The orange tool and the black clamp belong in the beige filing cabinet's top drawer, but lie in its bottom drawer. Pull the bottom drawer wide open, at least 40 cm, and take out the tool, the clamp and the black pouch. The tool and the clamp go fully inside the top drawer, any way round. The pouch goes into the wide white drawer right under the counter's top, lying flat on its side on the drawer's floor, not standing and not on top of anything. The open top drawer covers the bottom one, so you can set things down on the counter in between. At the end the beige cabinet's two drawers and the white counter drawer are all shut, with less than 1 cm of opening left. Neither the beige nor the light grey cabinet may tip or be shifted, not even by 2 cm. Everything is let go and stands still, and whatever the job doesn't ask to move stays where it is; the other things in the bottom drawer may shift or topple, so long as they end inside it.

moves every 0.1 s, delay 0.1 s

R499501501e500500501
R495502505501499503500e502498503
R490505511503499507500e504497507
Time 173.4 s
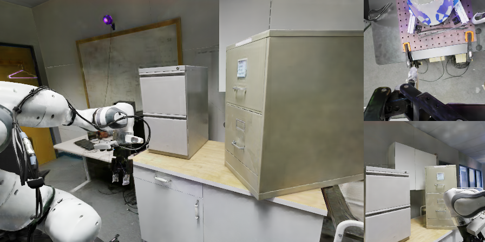C514 R430613416495592461426523563083e388527336

R483508520505498512500e507494511
R476510529507498516500e510492517
R471512537509498520500e513490522
R468511545511499523500e516488528
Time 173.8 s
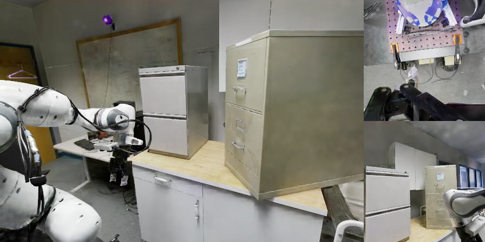C514 R425616421487593465423513563083e389525338

R466509552513499526500e520487533
R465507560515500528500e523487537
R467504566517502530500e525487541
R470502572519504531500e528488545
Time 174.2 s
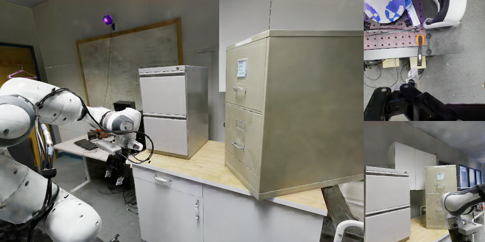C514 R411620436461590479423481561083e395522346

R475500578521506531500e531490548
R481498583522509530500e533492550
R489498586523512529500e535494552
R498498589524515527500e537497553
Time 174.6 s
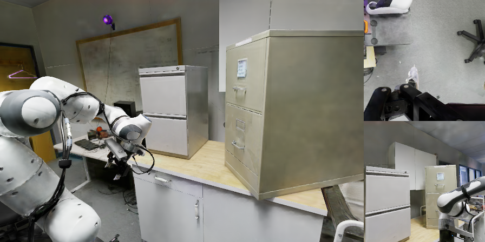C514 R402620458435576501439447559083e402520358

R508500590524518525500e538500553
R519504589523521522500e540504553
R530508587521524519500e540507553
R540515583520526516500e540511552
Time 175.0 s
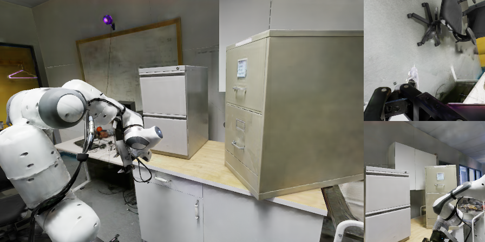C514 R403621480423557527463424554083e410520370

R548522578517528514500e540514552
R554530571515529511500e539517550
R559537563512530508500e538520548
R564543554509531506500e537522545
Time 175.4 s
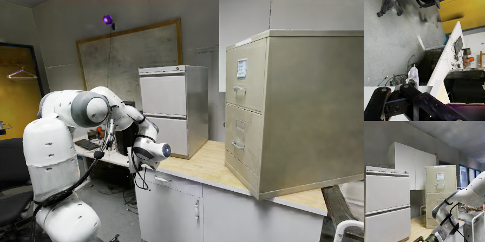C514 R417628503430537561493411545083e421524385

R565549545506531504500e536524541
R563553536503530503500e534525538
R561556527500528501500e532526535
R557558519498527500500e529526532
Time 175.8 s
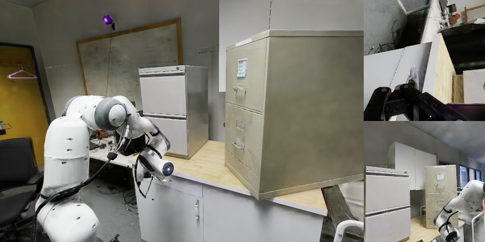C514 R435643513451532581510410541083e430530395

R552557513496525500500e526525528
R546555507495522500500e524524525
R541551502495519499500e521523521
R536545500495517499500e519520518
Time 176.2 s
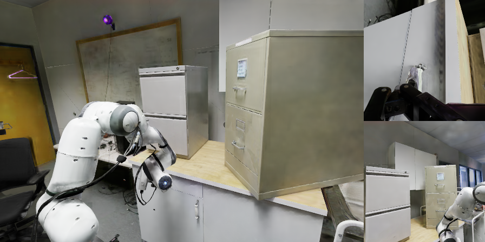C514 R447658515469535588519411542083e436535402

R530538498495514499500e515517514
R524529498496511499500e512513511
R518519500497508499500e508509507
R513510501498506499500e505506504
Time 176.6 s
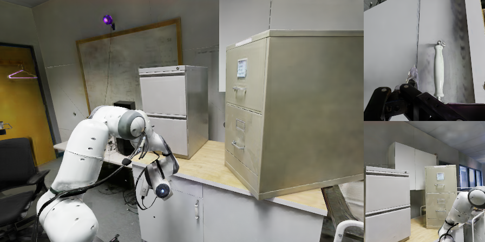C514 R454670513481540590525413543083e440540407

R510505502499504499500
R508502502499503498500
R507501502
R507501502
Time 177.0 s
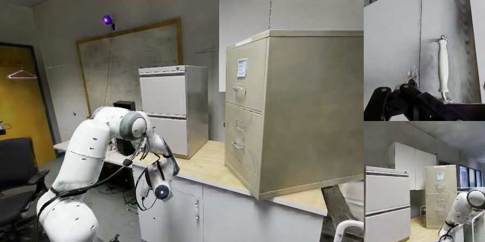C514 R455671513482540590525414543083e441541407

R506501502
R505501502
R503501502
hold
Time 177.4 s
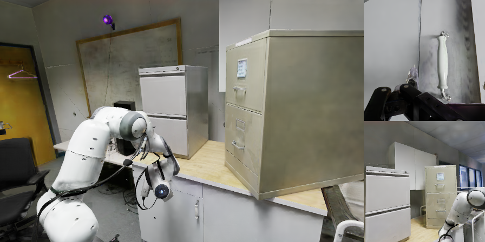C514 R456671514484541590525413544083e441541407

hold
hold
hold
hold
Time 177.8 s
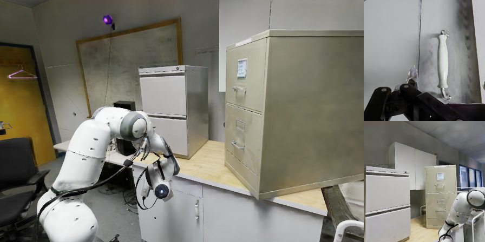C514 R457671514485541590525413544083e441541407

hold
hold
R498503509500500500460
R497507518500500500460
R495511526500500500460
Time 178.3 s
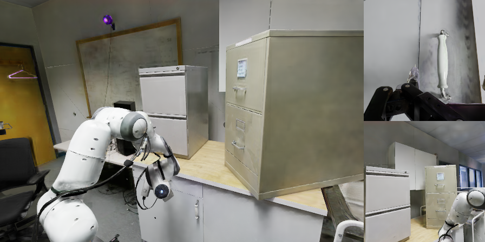C514 R457671515485541590525413543071e442542409

R494514529500499500465
R495514526500499500475
R496513522499500500483
R498511518499500500493
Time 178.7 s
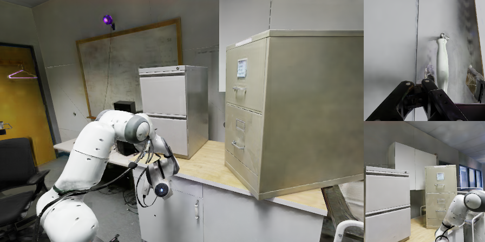C514 R455673522484540590525413543040e443546412

R498509516
R498507514
R498507512
R498506510
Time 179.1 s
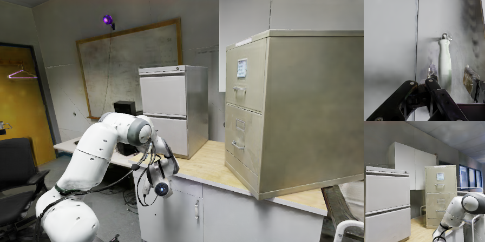C514 R455676526485540590525413543036e443549415

R497506510
R497506510
R497504508
R498503505
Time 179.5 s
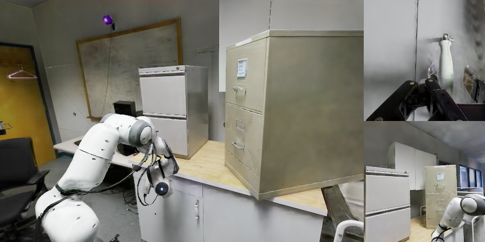C514 R454677529485540590525413543036e444550416

R498502503
R499502501
R499502501
R498502501
R498501501
hold
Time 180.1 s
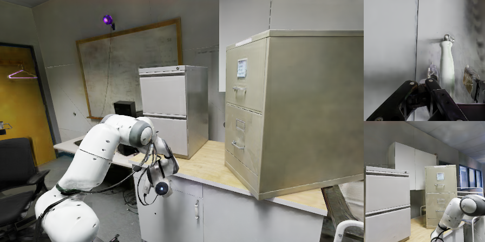C514 R454677529484541590525413543036e443551417

hold
R502500499
R502500499
R502500499
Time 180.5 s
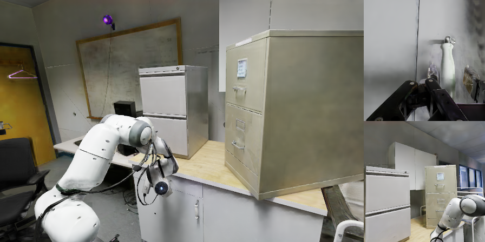C514 R454678529484541590525414544036e443551417

hold
hold
hold
R499499500500500501463
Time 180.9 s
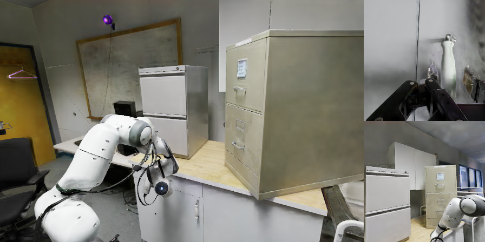C514 R454678529485541590525414544036e443551417

R499499500500500501463
R500499500500500501466
R500499500500500500475
R500498501501500500484
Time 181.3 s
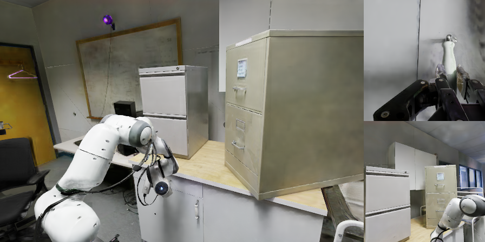C514 R454678529485542590525414544012e443551417

R500497502501500500488
R500497502501500500488
R500497502501500500488
R500497502
R500497502
R500497502
R500497502
R493497488499500501490
R486497475497500502490
R481497467496500503490
R474497454494500504490
R468497444492500505490
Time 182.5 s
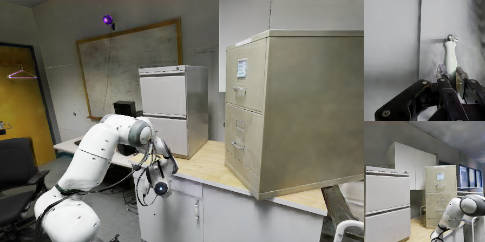C514 R453678527485542589526415545012e442550417

R465497439492499505490
R463497435491499505490
R462497434491499506490
R462498434491499506490
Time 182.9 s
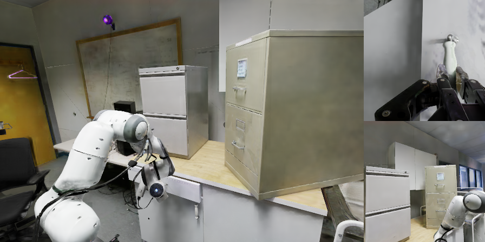C514 R447678516483547587529418550012e440545413

R462498434491499505490
R462498433490499505490
R462498434490499505490
R462498434490499505490
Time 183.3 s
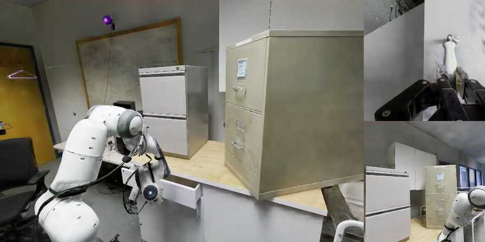C514 R439678502481552583533423555013e436538407

R462498433490499505490
R462498434490499505490
R462498434490499505490
R462498433490499504490
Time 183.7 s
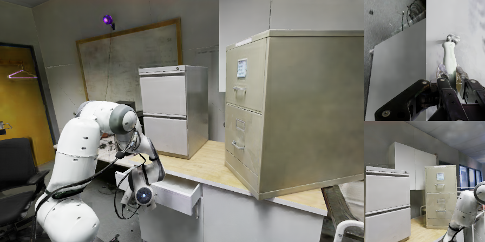C514 R433678491479556580535428559013e433534402

R464498437490499504490
R469498446491499503490
R475498456493499502490
R481498468495499501519
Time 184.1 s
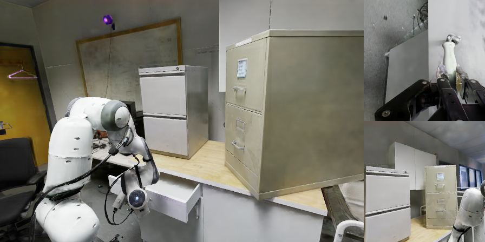C514 R426678479477560577538433564013e429530397

R486498476496499501519
R489498481497499501519
R492498485497499500511
R495497488
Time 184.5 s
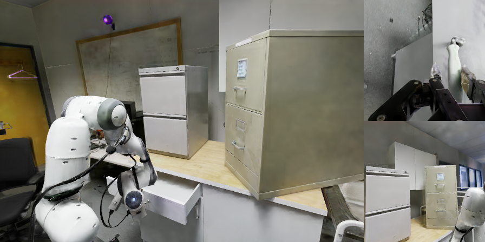C514 R423678475476561575539435565032e427528395

R497497489
R497497490
R498498491
R499499494
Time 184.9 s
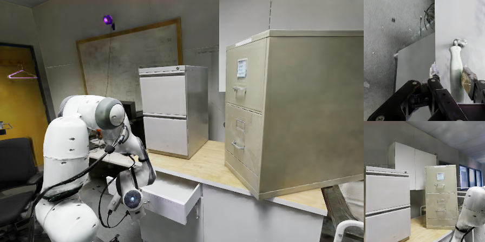C514 R422678472476563574538436567032e426527394

hold
R501500502
R501500503
R504493497
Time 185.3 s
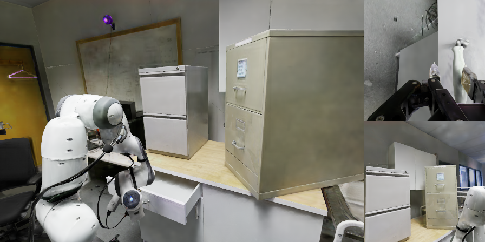C514 R422677471476563574538436567032e425527392

R508486490
R516471483498500501505
R523457478495501502505
R527446480491502502500
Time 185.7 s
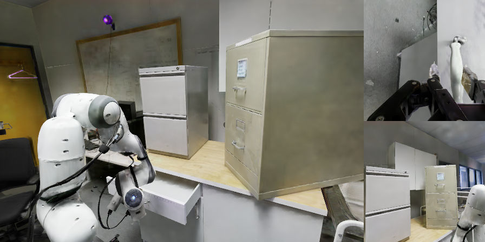C514 R426674468474565572539439569037e421524386

R528439484488503503500
R518452490492503502500
R508469494496502501500
R499487494
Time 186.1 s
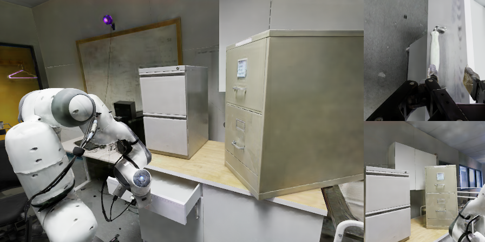C514 R434658465475571566541446573037e411520373

R494499495
R493503498
R494503500
R495502501
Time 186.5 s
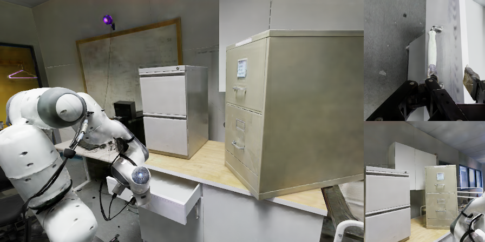C514 R433658463475571565542447574037e408519369

R497501502
R499501502
hold
hold
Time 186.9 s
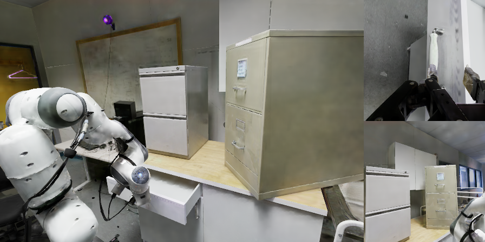C514 R433658464474571565541447574037e408519369

hold
R499501502
R499500502
R499499503
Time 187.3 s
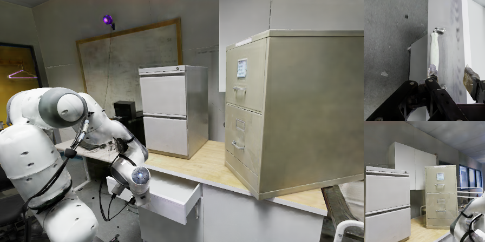C514 R433659463474572565542448574037e408520369

R500499503
R501499502
hold
hold
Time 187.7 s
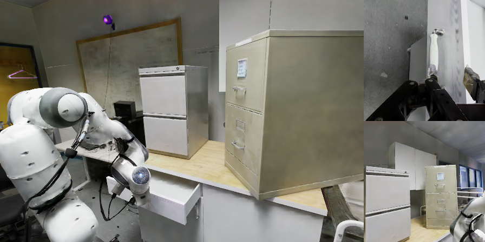C514 R432658464474571565542448574037e408520369

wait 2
R501500501e500500500
R501499502501499499500e501500501
R501497505501497498500e502500502
R502495509501494497500e503500503
R502493513501491497500e504500504
R502492516502489496500e506501506
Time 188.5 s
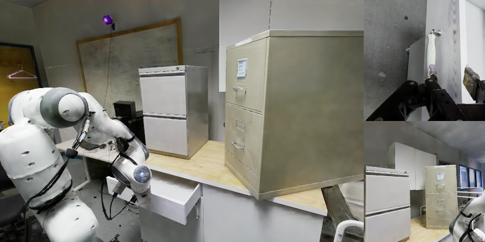C514 R433657466472571565537446576037e409520370

R503491519502488495500e508501507
R505490521502486494500e509501508
R506489522502484493500e510501510
R507488524502482492500e511502511
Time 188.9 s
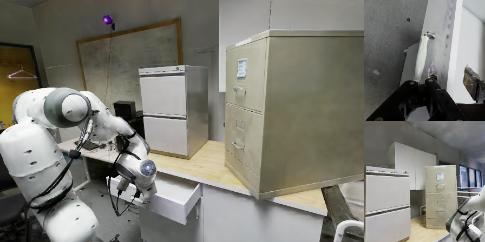C514 R434654471467572562522442579037e411520371

R509488525502481491500e512502512
R511488526501479490500e513502513
R513488526501478489500e513503514
R516488526500477488500e514503515
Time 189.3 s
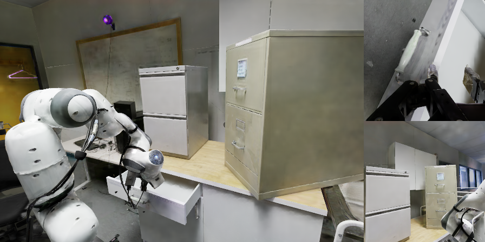C514 R438650477463575555499440580037e414520374

R519488525500477487500e514504516
R523488524499477486500e515504516
R527489523498476485500e515505516
R531489521497476483500e515505517
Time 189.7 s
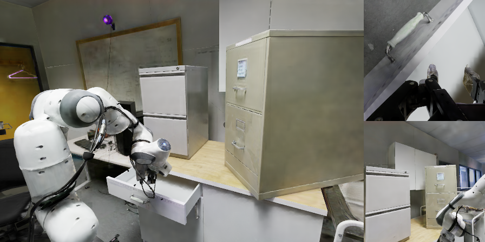C514 R446646483462581545470443577037e418521378

R535490520496476482500e515506518
R539490518495476482500e515506518
R544489517494477481500e515507518
R549488516493477480500e514508519
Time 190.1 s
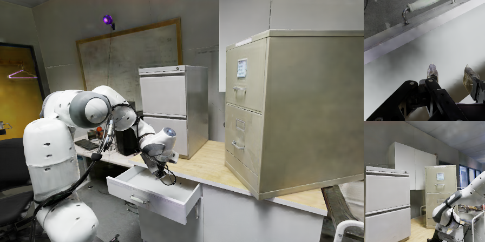C514 R459644486470590532440457567037e422523382

R553487515492478479500e514508519
R556486513491478478500e513508519
R560484512491479477500e513509519
R564482511490480476500e512509519
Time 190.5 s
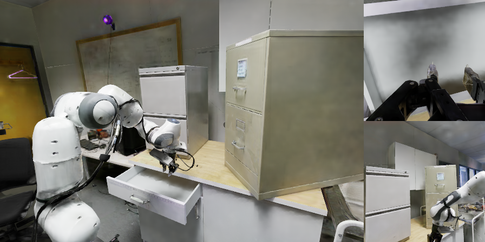C514 R475641487485597520420476556037e425524386

R566479510489481475500e512510519
R568476510488482475500e511510519
R569472510487483475500e511510520
R569468510487485475500e510511520
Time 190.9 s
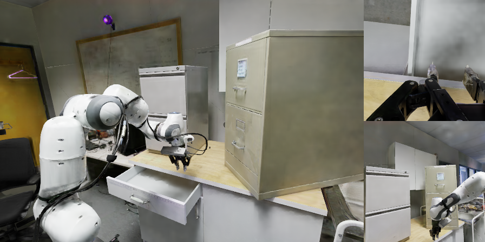C514 R500635485512599505408510537037e429527390

R568465510487486474500e510511519
R567462511487487474500e509511519
R564459511487488475500e508511518
R560457512487490476500e508511518
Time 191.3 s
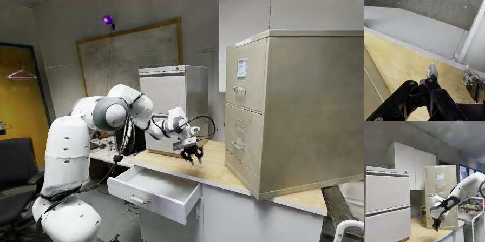C514 R523625484539592494410540520037e432529394

R556455512488491477500e507511517
R551454513489492477500e506510517
R546454514489492478500e505510516
R541455515490493480500e504510515
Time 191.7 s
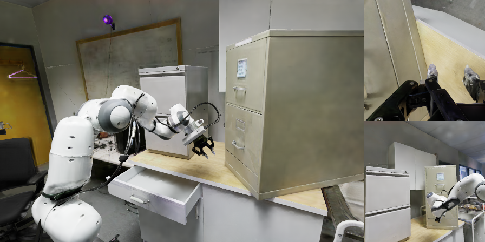C514 R542612482561578486422562505037e434532398

R535457516491494482500e504509514
R529459516492495483500e503509513
R524463516493495485500e503508512
R518468517495496487500e502507511
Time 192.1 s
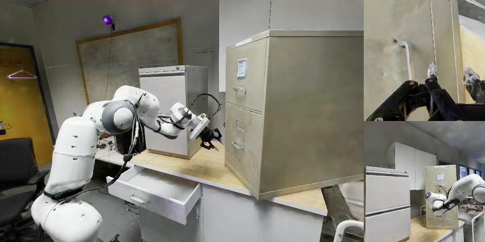C514 R553601482574565482433574495037e435533400

R512473517496496490500e501506509
R507479517498497492500e500505508
R501486517499498495500e499504507
R496492517501498497500e499503506
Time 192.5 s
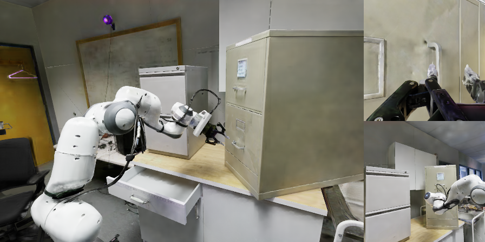C514 R560593482581555481442581488037e436535401

R493496516
R492497516
R492498515
R491498516
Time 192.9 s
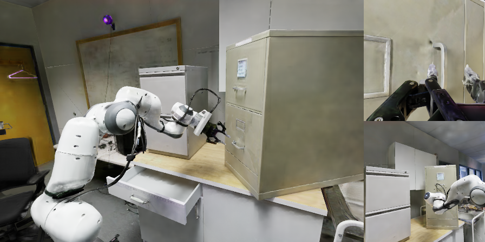C514 R560592483582554481443581488037e436535402

R492499514
R495500510
R498500504
hold
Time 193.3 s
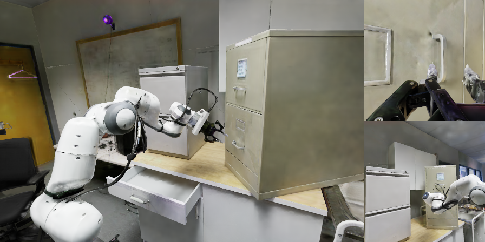C514 R558591487582554483444582488037e436535403

hold
hold
R509506496
R518510494
R525514492
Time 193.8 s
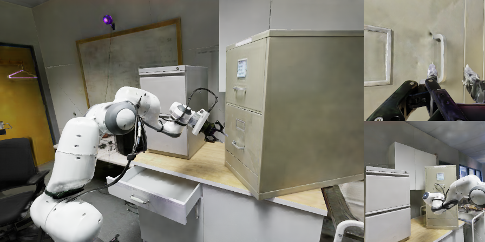C514 R560592485582554482444582489037e437536403

R527516494
R524514497
R520511499
R516508501
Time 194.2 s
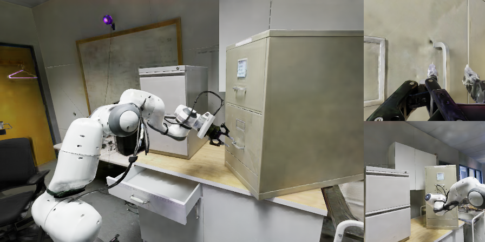C514 R567596482582554481444582489037e440538404

R514506501
R512505501
R511505501
R510505502
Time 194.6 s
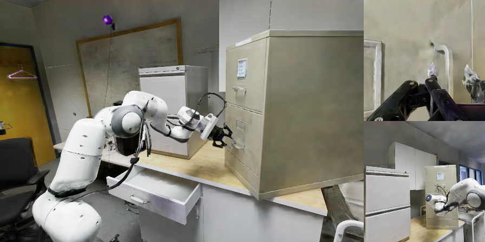C514 R570598482582554481444582490037e441539405

R509505502
R509504502
R507503502
R506502503
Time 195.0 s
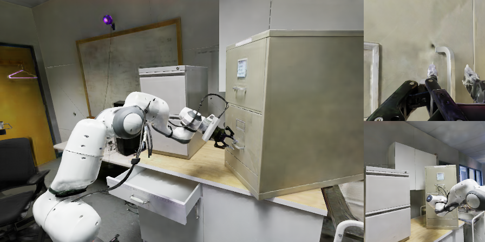C514 R572599481582554481444582490037e442540405

R504501503
R502501503
R502501503
R502501503
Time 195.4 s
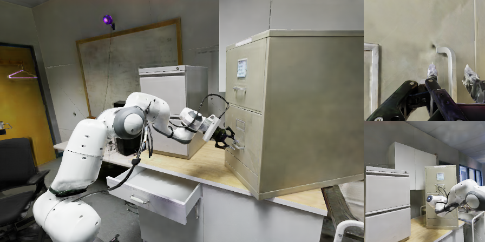C514 R573599481582554481444582490037e443541405

R502501502
hold
hold
hold
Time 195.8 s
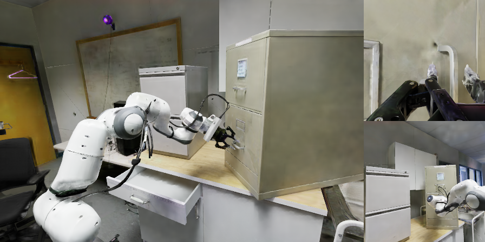C514 R573599482582554483444582489037e443541405

hold
R499500500500501501463
R499500500500501500463
R499500500500501500466
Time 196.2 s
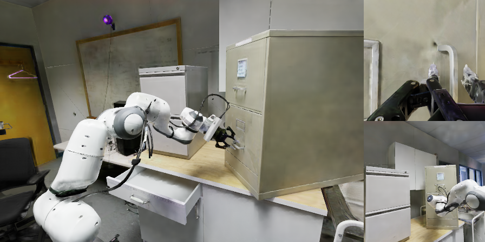C514 R573599482582555483443582489025e443541405

R499500500500501500475
R501497499499500499484
R502495499499500499487
R502495499499500499487
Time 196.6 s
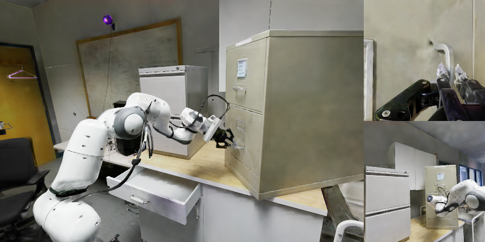C514 R573601482581555483442581489013e443540405

R502495499500500499487
R502495499
R502495499
R502495499
R502495499
R487495496499500500490
R472495493499500501490
R463495491
R448495488499500503490
R435495486499501504490
R426496484499501505490
R419496482499501505490
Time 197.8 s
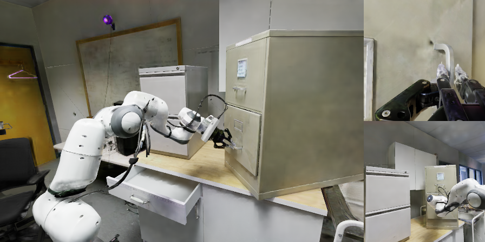C514 R567601481580557483441580487012e440537403

R430495485499501504490
R429495484499501504490
R429495484500501504490
R426495484500501504490
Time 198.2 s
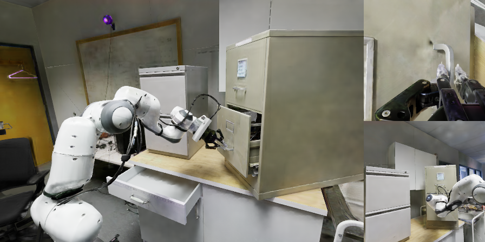C514 R554601478578559482438577487012e434532398

R421496483500501505490
R419496483500501505490
R417496482500500505490
R430496485500500504490
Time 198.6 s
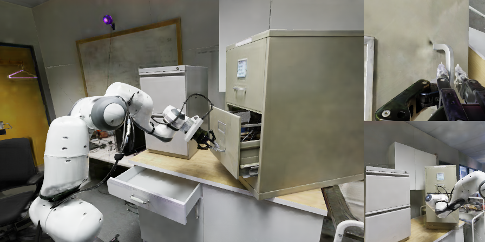C514 R542601475576562480436575486012e429528393

R430496485500500505490
R430496485500500505490
R426496484500500505490
R421496483500500505490
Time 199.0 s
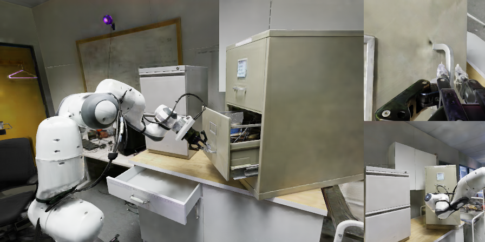C514 R531601473574564480433573485012e424525387

R419496483500500505490
R417496482501500505490
R431496485501500504490
R431496485501500504490
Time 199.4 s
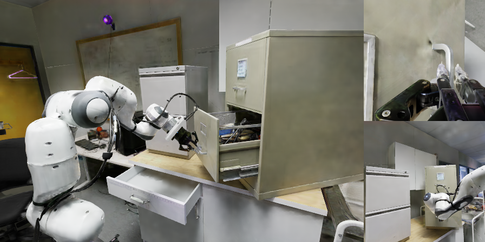C514 R517601470571567479430570485012e420522381

R432496486501500504490
R429496485501500504490
R424496484501500504490
R422496483501500504490
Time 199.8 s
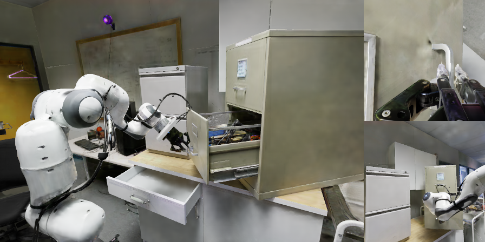C514 R506601468569569479428567484012e417521376

R419496483501500504490
R419496483501500504490
R421496483501500504490
R421496483501500504490
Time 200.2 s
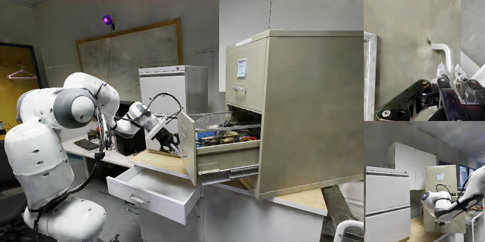C514 R491601464566572477425564484012e413520370

R422496484502500504490
R424496484502500504490
R427496485502499504490
R432497486502499503490
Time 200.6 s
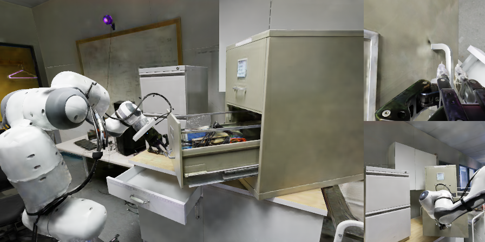C514 R476601461563574476422560483012e410519365

R439497487503499503490
R446497489503500502490
R453497490503500502490
R461497492
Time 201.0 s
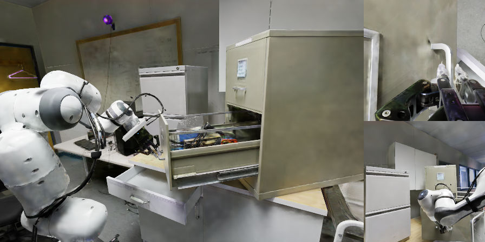C514 R466601459561576476421558483012e408519361

R465497493
R467497493
R467497493
R466497493502500501490
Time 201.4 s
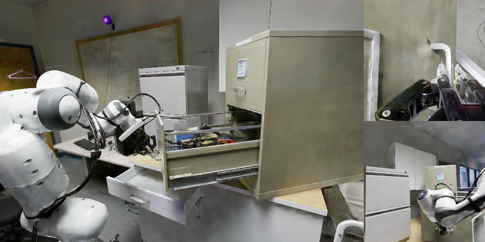C514 R462601458560576476420558482012e408519360

R465497493
R465497493
R468497493
R471497494
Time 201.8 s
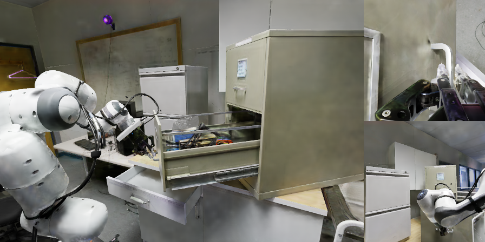C514 R460601458560577476420557482012e408519359

R473497494
R475497495
R476497495
R476497495
R476497495
R476497495
R476497495503500500520
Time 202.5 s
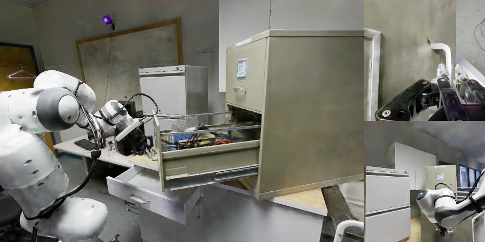C514 R459601458559577476420557482012e407519359

R476497495503500500520
R476497495503500500519
R482497493502501499511
R488498491
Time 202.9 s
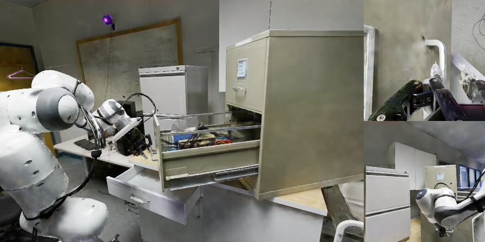C514 R454600459559578478419556482031e407519358

R495499489
R500500489
R503501491
R503500495
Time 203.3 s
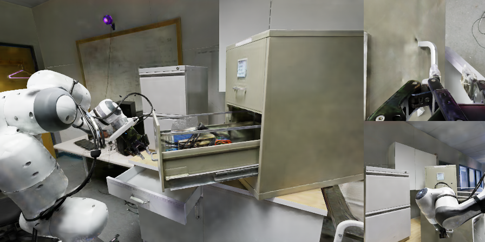C514 R452600457559577478419557484031e406519356

R503500498
R502500500
R502500501
R496487504501502500518
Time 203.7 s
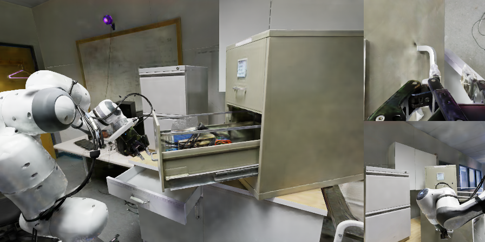C514 R452600456559577477419557484031e406520355

R490475507503504500518
R487458509506511501516
R484447511510517503507
R485441512512521504500
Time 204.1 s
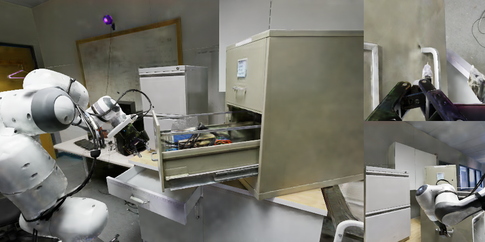C514 R451593456558578476419558491049e406520355

R487440512513523504500
R489441513513525504500
R489443514513525504500
R489444516512526504500
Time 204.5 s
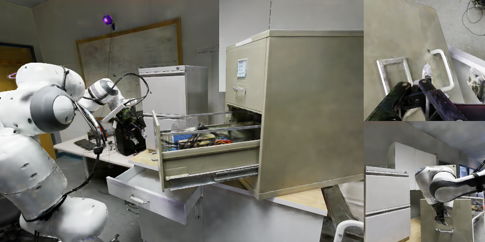C514 R447573456550583475419555521049e406520356

R490445518512526505500
R493447520512526506500
R496448522512525507500
R503452524512525509500
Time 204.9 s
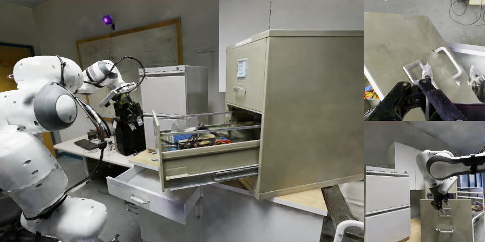C514 R445558457542588476425548545049e406519359

R508455525512524511500
R518461527512523514500
R525465528512522516500
R534471529512519518500
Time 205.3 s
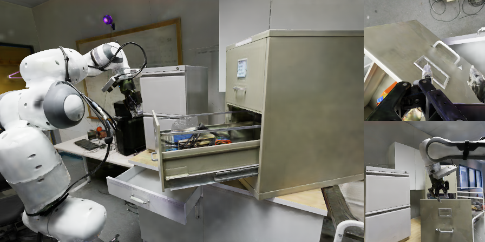C514 R448543460526595481435531570049e409519367

R539476530513517519500
R543483530512515519500
R545487530512514520500
R545495531512514520500
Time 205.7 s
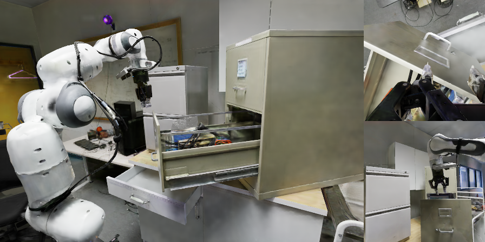C514 R457537464508599491443512581049e414520374

R546502532512513520500
R544513531511512520500
R541522531510512519500
R534533530509510516500
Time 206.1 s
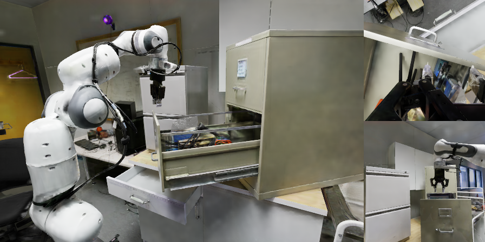C514 R469538469487599503454491588049e422522381

R528541530508509513500
R521546527507508512500
R515550523506507511500
R513552520506507510500
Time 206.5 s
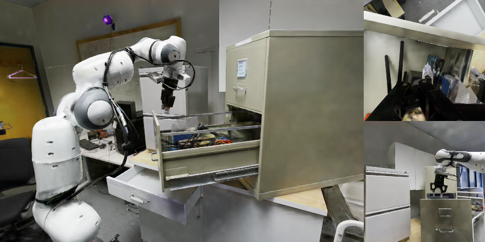C514 R477550477472595513465478591049e427524383

R512551517505506509500
R508539512504505507500
R507533510504504506500
R506529509504503505500
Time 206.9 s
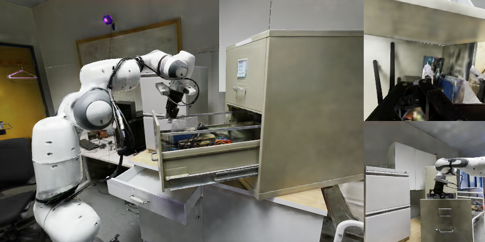C514 R480562480465592517472473592049e427524382

R506527509505503505500
R506525508504502504500
R506522507504502503500
R506519506504501503500
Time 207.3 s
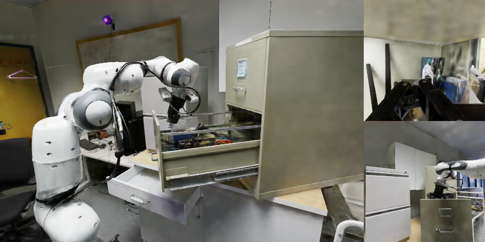C514 R480568481462590519476470592049e428524382

R506517506504501502500
R506516506503501502500
R506513505503501501500
R505512506503501501500
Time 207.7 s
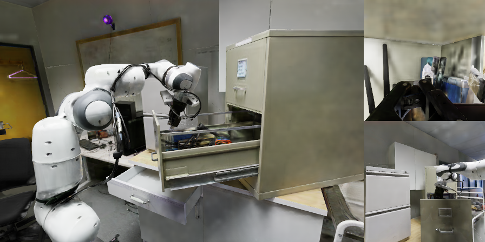C514 R481571482460589521478468592049e428524382

R506513506503501501500
R506512506503501501500
R505510505
R505508505
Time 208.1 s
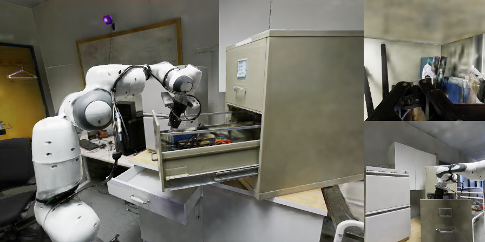C514 R481572482459589522479468592049e428524382

R505507504
R505506504
R505506504
R504505503
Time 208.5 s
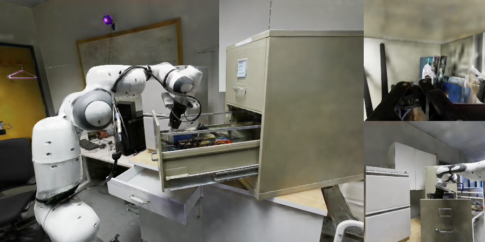C514 R482573483459588523479467592049e428524382

R503504503
R501502502
hold
hold
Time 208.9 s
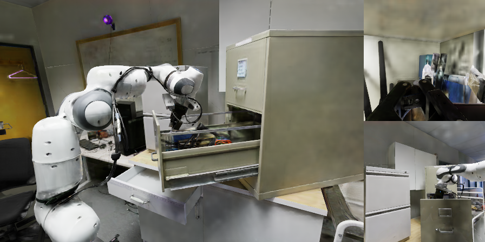C514 R482574483459588524479465592049e428524382

hold
R494509503500499501500
R489518504501498503500
R484528505501497504500
R480533505502496504500
R479534505502496504500
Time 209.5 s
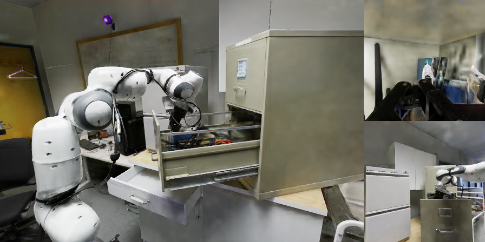C514 R479580485456586524478464591049e428524382

R479532504502496504500
R483523502501498503500
R486519502
R489516503501499501500
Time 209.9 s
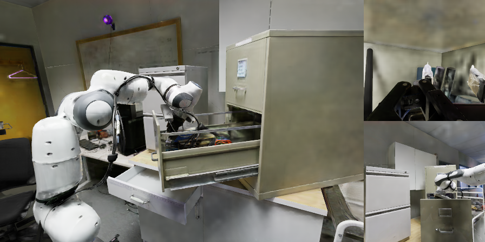C514 R475590486452584524477462590049e427524382

R490513503
R492512503
R493510503
R494509503
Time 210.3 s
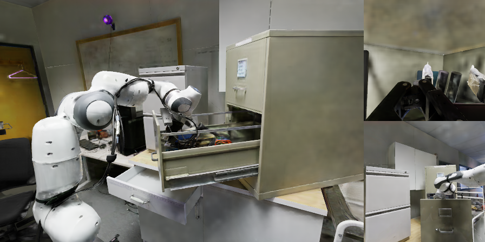C514 R473594487451584524477461589049e427524383

R495509504
R495508504
R495508504
R496508504
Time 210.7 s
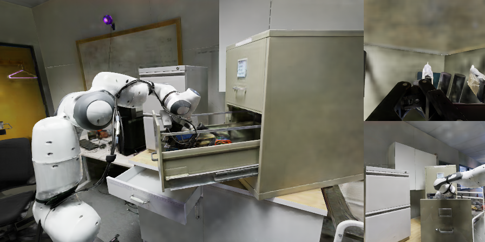C514 R472596488451584524477461589049e427524383

R497506503
R497504503
R498502503
R498501503
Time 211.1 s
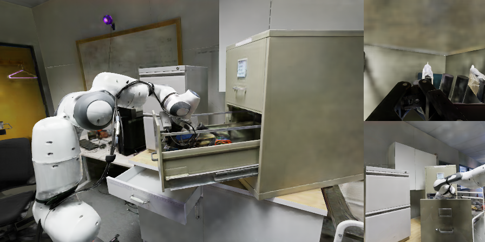C514 R472598488451584524477461589049e427524383

R498500503
R498500503
R498500502
R500501501
R501501500
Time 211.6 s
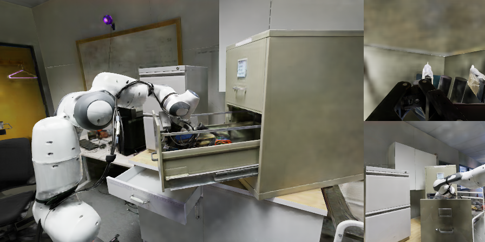C514 R471598489451584524476461589049e427524383

hold
hold
R501500500500500500460
R501500500500500500460
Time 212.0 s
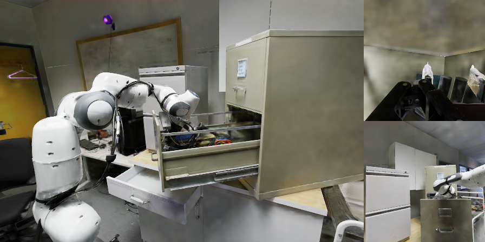C514 R471598489451584524477461589048e427524383

R500499500500500500460
R500499500500500500462
R500499500500500500462
R500499500500500500462
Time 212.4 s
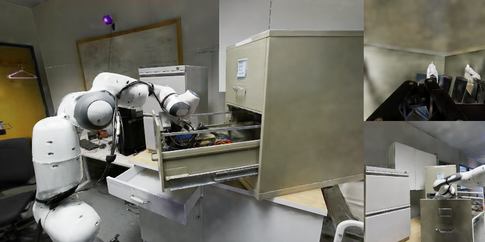C514 R471598488451584524477461589038e427524383

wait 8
R502486499
R505472497
R508451495
R509435491499500501463
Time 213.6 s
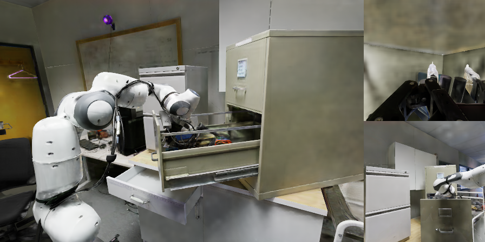C514 R473594489452584525476460588036e427524383

R510425488498500501463
R511422486498500500463
R511422486496503498490
R510423487494506496490
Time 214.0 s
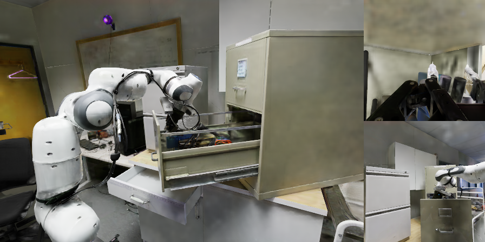C514 R475572486451583526476459588036e428524382

R508429490490512492490
R506436493487517488490
R504444496486520485490
R500449499485521484490
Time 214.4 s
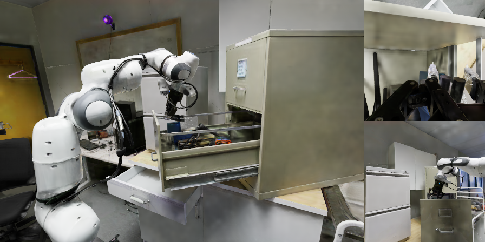C514 R477552484463589526485467593036e428524383

R497453504486522484490
R497454508487523484490
R497461519490523485490
R496467529493523486490
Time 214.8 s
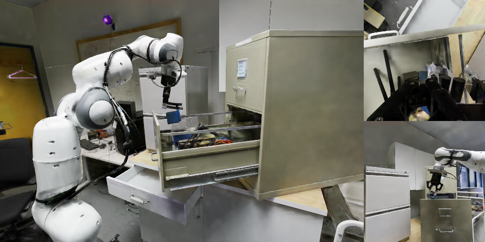C514 R474538486482596522501478598036e426525386

R495478539497520489490
R494487545499518491490
R494492547501516492490
R494497549503514493490
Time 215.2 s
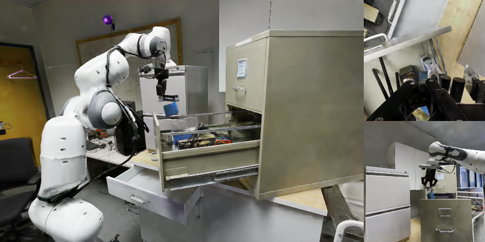C514 R470533497493597522516479596036e427528394

R493500550505513493490
R491501549506512494490
R488506546506511495490
R485510543505510496490
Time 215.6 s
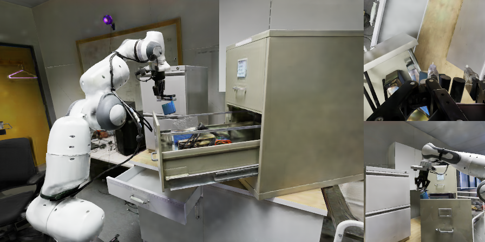C514 R466535512499596528525473593036e426531401

R483513541505509497490
R481520536504508498490
R479526532503508499490
R478529528502507500490
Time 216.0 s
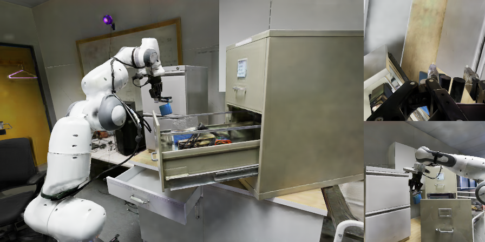C514 R460540524501594533531468590036e424532403

R477531524502506501490
R476532522502505501490
R476532519502505501490
R474532517502505502490
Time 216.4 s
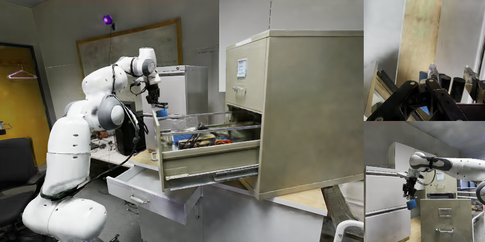C514 R453550533500594535536467588036e421532404

R473532516502505502490
R473530515502504502490
R472530515502504502490
R472530516502504502490
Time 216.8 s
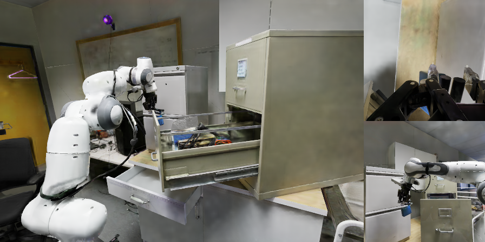C514 R446560541498593537539467586036e420532405

R472530517502504503490
R472531518502504503490
R472532520502504503490
R473533522503504503490
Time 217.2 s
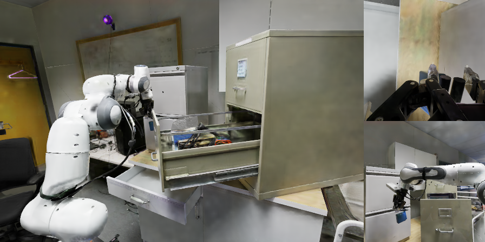C514 R439568545497593538542467584036e418532406

R472533524503504504490
R472533524503504504490
R472532524503504504490
R471531524503504504490
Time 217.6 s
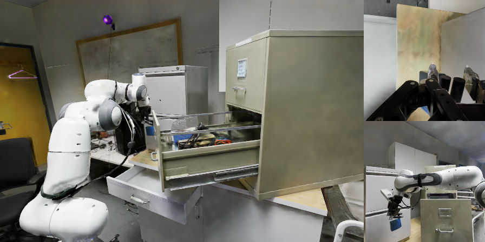C514 R431580553495591540546467582036e416535409

R471531525503504504490
R471531525503504504490
R471531525503504504490
R471532525503504505490
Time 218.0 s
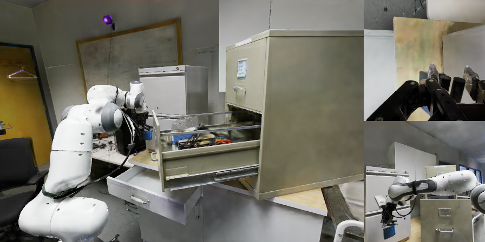C514 R424589560493591542550467580036e415538413

R471531525503504505490
R471531526503503504490
R471530527503503504490
R470529528503503504490
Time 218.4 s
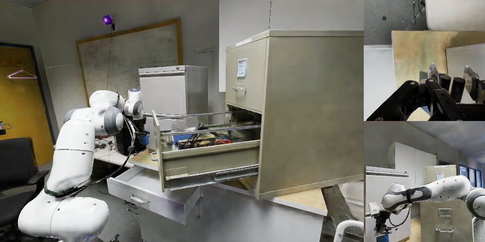C514 R416600566490589544553467578036e414542418

R470529529503504504490
R470529531504504504490
R471529531504503504490
R475532529503503504490
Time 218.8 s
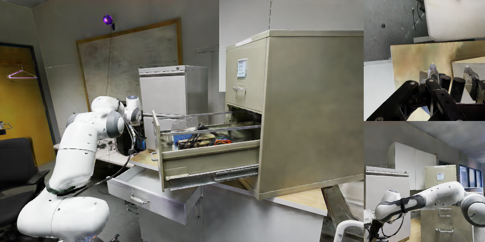C514 R408611573488588546557468576035e412548424

R480534527503502503490
R485531524502502502490
R489528520
R491523517
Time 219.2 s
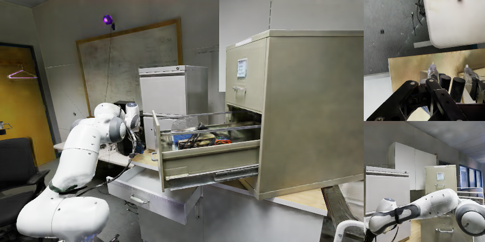C514 R404623579487587547559469574035e411555429

R492518515
R492510512
R492507510
R492506508
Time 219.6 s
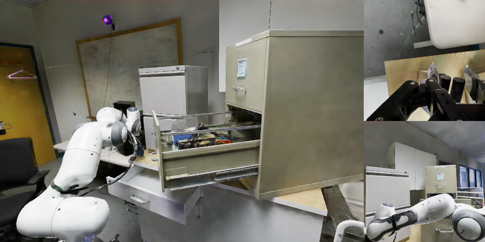C514 R404629581487587547560469574035e411559432

R492504507
R492505506
R492505505
R492506505
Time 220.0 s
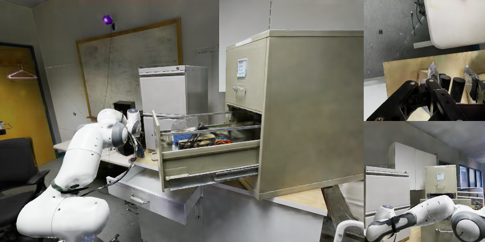C514 R404631582487587547560469574035e411561433

R492507504
R492509504
R493509503
R493508502
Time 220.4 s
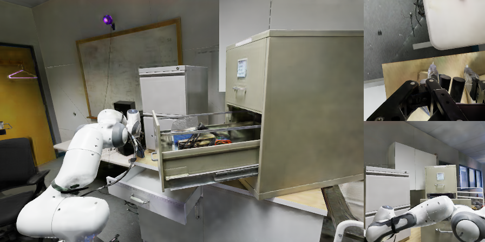C514 R404631582487587548560468573035e411561433

R494508502
R494508502
R494508502
R494508502
R494507501
R496507500
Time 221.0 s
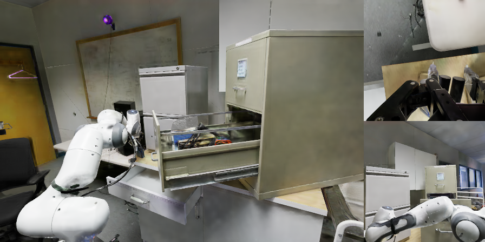C514 R403632582487586549560468573035e411561433

R497507500
R497507500
R497507500500500500527
R497507500500500500527
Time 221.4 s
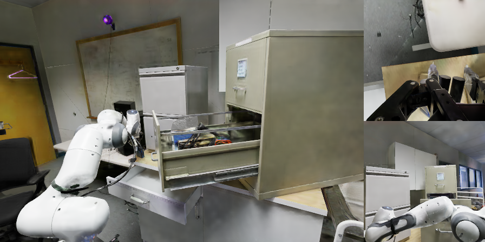C514 R403632583487586549560468573035e411561434

R498507499499500499527
R499504499500499499520
R501497500500500499512
R502492500
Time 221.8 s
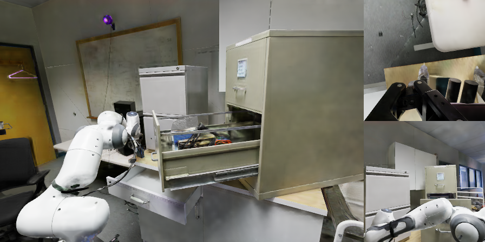C514 R402636583487587548560468574060e410563434

R503491500
R502493499
R501495497
R500497496
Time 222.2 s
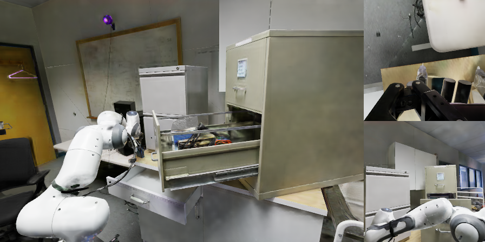C514 R403634583487586549560467573062e410563434

R499499496
R499500496
R499501496
R502489489
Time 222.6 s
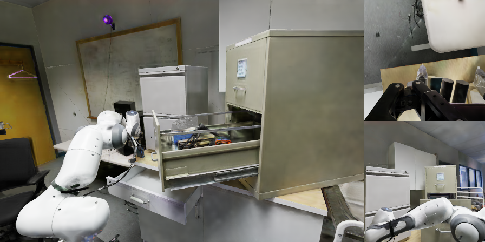C514 R402633584487586549560467573062e410562434

R504477483
R508461472498499500521
R511449463498499500521
R517444454496498500519
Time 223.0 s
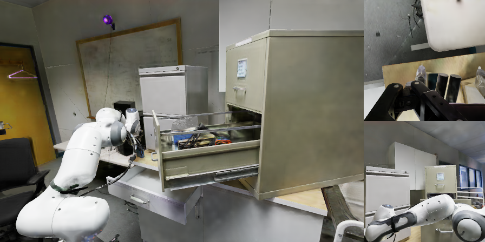C514 R403626581488586549560467573068e410557431

R522445449495497499510
R525447446494496499500
R526450446494495499500
R526452448494495498500
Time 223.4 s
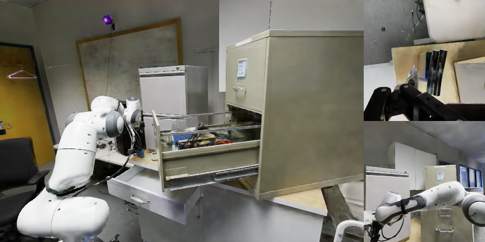C514 R411606568488588545559470575083e413543419

R525453449494495498500
R525453451494495498500
R525453453495495498500
R526452454495495498500
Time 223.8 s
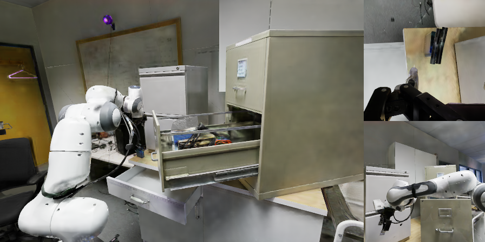C514 R418593555488591540556473578083e414535410

R526452456495495498500
R526452457495495498500
R526451459495495498500
R527449461495495498500
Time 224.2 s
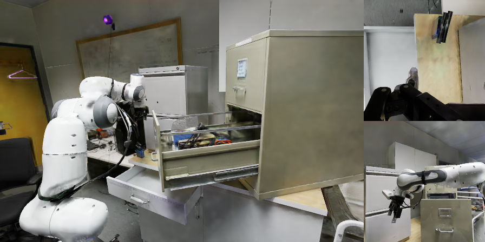C514 R427575540488594533552478582083e416529400

R528448463496495498500
R529448465496495498500
R530448466496495497500
R529449468496496497500
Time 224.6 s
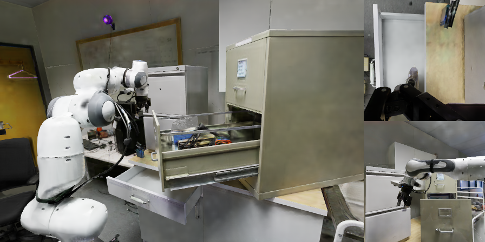C514 R435560526488595527549482585083e417527395

R529451470496496497500
R534453470496495497500
R538455469496495496500
R542464473496495496500
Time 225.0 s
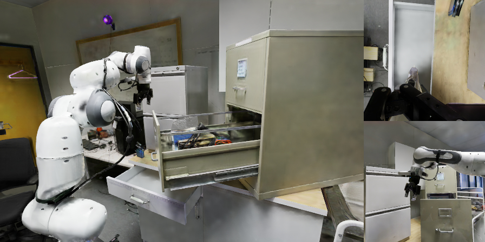C514 R442544512488597522545485588083e419526394

R543473479497495496500
R543482485497496496500
R545491488498496496500
R548496488498495496500
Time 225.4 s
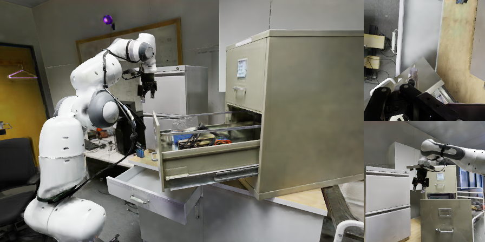C514 R452536502490598518542488590083e422527395

R548499487498495496500
R550503486498495496500
R551507486499495496500
R550510487499495496500
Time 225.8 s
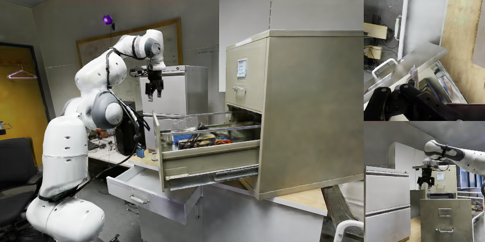C514 R463535496491598516538489592083e426528396

R551514487499495496500
R550518486499495496500
R549520486499495496500
R550521486499495495500
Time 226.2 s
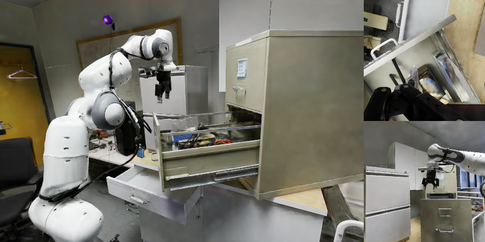C514 R475538490492599514533489594083e429529395

R551520486500495495500
R551519485500495494500
R551519484500495494500
R551518484500495493500
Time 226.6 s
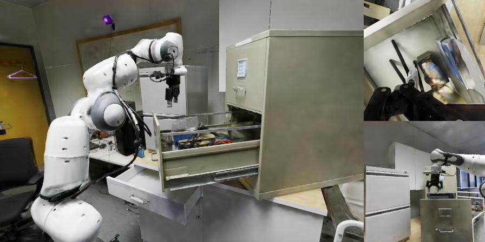C514 R489543484492599513528490596083e431529393

R550518484500495493500
R551518483499495493500
R551519483499494494500
R551518483499494494500
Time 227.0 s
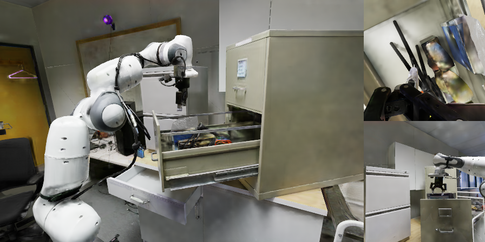C514 R501548478494599512523490597083e434529391

R554519484499495493500
R555520486499495493500
R555521487499495493500
R556522487499494493500
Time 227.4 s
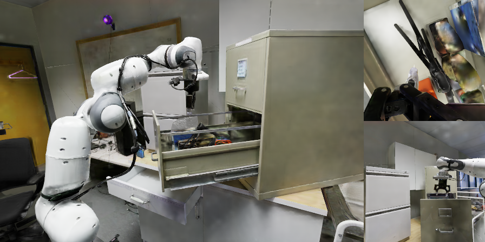C514 R513552471495599512518489598083e436529390

R557522486498494493500
R556521486498494493500
R554526486498491491500
R552530487497488490500
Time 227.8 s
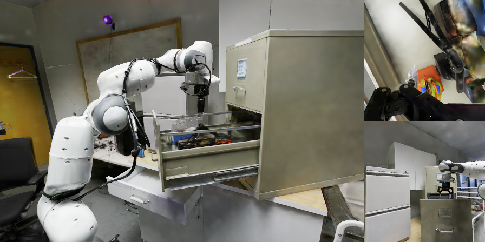C514 R525557465497599511512490599083e440530390

R548533487497486489500
R541538487496482488500
R535542487495478486500
R525547490495480488500
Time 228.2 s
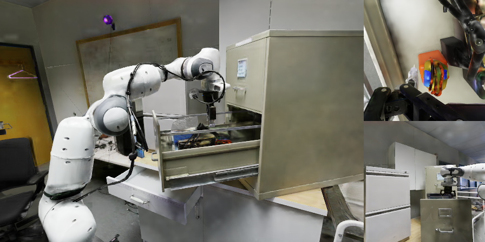C514 R537567461504600509496491600083e440530389

R515549494496483489500
R508544498497487491500
R502534508498491493500
R499523516499494494500
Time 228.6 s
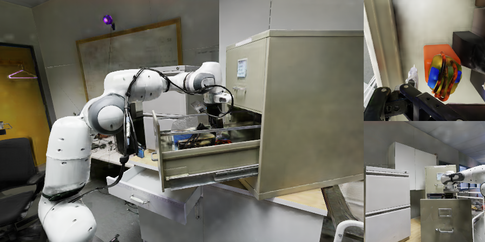C514 R540579460508599507484494599083e438529387

R498512524499496495500
R499504528499497494500
R502501531499498494500
R504500534499499494500
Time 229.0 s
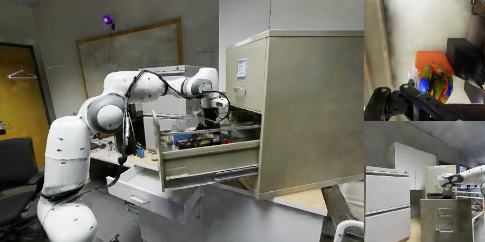C514 R536583465508599507480494598083e437528387

R513496528499500495500
R521491521499501495500
R535482504499502496500
R545474490499502497500
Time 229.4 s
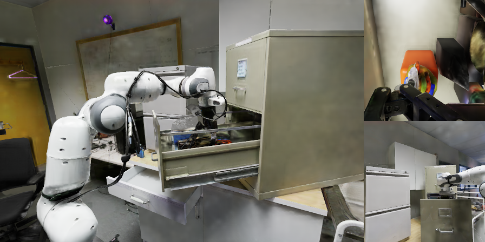C514 R536581470510599508480494598083e438530389

R548472483
R548474483499501499500
R539491492
R532506500
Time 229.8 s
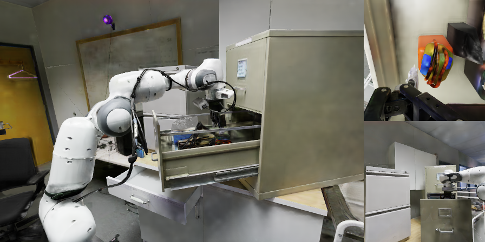C514 R545573463510599508483494598083e443532391

R525516506
R520516508
R517513508
R516510508
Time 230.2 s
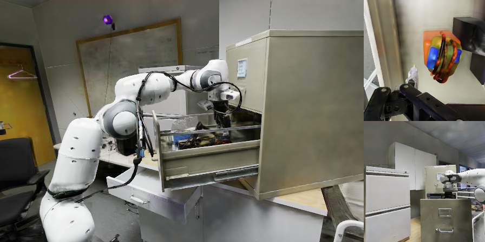C514 R549576462509599506484495599083e446535392

R516510507501498497500
R517512507501498497500
R517514507502498497500
R516513507502499497500
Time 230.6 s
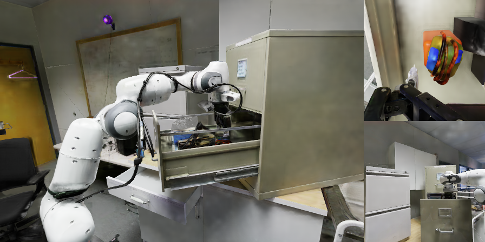C514 R549578462509599506484495599083e447535393

R515511507501499497500
R514508506501499497500
R513506507501498497500
R513505507501498497500
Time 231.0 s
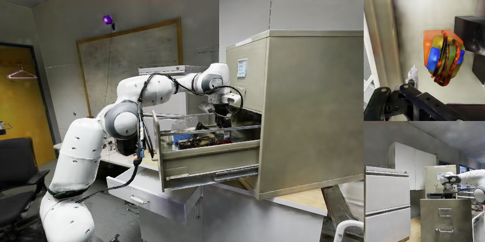C514 R550579462508599506484495599083e447536393

R513505507501498497500
R512505505
R509504504
R505501502
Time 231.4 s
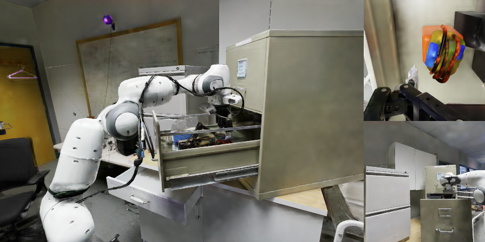C514 R552581463510599507482495598083e448536393

R502499502
R500497502
R500497501
hold
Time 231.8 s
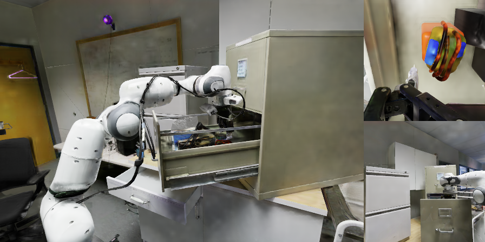C514 R553581464511599508482494598083e448536393

hold
hold
hold
hold
hold
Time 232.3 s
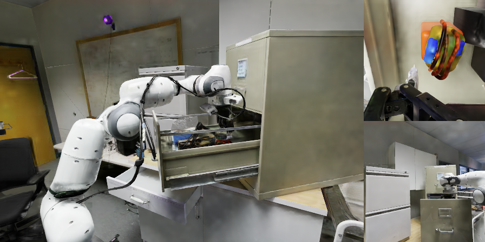C514 R553581464511599508482494598083e449537394

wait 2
R499510499499501502500
R499520499499502504500
R499530499499502506500
R499536499499503507500
R498528500500503506500
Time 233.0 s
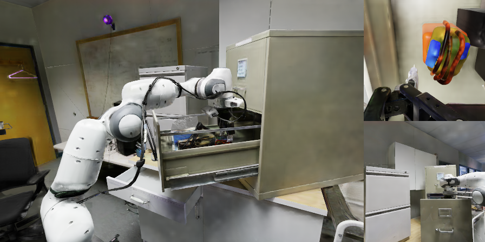C514 R554587463508600506483496598083e450538395

R495525501501503506500
R494521501501503505500
R493518502502502505500
R492517501502502504500
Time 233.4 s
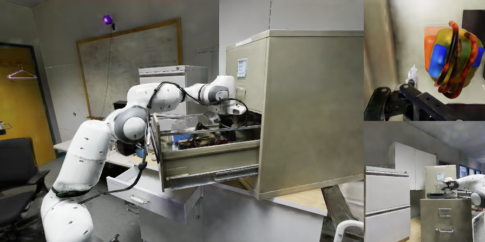C514 R555594463504600504484496599083e452540396

R492516502502502504500
R492514502502502503500
R493513502502502503500
R494512503502502503500
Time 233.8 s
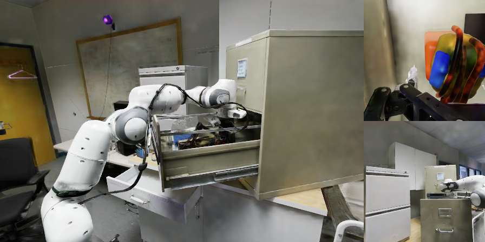C514 R553598463501600504484497599083e453541396

R495512503502502502500
R495512503502502502500
R495509503502502502500
R496506503503502501500
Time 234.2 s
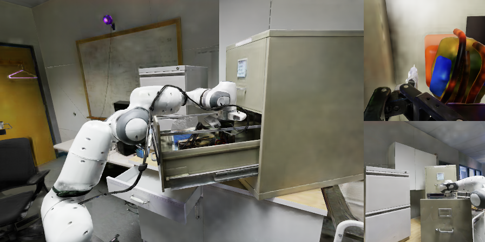C514 R553600463500600503484497599083e453541396

R497503503503502501500
R497502503503502501500
R497502503503502500500
R497502503503502500500
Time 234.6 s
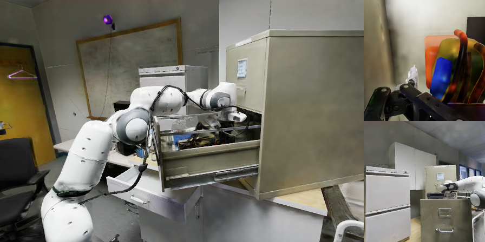C514 R553601463499600503484496599083e453541396

R497502502
R496501501
R496499499
R496497499
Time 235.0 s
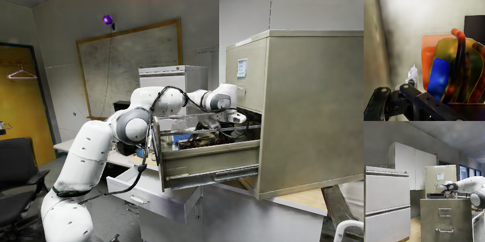C514 R553602464499600505486495599083e453541396

R496497499
R497498500
hold
hold
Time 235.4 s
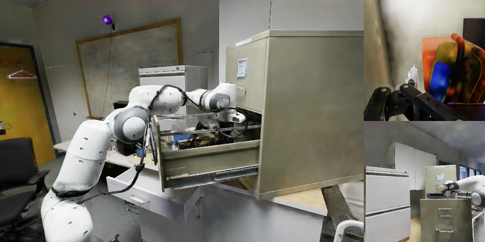C514 R552601463499600506486494599083e452540395

hold
R502501500
R502500500
R503500499
R503500499
R503500500
R503500500
R503500500
R503500500
R503500500
R503500500
R502500500499499500460
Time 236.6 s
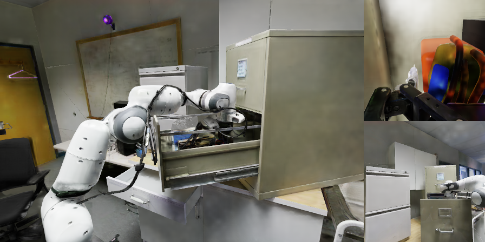C514 R551601463499600506486494599083e452540395

R502500500499499500460
R502501500499499500460
R501501500499499500460
R500501499499499500460
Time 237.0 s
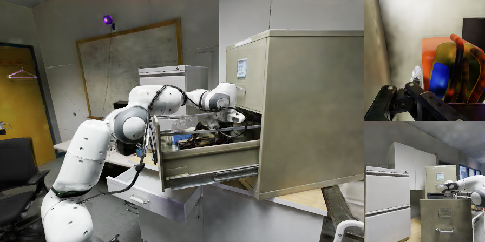C514 R552601464499600506486494599074e452540395

R500501499499499500460
hold
hold
hold
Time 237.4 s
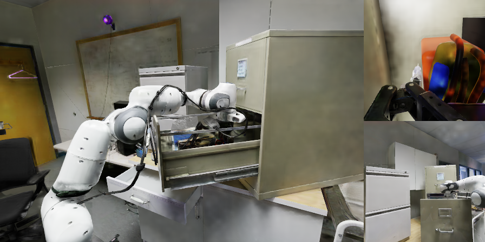C514 R552601464499600506486494599074e452540396

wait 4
R499501498
R499501498
R499501498
R499501498
R499501498
R499501498
R499501498
R499501498
R499501498
R499501498
R499481498501498496490
R500460498503496492490
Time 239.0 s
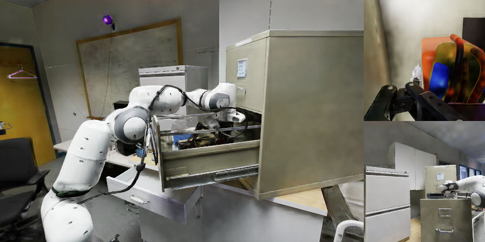C514 R552601464500600505485495599074e452540395

R499441497503496487490
R497423498504497483490
R493408500504498480490
R490425502505499484490
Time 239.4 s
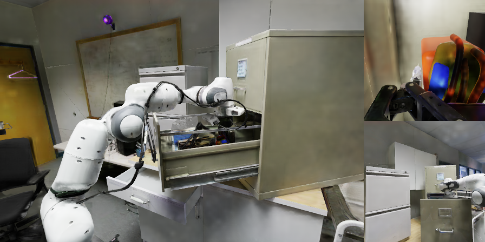C514 R554589461511599502480501598073e448537394

R488426501505500484490
R484427502503496485490
R482421503500492484490
R474418506498485486490
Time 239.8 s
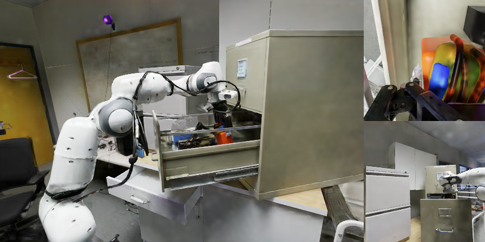C514 R552574461522597500477505597073e442532391

R468418507495480489490
R465421508493477492490
R466423509492475494490
R466425513493474494490
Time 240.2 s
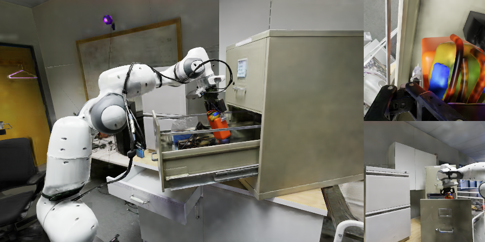C514 R542554461531595495458518589073e437529390

R465426516494474494490
R461428524496475494490
R456431531498476494490
R458442537501481494490
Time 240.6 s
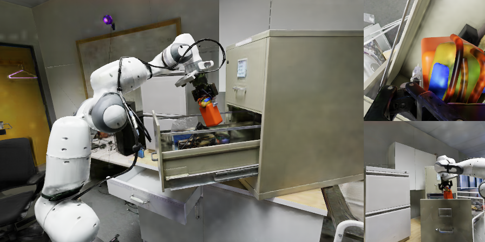C514 R532540464534594494441526576073e435529392

R462453539504485495490
R467461538506488496490
R470469538508491497490
R470472539510494497490
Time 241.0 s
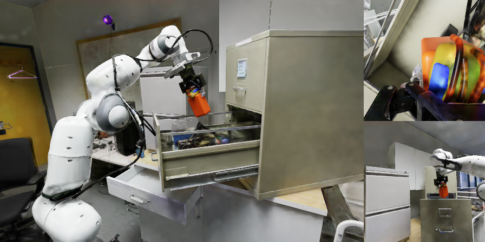C514 R518530474536593499431527567073e433531396

R468474540511495497490
R465476542513497498490
R463476543514498499490
R463476543515498499490
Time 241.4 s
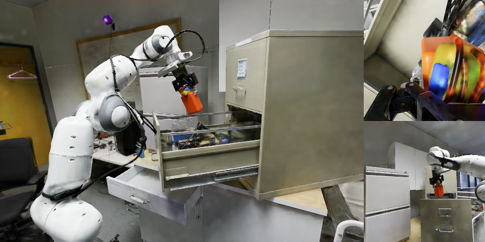C514 R509529483536593504429525565073e431531399

R463476545516498499490
R463476546517498499490
R463476546517498500490
R462476546517497500490
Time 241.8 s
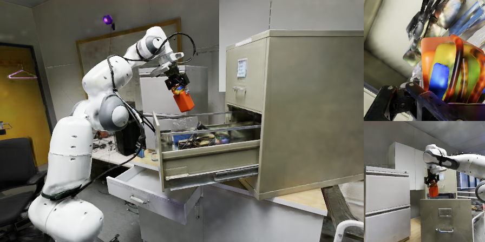C514 R499528493536593511428521567073e428531400

R461477547517497501490
R462477547518497501490
R461479547517498501490
R460481547517499502490
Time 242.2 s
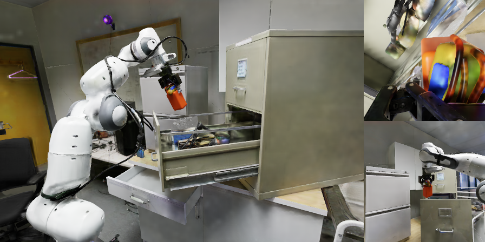C514 R489527504536591518427515567073e426532402

R460483545516499502490
R460488545516499503490
R461493544515500504490
R462496542514500504490
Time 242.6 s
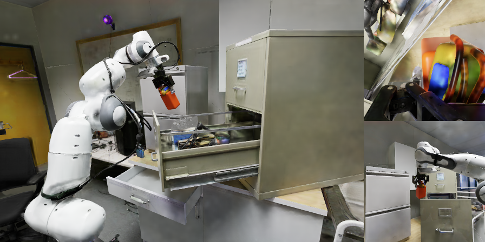C514 R479529514535591524427509568073e423532404

R463503539513501505490
R465507537512502506490
R466510534511503507490
R469515530509503507490
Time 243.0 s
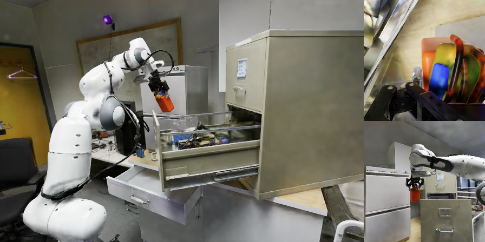C514 R470536523532591526429505570073e421533405

R471518528508504508490
R473520526508504508490
R474522524507504508490
R476523522506505509490
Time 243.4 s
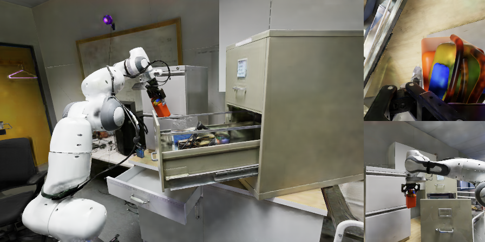C514 R465548529529593524432503574073e420534407

R476523520506505509490
R477524520506505509490
R477524521506505509490
R476523520506505509490
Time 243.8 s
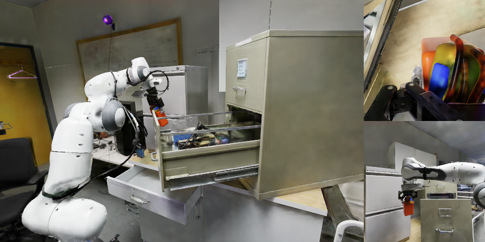C514 R461562532525595519436502577073e420535409

R476524521505506509490
R476524521505506509490
R476523522505506509490
R476523522506506510490
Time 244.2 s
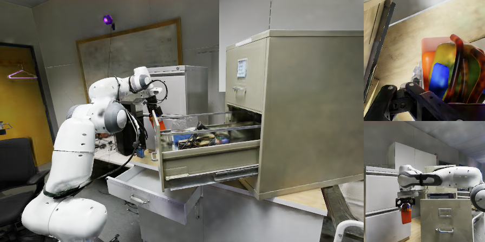C514 R458574535522597514440502580073e420537412

R476524523506506510490
R476523522505507510490
R476523522505507510490
R476523523505507510490
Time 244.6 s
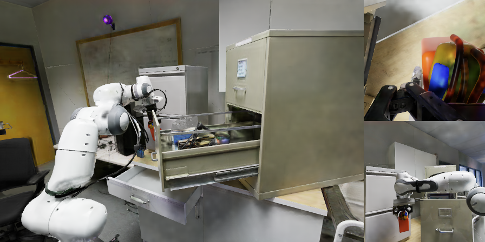C514 R454590538516598509445502584073e421541416

R476523524505507510490
R476523524505507510490
R476523525505507510490
R476521526505508510490
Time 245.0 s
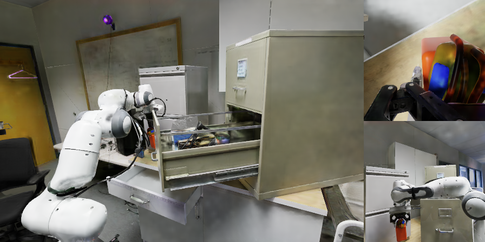C514 R450604541511599504450502586073e421546421

R477521527505508510490
R477521528505508510490
R478520529505508510490
R481521530506507510490
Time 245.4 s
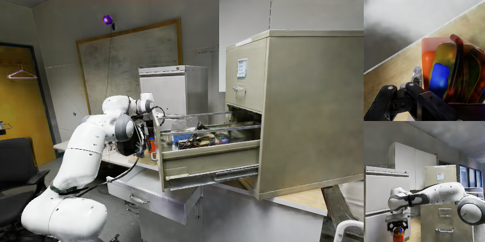C514 R446618544506600500455503589073e422552426

R483521530506506509490
R486515529507505508490
R488510527508505506490
R489504526508504506490
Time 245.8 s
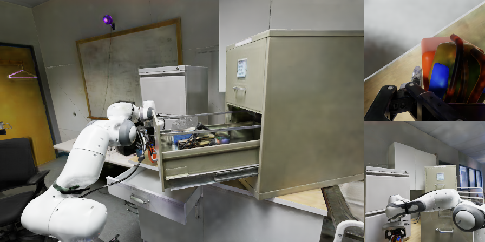C514 R444631547503600498457503590073e423558430

R490498524508504505490
R490489521508504505490
R489489520508504505490
R489492519507503505490
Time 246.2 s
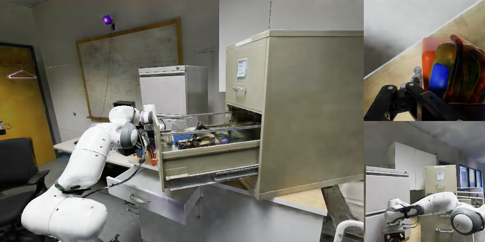C514 R445635549503600499457502590073e423561432

R489494518507503505490
R489497518507503505490
R489500518507503505490
R489503518507503505490
R489505517507503505490
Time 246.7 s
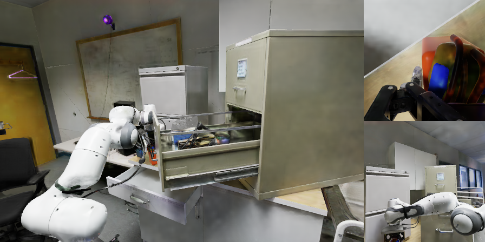C514 R445635549503600500457502590073e423561432

R489507516506503505490
R489507515506503506490
R489506515506503506490
R488506515506503506490
R488506515506503506490
R488506515506503506490
R488507515506503506490
R488506515506503506490
R488506515506503506490
R493505509504502503490
R497504504501501501490
R497504504501501501514
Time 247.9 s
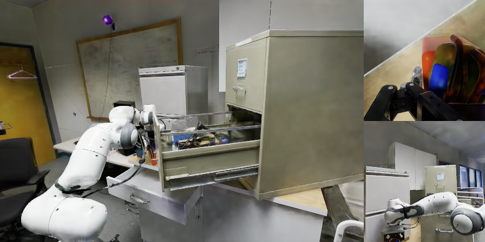C514 R445635550503600500457501590073e423561432

R497504504501501501510
R497504504502501501510
R496503505502501502506
R496497506503501502500
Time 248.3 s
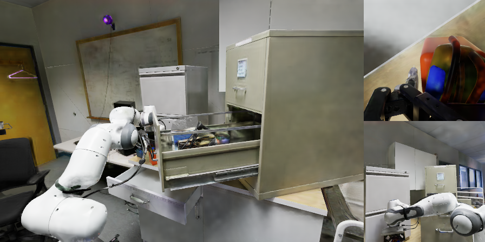C514 R445637549503600499457503590083e423562432

R496494506503501502500
R496494505503501502500
R496495503
R496496502
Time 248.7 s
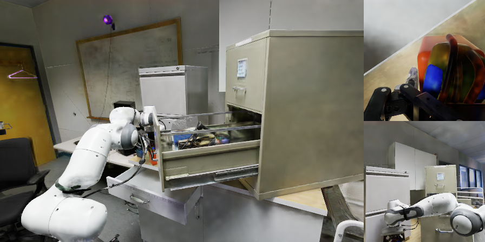C514 R445637550504600500457501590083e423562432

R496496501
R496496500
R497483499
R498470498
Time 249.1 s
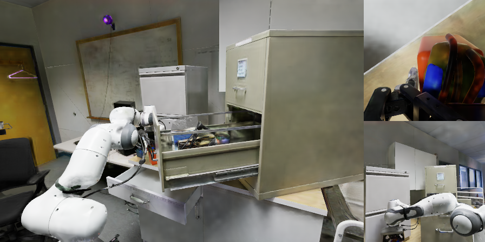C514 R444636551502600502458499591083e423561432

R499450497500500500492
R499436494499500500492
R509431489500502498493
R518432483500504495500
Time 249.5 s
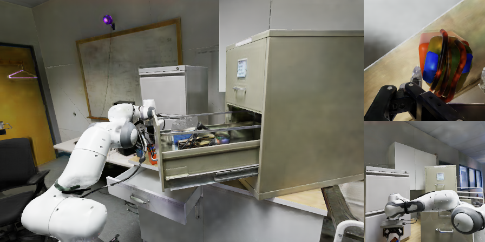C514 R444623552502600504458497591074e423559431

R528437478501506493500
R534440474501507491500
R539442471501507490500
R540443468501508489500
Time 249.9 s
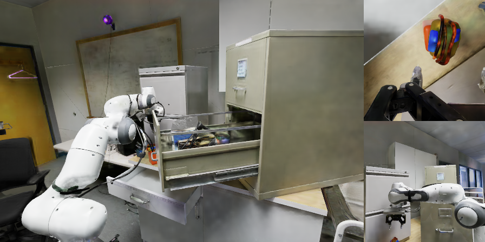C514 R449602550506599511462492592074e423553427

R539444467501508489500
R539444466500508488500
R538444465500508488500
R538445466500508489500
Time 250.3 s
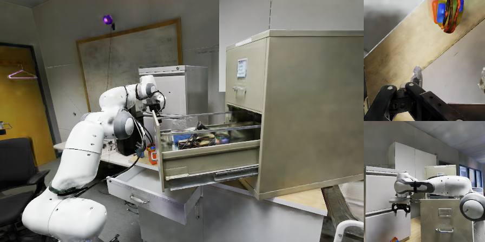C514 R461581543516597517469489594074e423545420

R538445467501509489500
R539444468501509489500
R540445468501510490500
R540447468501511491500
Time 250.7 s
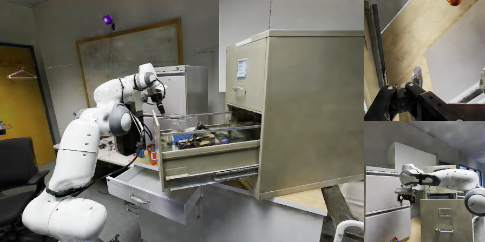C514 R470563536525595520475486596074e424541415

R544453463501514494500
R547458459501517496500
R546469456501518498500
R543478456501519500500
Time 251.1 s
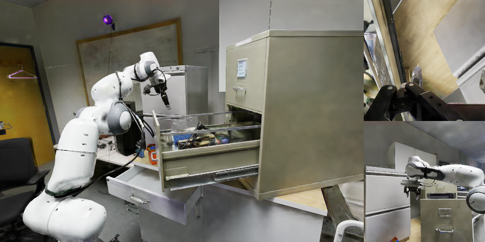C514 R482549527531593521488482598074e426538412

R537486458500518502500
R532495456499518505500
R529501456499518507500
R528507455500518509500
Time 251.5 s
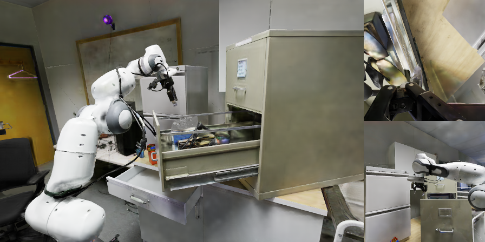C514 R492544518532593519504478598074e428537409

R527511453500519510500
R526514451500519511500
R524515451500519512500
R523516451500519512500
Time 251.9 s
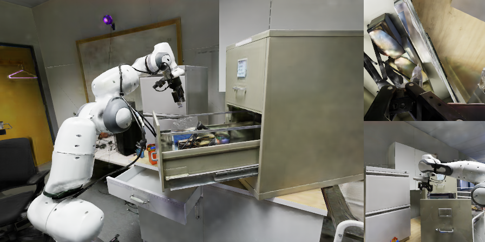C514 R501545507527595517523477594074e431534403

R523516451500519512500
R522516452500519512500
R522516452500519513500
R521516452501519513500
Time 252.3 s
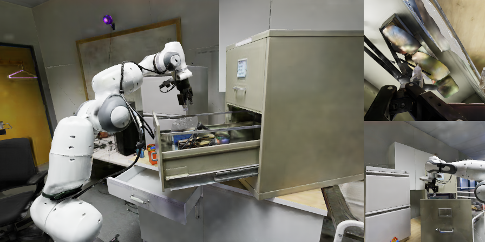C514 R511549494519597515545478586074e433531397

R522516453501519513500
R521515453501519513500
R521515454501519513500
R520515455501519512500
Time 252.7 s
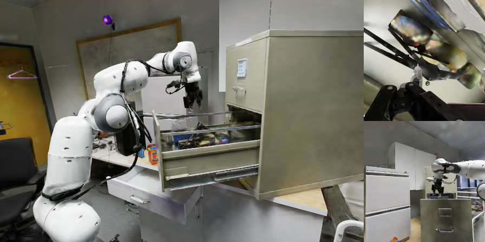C514 R518552484511598516561481577074e435530393

R521515455501519512500
R521519458501520512500
R521522461501521512500
R521528467502524512500
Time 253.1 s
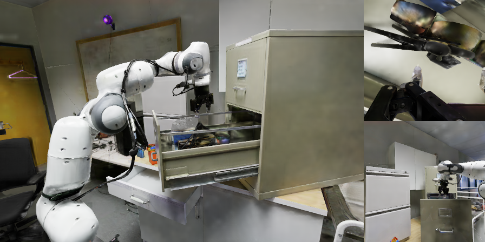C514 R527556471504598518579486560074e438530389

R520533474502525511500
R520539483503526508500
R520541491503526506500
R512532495502519504500
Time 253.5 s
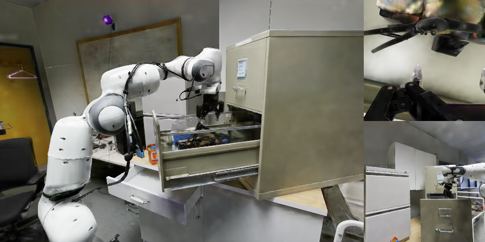C514 R535566466500598521592492538074e439529387

R508528497502517504500
R507523497502515503500
R507521497502514502500
R506519496501512502500
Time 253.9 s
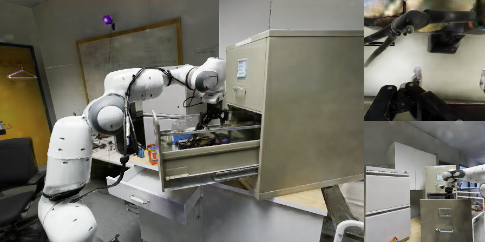C514 R538574467500597523597494522074e439529387

R503514496501509501500
R502512497500507501500
R502510497500506501500
R502510497500506501500
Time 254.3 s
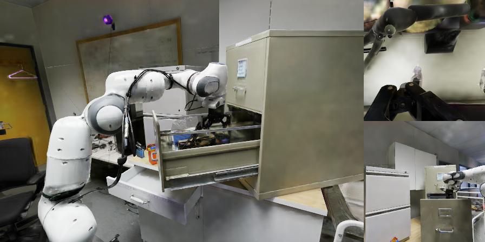C514 R540578466501597523599495514074e439529386

R502510498501506501500
R503510498501506501500
R503510498500506501500
R501507497500504500500
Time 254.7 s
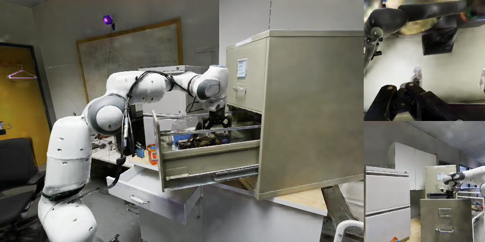C514 R541580467502597525600496508074e439529386

R500505498
R499503498
R499502497
R499501497
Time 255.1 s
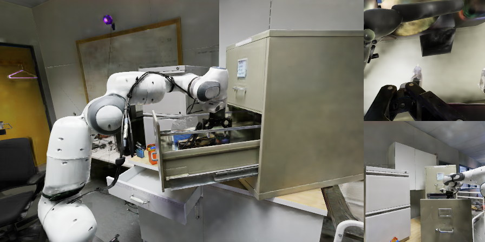C514 R541581467502597525600496506074e439529386

R499501496
R499501497
R499501498
hold
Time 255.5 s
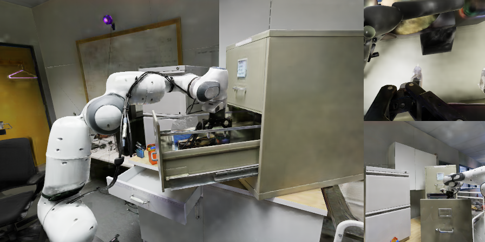C514 R541582466502597525600496506074e439529386

hold
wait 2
R500510504499501502500
R499521507499502504500
R498531511499503506500
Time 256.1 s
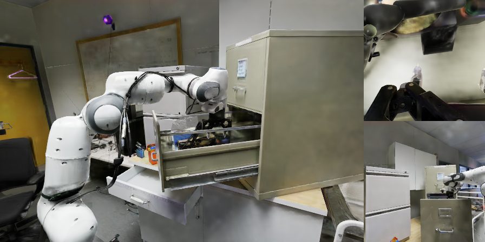C514 R540583466501597524600497505074e439529386

R499538514500503507500
R501540517501503507500
R502538518501503506500
R503528515501502505500
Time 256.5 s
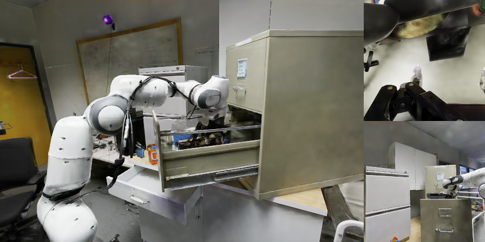C514 R539594469495597524600504503074e440530388

R502522515503502504500
R502517515504501503500
R502515515505501503500
R502512512504500502500
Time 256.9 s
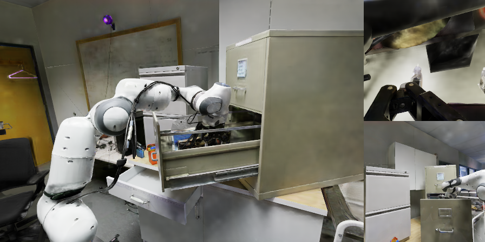C514 R538599472493596527600508501074e441531390

R502511511504500502500
R502511510504499502500
R502511511504499502500
R503511511504499501500
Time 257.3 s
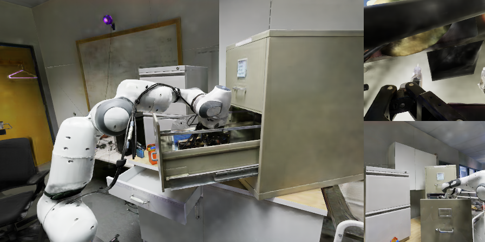C514 R538601474491595530600509499074e442532391

R503511511504498501500
R503509509504498501500
R504507506503498501500
R505505505
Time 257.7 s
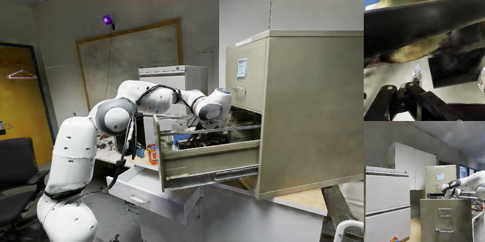C514 R537603476491594533599510499074e442532391

R505504504
R504503504
R504504505
R504503504
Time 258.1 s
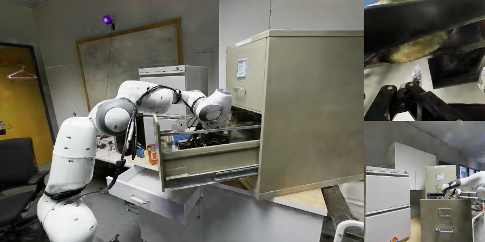C514 R537604476490594533599511499074e442532391

R504502503
R504500502
R503498502
R502498502
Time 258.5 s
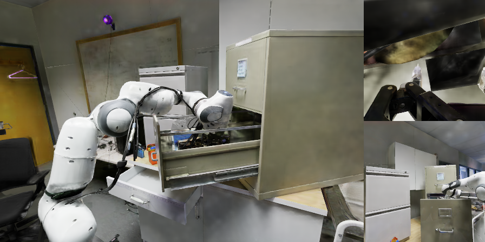C514 R538605477490593534599511501074e443533391

hold
hold
hold
R498500499
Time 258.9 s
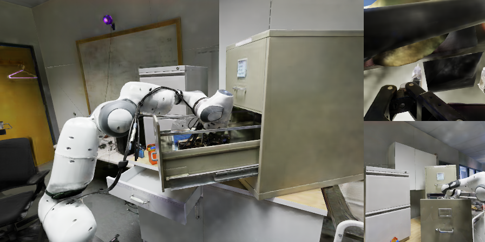C514 R539604477490593534599510501074e443533391

R498500499
R498500499
R498500499
R498500499
R498500499
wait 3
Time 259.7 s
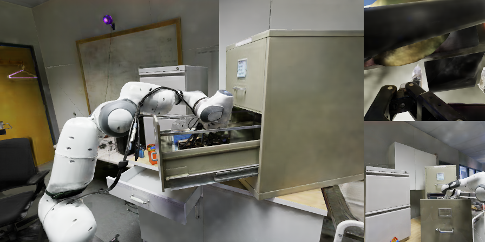C514 R538604477490593534599511501074e444533391

hold
R500499499500500500460
R500499499500500500460
R500499499500500500460
R500500499500500500460
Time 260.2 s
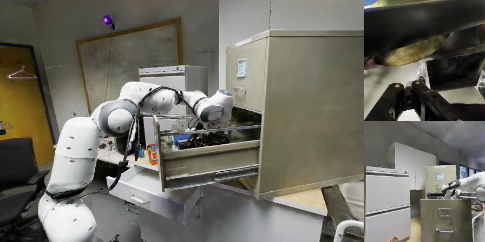C514 R538604477490593534599510501055e444533391

R499501499500500500460
R499501499500500500460
R499501499500500500460
hold
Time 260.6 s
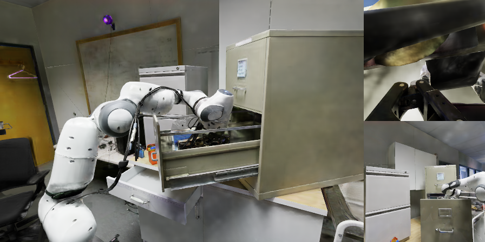C514 R538604477490593534599511501054e443533391

R499501499
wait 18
R502492494495500498490
R503483488491500496490
R504470483488500494490
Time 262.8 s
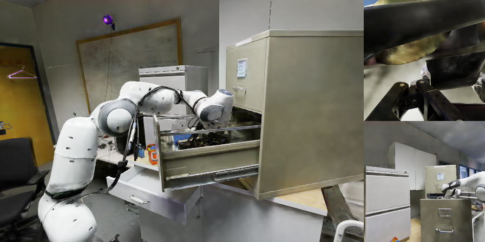C514 R538604476490594533600510501054e443532391

R506458480487501492490
R507438482489501490490
R507425483491501487490
R506416484492501486490
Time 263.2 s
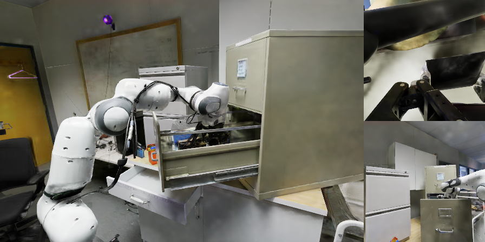C514 R538594471497597522600502502054e440531390

R505413485493501485490
R500413487493500486490
R496415489493500487490
R487418493493500489490
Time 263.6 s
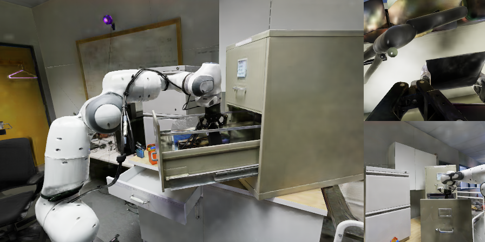C514 R537572467509598517599490505054e436528387

R480421496493500490490
R473424500494499491490
R468427502494499492490
R467434502495498493490
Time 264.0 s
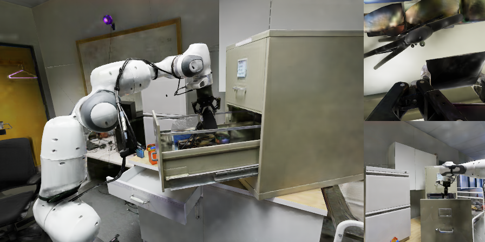C514 R530555467514598513598485509054e433527386

R467441502495497493490
R462446502495494491490
R455448501495492490490
R452455501495490490490
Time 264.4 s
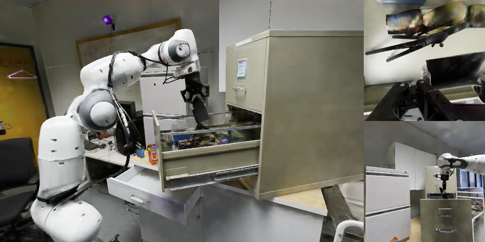C514 R516540469519598510596480518054e429525385

R451461499496488490490
R455467496496488490490
R457474494496487490490
R457477493496487491490
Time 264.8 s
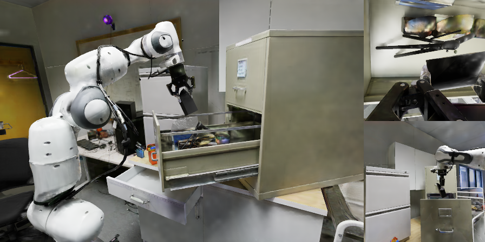C514 R502532471524597510592474529053e424523381

R457479493497486491490
R457479494497486490490
R457478494498485490490
R458478495498486489490
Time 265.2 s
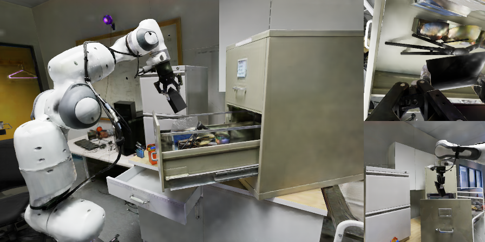C514 R486528471529595510584470546053e417520373

R459477496498485489490
R459477497499485489490
R461477498499486489490
R461477498499486489490
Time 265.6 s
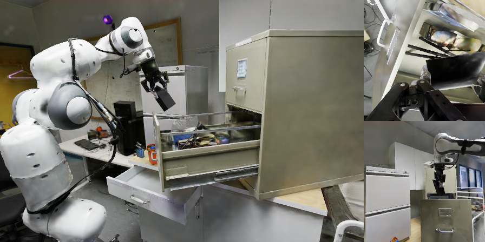C514 R471525471533594512573467559053e413519366

R461476498499486489490
R462476499499486489490
R462477499499486489490
R461479499499486489490
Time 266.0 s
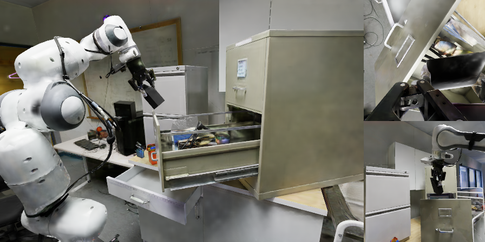C514 R457521472537592516560463571053e410519361

R462481498498486489490
R462489499499486489490
R463496501499487489490
R466501502499487490490
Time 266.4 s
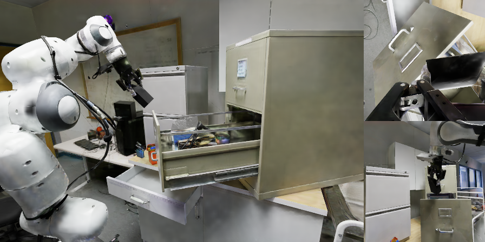C514 R443521472540590519546462580053e407519357

R473510505500489490490
R480518507502491491490
R486523507502493492490
R493528507503495493490
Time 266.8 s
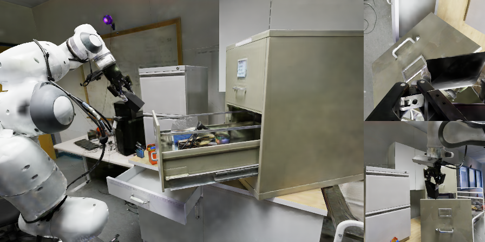C514 R433530474542588521535463586053e406520352

R498530507504497494490
R501530507505499494490
R502531507505501495490
R503531507505501495490
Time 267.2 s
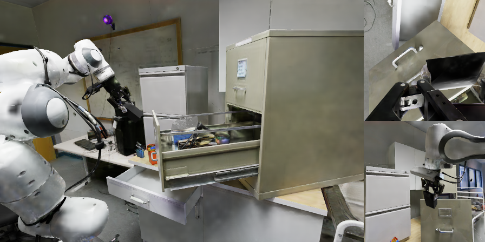C514 R431544475542588521531464588053e406521347

R503529508505502495490
R504529508506502496490
R504528509506502496490
R504527510506501496490
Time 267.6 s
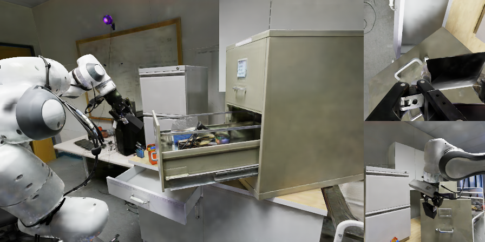C514 R430559477543588520531465588053e405521345

R504527510506501496490
R505527511506501496490
R505527512506501496490
R505527513506501496490
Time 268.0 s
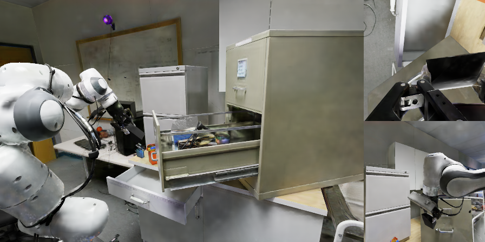C514 R430572478542588521531465588053e405521344

R505527513506501496490
R505526515506501496490
R505526516506502496490
R505527518505502496490
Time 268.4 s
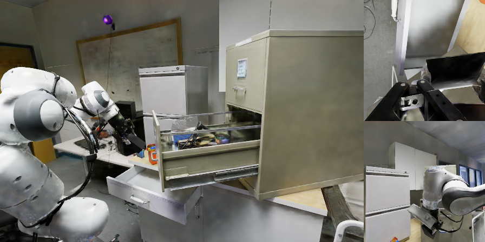C514 R429587478543588521531464588053e405521345

R506527520505501496490
R506528522505501496490
R506529523505501496490
R505529523505501496490
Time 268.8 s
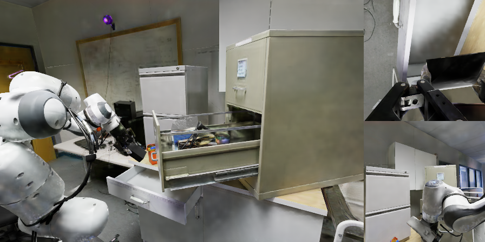C514 R429602479543588521531464588053e405520348

R504529524505501496490
R504530525505501497490
R504529525505500497490
R505530526505500497490
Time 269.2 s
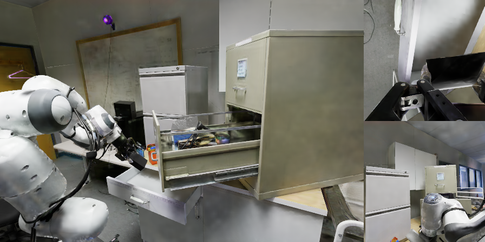C514 R428616480544587521531463588053e405520355

R505531527504500497490
R504531528504501497490
R507531533502501496490
R510530537499502494490
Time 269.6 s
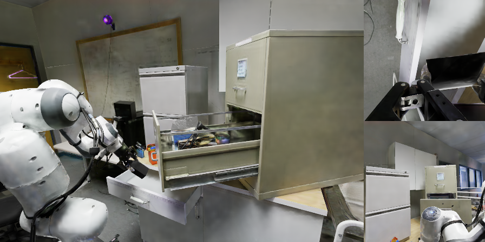C514 R429630482546587520531464588053e406519364

R513529541498503493490
R518525548494504491490
R523522553491506489490
R528517558487507486490
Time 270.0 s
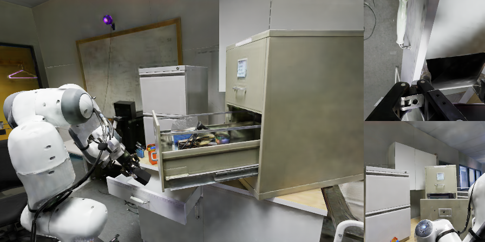C514 R431640484550585513530468590053e408521377

R531514562485508485490
R532513564484508484490
R531515565483508484490
R529521562485507485490
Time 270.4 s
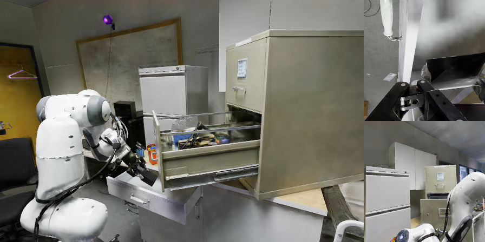C514 R440648494563577492534482592052e412530400

R527527559486506487490
R525526552489505489490
R522527545493504491490
R518526540496503493490
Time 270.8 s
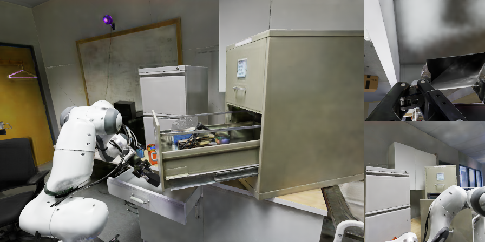C514 R445658502569569478538491592052e413543419

R515526534498501495490
R513526530500501496490
R511527528501500496490
R509526527502500496490
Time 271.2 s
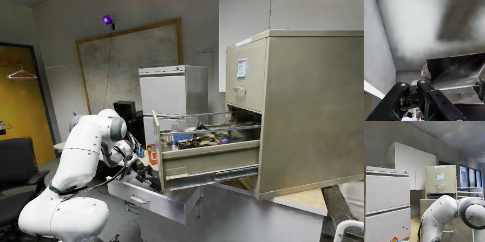C514 R447669505570566475538495592052e413552427

R507524527503500497490
R506521527504500497490
R507517527505500497490
R507510526506500497490
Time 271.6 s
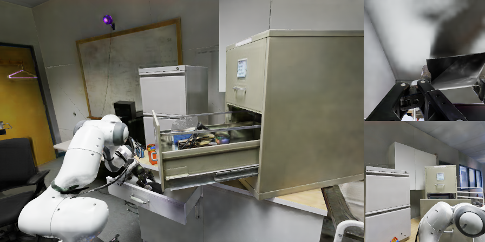C514 R447677506571565474538496592052e412558431

R505509525505500498490e494516510
R503510524505500499490e493516510
R501512524505500499490
R498514522505501501490
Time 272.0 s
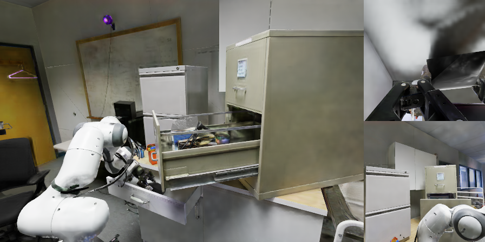C514 R447678507573563475537494593052e411559432

R497515522505501502490
R496517522505502502490
R496516521505502503490
R497514520505502503490
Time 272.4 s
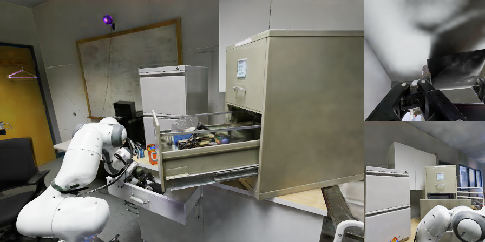C514 R446680508574563475537493593051e409561433

R499512519505502503490
R500510519505502502490
R500509518504502502490
R500508518504502502490
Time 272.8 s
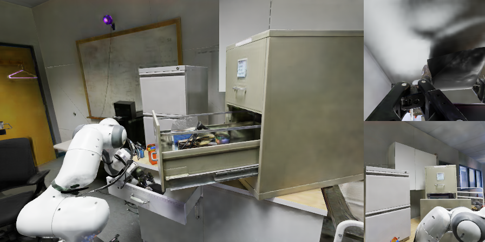C514 R446681509574563475537493593051e409562434

R500507517504501502490
R501504515503501502490
R501501511503500501490
R501499506
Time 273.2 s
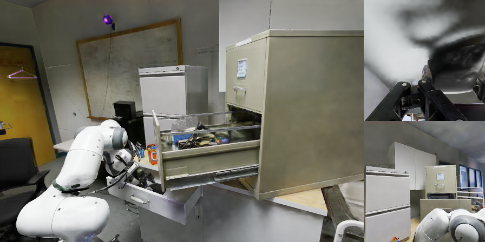C514 R446684512572565476538491592050e409565435

R501497502
R501496500
R500496499
R500496498
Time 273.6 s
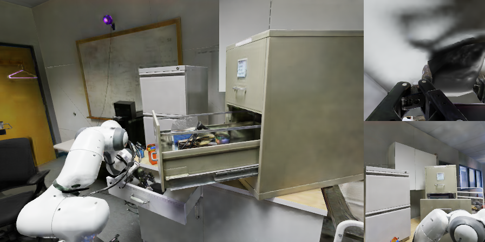C514 R446684513572566477538491592050e410565436

R500496498
R500496498
R500496498
R500496498
R500496498
R500496498
R500496498
R500496498
R501496497
R502496497
R502497497
R502498498
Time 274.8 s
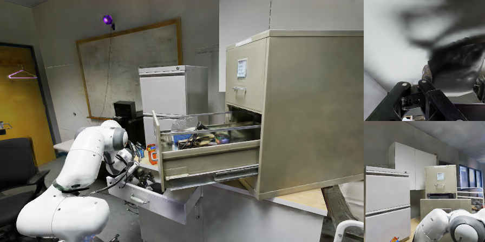C514 R446683513572565477538490592050e410565435

R501499498
hold
hold
hold
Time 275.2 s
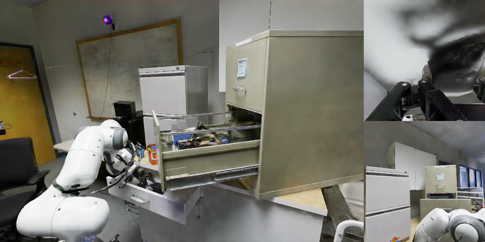C514 R446683513572565477538490592050e410564435

hold
R500499500500501500523
R500500500500501500523
R500500501500500500523
R500500501500500500517
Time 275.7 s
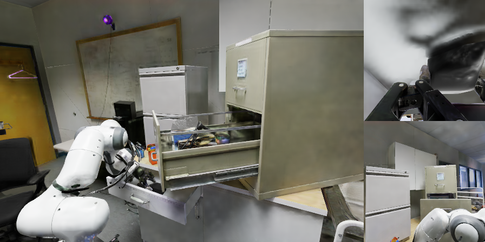C514 R446683512572565477538490592064e410564435

R500501501500500500508
hold
R499502501
R499502501
R499502501
R500502501
R500502501
R500502501
R498488502
R496475502
R493454501499500501460
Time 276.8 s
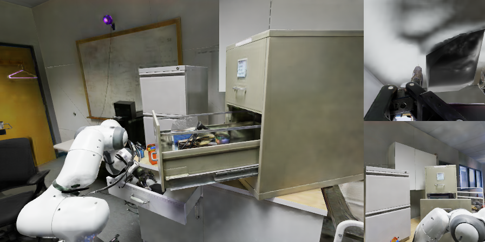C514 R446681513573565477538490592073e410563434

R491437500499499501460
R491427489498497503460
R492426477497495505460
R494429463496494506460
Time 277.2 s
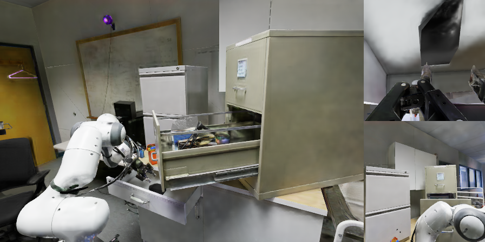C514 R444663515574564479536489593043e409554429

R496432454496493507465
R497434449496493507474
R496436447496493507483
R495437447496493507492
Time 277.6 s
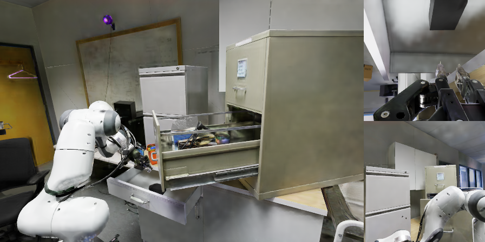C514 R444643506573566481531493595007e410539415

R494437448496494507500
R494437448497494506500
R493437448497495506500
R496443452497495506500
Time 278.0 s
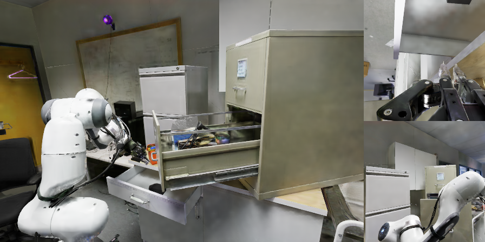C514 R443626496572567483527496596007e409529400

R498449457497496506500
R510467470498497505500
R521482481498498504500
R527495490498499504500
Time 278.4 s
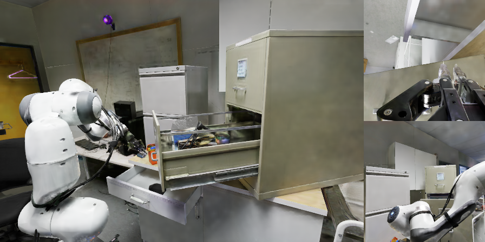C514 R445609486571568485523498597007e408523385

R530503497499499504500
R526504502500498504500
R523503505500498503500
R520502507500497503500
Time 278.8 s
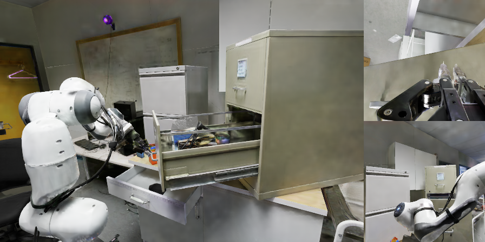C514 R452609484570569482525500597007e409522384

R519501508501497502500
R524501510501496502500
R530501511501495501500
R540502513501493501500
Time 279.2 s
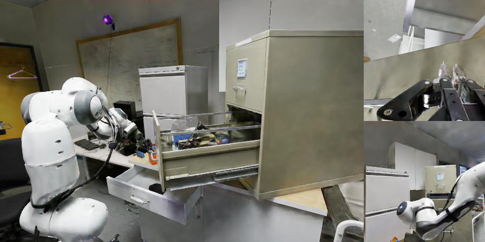C514 R456609484570569482525500597007e410522384

R554501516501492500500
R566501517501491499500
R561500516501492498500
R563500516501492498500
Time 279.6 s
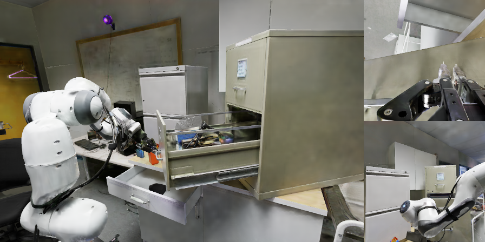C514 R466609486570569486520500598007e412522384

R563500516501492497500
R565500516500491497500
R555500514500493498500
R558499514500492498500
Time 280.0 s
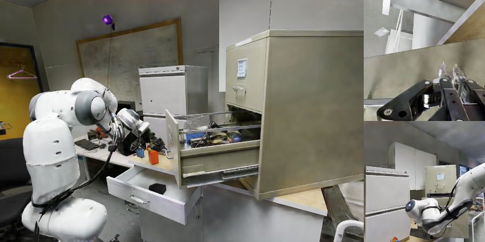C514 R478610489573568490514499599007e414523384

R560499515500493498500
R565499516500492498500
R557499514500494498500
R561499515500493497500
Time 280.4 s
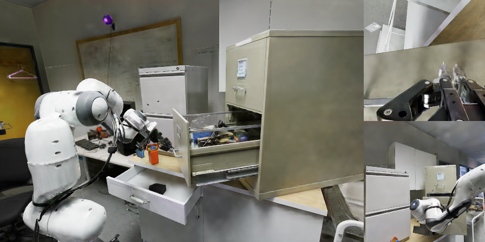C514 R487610491574567494510499600007e416523385

R564498515500493497500
R568498516500493497500
R559498514500494497500
R562498515500494497500
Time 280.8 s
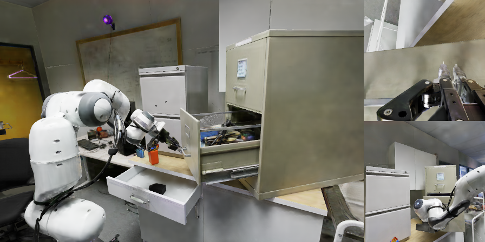C514 R500610493575566498504498600007e419524388

R565498515499493497500
R569497515499492496500
R560497514500494497500
R563497514500494496500
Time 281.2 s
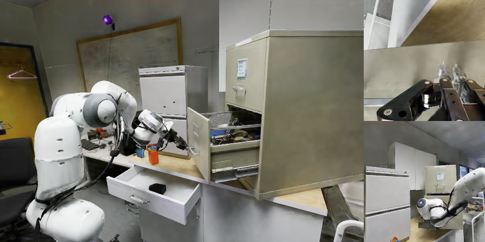C514 R510610495576565501499498600007e422525390

R564497514500493496500
R568497515499492496500
R560497513499494496500
R563496514499494496500
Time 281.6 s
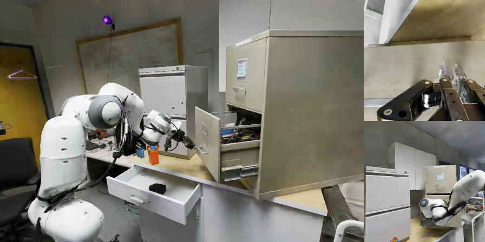C514 R523610498576564506494498600007e427528394

R565496514500493495500
R569496515500492495500
R560496513500493496500
R563496513500494495500
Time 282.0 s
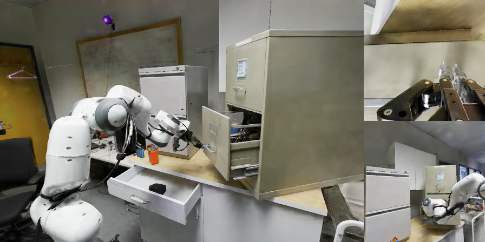C514 R535610500577563510489498599007e431531397

R565496513499493495500
R569495514499493495500
R560495512499494495500
R563495513500494495500
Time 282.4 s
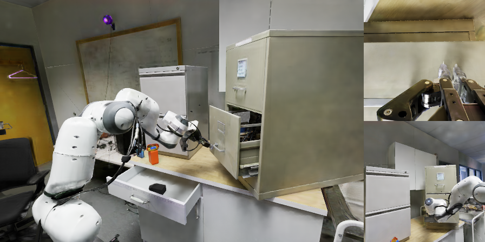C514 R544610503577562513485499599007e436534400

R565495513500493495500
R567495513500493495500
R559495512500494496500
R554495511500495496500
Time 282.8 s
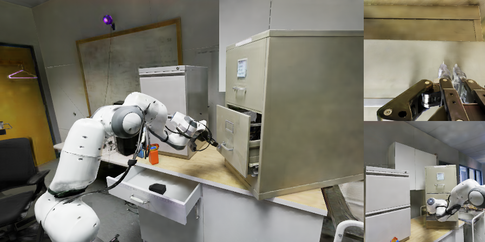C514 R558610505578560517479499598007e443539404

R549494509500496497500
R544494508500497497500
R541494506501497497500
R539493505501498497500
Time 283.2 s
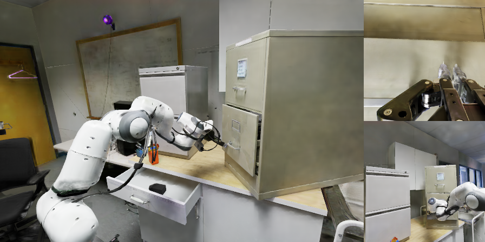C514 R565610507578559519477500597007e447543406

R536493505501498498500
R532493504
R530493503
R529493502
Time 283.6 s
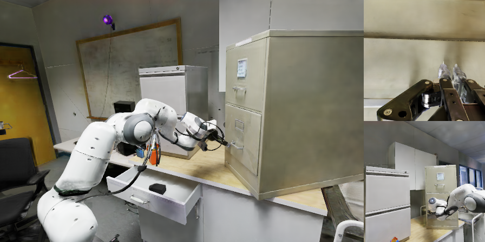C514 R570610508578559519477499597007e450546407

R529493502
R528493501
R527493501
R529492501500498497500
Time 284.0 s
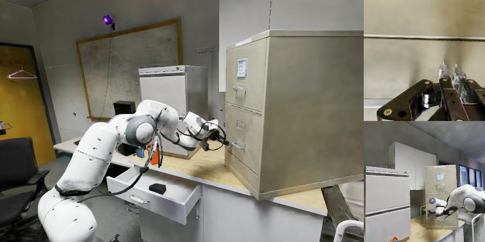C514 R572610508578559519477499597008e451548407

R529492501500498497500
R529492501500499497500
R529492501500499496500
R529492501500499496500
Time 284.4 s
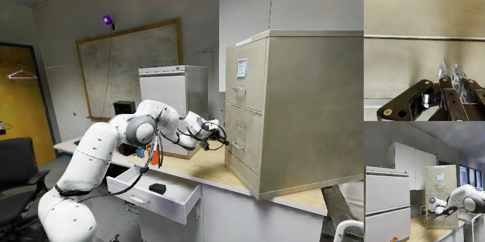C514 R571610508577560520476499597008e451548407

R529492501500499496500
R529492501500499496500
R529492501500499496500
R529492501500499496500
R514492498500499496500
R499492495500499496500
R489492493500499496500
R475480487494497495500
R460468482489495496500
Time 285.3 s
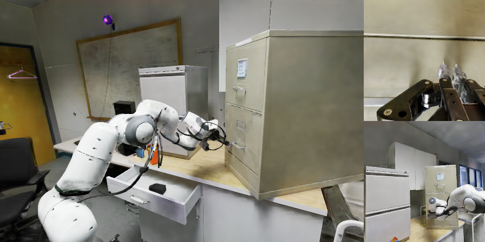C514 R571609508579558519476501597008e449546406

R461453479482494496500
R468443475476493495500
R477439474473492495500
R482442476472492496500
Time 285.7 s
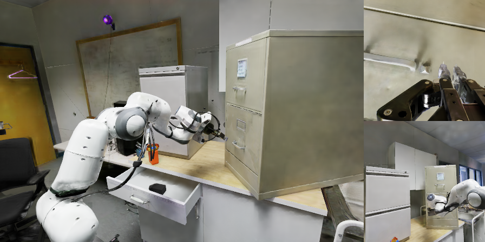C514 R564596505582556514472517594008e444539403

R485445478472492497500
R486447481472492498500
R488446484472492498500
R489444486472492497500
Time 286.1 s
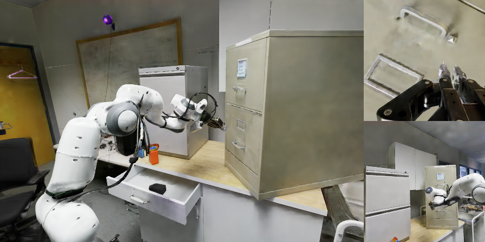C514 R560576497585553503467547582008e438534399

R490444487472492497500
R491443488472491497500
R492442489472491497500
R492441489472491496500
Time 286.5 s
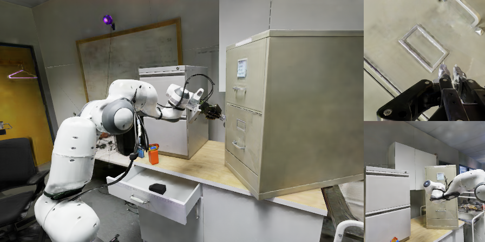C514 R558561494587550496465566566008e436532397

R493441488472492496500
R493440489471492495500
R493440489471492495500
R494440489471491495500
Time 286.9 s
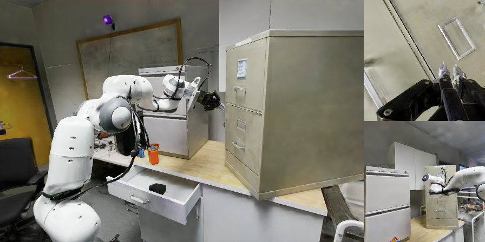C514 R556541489590543489464585540008e433531396

R497441490472490495528
R500442489472489495528
R511450490475487497526
R521458490477485498517
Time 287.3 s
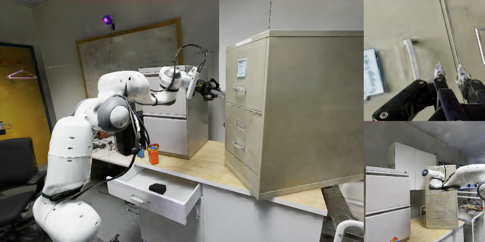C514 R556527486592536488466593516023e433530396

R531474493483487499509
R535487497489489500500
R530498502494492501500
R526503508497494501500
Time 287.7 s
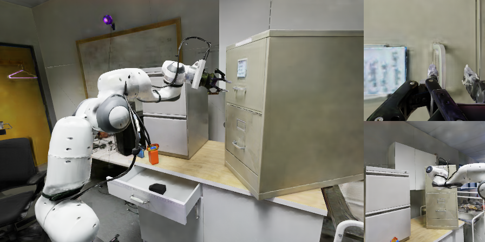C514 R564518481594533491467594496036e435530394

R522505511499495501500
R519505512500495501500
R518504512500496501500
R517502511500496500500
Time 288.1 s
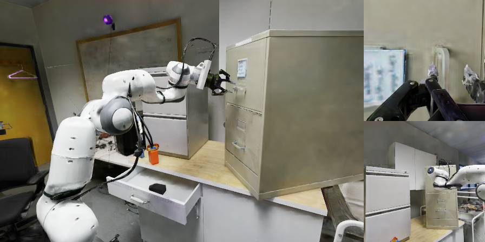C514 R569520481594534491466594494036e437532395

R515501510500496500500
R515502510500496500500
R515502509500496500500
R513501510501496500500
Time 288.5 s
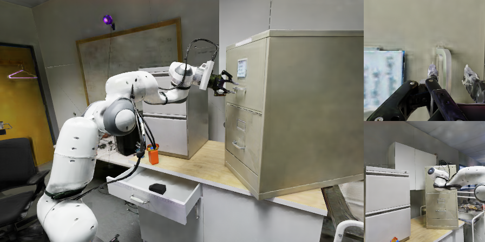C514 R572521481594533491466594494036e439533396

R510500510501496500500
R507499510501496500500
R505499510500496500500
R505499510500496501500
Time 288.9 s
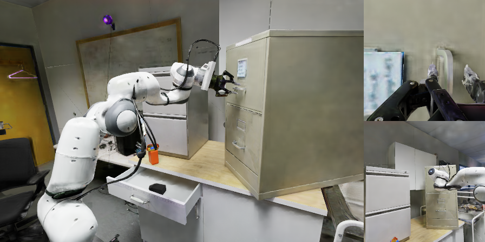C514 R573521481594533491466594494036e440534397

R505499510500496501500
R504499508
R503499506
R501500503
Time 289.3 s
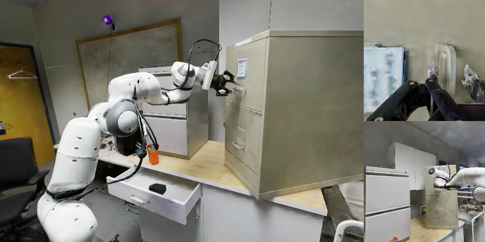C514 R574521483594534494466594493036e441535398

hold
hold
hold
hold
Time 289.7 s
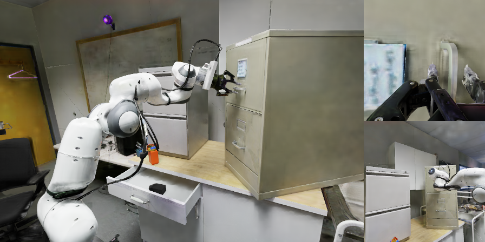C514 R574521484594534495466594493036e441535398

hold
R500500499500501500464
R500500499500501500464
R499500499500501500466
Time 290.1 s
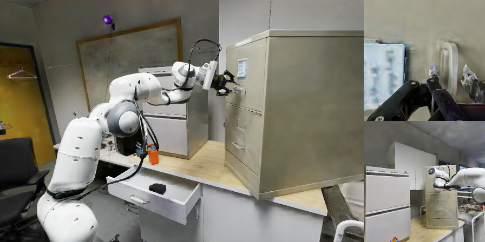C514 R574521484594534495466594493029e441535398

R499501499500501500475
R500499499500501499485
R500498499500500499487
R500498499500500499487
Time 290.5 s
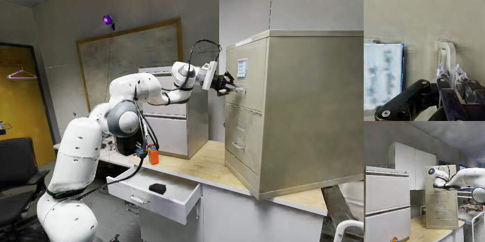C514 R574522484594534494465594493013e441535398

R500498499500500499487
R500498499
R500498499
R500498499
R500498499
R486498496500501500490
R471498493499501502490
R461498491499501503490
R447499488499501505490
R435499486498501506490
R427499484498501507490
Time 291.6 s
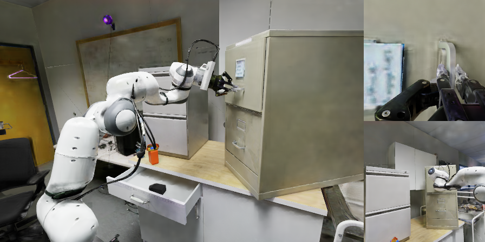C514 R569522482594535494465593492013e437532395

R423499483498501508490
R421499483498501508490
R422499483498501508490
R422499483498501507490
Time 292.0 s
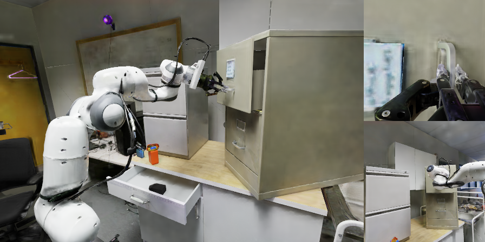C514 R555522479591539491460591491013e430527389

R422498483498500507490
R423498484499500507490
R422498484499500507490
R422498484499500508490
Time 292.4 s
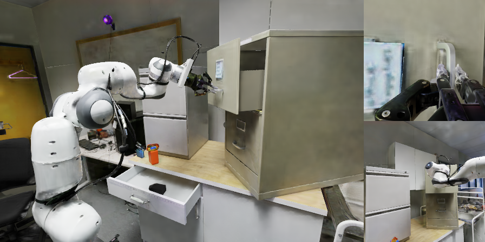C514 R542522477590543489456590490013e424523384

R422498484499500508490
R422498484499499508490
R422498484499499508490
R422498484499499508490
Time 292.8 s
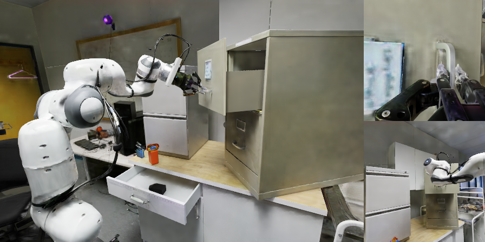C514 R528522473588547487452587490013e418521378

R422498484499499508490
R422498484499499508490
R423498484499499507490
R423498484499499507490
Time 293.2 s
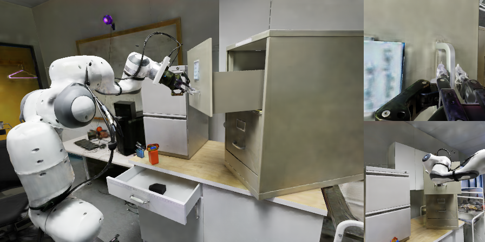C514 R511522470585551486447584489013e413520372

R422498484499499507490
R423498484499499508490
R423498484499499508490
R423498485499499508490
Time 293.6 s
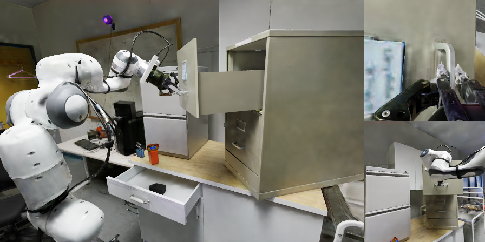C514 R497522467582555484443581488013e409519368

R424498485499499507490
R424498485499499507490
R423499485499499507490
R424499485499499507490
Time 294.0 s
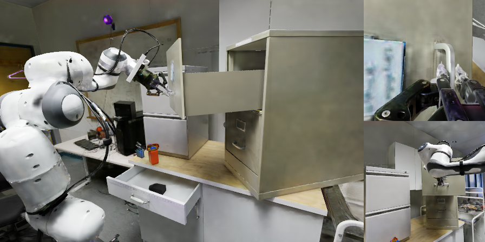C514 R484522464580558482440579488013e407519365

R423499485499499508490
R423499485499499508490
R424499485499499509490
R426499486499499509490
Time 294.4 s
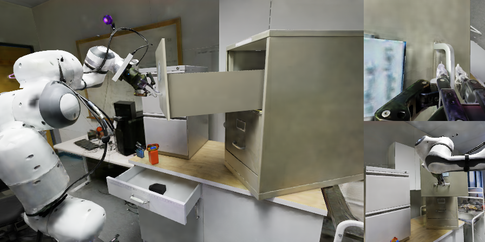C514 R467522460577561480437576487013e405519363

R428499486499499509490
R439499488499499508490
R449499491500499507490
R461499493500498506518
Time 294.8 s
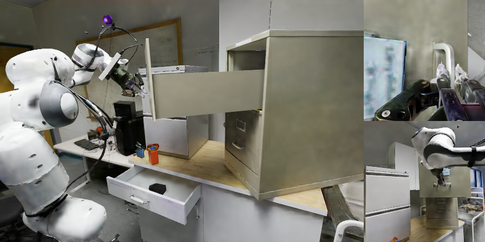C514 R455522458575563479434574487013e403519362

R470499495500498505519
R475499496500498505519
R480501495500499505511
R487504495499500504500
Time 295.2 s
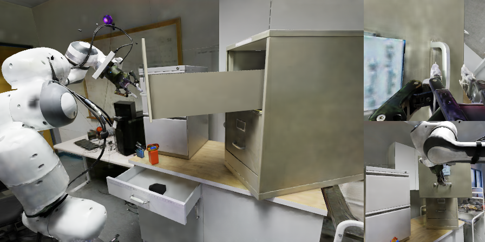C514 R450520458574564482433573486032e403519362

R489506495499501504500
R492505496499501503500
R494503497
R498501499
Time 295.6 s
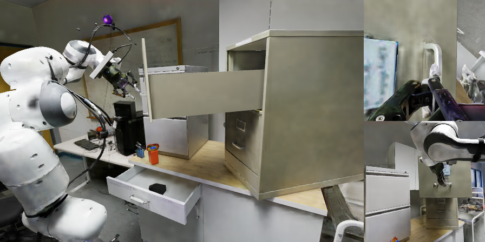C514 R448521457573566481431571485031e403519362

hold
hold
hold
R494492503
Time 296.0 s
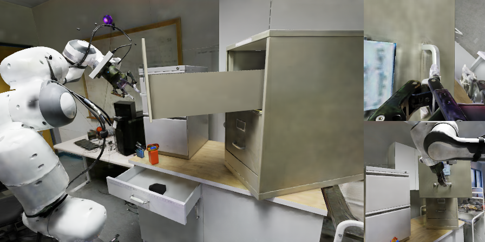C514 R448522456572567480431571486031e402519362

R487485506
R480480512
R477478518500501500500
R478485523500502500500
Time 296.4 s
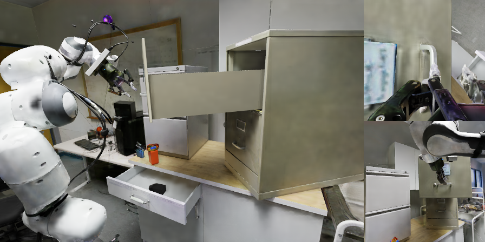C514 R442518456571568481430570486031e402520366

R480491526500503500500
R483497526500504500500
R486498524500504500500
R488498520501503499500
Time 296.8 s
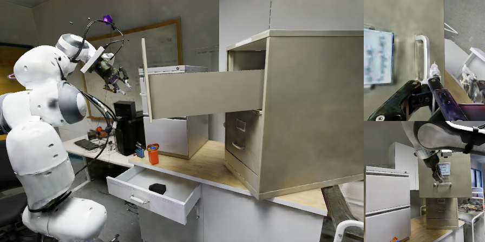C514 R437516461570568479429569488031e403520374

R490498517
R491497514
R492496512501501499500
R494496510
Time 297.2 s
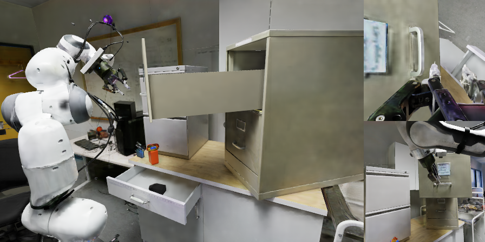C514 R433517465568570478428568490031e404522381

R494497510
R494497510500502498500
R495497509500502497500
R496497509500501497500
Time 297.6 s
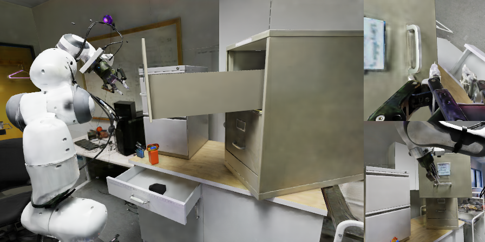C514 R432517466568570478427568491031e404522383

R498498508
R499497506
R499497504
R499496504
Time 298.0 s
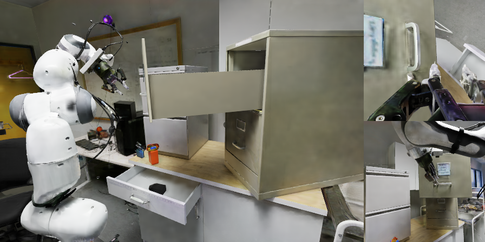C514 R432517467568570477427568491031e404523385

R499498504
R499499503
hold
hold
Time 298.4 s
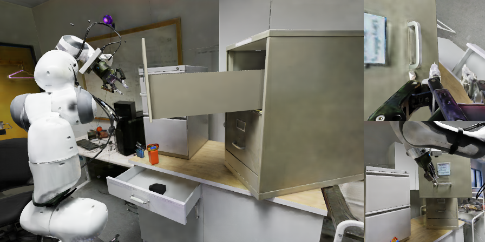C514 R431516468569568477429569491031e403523386

hold
hold
hold
hold
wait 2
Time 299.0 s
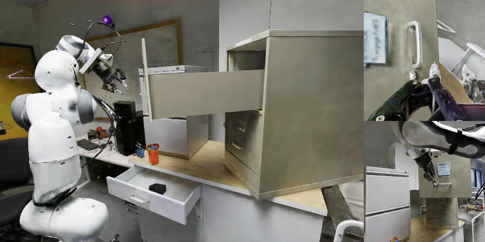C514 R431516468569568477429569492031e403523387

hold
R500503502e500499498
R500510508500498501500e501500499
R499523519499496502500e502500500
R498540532499494503500e503500501
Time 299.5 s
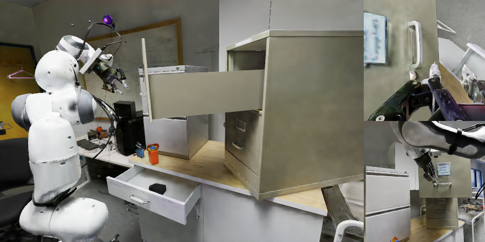C514 R431517468569568477428569491031e403523387

R498559543499493505500e505500502
R497577549499492507500e506500502
R496593551499493509500e508500501
R494608548499494512500e508500500
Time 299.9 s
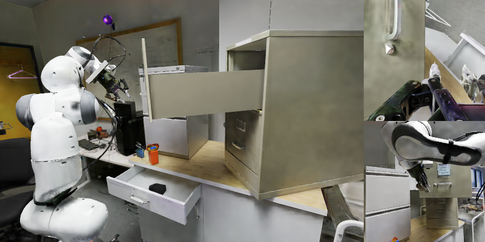C514 R429536483567572481425565484031e405524390

R490622541500495515500e509499499
R487634532500498519500e509499498
R484642520501502522500e510499497
R488602508502503516500e506498494
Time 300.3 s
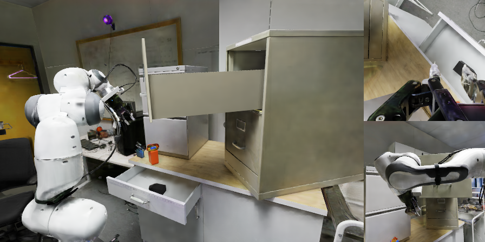C514 R425573496554582482416550480031e408525393

R486603499503507518500e506498494
R480608492504511521500e507497493
R475624484505517525500e509498494
R477632474505523526500e510498495
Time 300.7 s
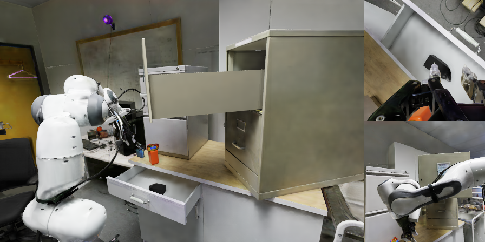C514 R421601498538590480408536486031e410526394

R479630466505528525500e511499496
R482620460506533523500e511499496
R486607455506536520500e511499495
R490594452506539517500e510498494
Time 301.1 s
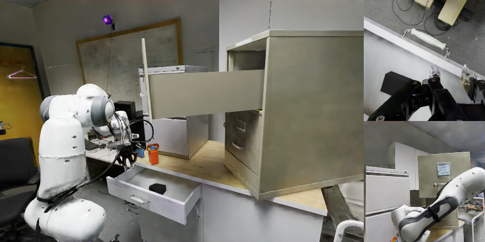C514 R414644488505597477402509516031e414527396

R496582450505540514500e509498493
R501571449504540510500e508498493
R506561450503539507500e507498494
R509551452502537504500e506498494
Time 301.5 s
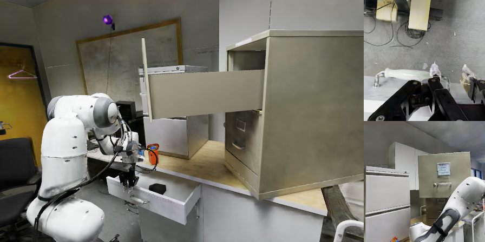C514 R413669475484597481414496551031e418528397

R511541455502533502500e505498494
R512532460501529500500e504497493
R510523467501523499500e503497493
R508514477501517499500e501497494
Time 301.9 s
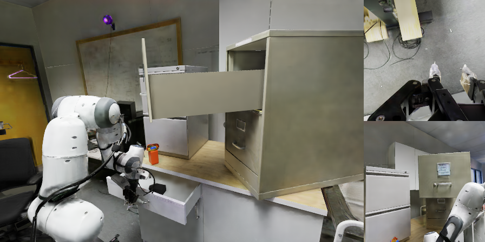C514 R416680463478597486432495573031e420528397

R505507486501511499500e500497494
R503502492502507499500
R502499495502505500500
R502499496502504500500
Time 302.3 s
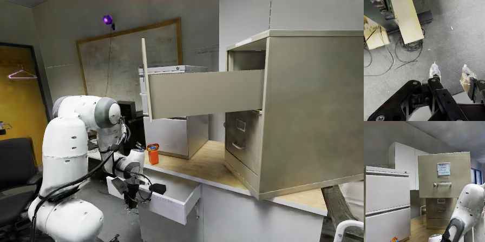C514 R417683461478597487437495577031e420528397

R502498496502504500500
R502498496502503500500
R502498496
R501497496
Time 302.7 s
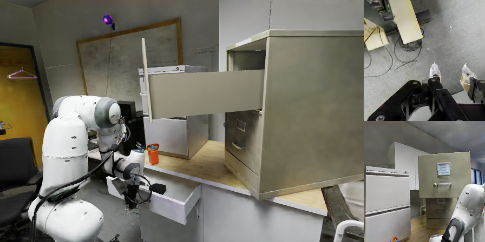C514 R418683460477597489439495579031e420528397

R500496498
R499496499
R499497500
hold
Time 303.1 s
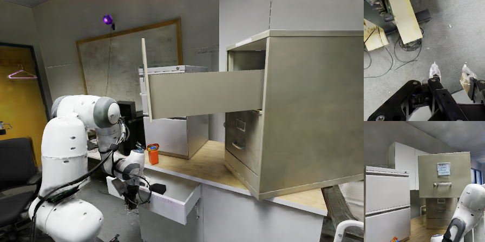C514 R418682460477597490440494580031e420527396

hold
hold
R504501508499500500485
R509501515499500500485
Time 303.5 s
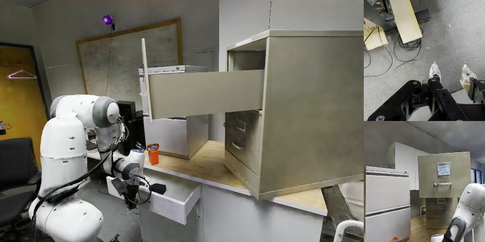C514 R418682459477597490439494579028e420527395

R513501523499500500488
R516502528
R517505528
R518508527496499500500
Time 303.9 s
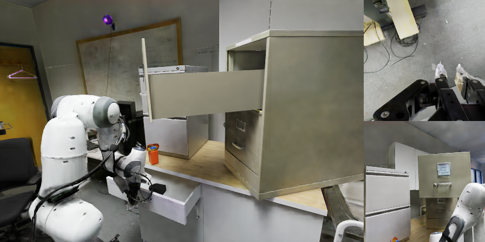C514 R420680466478597493440492579016e421528396

R518509526496499500500
R518510526496500500500
R522510533498500495500
R527510541500500491500
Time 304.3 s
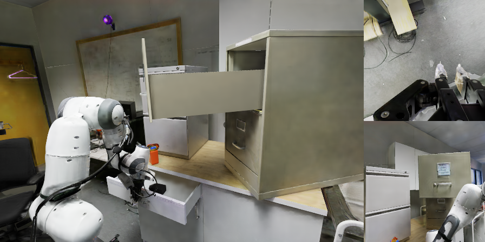C514 R423680471477597492439492579016e423530400

R532509549503500488500
R535509555505501485500
R538509560507501484500
R539509561507501483500
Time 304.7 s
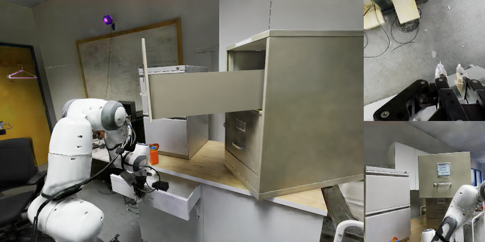C514 R429680481488599494437496577016e423532404

R539509563508501483500
R540508564508501483500
R539508563508501483500
R540508564509501483500
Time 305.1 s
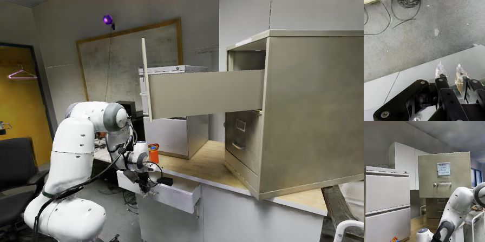C514 R436680493501600501436500577016e421536409

R540508564509500482500
R539507564509500482500
R538507562509500483500
R536507559508500484500
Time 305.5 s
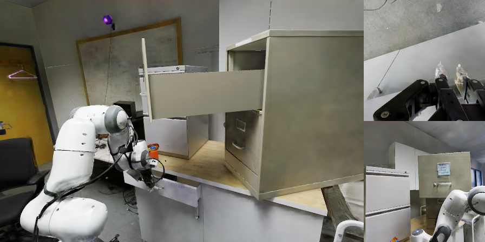C514 R443681506514599508436503577016e419540415

R530506548506500487500
R526506542505500489500
R523506537504500491500
R521506534503500493500
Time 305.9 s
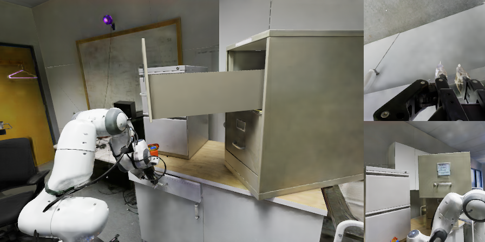C514 R448681513521597511436505577016e417543419

R521506533503500494500
R518506529502499495500
R517506527502499495500
R517506526501499495500
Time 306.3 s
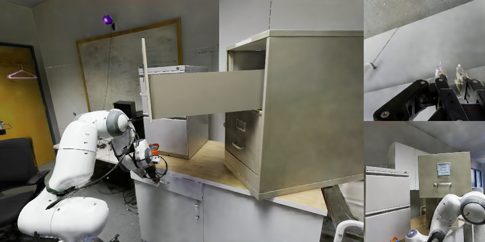C514 R451681518523597513437505577016e417546422

R516506525501499495500
R516506525500499496500
R516506525500499496500
R516506524500499496500
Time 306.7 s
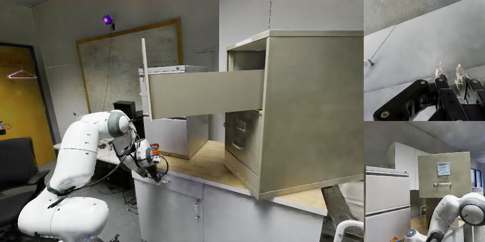C514 R452681521523596514437504578016e418547423

R514506522500499496500
R512506518499499497500
R511506516499499497500
R510506514499499497500
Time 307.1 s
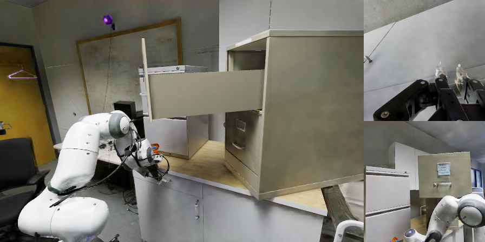C514 R453681523524596514437504578016e418548424

R510506513499499497500
R510506513499499497500
R510506513499499497500
R510506513499499497500
R510506513500499497500
R502503501500499497500
R495500488500499497500
R490498479500499497500
R482488474499499497540
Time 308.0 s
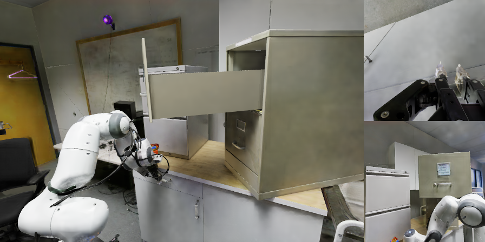C514 R453681523524596514437504578016e418548423

R476477472499499497540
R472459482499499497540
R471446491499499497540
R471438497498499497540
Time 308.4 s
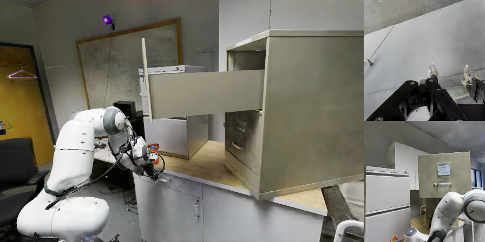C514 R444672519523596516435503576044e414541417

R471435499497500497538
R470437501497500497530
R469438503497501498521
R469439506497501498513
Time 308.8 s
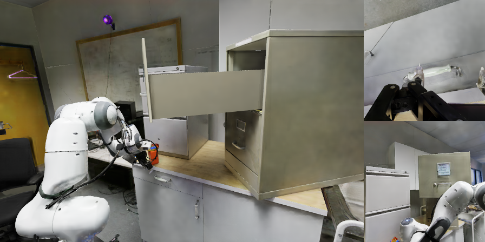C514 R435651521524596517433504575078e411533407

R470440508497502499500
R470441510497502499500
R470441511497501499500
R475442516497503499500
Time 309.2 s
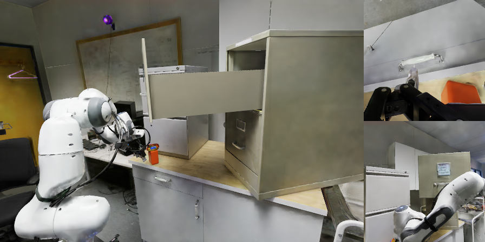C514 R426634523524596517433504574083e409529401

R479444521497504500500
R497458529497508501500
R512473535497512502500
R523488539497514503500
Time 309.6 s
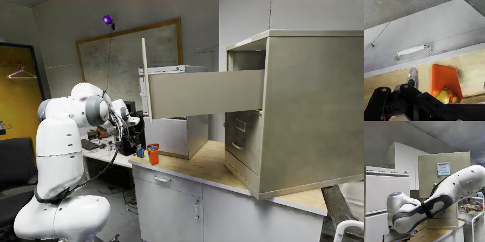C514 R420616527522596516435502576083e408529400

R530503542497515503500
R531511541498514502500
R528514537498513501500
R523514532498511501500
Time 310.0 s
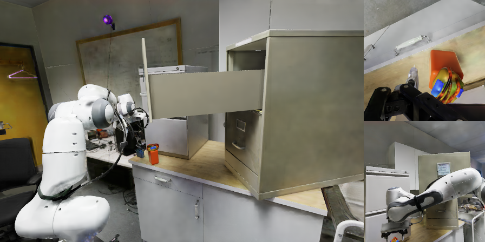C514 R428612536519597514444499583083e410533408

R518512527497510501500
R513510521497508500500
R511510518497507499500
R510510515498507499500
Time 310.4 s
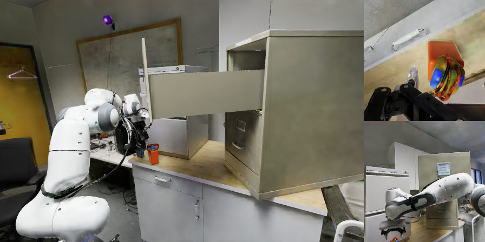C514 R433613542518598512450498586083e412538415

R509510514498507499500
R510510513498507499500
R510510512497506499500
R510511512497506499500
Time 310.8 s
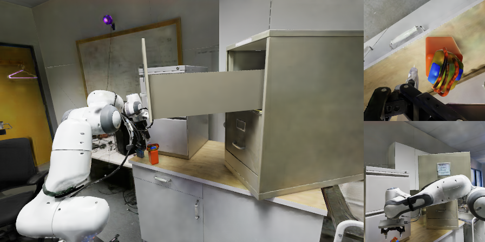C514 R435613544517598512453497588083e412541417

R508511511497505499500
R505511509497505499500
R503511507497504499500
R502510505498504498500
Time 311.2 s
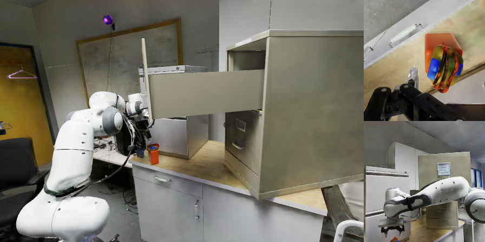C514 R437613546517598512454497589083e413542419

R502510504498503498500
R502510504498503498500
R502509504498503498500
R501506504498502498500
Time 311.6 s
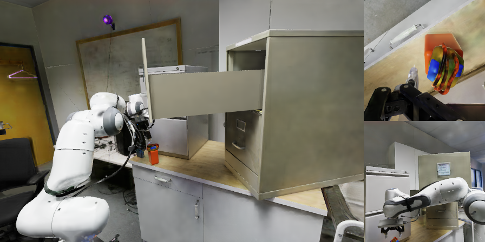C514 R437614546517598510456498590083e413544420

R500502503
R500499502
R501497500
R502497499
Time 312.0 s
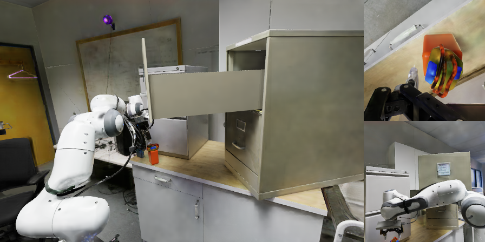C514 R436616548518598509457500590083e412546422

R502499498
R502500498
R501500498
R501500498
R501500498
R501500498
R501500498
R500501498
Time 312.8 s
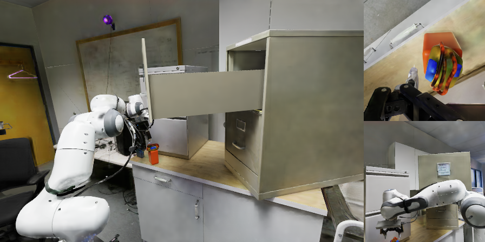C514 R437615548519598509457500590083e412546423

R500501498
R500501498
hold
hold
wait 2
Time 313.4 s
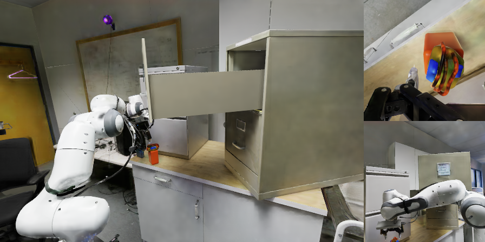C514 R437616547519598508457501590083e412546423

hold
R499498499
R502509502
R505521504501498500500
R507530506
R508535509501497500500
R505527509501497500500
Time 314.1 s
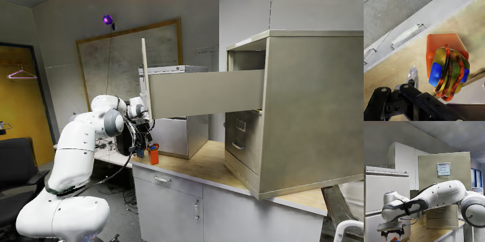C514 R439621546519598508457501590083e413546423

R505525511
R504523511
R504520511
R504520511
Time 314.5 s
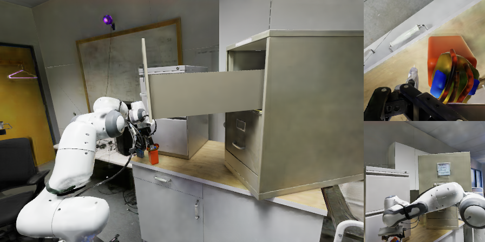C514 R440627547518598508456501590083e413547424

R504518511
R503517511
R503516511
R503515511
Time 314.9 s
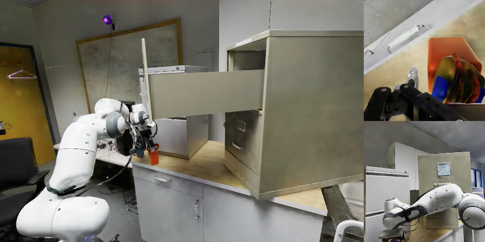C514 R440631547518598508456501590083e414548424

R503514510
R503514510
R503512510
R502509510
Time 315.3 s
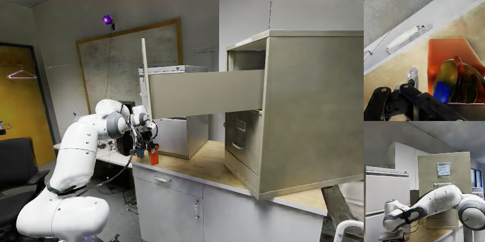C514 R441634547518598508455501590083e414549425

R502507510
R502506510
R502505510
R502505509
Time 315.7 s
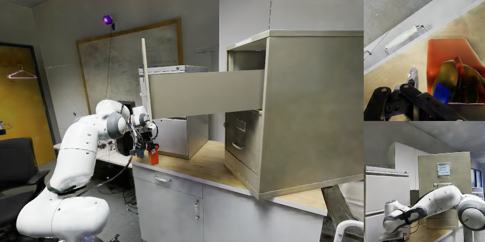C514 R441635548518598509455501589083e414550425

R501503507
R501501506
R500499504
R500498503
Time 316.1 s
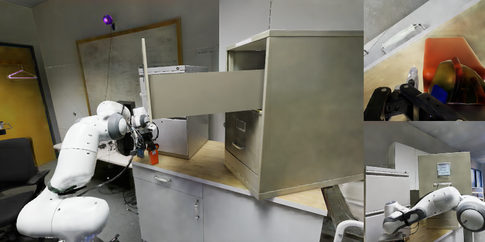C514 R441636550519598509454500589083e414551426

hold
hold
hold
R500500497
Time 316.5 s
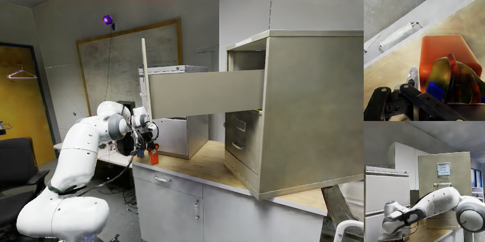C514 R442636550519598510454500589083e414551427

R500500497
R500500497
R500500497
R499500497
R499500497
R499500498
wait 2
R500499499500500500460
R500499499500500500460
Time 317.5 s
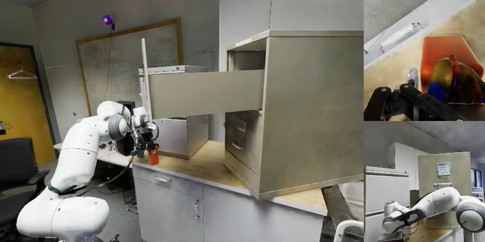C514 R441636550519598509455500589080e414551427

R500499499500500500460
R499499500501500500460
R499499500501500500460
R499499500501500500460
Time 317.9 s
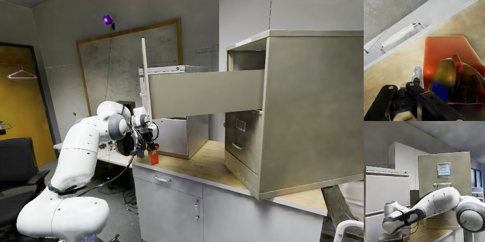C514 R442636550519598509455500589073e414551427

hold
hold
hold
hold
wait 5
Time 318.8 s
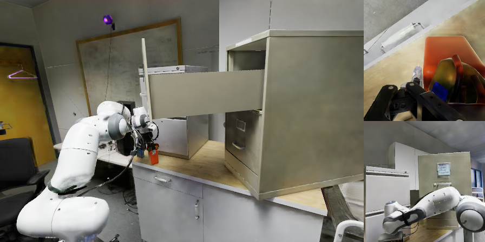C514 R442636550519598510454500589073e414551426

hold
hold
hold
R499479499
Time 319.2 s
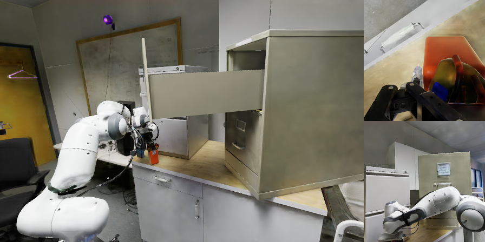C514 R441636550519598510454500589073e414550426

R498459498
R498442496499498497490
R499430493498495495490
R501420491496490489490
R502416490495486485490
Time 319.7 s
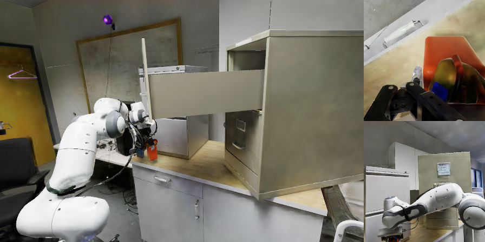C514 R439622549521597511451501587073e412547423

R503415490494484481490
R503415491493483480490
R505415491493482479490
R506415491493482478490
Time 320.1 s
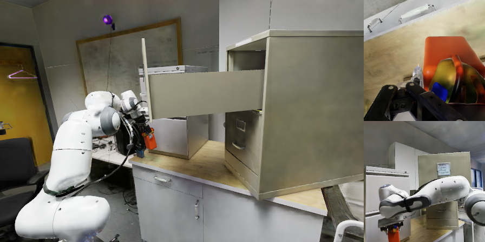C514 R438600546536592512438515577073e409542419

R508414491493482478490
R508414491493482478490
R508413491494482478490
R508413490494483477490
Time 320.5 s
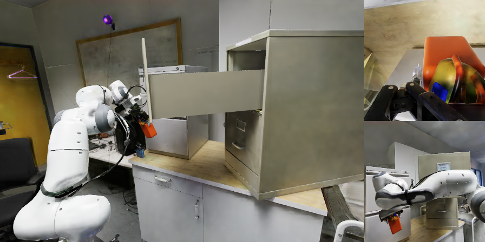C514 R437581545550585515429530564073e406540416

R508413489494483477490
R507413488494483477490
R508413488494484478490
R509412487495485479490
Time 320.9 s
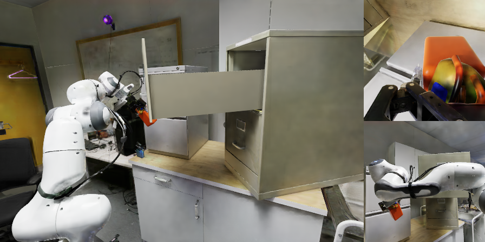C514 R436556543564573525427549547073e403536411

R511412486496485480490
R513412486497486480490
R514412486499486481490
R514412488500486481490
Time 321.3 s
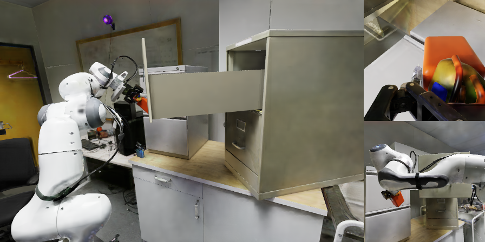C514 R437537540571563532429561535073e402532406

R515413489502487482490
R516414488503487483490
R517415488503487484490
R518415487504488484490
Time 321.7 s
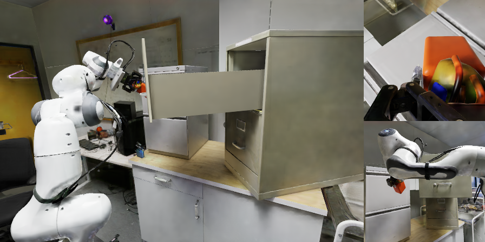C514 R439512536574551544435571526073e404528398

R519415487504488484490
R519414488505488484490
R520413488505488484490
R520412489505489484490
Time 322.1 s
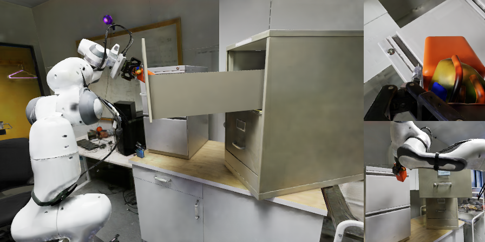C514 R442491532572540556441578521073e406525393

R519411489505489484490
R519411490506489484490
R520413489506488485490
R522415487505487486490
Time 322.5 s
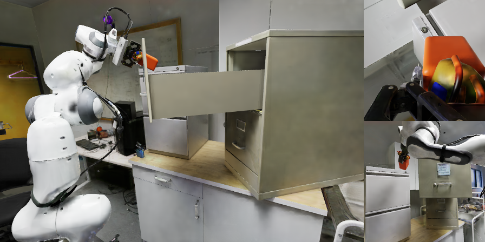C514 R446469528570528566449584518073e408524390

R526424483503488488490
R529431479502488490490
R533445477501489492490
R535455476500490494490
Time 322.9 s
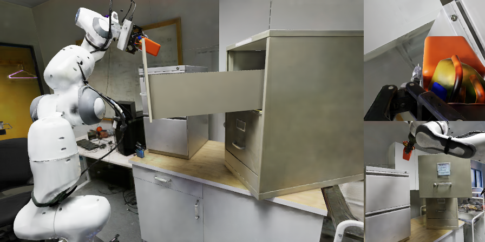C514 R453452521563523574453587512073e411524390

R536464475499490495490
R537473473498491496490
R538479472498491497490
R538484471497492498490
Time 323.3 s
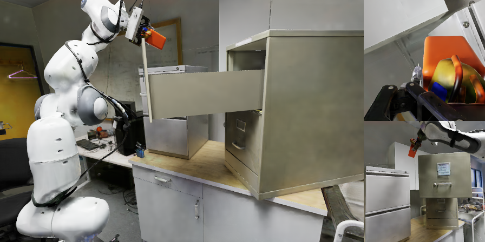C514 R464447513556526579452588505073e414523387

R538490471496492500490
R538496470495492501490
R536501470494493501490
R534505469493493502490
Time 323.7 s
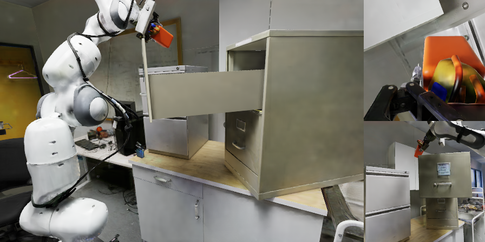C514 R474447505550531581450587498073e417523384

R532509469492493503490
R529511469492492503490
R527514470491492504490
R524516471491492504490
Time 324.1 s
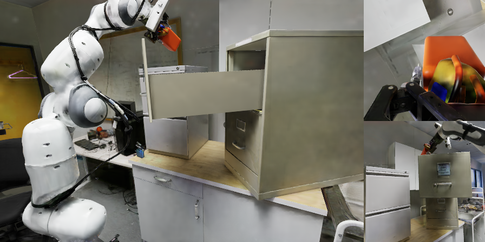C514 R485453494542543580445582485073e420522380

R521518472490492504490
R517521475490492504490
R514523476490492505490
R512524479490492505490
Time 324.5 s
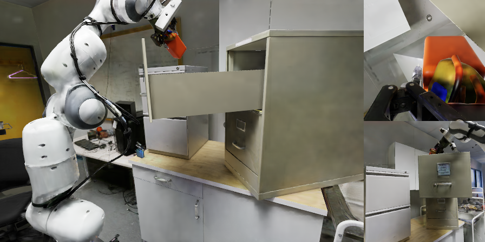C514 R491462485534555576440575473073e423522379

R510527481489492505490
R509528483489492505490
R508529486489493505490
R507530486489494505490
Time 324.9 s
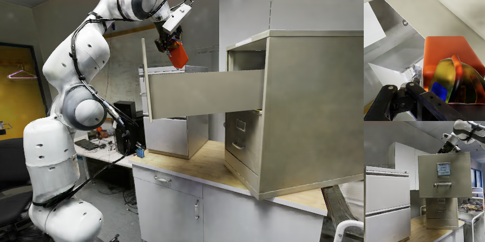C514 R494474477524568570436565459073e425522378

R506531486489495506490
R505530485489496506490
R503531484489498508490
R502532482489499509490
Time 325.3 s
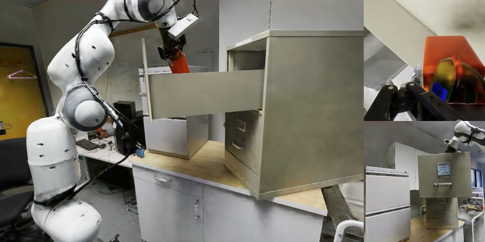C514 R496488469514580558431550448073e427523378

R501527485490500509490
R499525486491501509490e513506510
R498524486491503510490
R496524486491505511490
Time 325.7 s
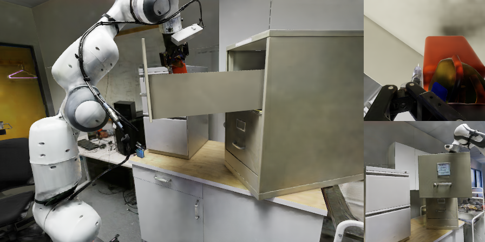C514 R496499463506588547426536444073e429523378

R495525485490507511490
R495526484489509512490
R495526483489510511490
R496526482488510511490
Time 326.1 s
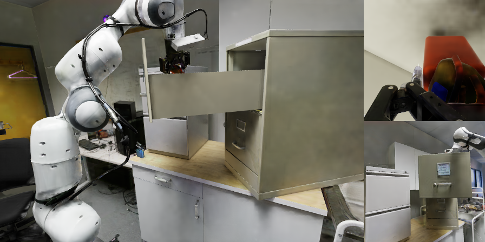C514 R494508457497593537418519446073e430524378

R496523483489509510490
R496518486491508508490
R497514489493507505490
R498511492494506504490
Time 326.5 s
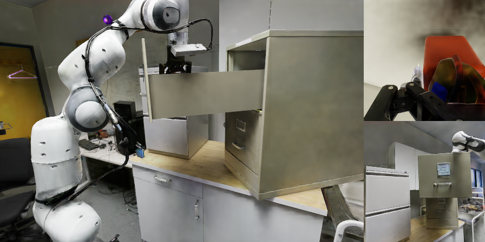C514 R494516452490596527413505451073e430524378

R496508493495505503490
R494504494496503503490
R494502495496502501490
R494501497497502499490
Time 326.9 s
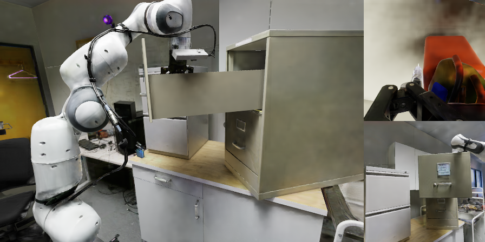C514 R494520450488597523411500454073e430524378

R495502498497501498490
R494499500
R495499501499501498490
R497501502498501498490
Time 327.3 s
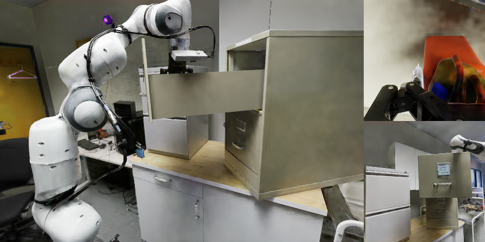C514 R493522449489597520411499454073e429523378

R498501502
R498500502
R498500502
R498500502
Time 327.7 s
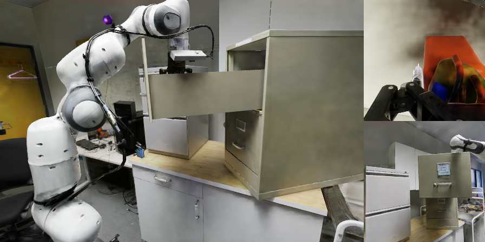C514 R493522449490598519411500454073e428523377

R498500502
R499500502
R499500502
R499500502
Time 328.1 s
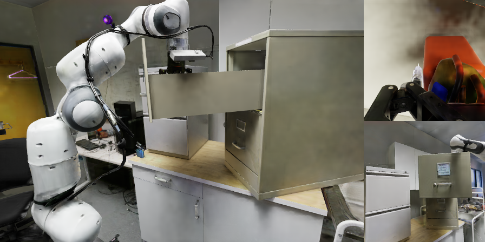C514 R493522449490598519411500454073e428523377

R499500502
R499500502
hold
hold
hold
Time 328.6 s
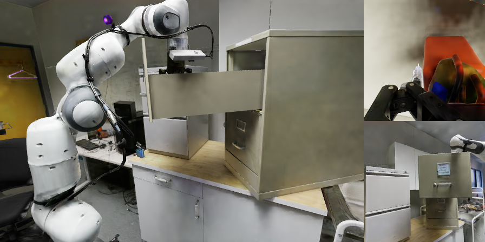C514 R493522449491598518411500455073e428523377

hold
hold
hold
R501500500500500500514
R501500500500500500510
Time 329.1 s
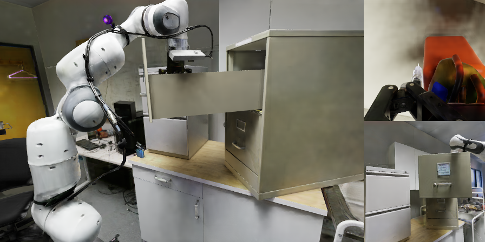C514 R493522450490598518411500455073e427523377

R501500500500500500510
R501500500500500500506
hold
hold
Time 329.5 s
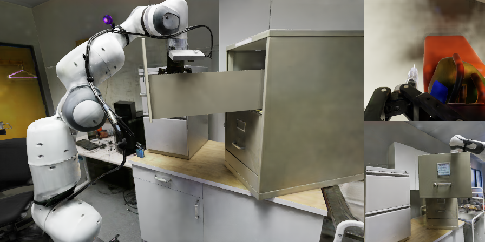C514 R492522450490598518411500454083e428523377

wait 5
R499493504507500504500
R497485508513500507500
R495477512520500510500
R495472514524501511500
R496465517526501509500
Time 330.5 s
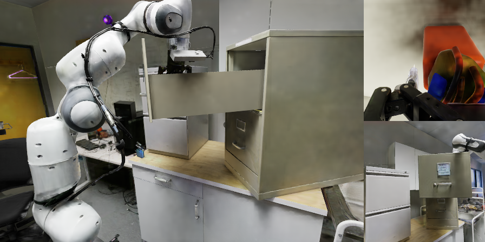C514 R491517453483593532411499454083e428523376

R494460519526500508500
R495450522526499502500
R498442525526499497500
R500435527526499493500
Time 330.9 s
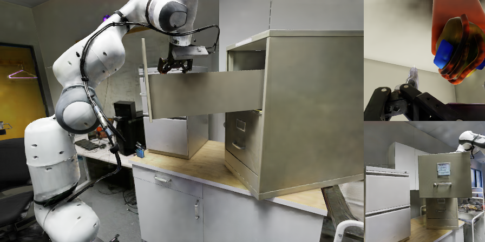C514 R491504459480582554411508455083e429522373

R502431528526500490500
R504430528525500489500
R505430528525499488500
R503431530524499487500
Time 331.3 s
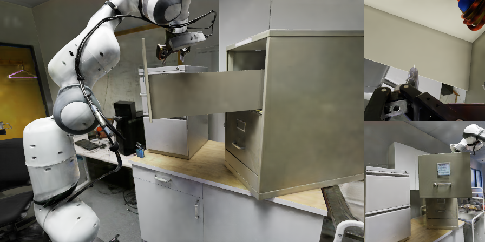C514 R491486466486569571412524460083e428522373

R504432532523499485500
R497437534521500484500
R489440536518501484500
R474447538514502484479
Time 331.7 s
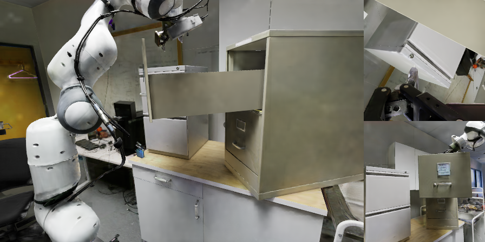C514 R490464475495549587416546470083e428523375

R464453537510503483479
R458466532505505485482
R455475525502505487491
R457483518500505490500
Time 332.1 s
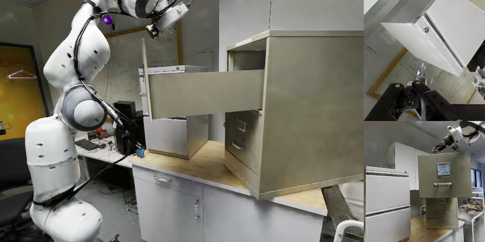C514 R478452486506543590424560477062e425522377

R457489514498505491500
R457494513497506492500
R457497513496506493500
R456501515495505493500
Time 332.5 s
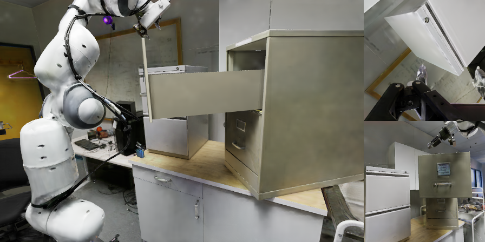C514 R465449490515544589428566479062e420522378

R456504516495505493500
R458506516495505493500
R459511517495505494500
R460516518495504494500
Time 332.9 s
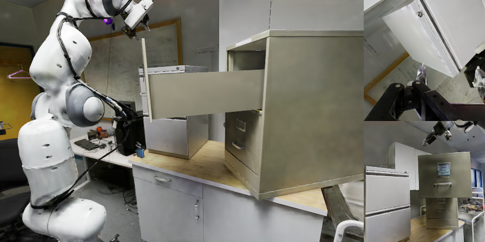C514 R453450495521547586431569479062e416521379

R462520518495504495500
R465527519495503495500
R467532518496502496500
R470535517496501496500
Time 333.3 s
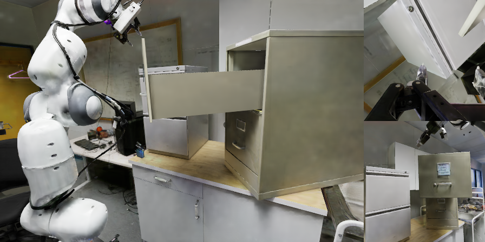C514 R442454501526550583433571478062e413521380

R474541514496501497500
R477545513497500498500
R479546511497500498500
R481549510497500498500
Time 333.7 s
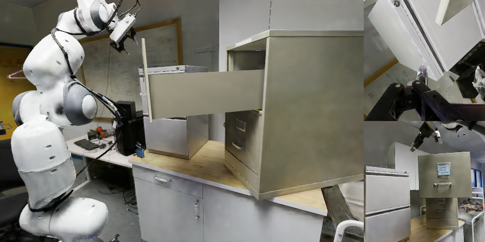C514 R434466509526552581434571476062e410520375

R483551509497500498500
R484551509
R484552509498499499500
R484552508
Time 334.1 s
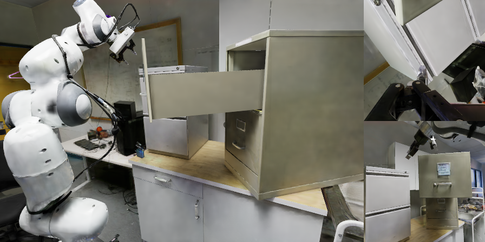C514 R430477514526554580433570474062e409520370

R485551508499499499500
R485551508499499499500
R484551508499498499500
R484550508
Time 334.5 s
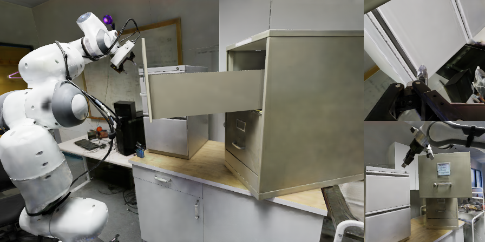C514 R427492520524556579433569472062e408519367

R484549508499498499500
R484549508
R484548507499499499500
R484548508499499499500
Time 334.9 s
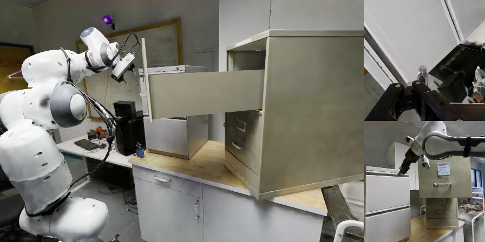C514 R423505526522557579432567471062e408519366

R484548509499498499500
R484547510
R484547511499498499500
R484548513
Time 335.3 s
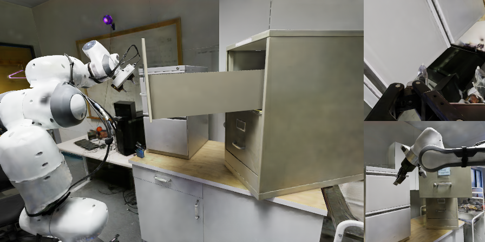C514 R419519529521559578432566469062e408519367

R485547514499498499500
R486547516499497499500
R487547516498497500500
R487546516498497500500
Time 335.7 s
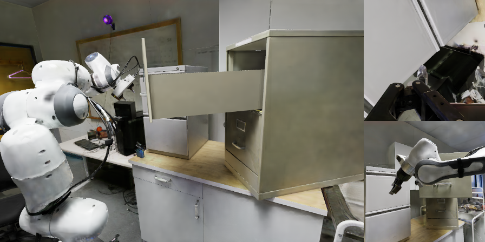C514 R416532534519561577431564466062e408520370

R488546517498497501500
R489547518497496501500
R490547517497496502500
R491547518496495503500
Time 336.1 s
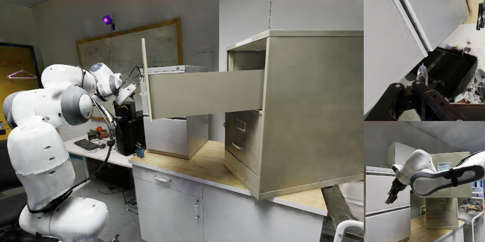C514 R414545540516564575431562463062e408520375

R491547518496494504500
R491546518495493504500
R494546518494492505500
R496546518494491505500
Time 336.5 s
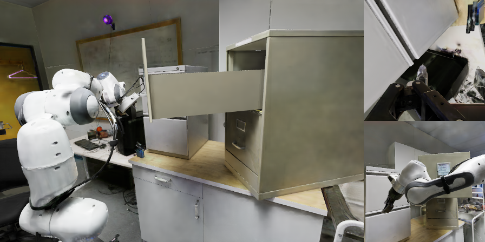C514 R412560545510569572429555457062e410522382

R498544519494491505500
R500543521494491505500
R501542523493490506500
R502542524493490506500
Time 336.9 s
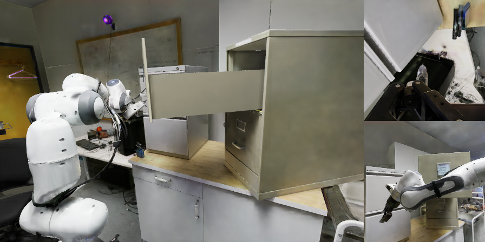C514 R413573550500574567428546449062e411524390

R502542524492490507500
R501544523491490507500
R499542522491489508500
R498542522491489508500
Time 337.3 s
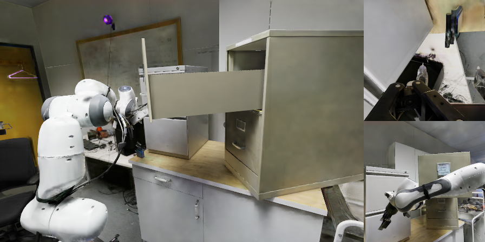C514 R416585555492579561428538442062e414528398

R498542523491488508500
R498541523491488508500e523530541
R498539523491489508500e523533540
R498535522492490508500
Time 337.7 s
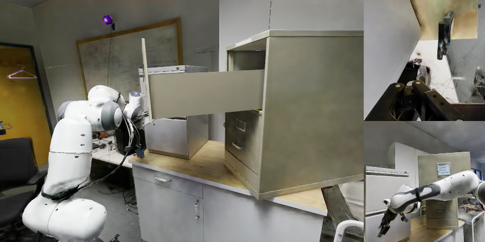C514 R418600561480584551431525432062e419535409

R498530520494491507500
R495524517495491507500
R493518514496492506500
R492511510497493505500
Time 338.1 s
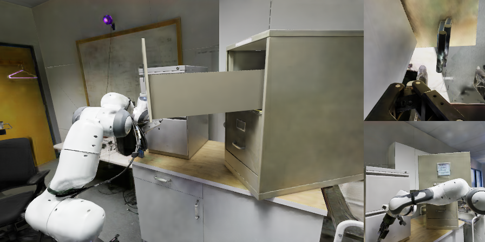C514 R420610565473585545432516428062e423543417

R491508508498493504500
R491507506498493503500
R491507505498494503500
R492507504499494503500
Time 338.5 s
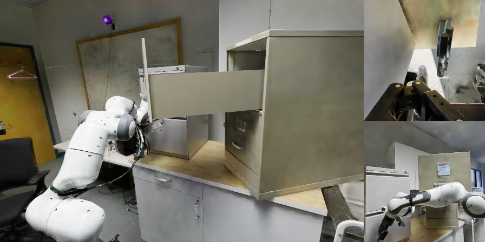C514 R420612567470586542434513426062e425547421

R492508504499494503500
R492508503498494503500
R492505502499494503500
R491502502499495502500
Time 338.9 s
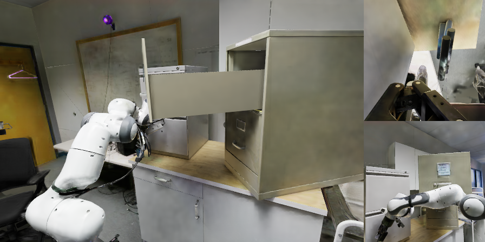C514 R420615569468586540434511425062e426550423

R491500500500495502500
R490499499500495502500
R490499498500495501500
R491499498500495501500
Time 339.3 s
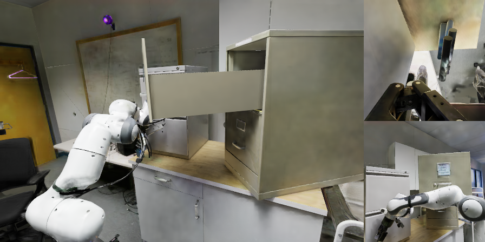C514 R420615569467586540435510424062e426551424

R492500499500496501500
R495500499
R498501500
hold
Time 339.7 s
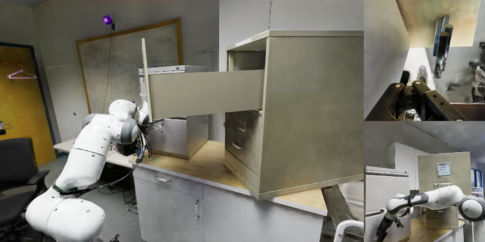C514 R418615569465585539438510422062e426551424

hold
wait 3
R496509505500503500500
R492519511500505500500
R489526515500506500500
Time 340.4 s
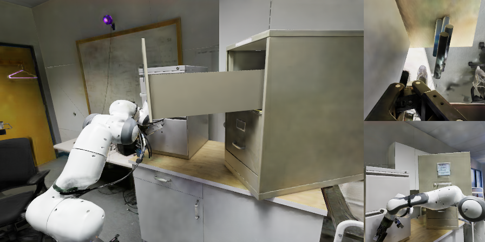C514 R417616569464585538438509422062e426552425

R488530520500507500500
R492522517501506499500
R495520517501506498500
R498517516501505497500
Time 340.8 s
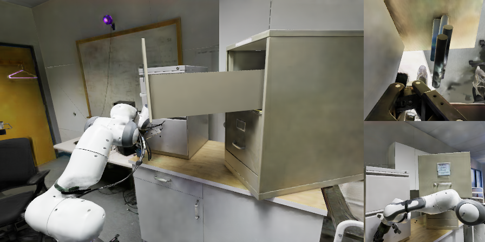C514 R413624572463585538436507424062e425556428

R500513514501504497500
R501513514501504496500
R501512513502504496500
R502512512502504496500
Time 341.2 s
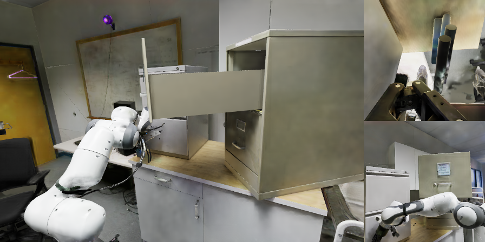C514 R411628574463585538435506424062e425559430

R501511511501504496500
R502510510501504496500
R502510511501504496500
R502510511501504495500
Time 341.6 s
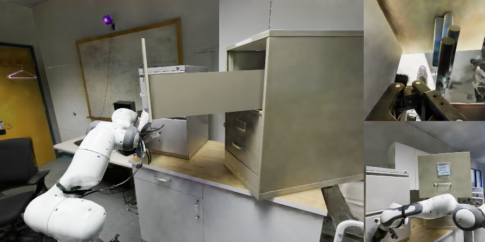C514 R410630575463584539435506424062e424561431

R503508510501503495500
R504506508501503495500
R505503507501504495500
R505502506501504495500
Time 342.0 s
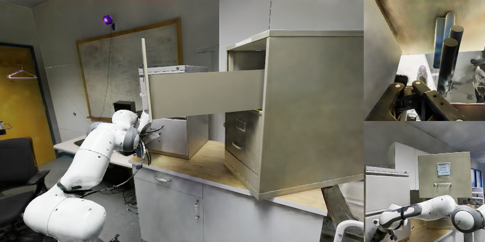C514 R410632576463584539435506424062e424563433

R505502506501504495500
R505502505501503495500
R503502504501503496500
R502501503
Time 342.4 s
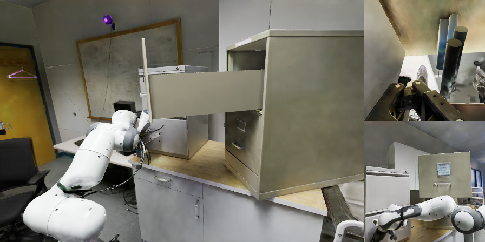C514 R411632578466585540434509426062e423563433

R502501501
R502501499
R502501499
R501501498
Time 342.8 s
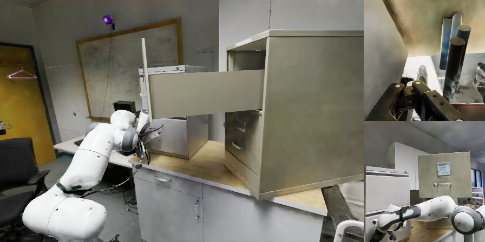C514 R411632578468585541433510427062e422563433

hold
hold
hold
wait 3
R499499499500499501460
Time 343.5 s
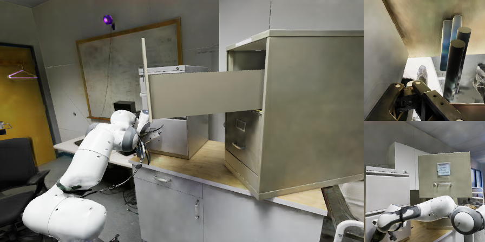C514 R411633578468585541433510427062e423563433

R499499499500499501460
R499498499500499501460
R498498499500499501460
R498499499500499501460
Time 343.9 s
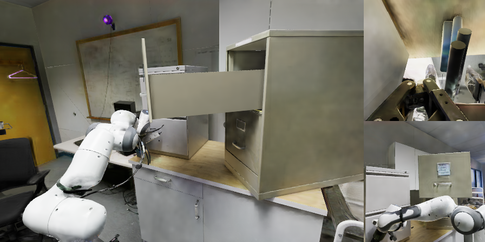C514 R411633578468585541433510427033e423563433

R498499499500499500466
R499499499500499500467
R499499499500499500467
hold
hold
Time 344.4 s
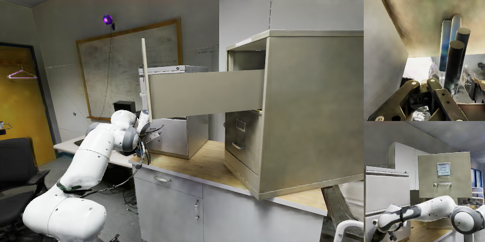C514 R411633578468585541433510427033e423563433

hold
hold
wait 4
R499479497
R498459496500500499490
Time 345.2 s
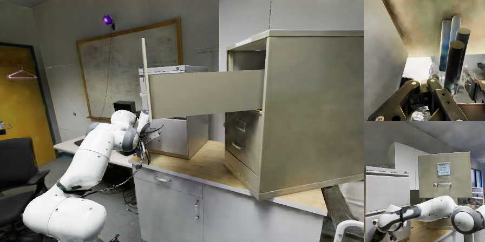C514 R411633578467585541433510426033e423562432

R497444494501501494490
R498435492502502489490
R498436490503503481490
R499441488504504475490
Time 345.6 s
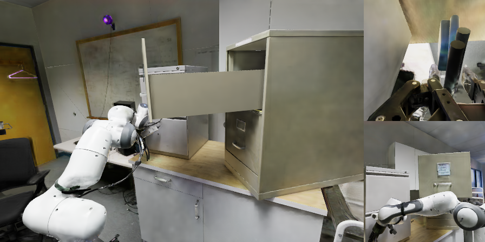C514 R410616577472586543436517425032e420556429

R499447486505505472490
R500450485506506471490
R503448485507506472490
R505446486509506472490
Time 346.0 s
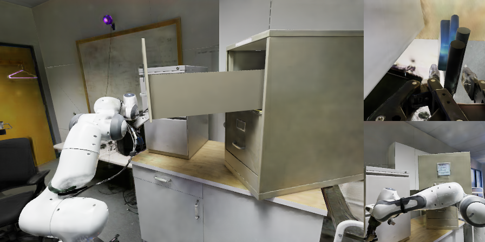C514 R407602573497589546442536427032e412547423

R507439485510505473490
R507433483511504473490
R508428481512503476490
R509425478512502479490
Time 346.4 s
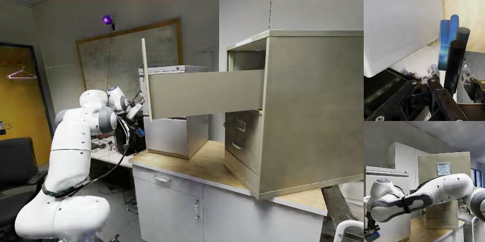C514 R408585569522582553453556432032e406539415

R511425475511502485490
R513426473511501489490
R514426472511500492490
R515427471510500493490
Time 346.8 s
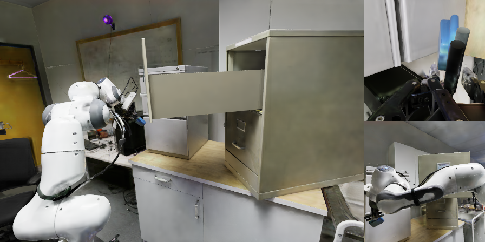C514 R412564562531573560461568437032e405532405

R513427471510499493490
R512428472510498493490
R512428472510498493490
R512428473510498493490
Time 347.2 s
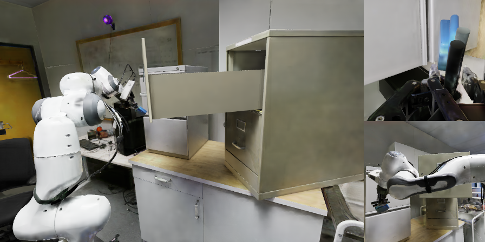C514 R416544554534567566465575443032e407526395

R513427474510497493490
R513427474510497493490
R514427474509497493490
R515427475510498493490
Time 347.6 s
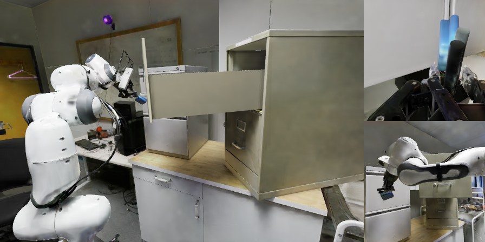C514 R419523546535559573470581449032e408523386

R515427475510498493490
R515426476510498493490
R515424477510498493490
R515422479510498493490
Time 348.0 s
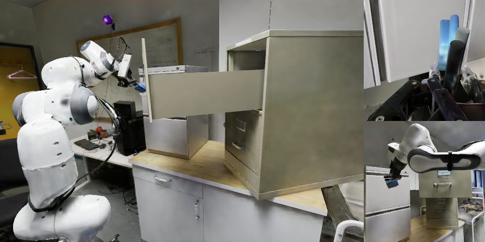C514 R423504537536551578476586455032e409521378

R514422480510498493490
R514422480509498494490
R514422480509498494490
R513422481509498495490
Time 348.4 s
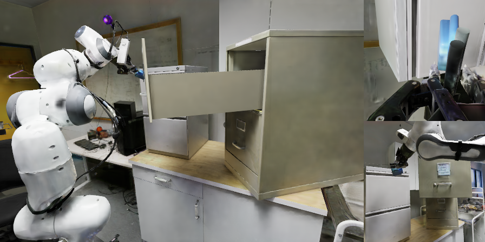C514 R427484529537543583482590461032e410520374

R515423480509498495490
R516424480509497496490
R519431478509496497490
R522436477508496499490
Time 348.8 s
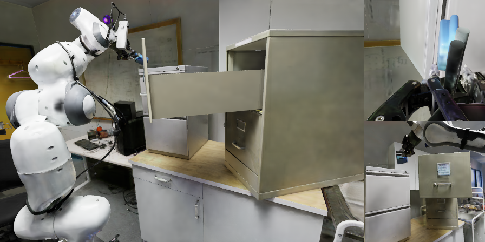C514 R431467522536536586487593467032e410520373

R529444472507495501490
R535448467507494503490
R537459466506493504490
R537468466504494505490
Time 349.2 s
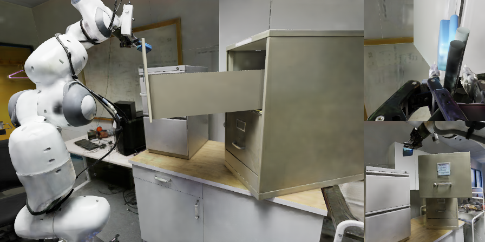C514 R441451511530531590486595472032e412520371

R533476469503494505490
R532483472502494506490
R532488473502493507490
R532491474502493507490
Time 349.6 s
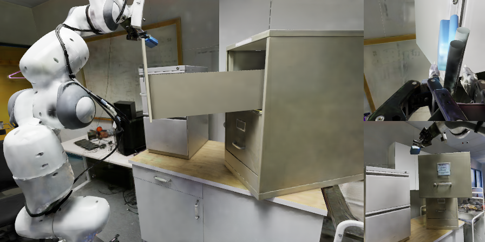C514 R452448500522533592481594471032e415520367

R533492473502493507490
R533493472502493507490
R533494473501494507490
R533495473501494508490
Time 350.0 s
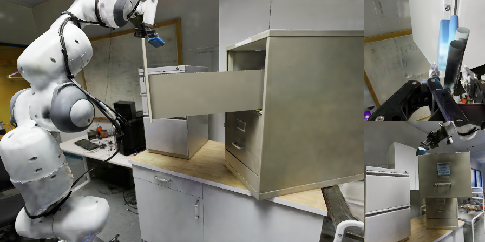C514 R463449491512535593475592469032e418520363

R533496474500494508490
R532496475500494508490
R531502478498495509490
R530507482496496509490
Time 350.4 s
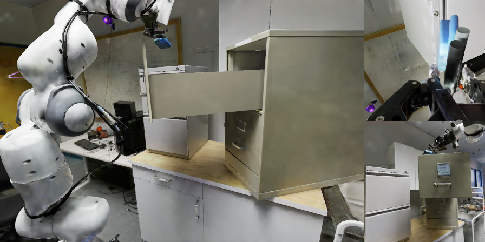C514 R474452480500537593467587465032e421520362

R528511488494497509490
R524518495491499509490
R520524501488501508490
R513531509485503507490
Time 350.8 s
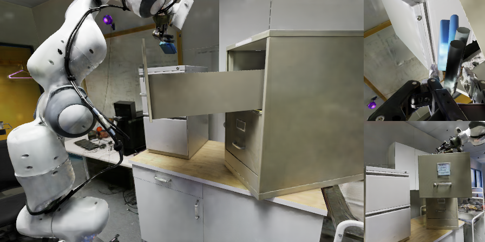C514 R483460471488543589456578456032e425521367

R509536515483504507490
R504540520482505507490
R501542522482506508490
R498543523482507508490
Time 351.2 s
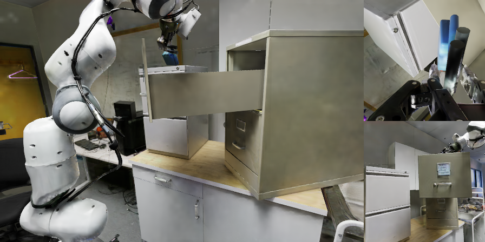C514 R485473472482556581450566444032e428522374

R496543521482507508490
R497544518481507507490
R495544518481506508490
R496545518481506508490
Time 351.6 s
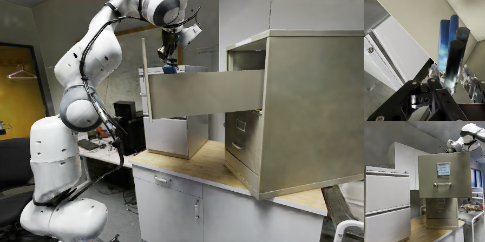C514 R483486475477567571443549435032e430524379

R498546518481507508490
R497546519481507507490
R496545518481507507490
R497532515485506504490
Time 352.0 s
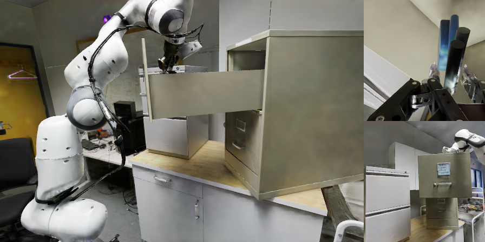C514 R482501478471576558437531429032e431525383

R496528511486507504490
R496525507487508504490
R495521505487509503490
R493519505489508503490
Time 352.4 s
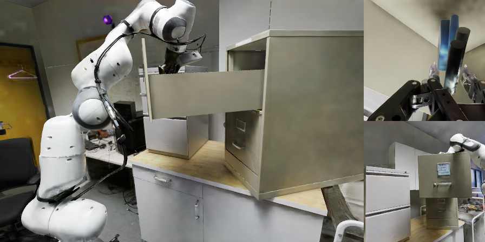C514 R481510479468581550433518428032e432526386

R492517505490508503490
R492515505492507502490
R492510505493506502490
R492507504496505501490
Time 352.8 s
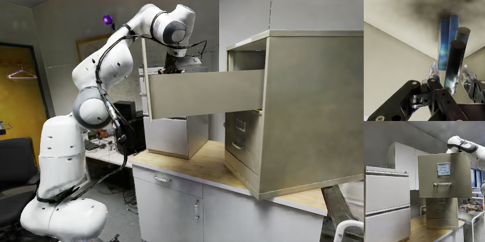C514 R481515479468584544429510430032e431526387

R494505504497504500490
R495505505498503499490
R496504507499504498490
R498504508499504498490
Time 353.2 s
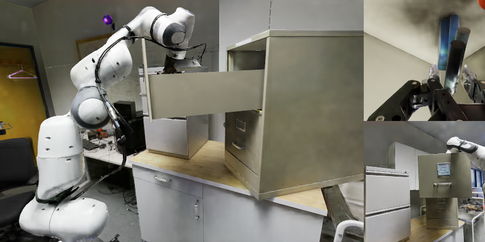C514 R479517477466584542429507430032e429525386

R500500500500500500490
R500500500
hold
R501499502
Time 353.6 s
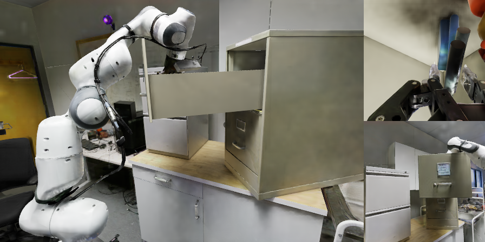C514 R479518475465584542430506429032e429525385

R500499504
R500499505
R500499505
R500499505
R500499505500501499522
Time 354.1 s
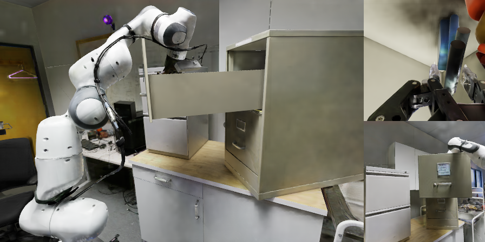C514 R480518475465584542430506429032e429525384

R500499505500501499522
R500499505500501499522
R500499505500501499516
R500499505500501499507
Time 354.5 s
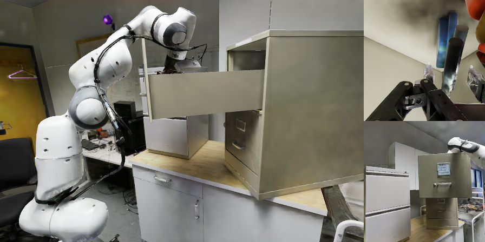C514 R479518475465584542430506429050e429525384

R501499504
R502500503
R502500502
R502501502
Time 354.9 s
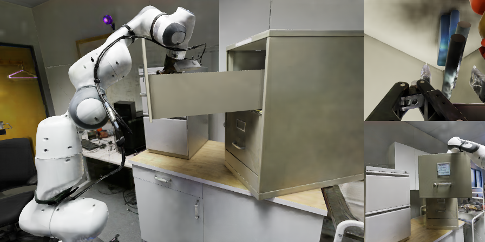C514 R479517476466584542430507429053e429525385

hold
hold
hold
R498487503504500505500
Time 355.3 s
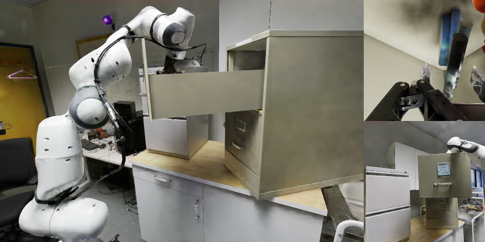C514 R479517477466584542429507430053e429525385

R494474506509500509500
R498455502514503509500
R504444494516507507500
R509436486517511503500
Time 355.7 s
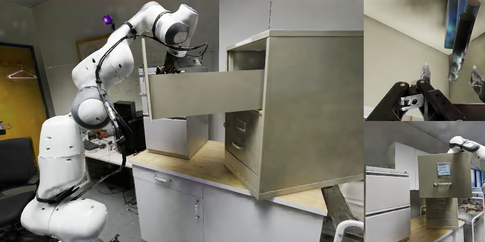C514 R479507479461575553426510433053e431526385

R513431483518514500500
R514427481518516499500
R514426479518516499500
R512427476518516499500
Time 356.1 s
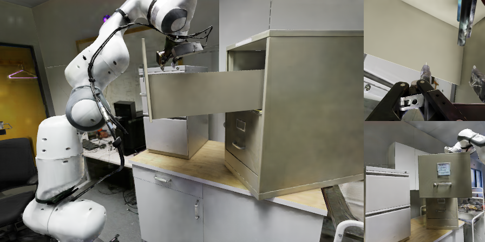C514 R485487475473565571417522449053e431524380

R510430475517516499500
R500438471515514500460
R491446467512512500460
R479460464507508501460
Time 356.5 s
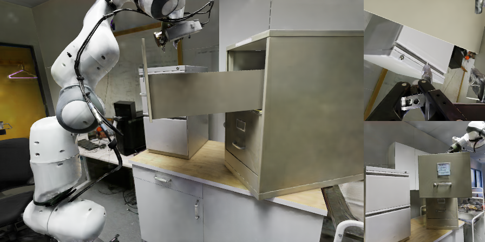C514 R488468469487553583411530466046e430523374

R470471463504504503467
R468480464502501504476
R466487465501500504485
R465492465500499504494e480497460
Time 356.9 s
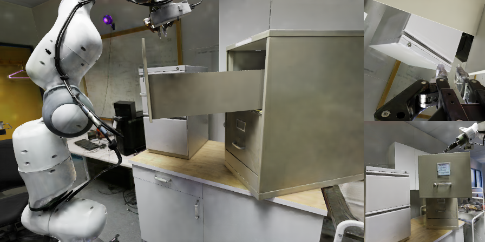C514 R480456457493549587408531476008e425521365

R463495466499499503500
R460498466499500504500
R459502466499502504500
R459505467499504504500
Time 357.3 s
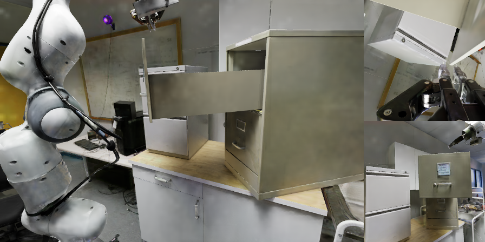C514 R470452448494549587407528478008e419520355

R457513469500508505500
R456520471500511505500
R458532472500515506500
R460543473501518507500
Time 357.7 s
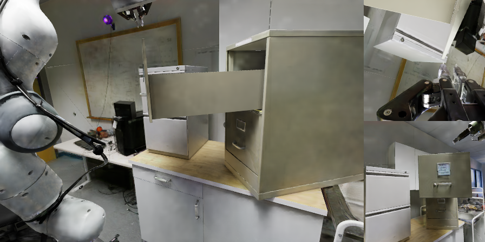C514 R460451440501546589403523490008e408522342

R469555475501521508500
R475564476502522509500
R481570477502523509500
R485572478503523509500
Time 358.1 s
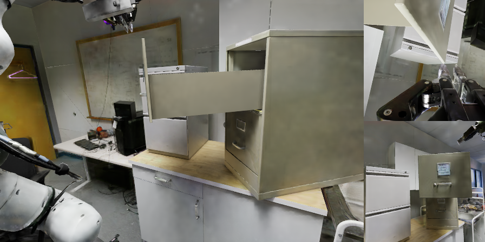C514 R453460433515544589401512511008e391529328

R488572478503524509500
R489572478503524508500
R502561484502520506500
R514549490500515503500
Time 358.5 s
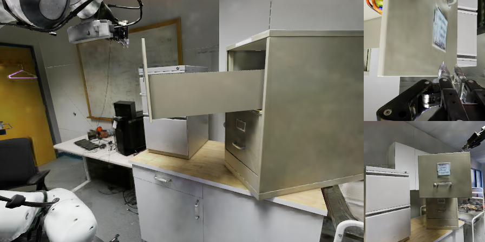C514 R450474428529542586405499532008e376538321

R525536497499510501500
R531525503498506499500
R530519504497503499500
R527514504497502498500e509495499
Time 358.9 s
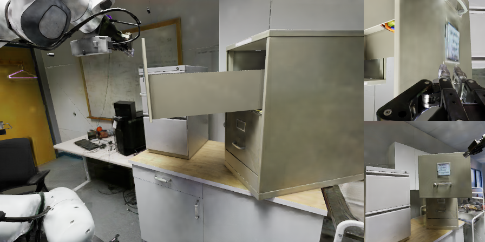C514 R457480427534541585408496539008e371541321

R524512503497501497500
R521510504497500496500
R522510505497500496500
R526510505497501496500
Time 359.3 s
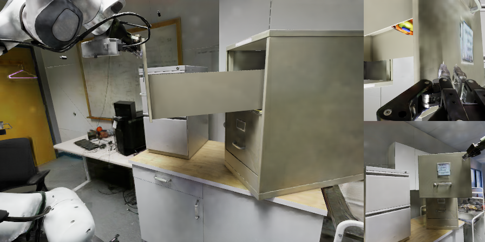C514 R463481428535541585409495540008e373540321

R540510508497503495500
R555511510498506494500
R568511513498508493500
R563511511498508494500
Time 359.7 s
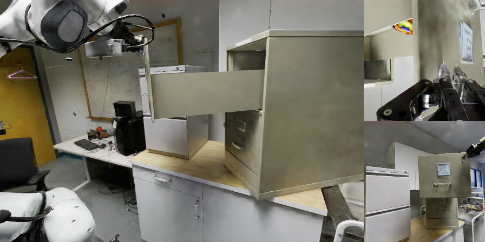C514 R468480429536539585409494541008e375538322

R566511511497508494500
R567512511497509494500
R568512511497509493500
R558512508496508494500
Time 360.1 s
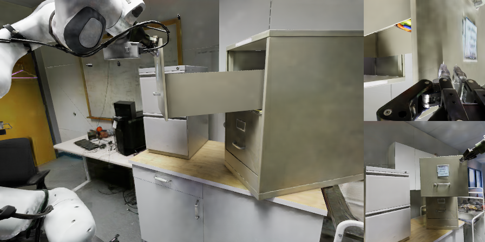C514 R481480432541536584411494546008e379535325

R561512508496508494500
R562512508496509494500
R567513508496509494500
R558512506496508495500
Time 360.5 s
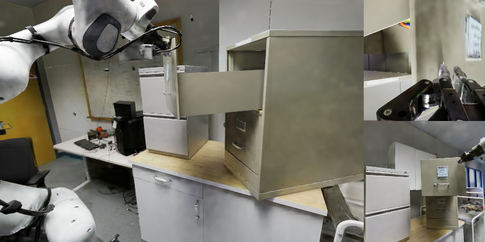C514 R491481434546533582414495550008e382532328

R562513506495509495500
R564513506496509495500
R568513507496510495500
R559513505495508495500
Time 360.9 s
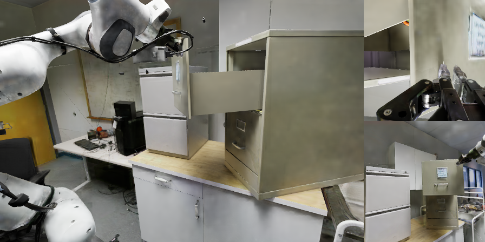C514 R504481437552530580417495556008e387528333

R562513504495508495500
R564513504495509495500
R568513505496509495500
R559513503496508496500
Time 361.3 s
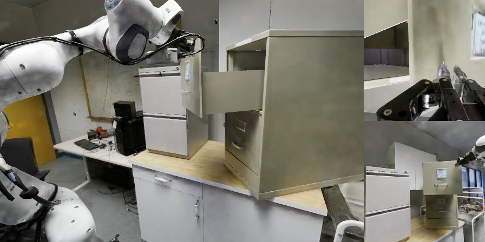C514 R514481440556529578420496560008e392525338

R562514503496508496500
R564514503496508496500
R567513504497509495500
R558513502496508496500
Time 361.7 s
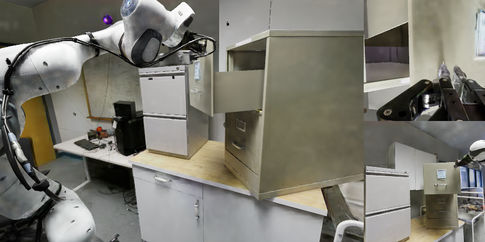C514 R528481442562526574424496565008e399522344

R560513502497508496500
R562512502497508496500
R566511504497508496500
R557511502497507497500
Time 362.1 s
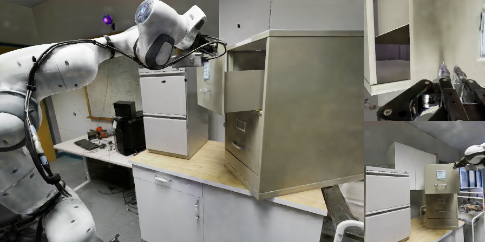C514 R540482444567524570428496569008e405520350

R560511503497507496500
R562511503497508496500
R566511504498508496500
R557511503497507496500
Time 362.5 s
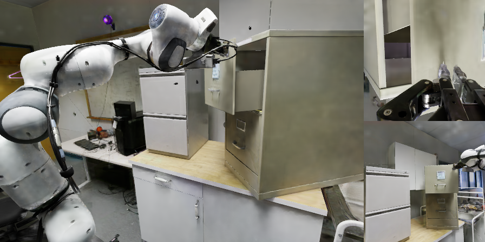C514 R551482447571522567432496573008e412520357

R560511503497508496500
R562511503497508496500
R565510504498508497500
R556510503498507497500
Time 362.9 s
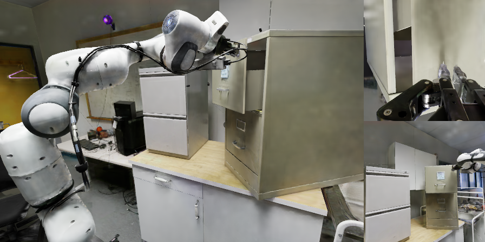C514 R563483449575520563436496577008e420520364

R556510502498507497500
R553510502498507497500
R543509501498506498500
R539509500498505498500
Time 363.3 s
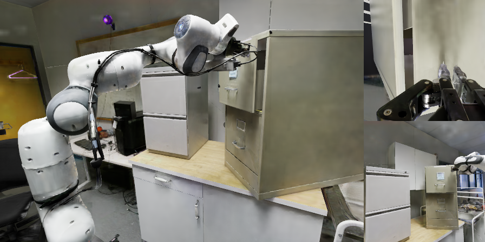C514 R574483451578518560440497580008e428522371

R536509499498504499500
R534510498498503499500
R533510498497503499500
R528510497497502499500
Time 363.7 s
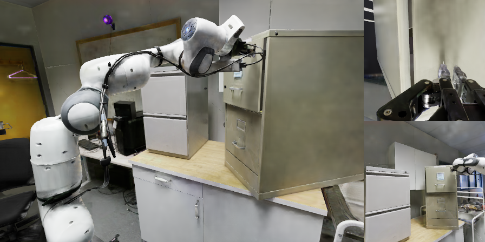C514 R579483452579516559441496581008e433524375

R527511496496502499500
R525511496496501499500
R525511496495501499500
R521511495495501500500
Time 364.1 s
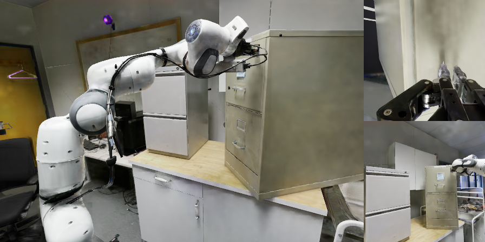C514 R583483452580516558442495581008e435525377

R521511495495501500500
R500500500500500500500
hold
hold
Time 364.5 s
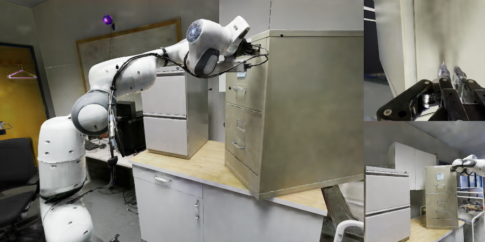C514 R583483452580515558442494581008e436525378

hold
hold
hold
R485501497
R471501495
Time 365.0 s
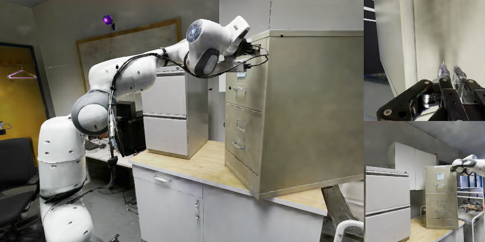C514 R583483452580515558442494582008e436525378

R464503494
R451506493
R444509491498498502500
R442511491498498503500
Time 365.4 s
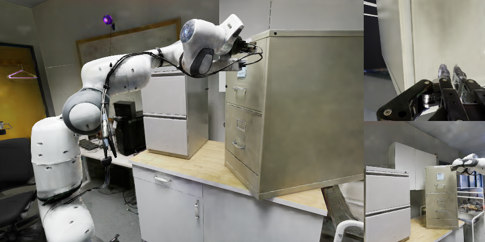C514 R576480450582512556444495583008e430523373

R452513494498497503500
R455514497498497502540
R460514498497498502540
R462514499497498502540
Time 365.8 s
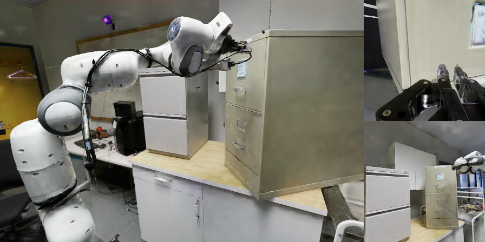C514 R568480447581513557443494582015e423521367

R465513499497498501540
R469511498498498501540
R472511498498499501540
R475511498497499501538
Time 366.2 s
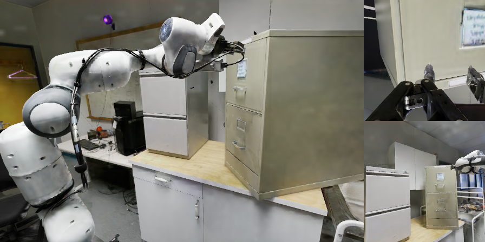C514 R561481446581513558443493582053e418520362

R476510499497499501529
R477510499497499501521
R477509499497499501512
R480509500
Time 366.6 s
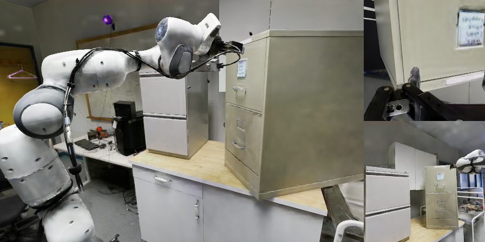C514 R558481446580514558443493582083e415519361

R483509500
R486509501
R487509501
R488509502
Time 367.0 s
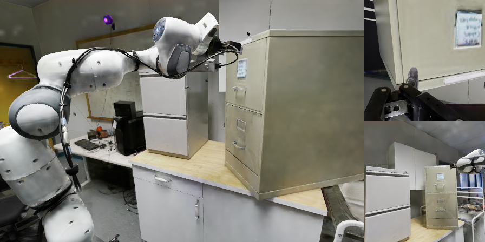C514 R557481445580514558443493582083e414519359

R488509502
R489507501
R492505500
R495503499
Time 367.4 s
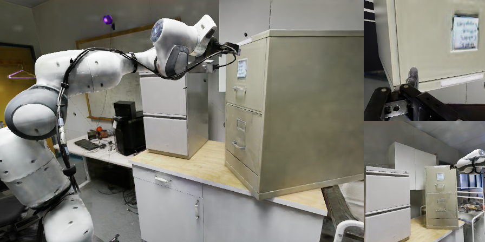C514 R554483446580515558442495581083e412519359

R498502499
hold
hold
R502500501
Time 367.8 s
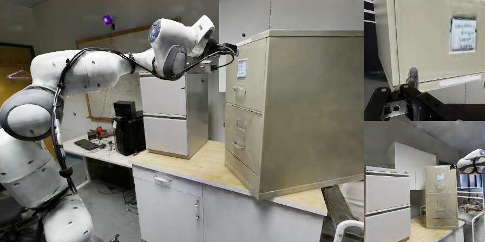C514 R553483446580515558442495581083e411519358

R502499501
R502499501
R502499501
R502499501
R502499501
R502499500
R502498500
R502498500
R502498500
R502498501
R502499501
R502500501
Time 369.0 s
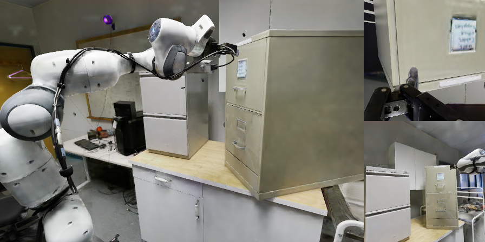C514 R553483446580516558442495581083e411519358

done
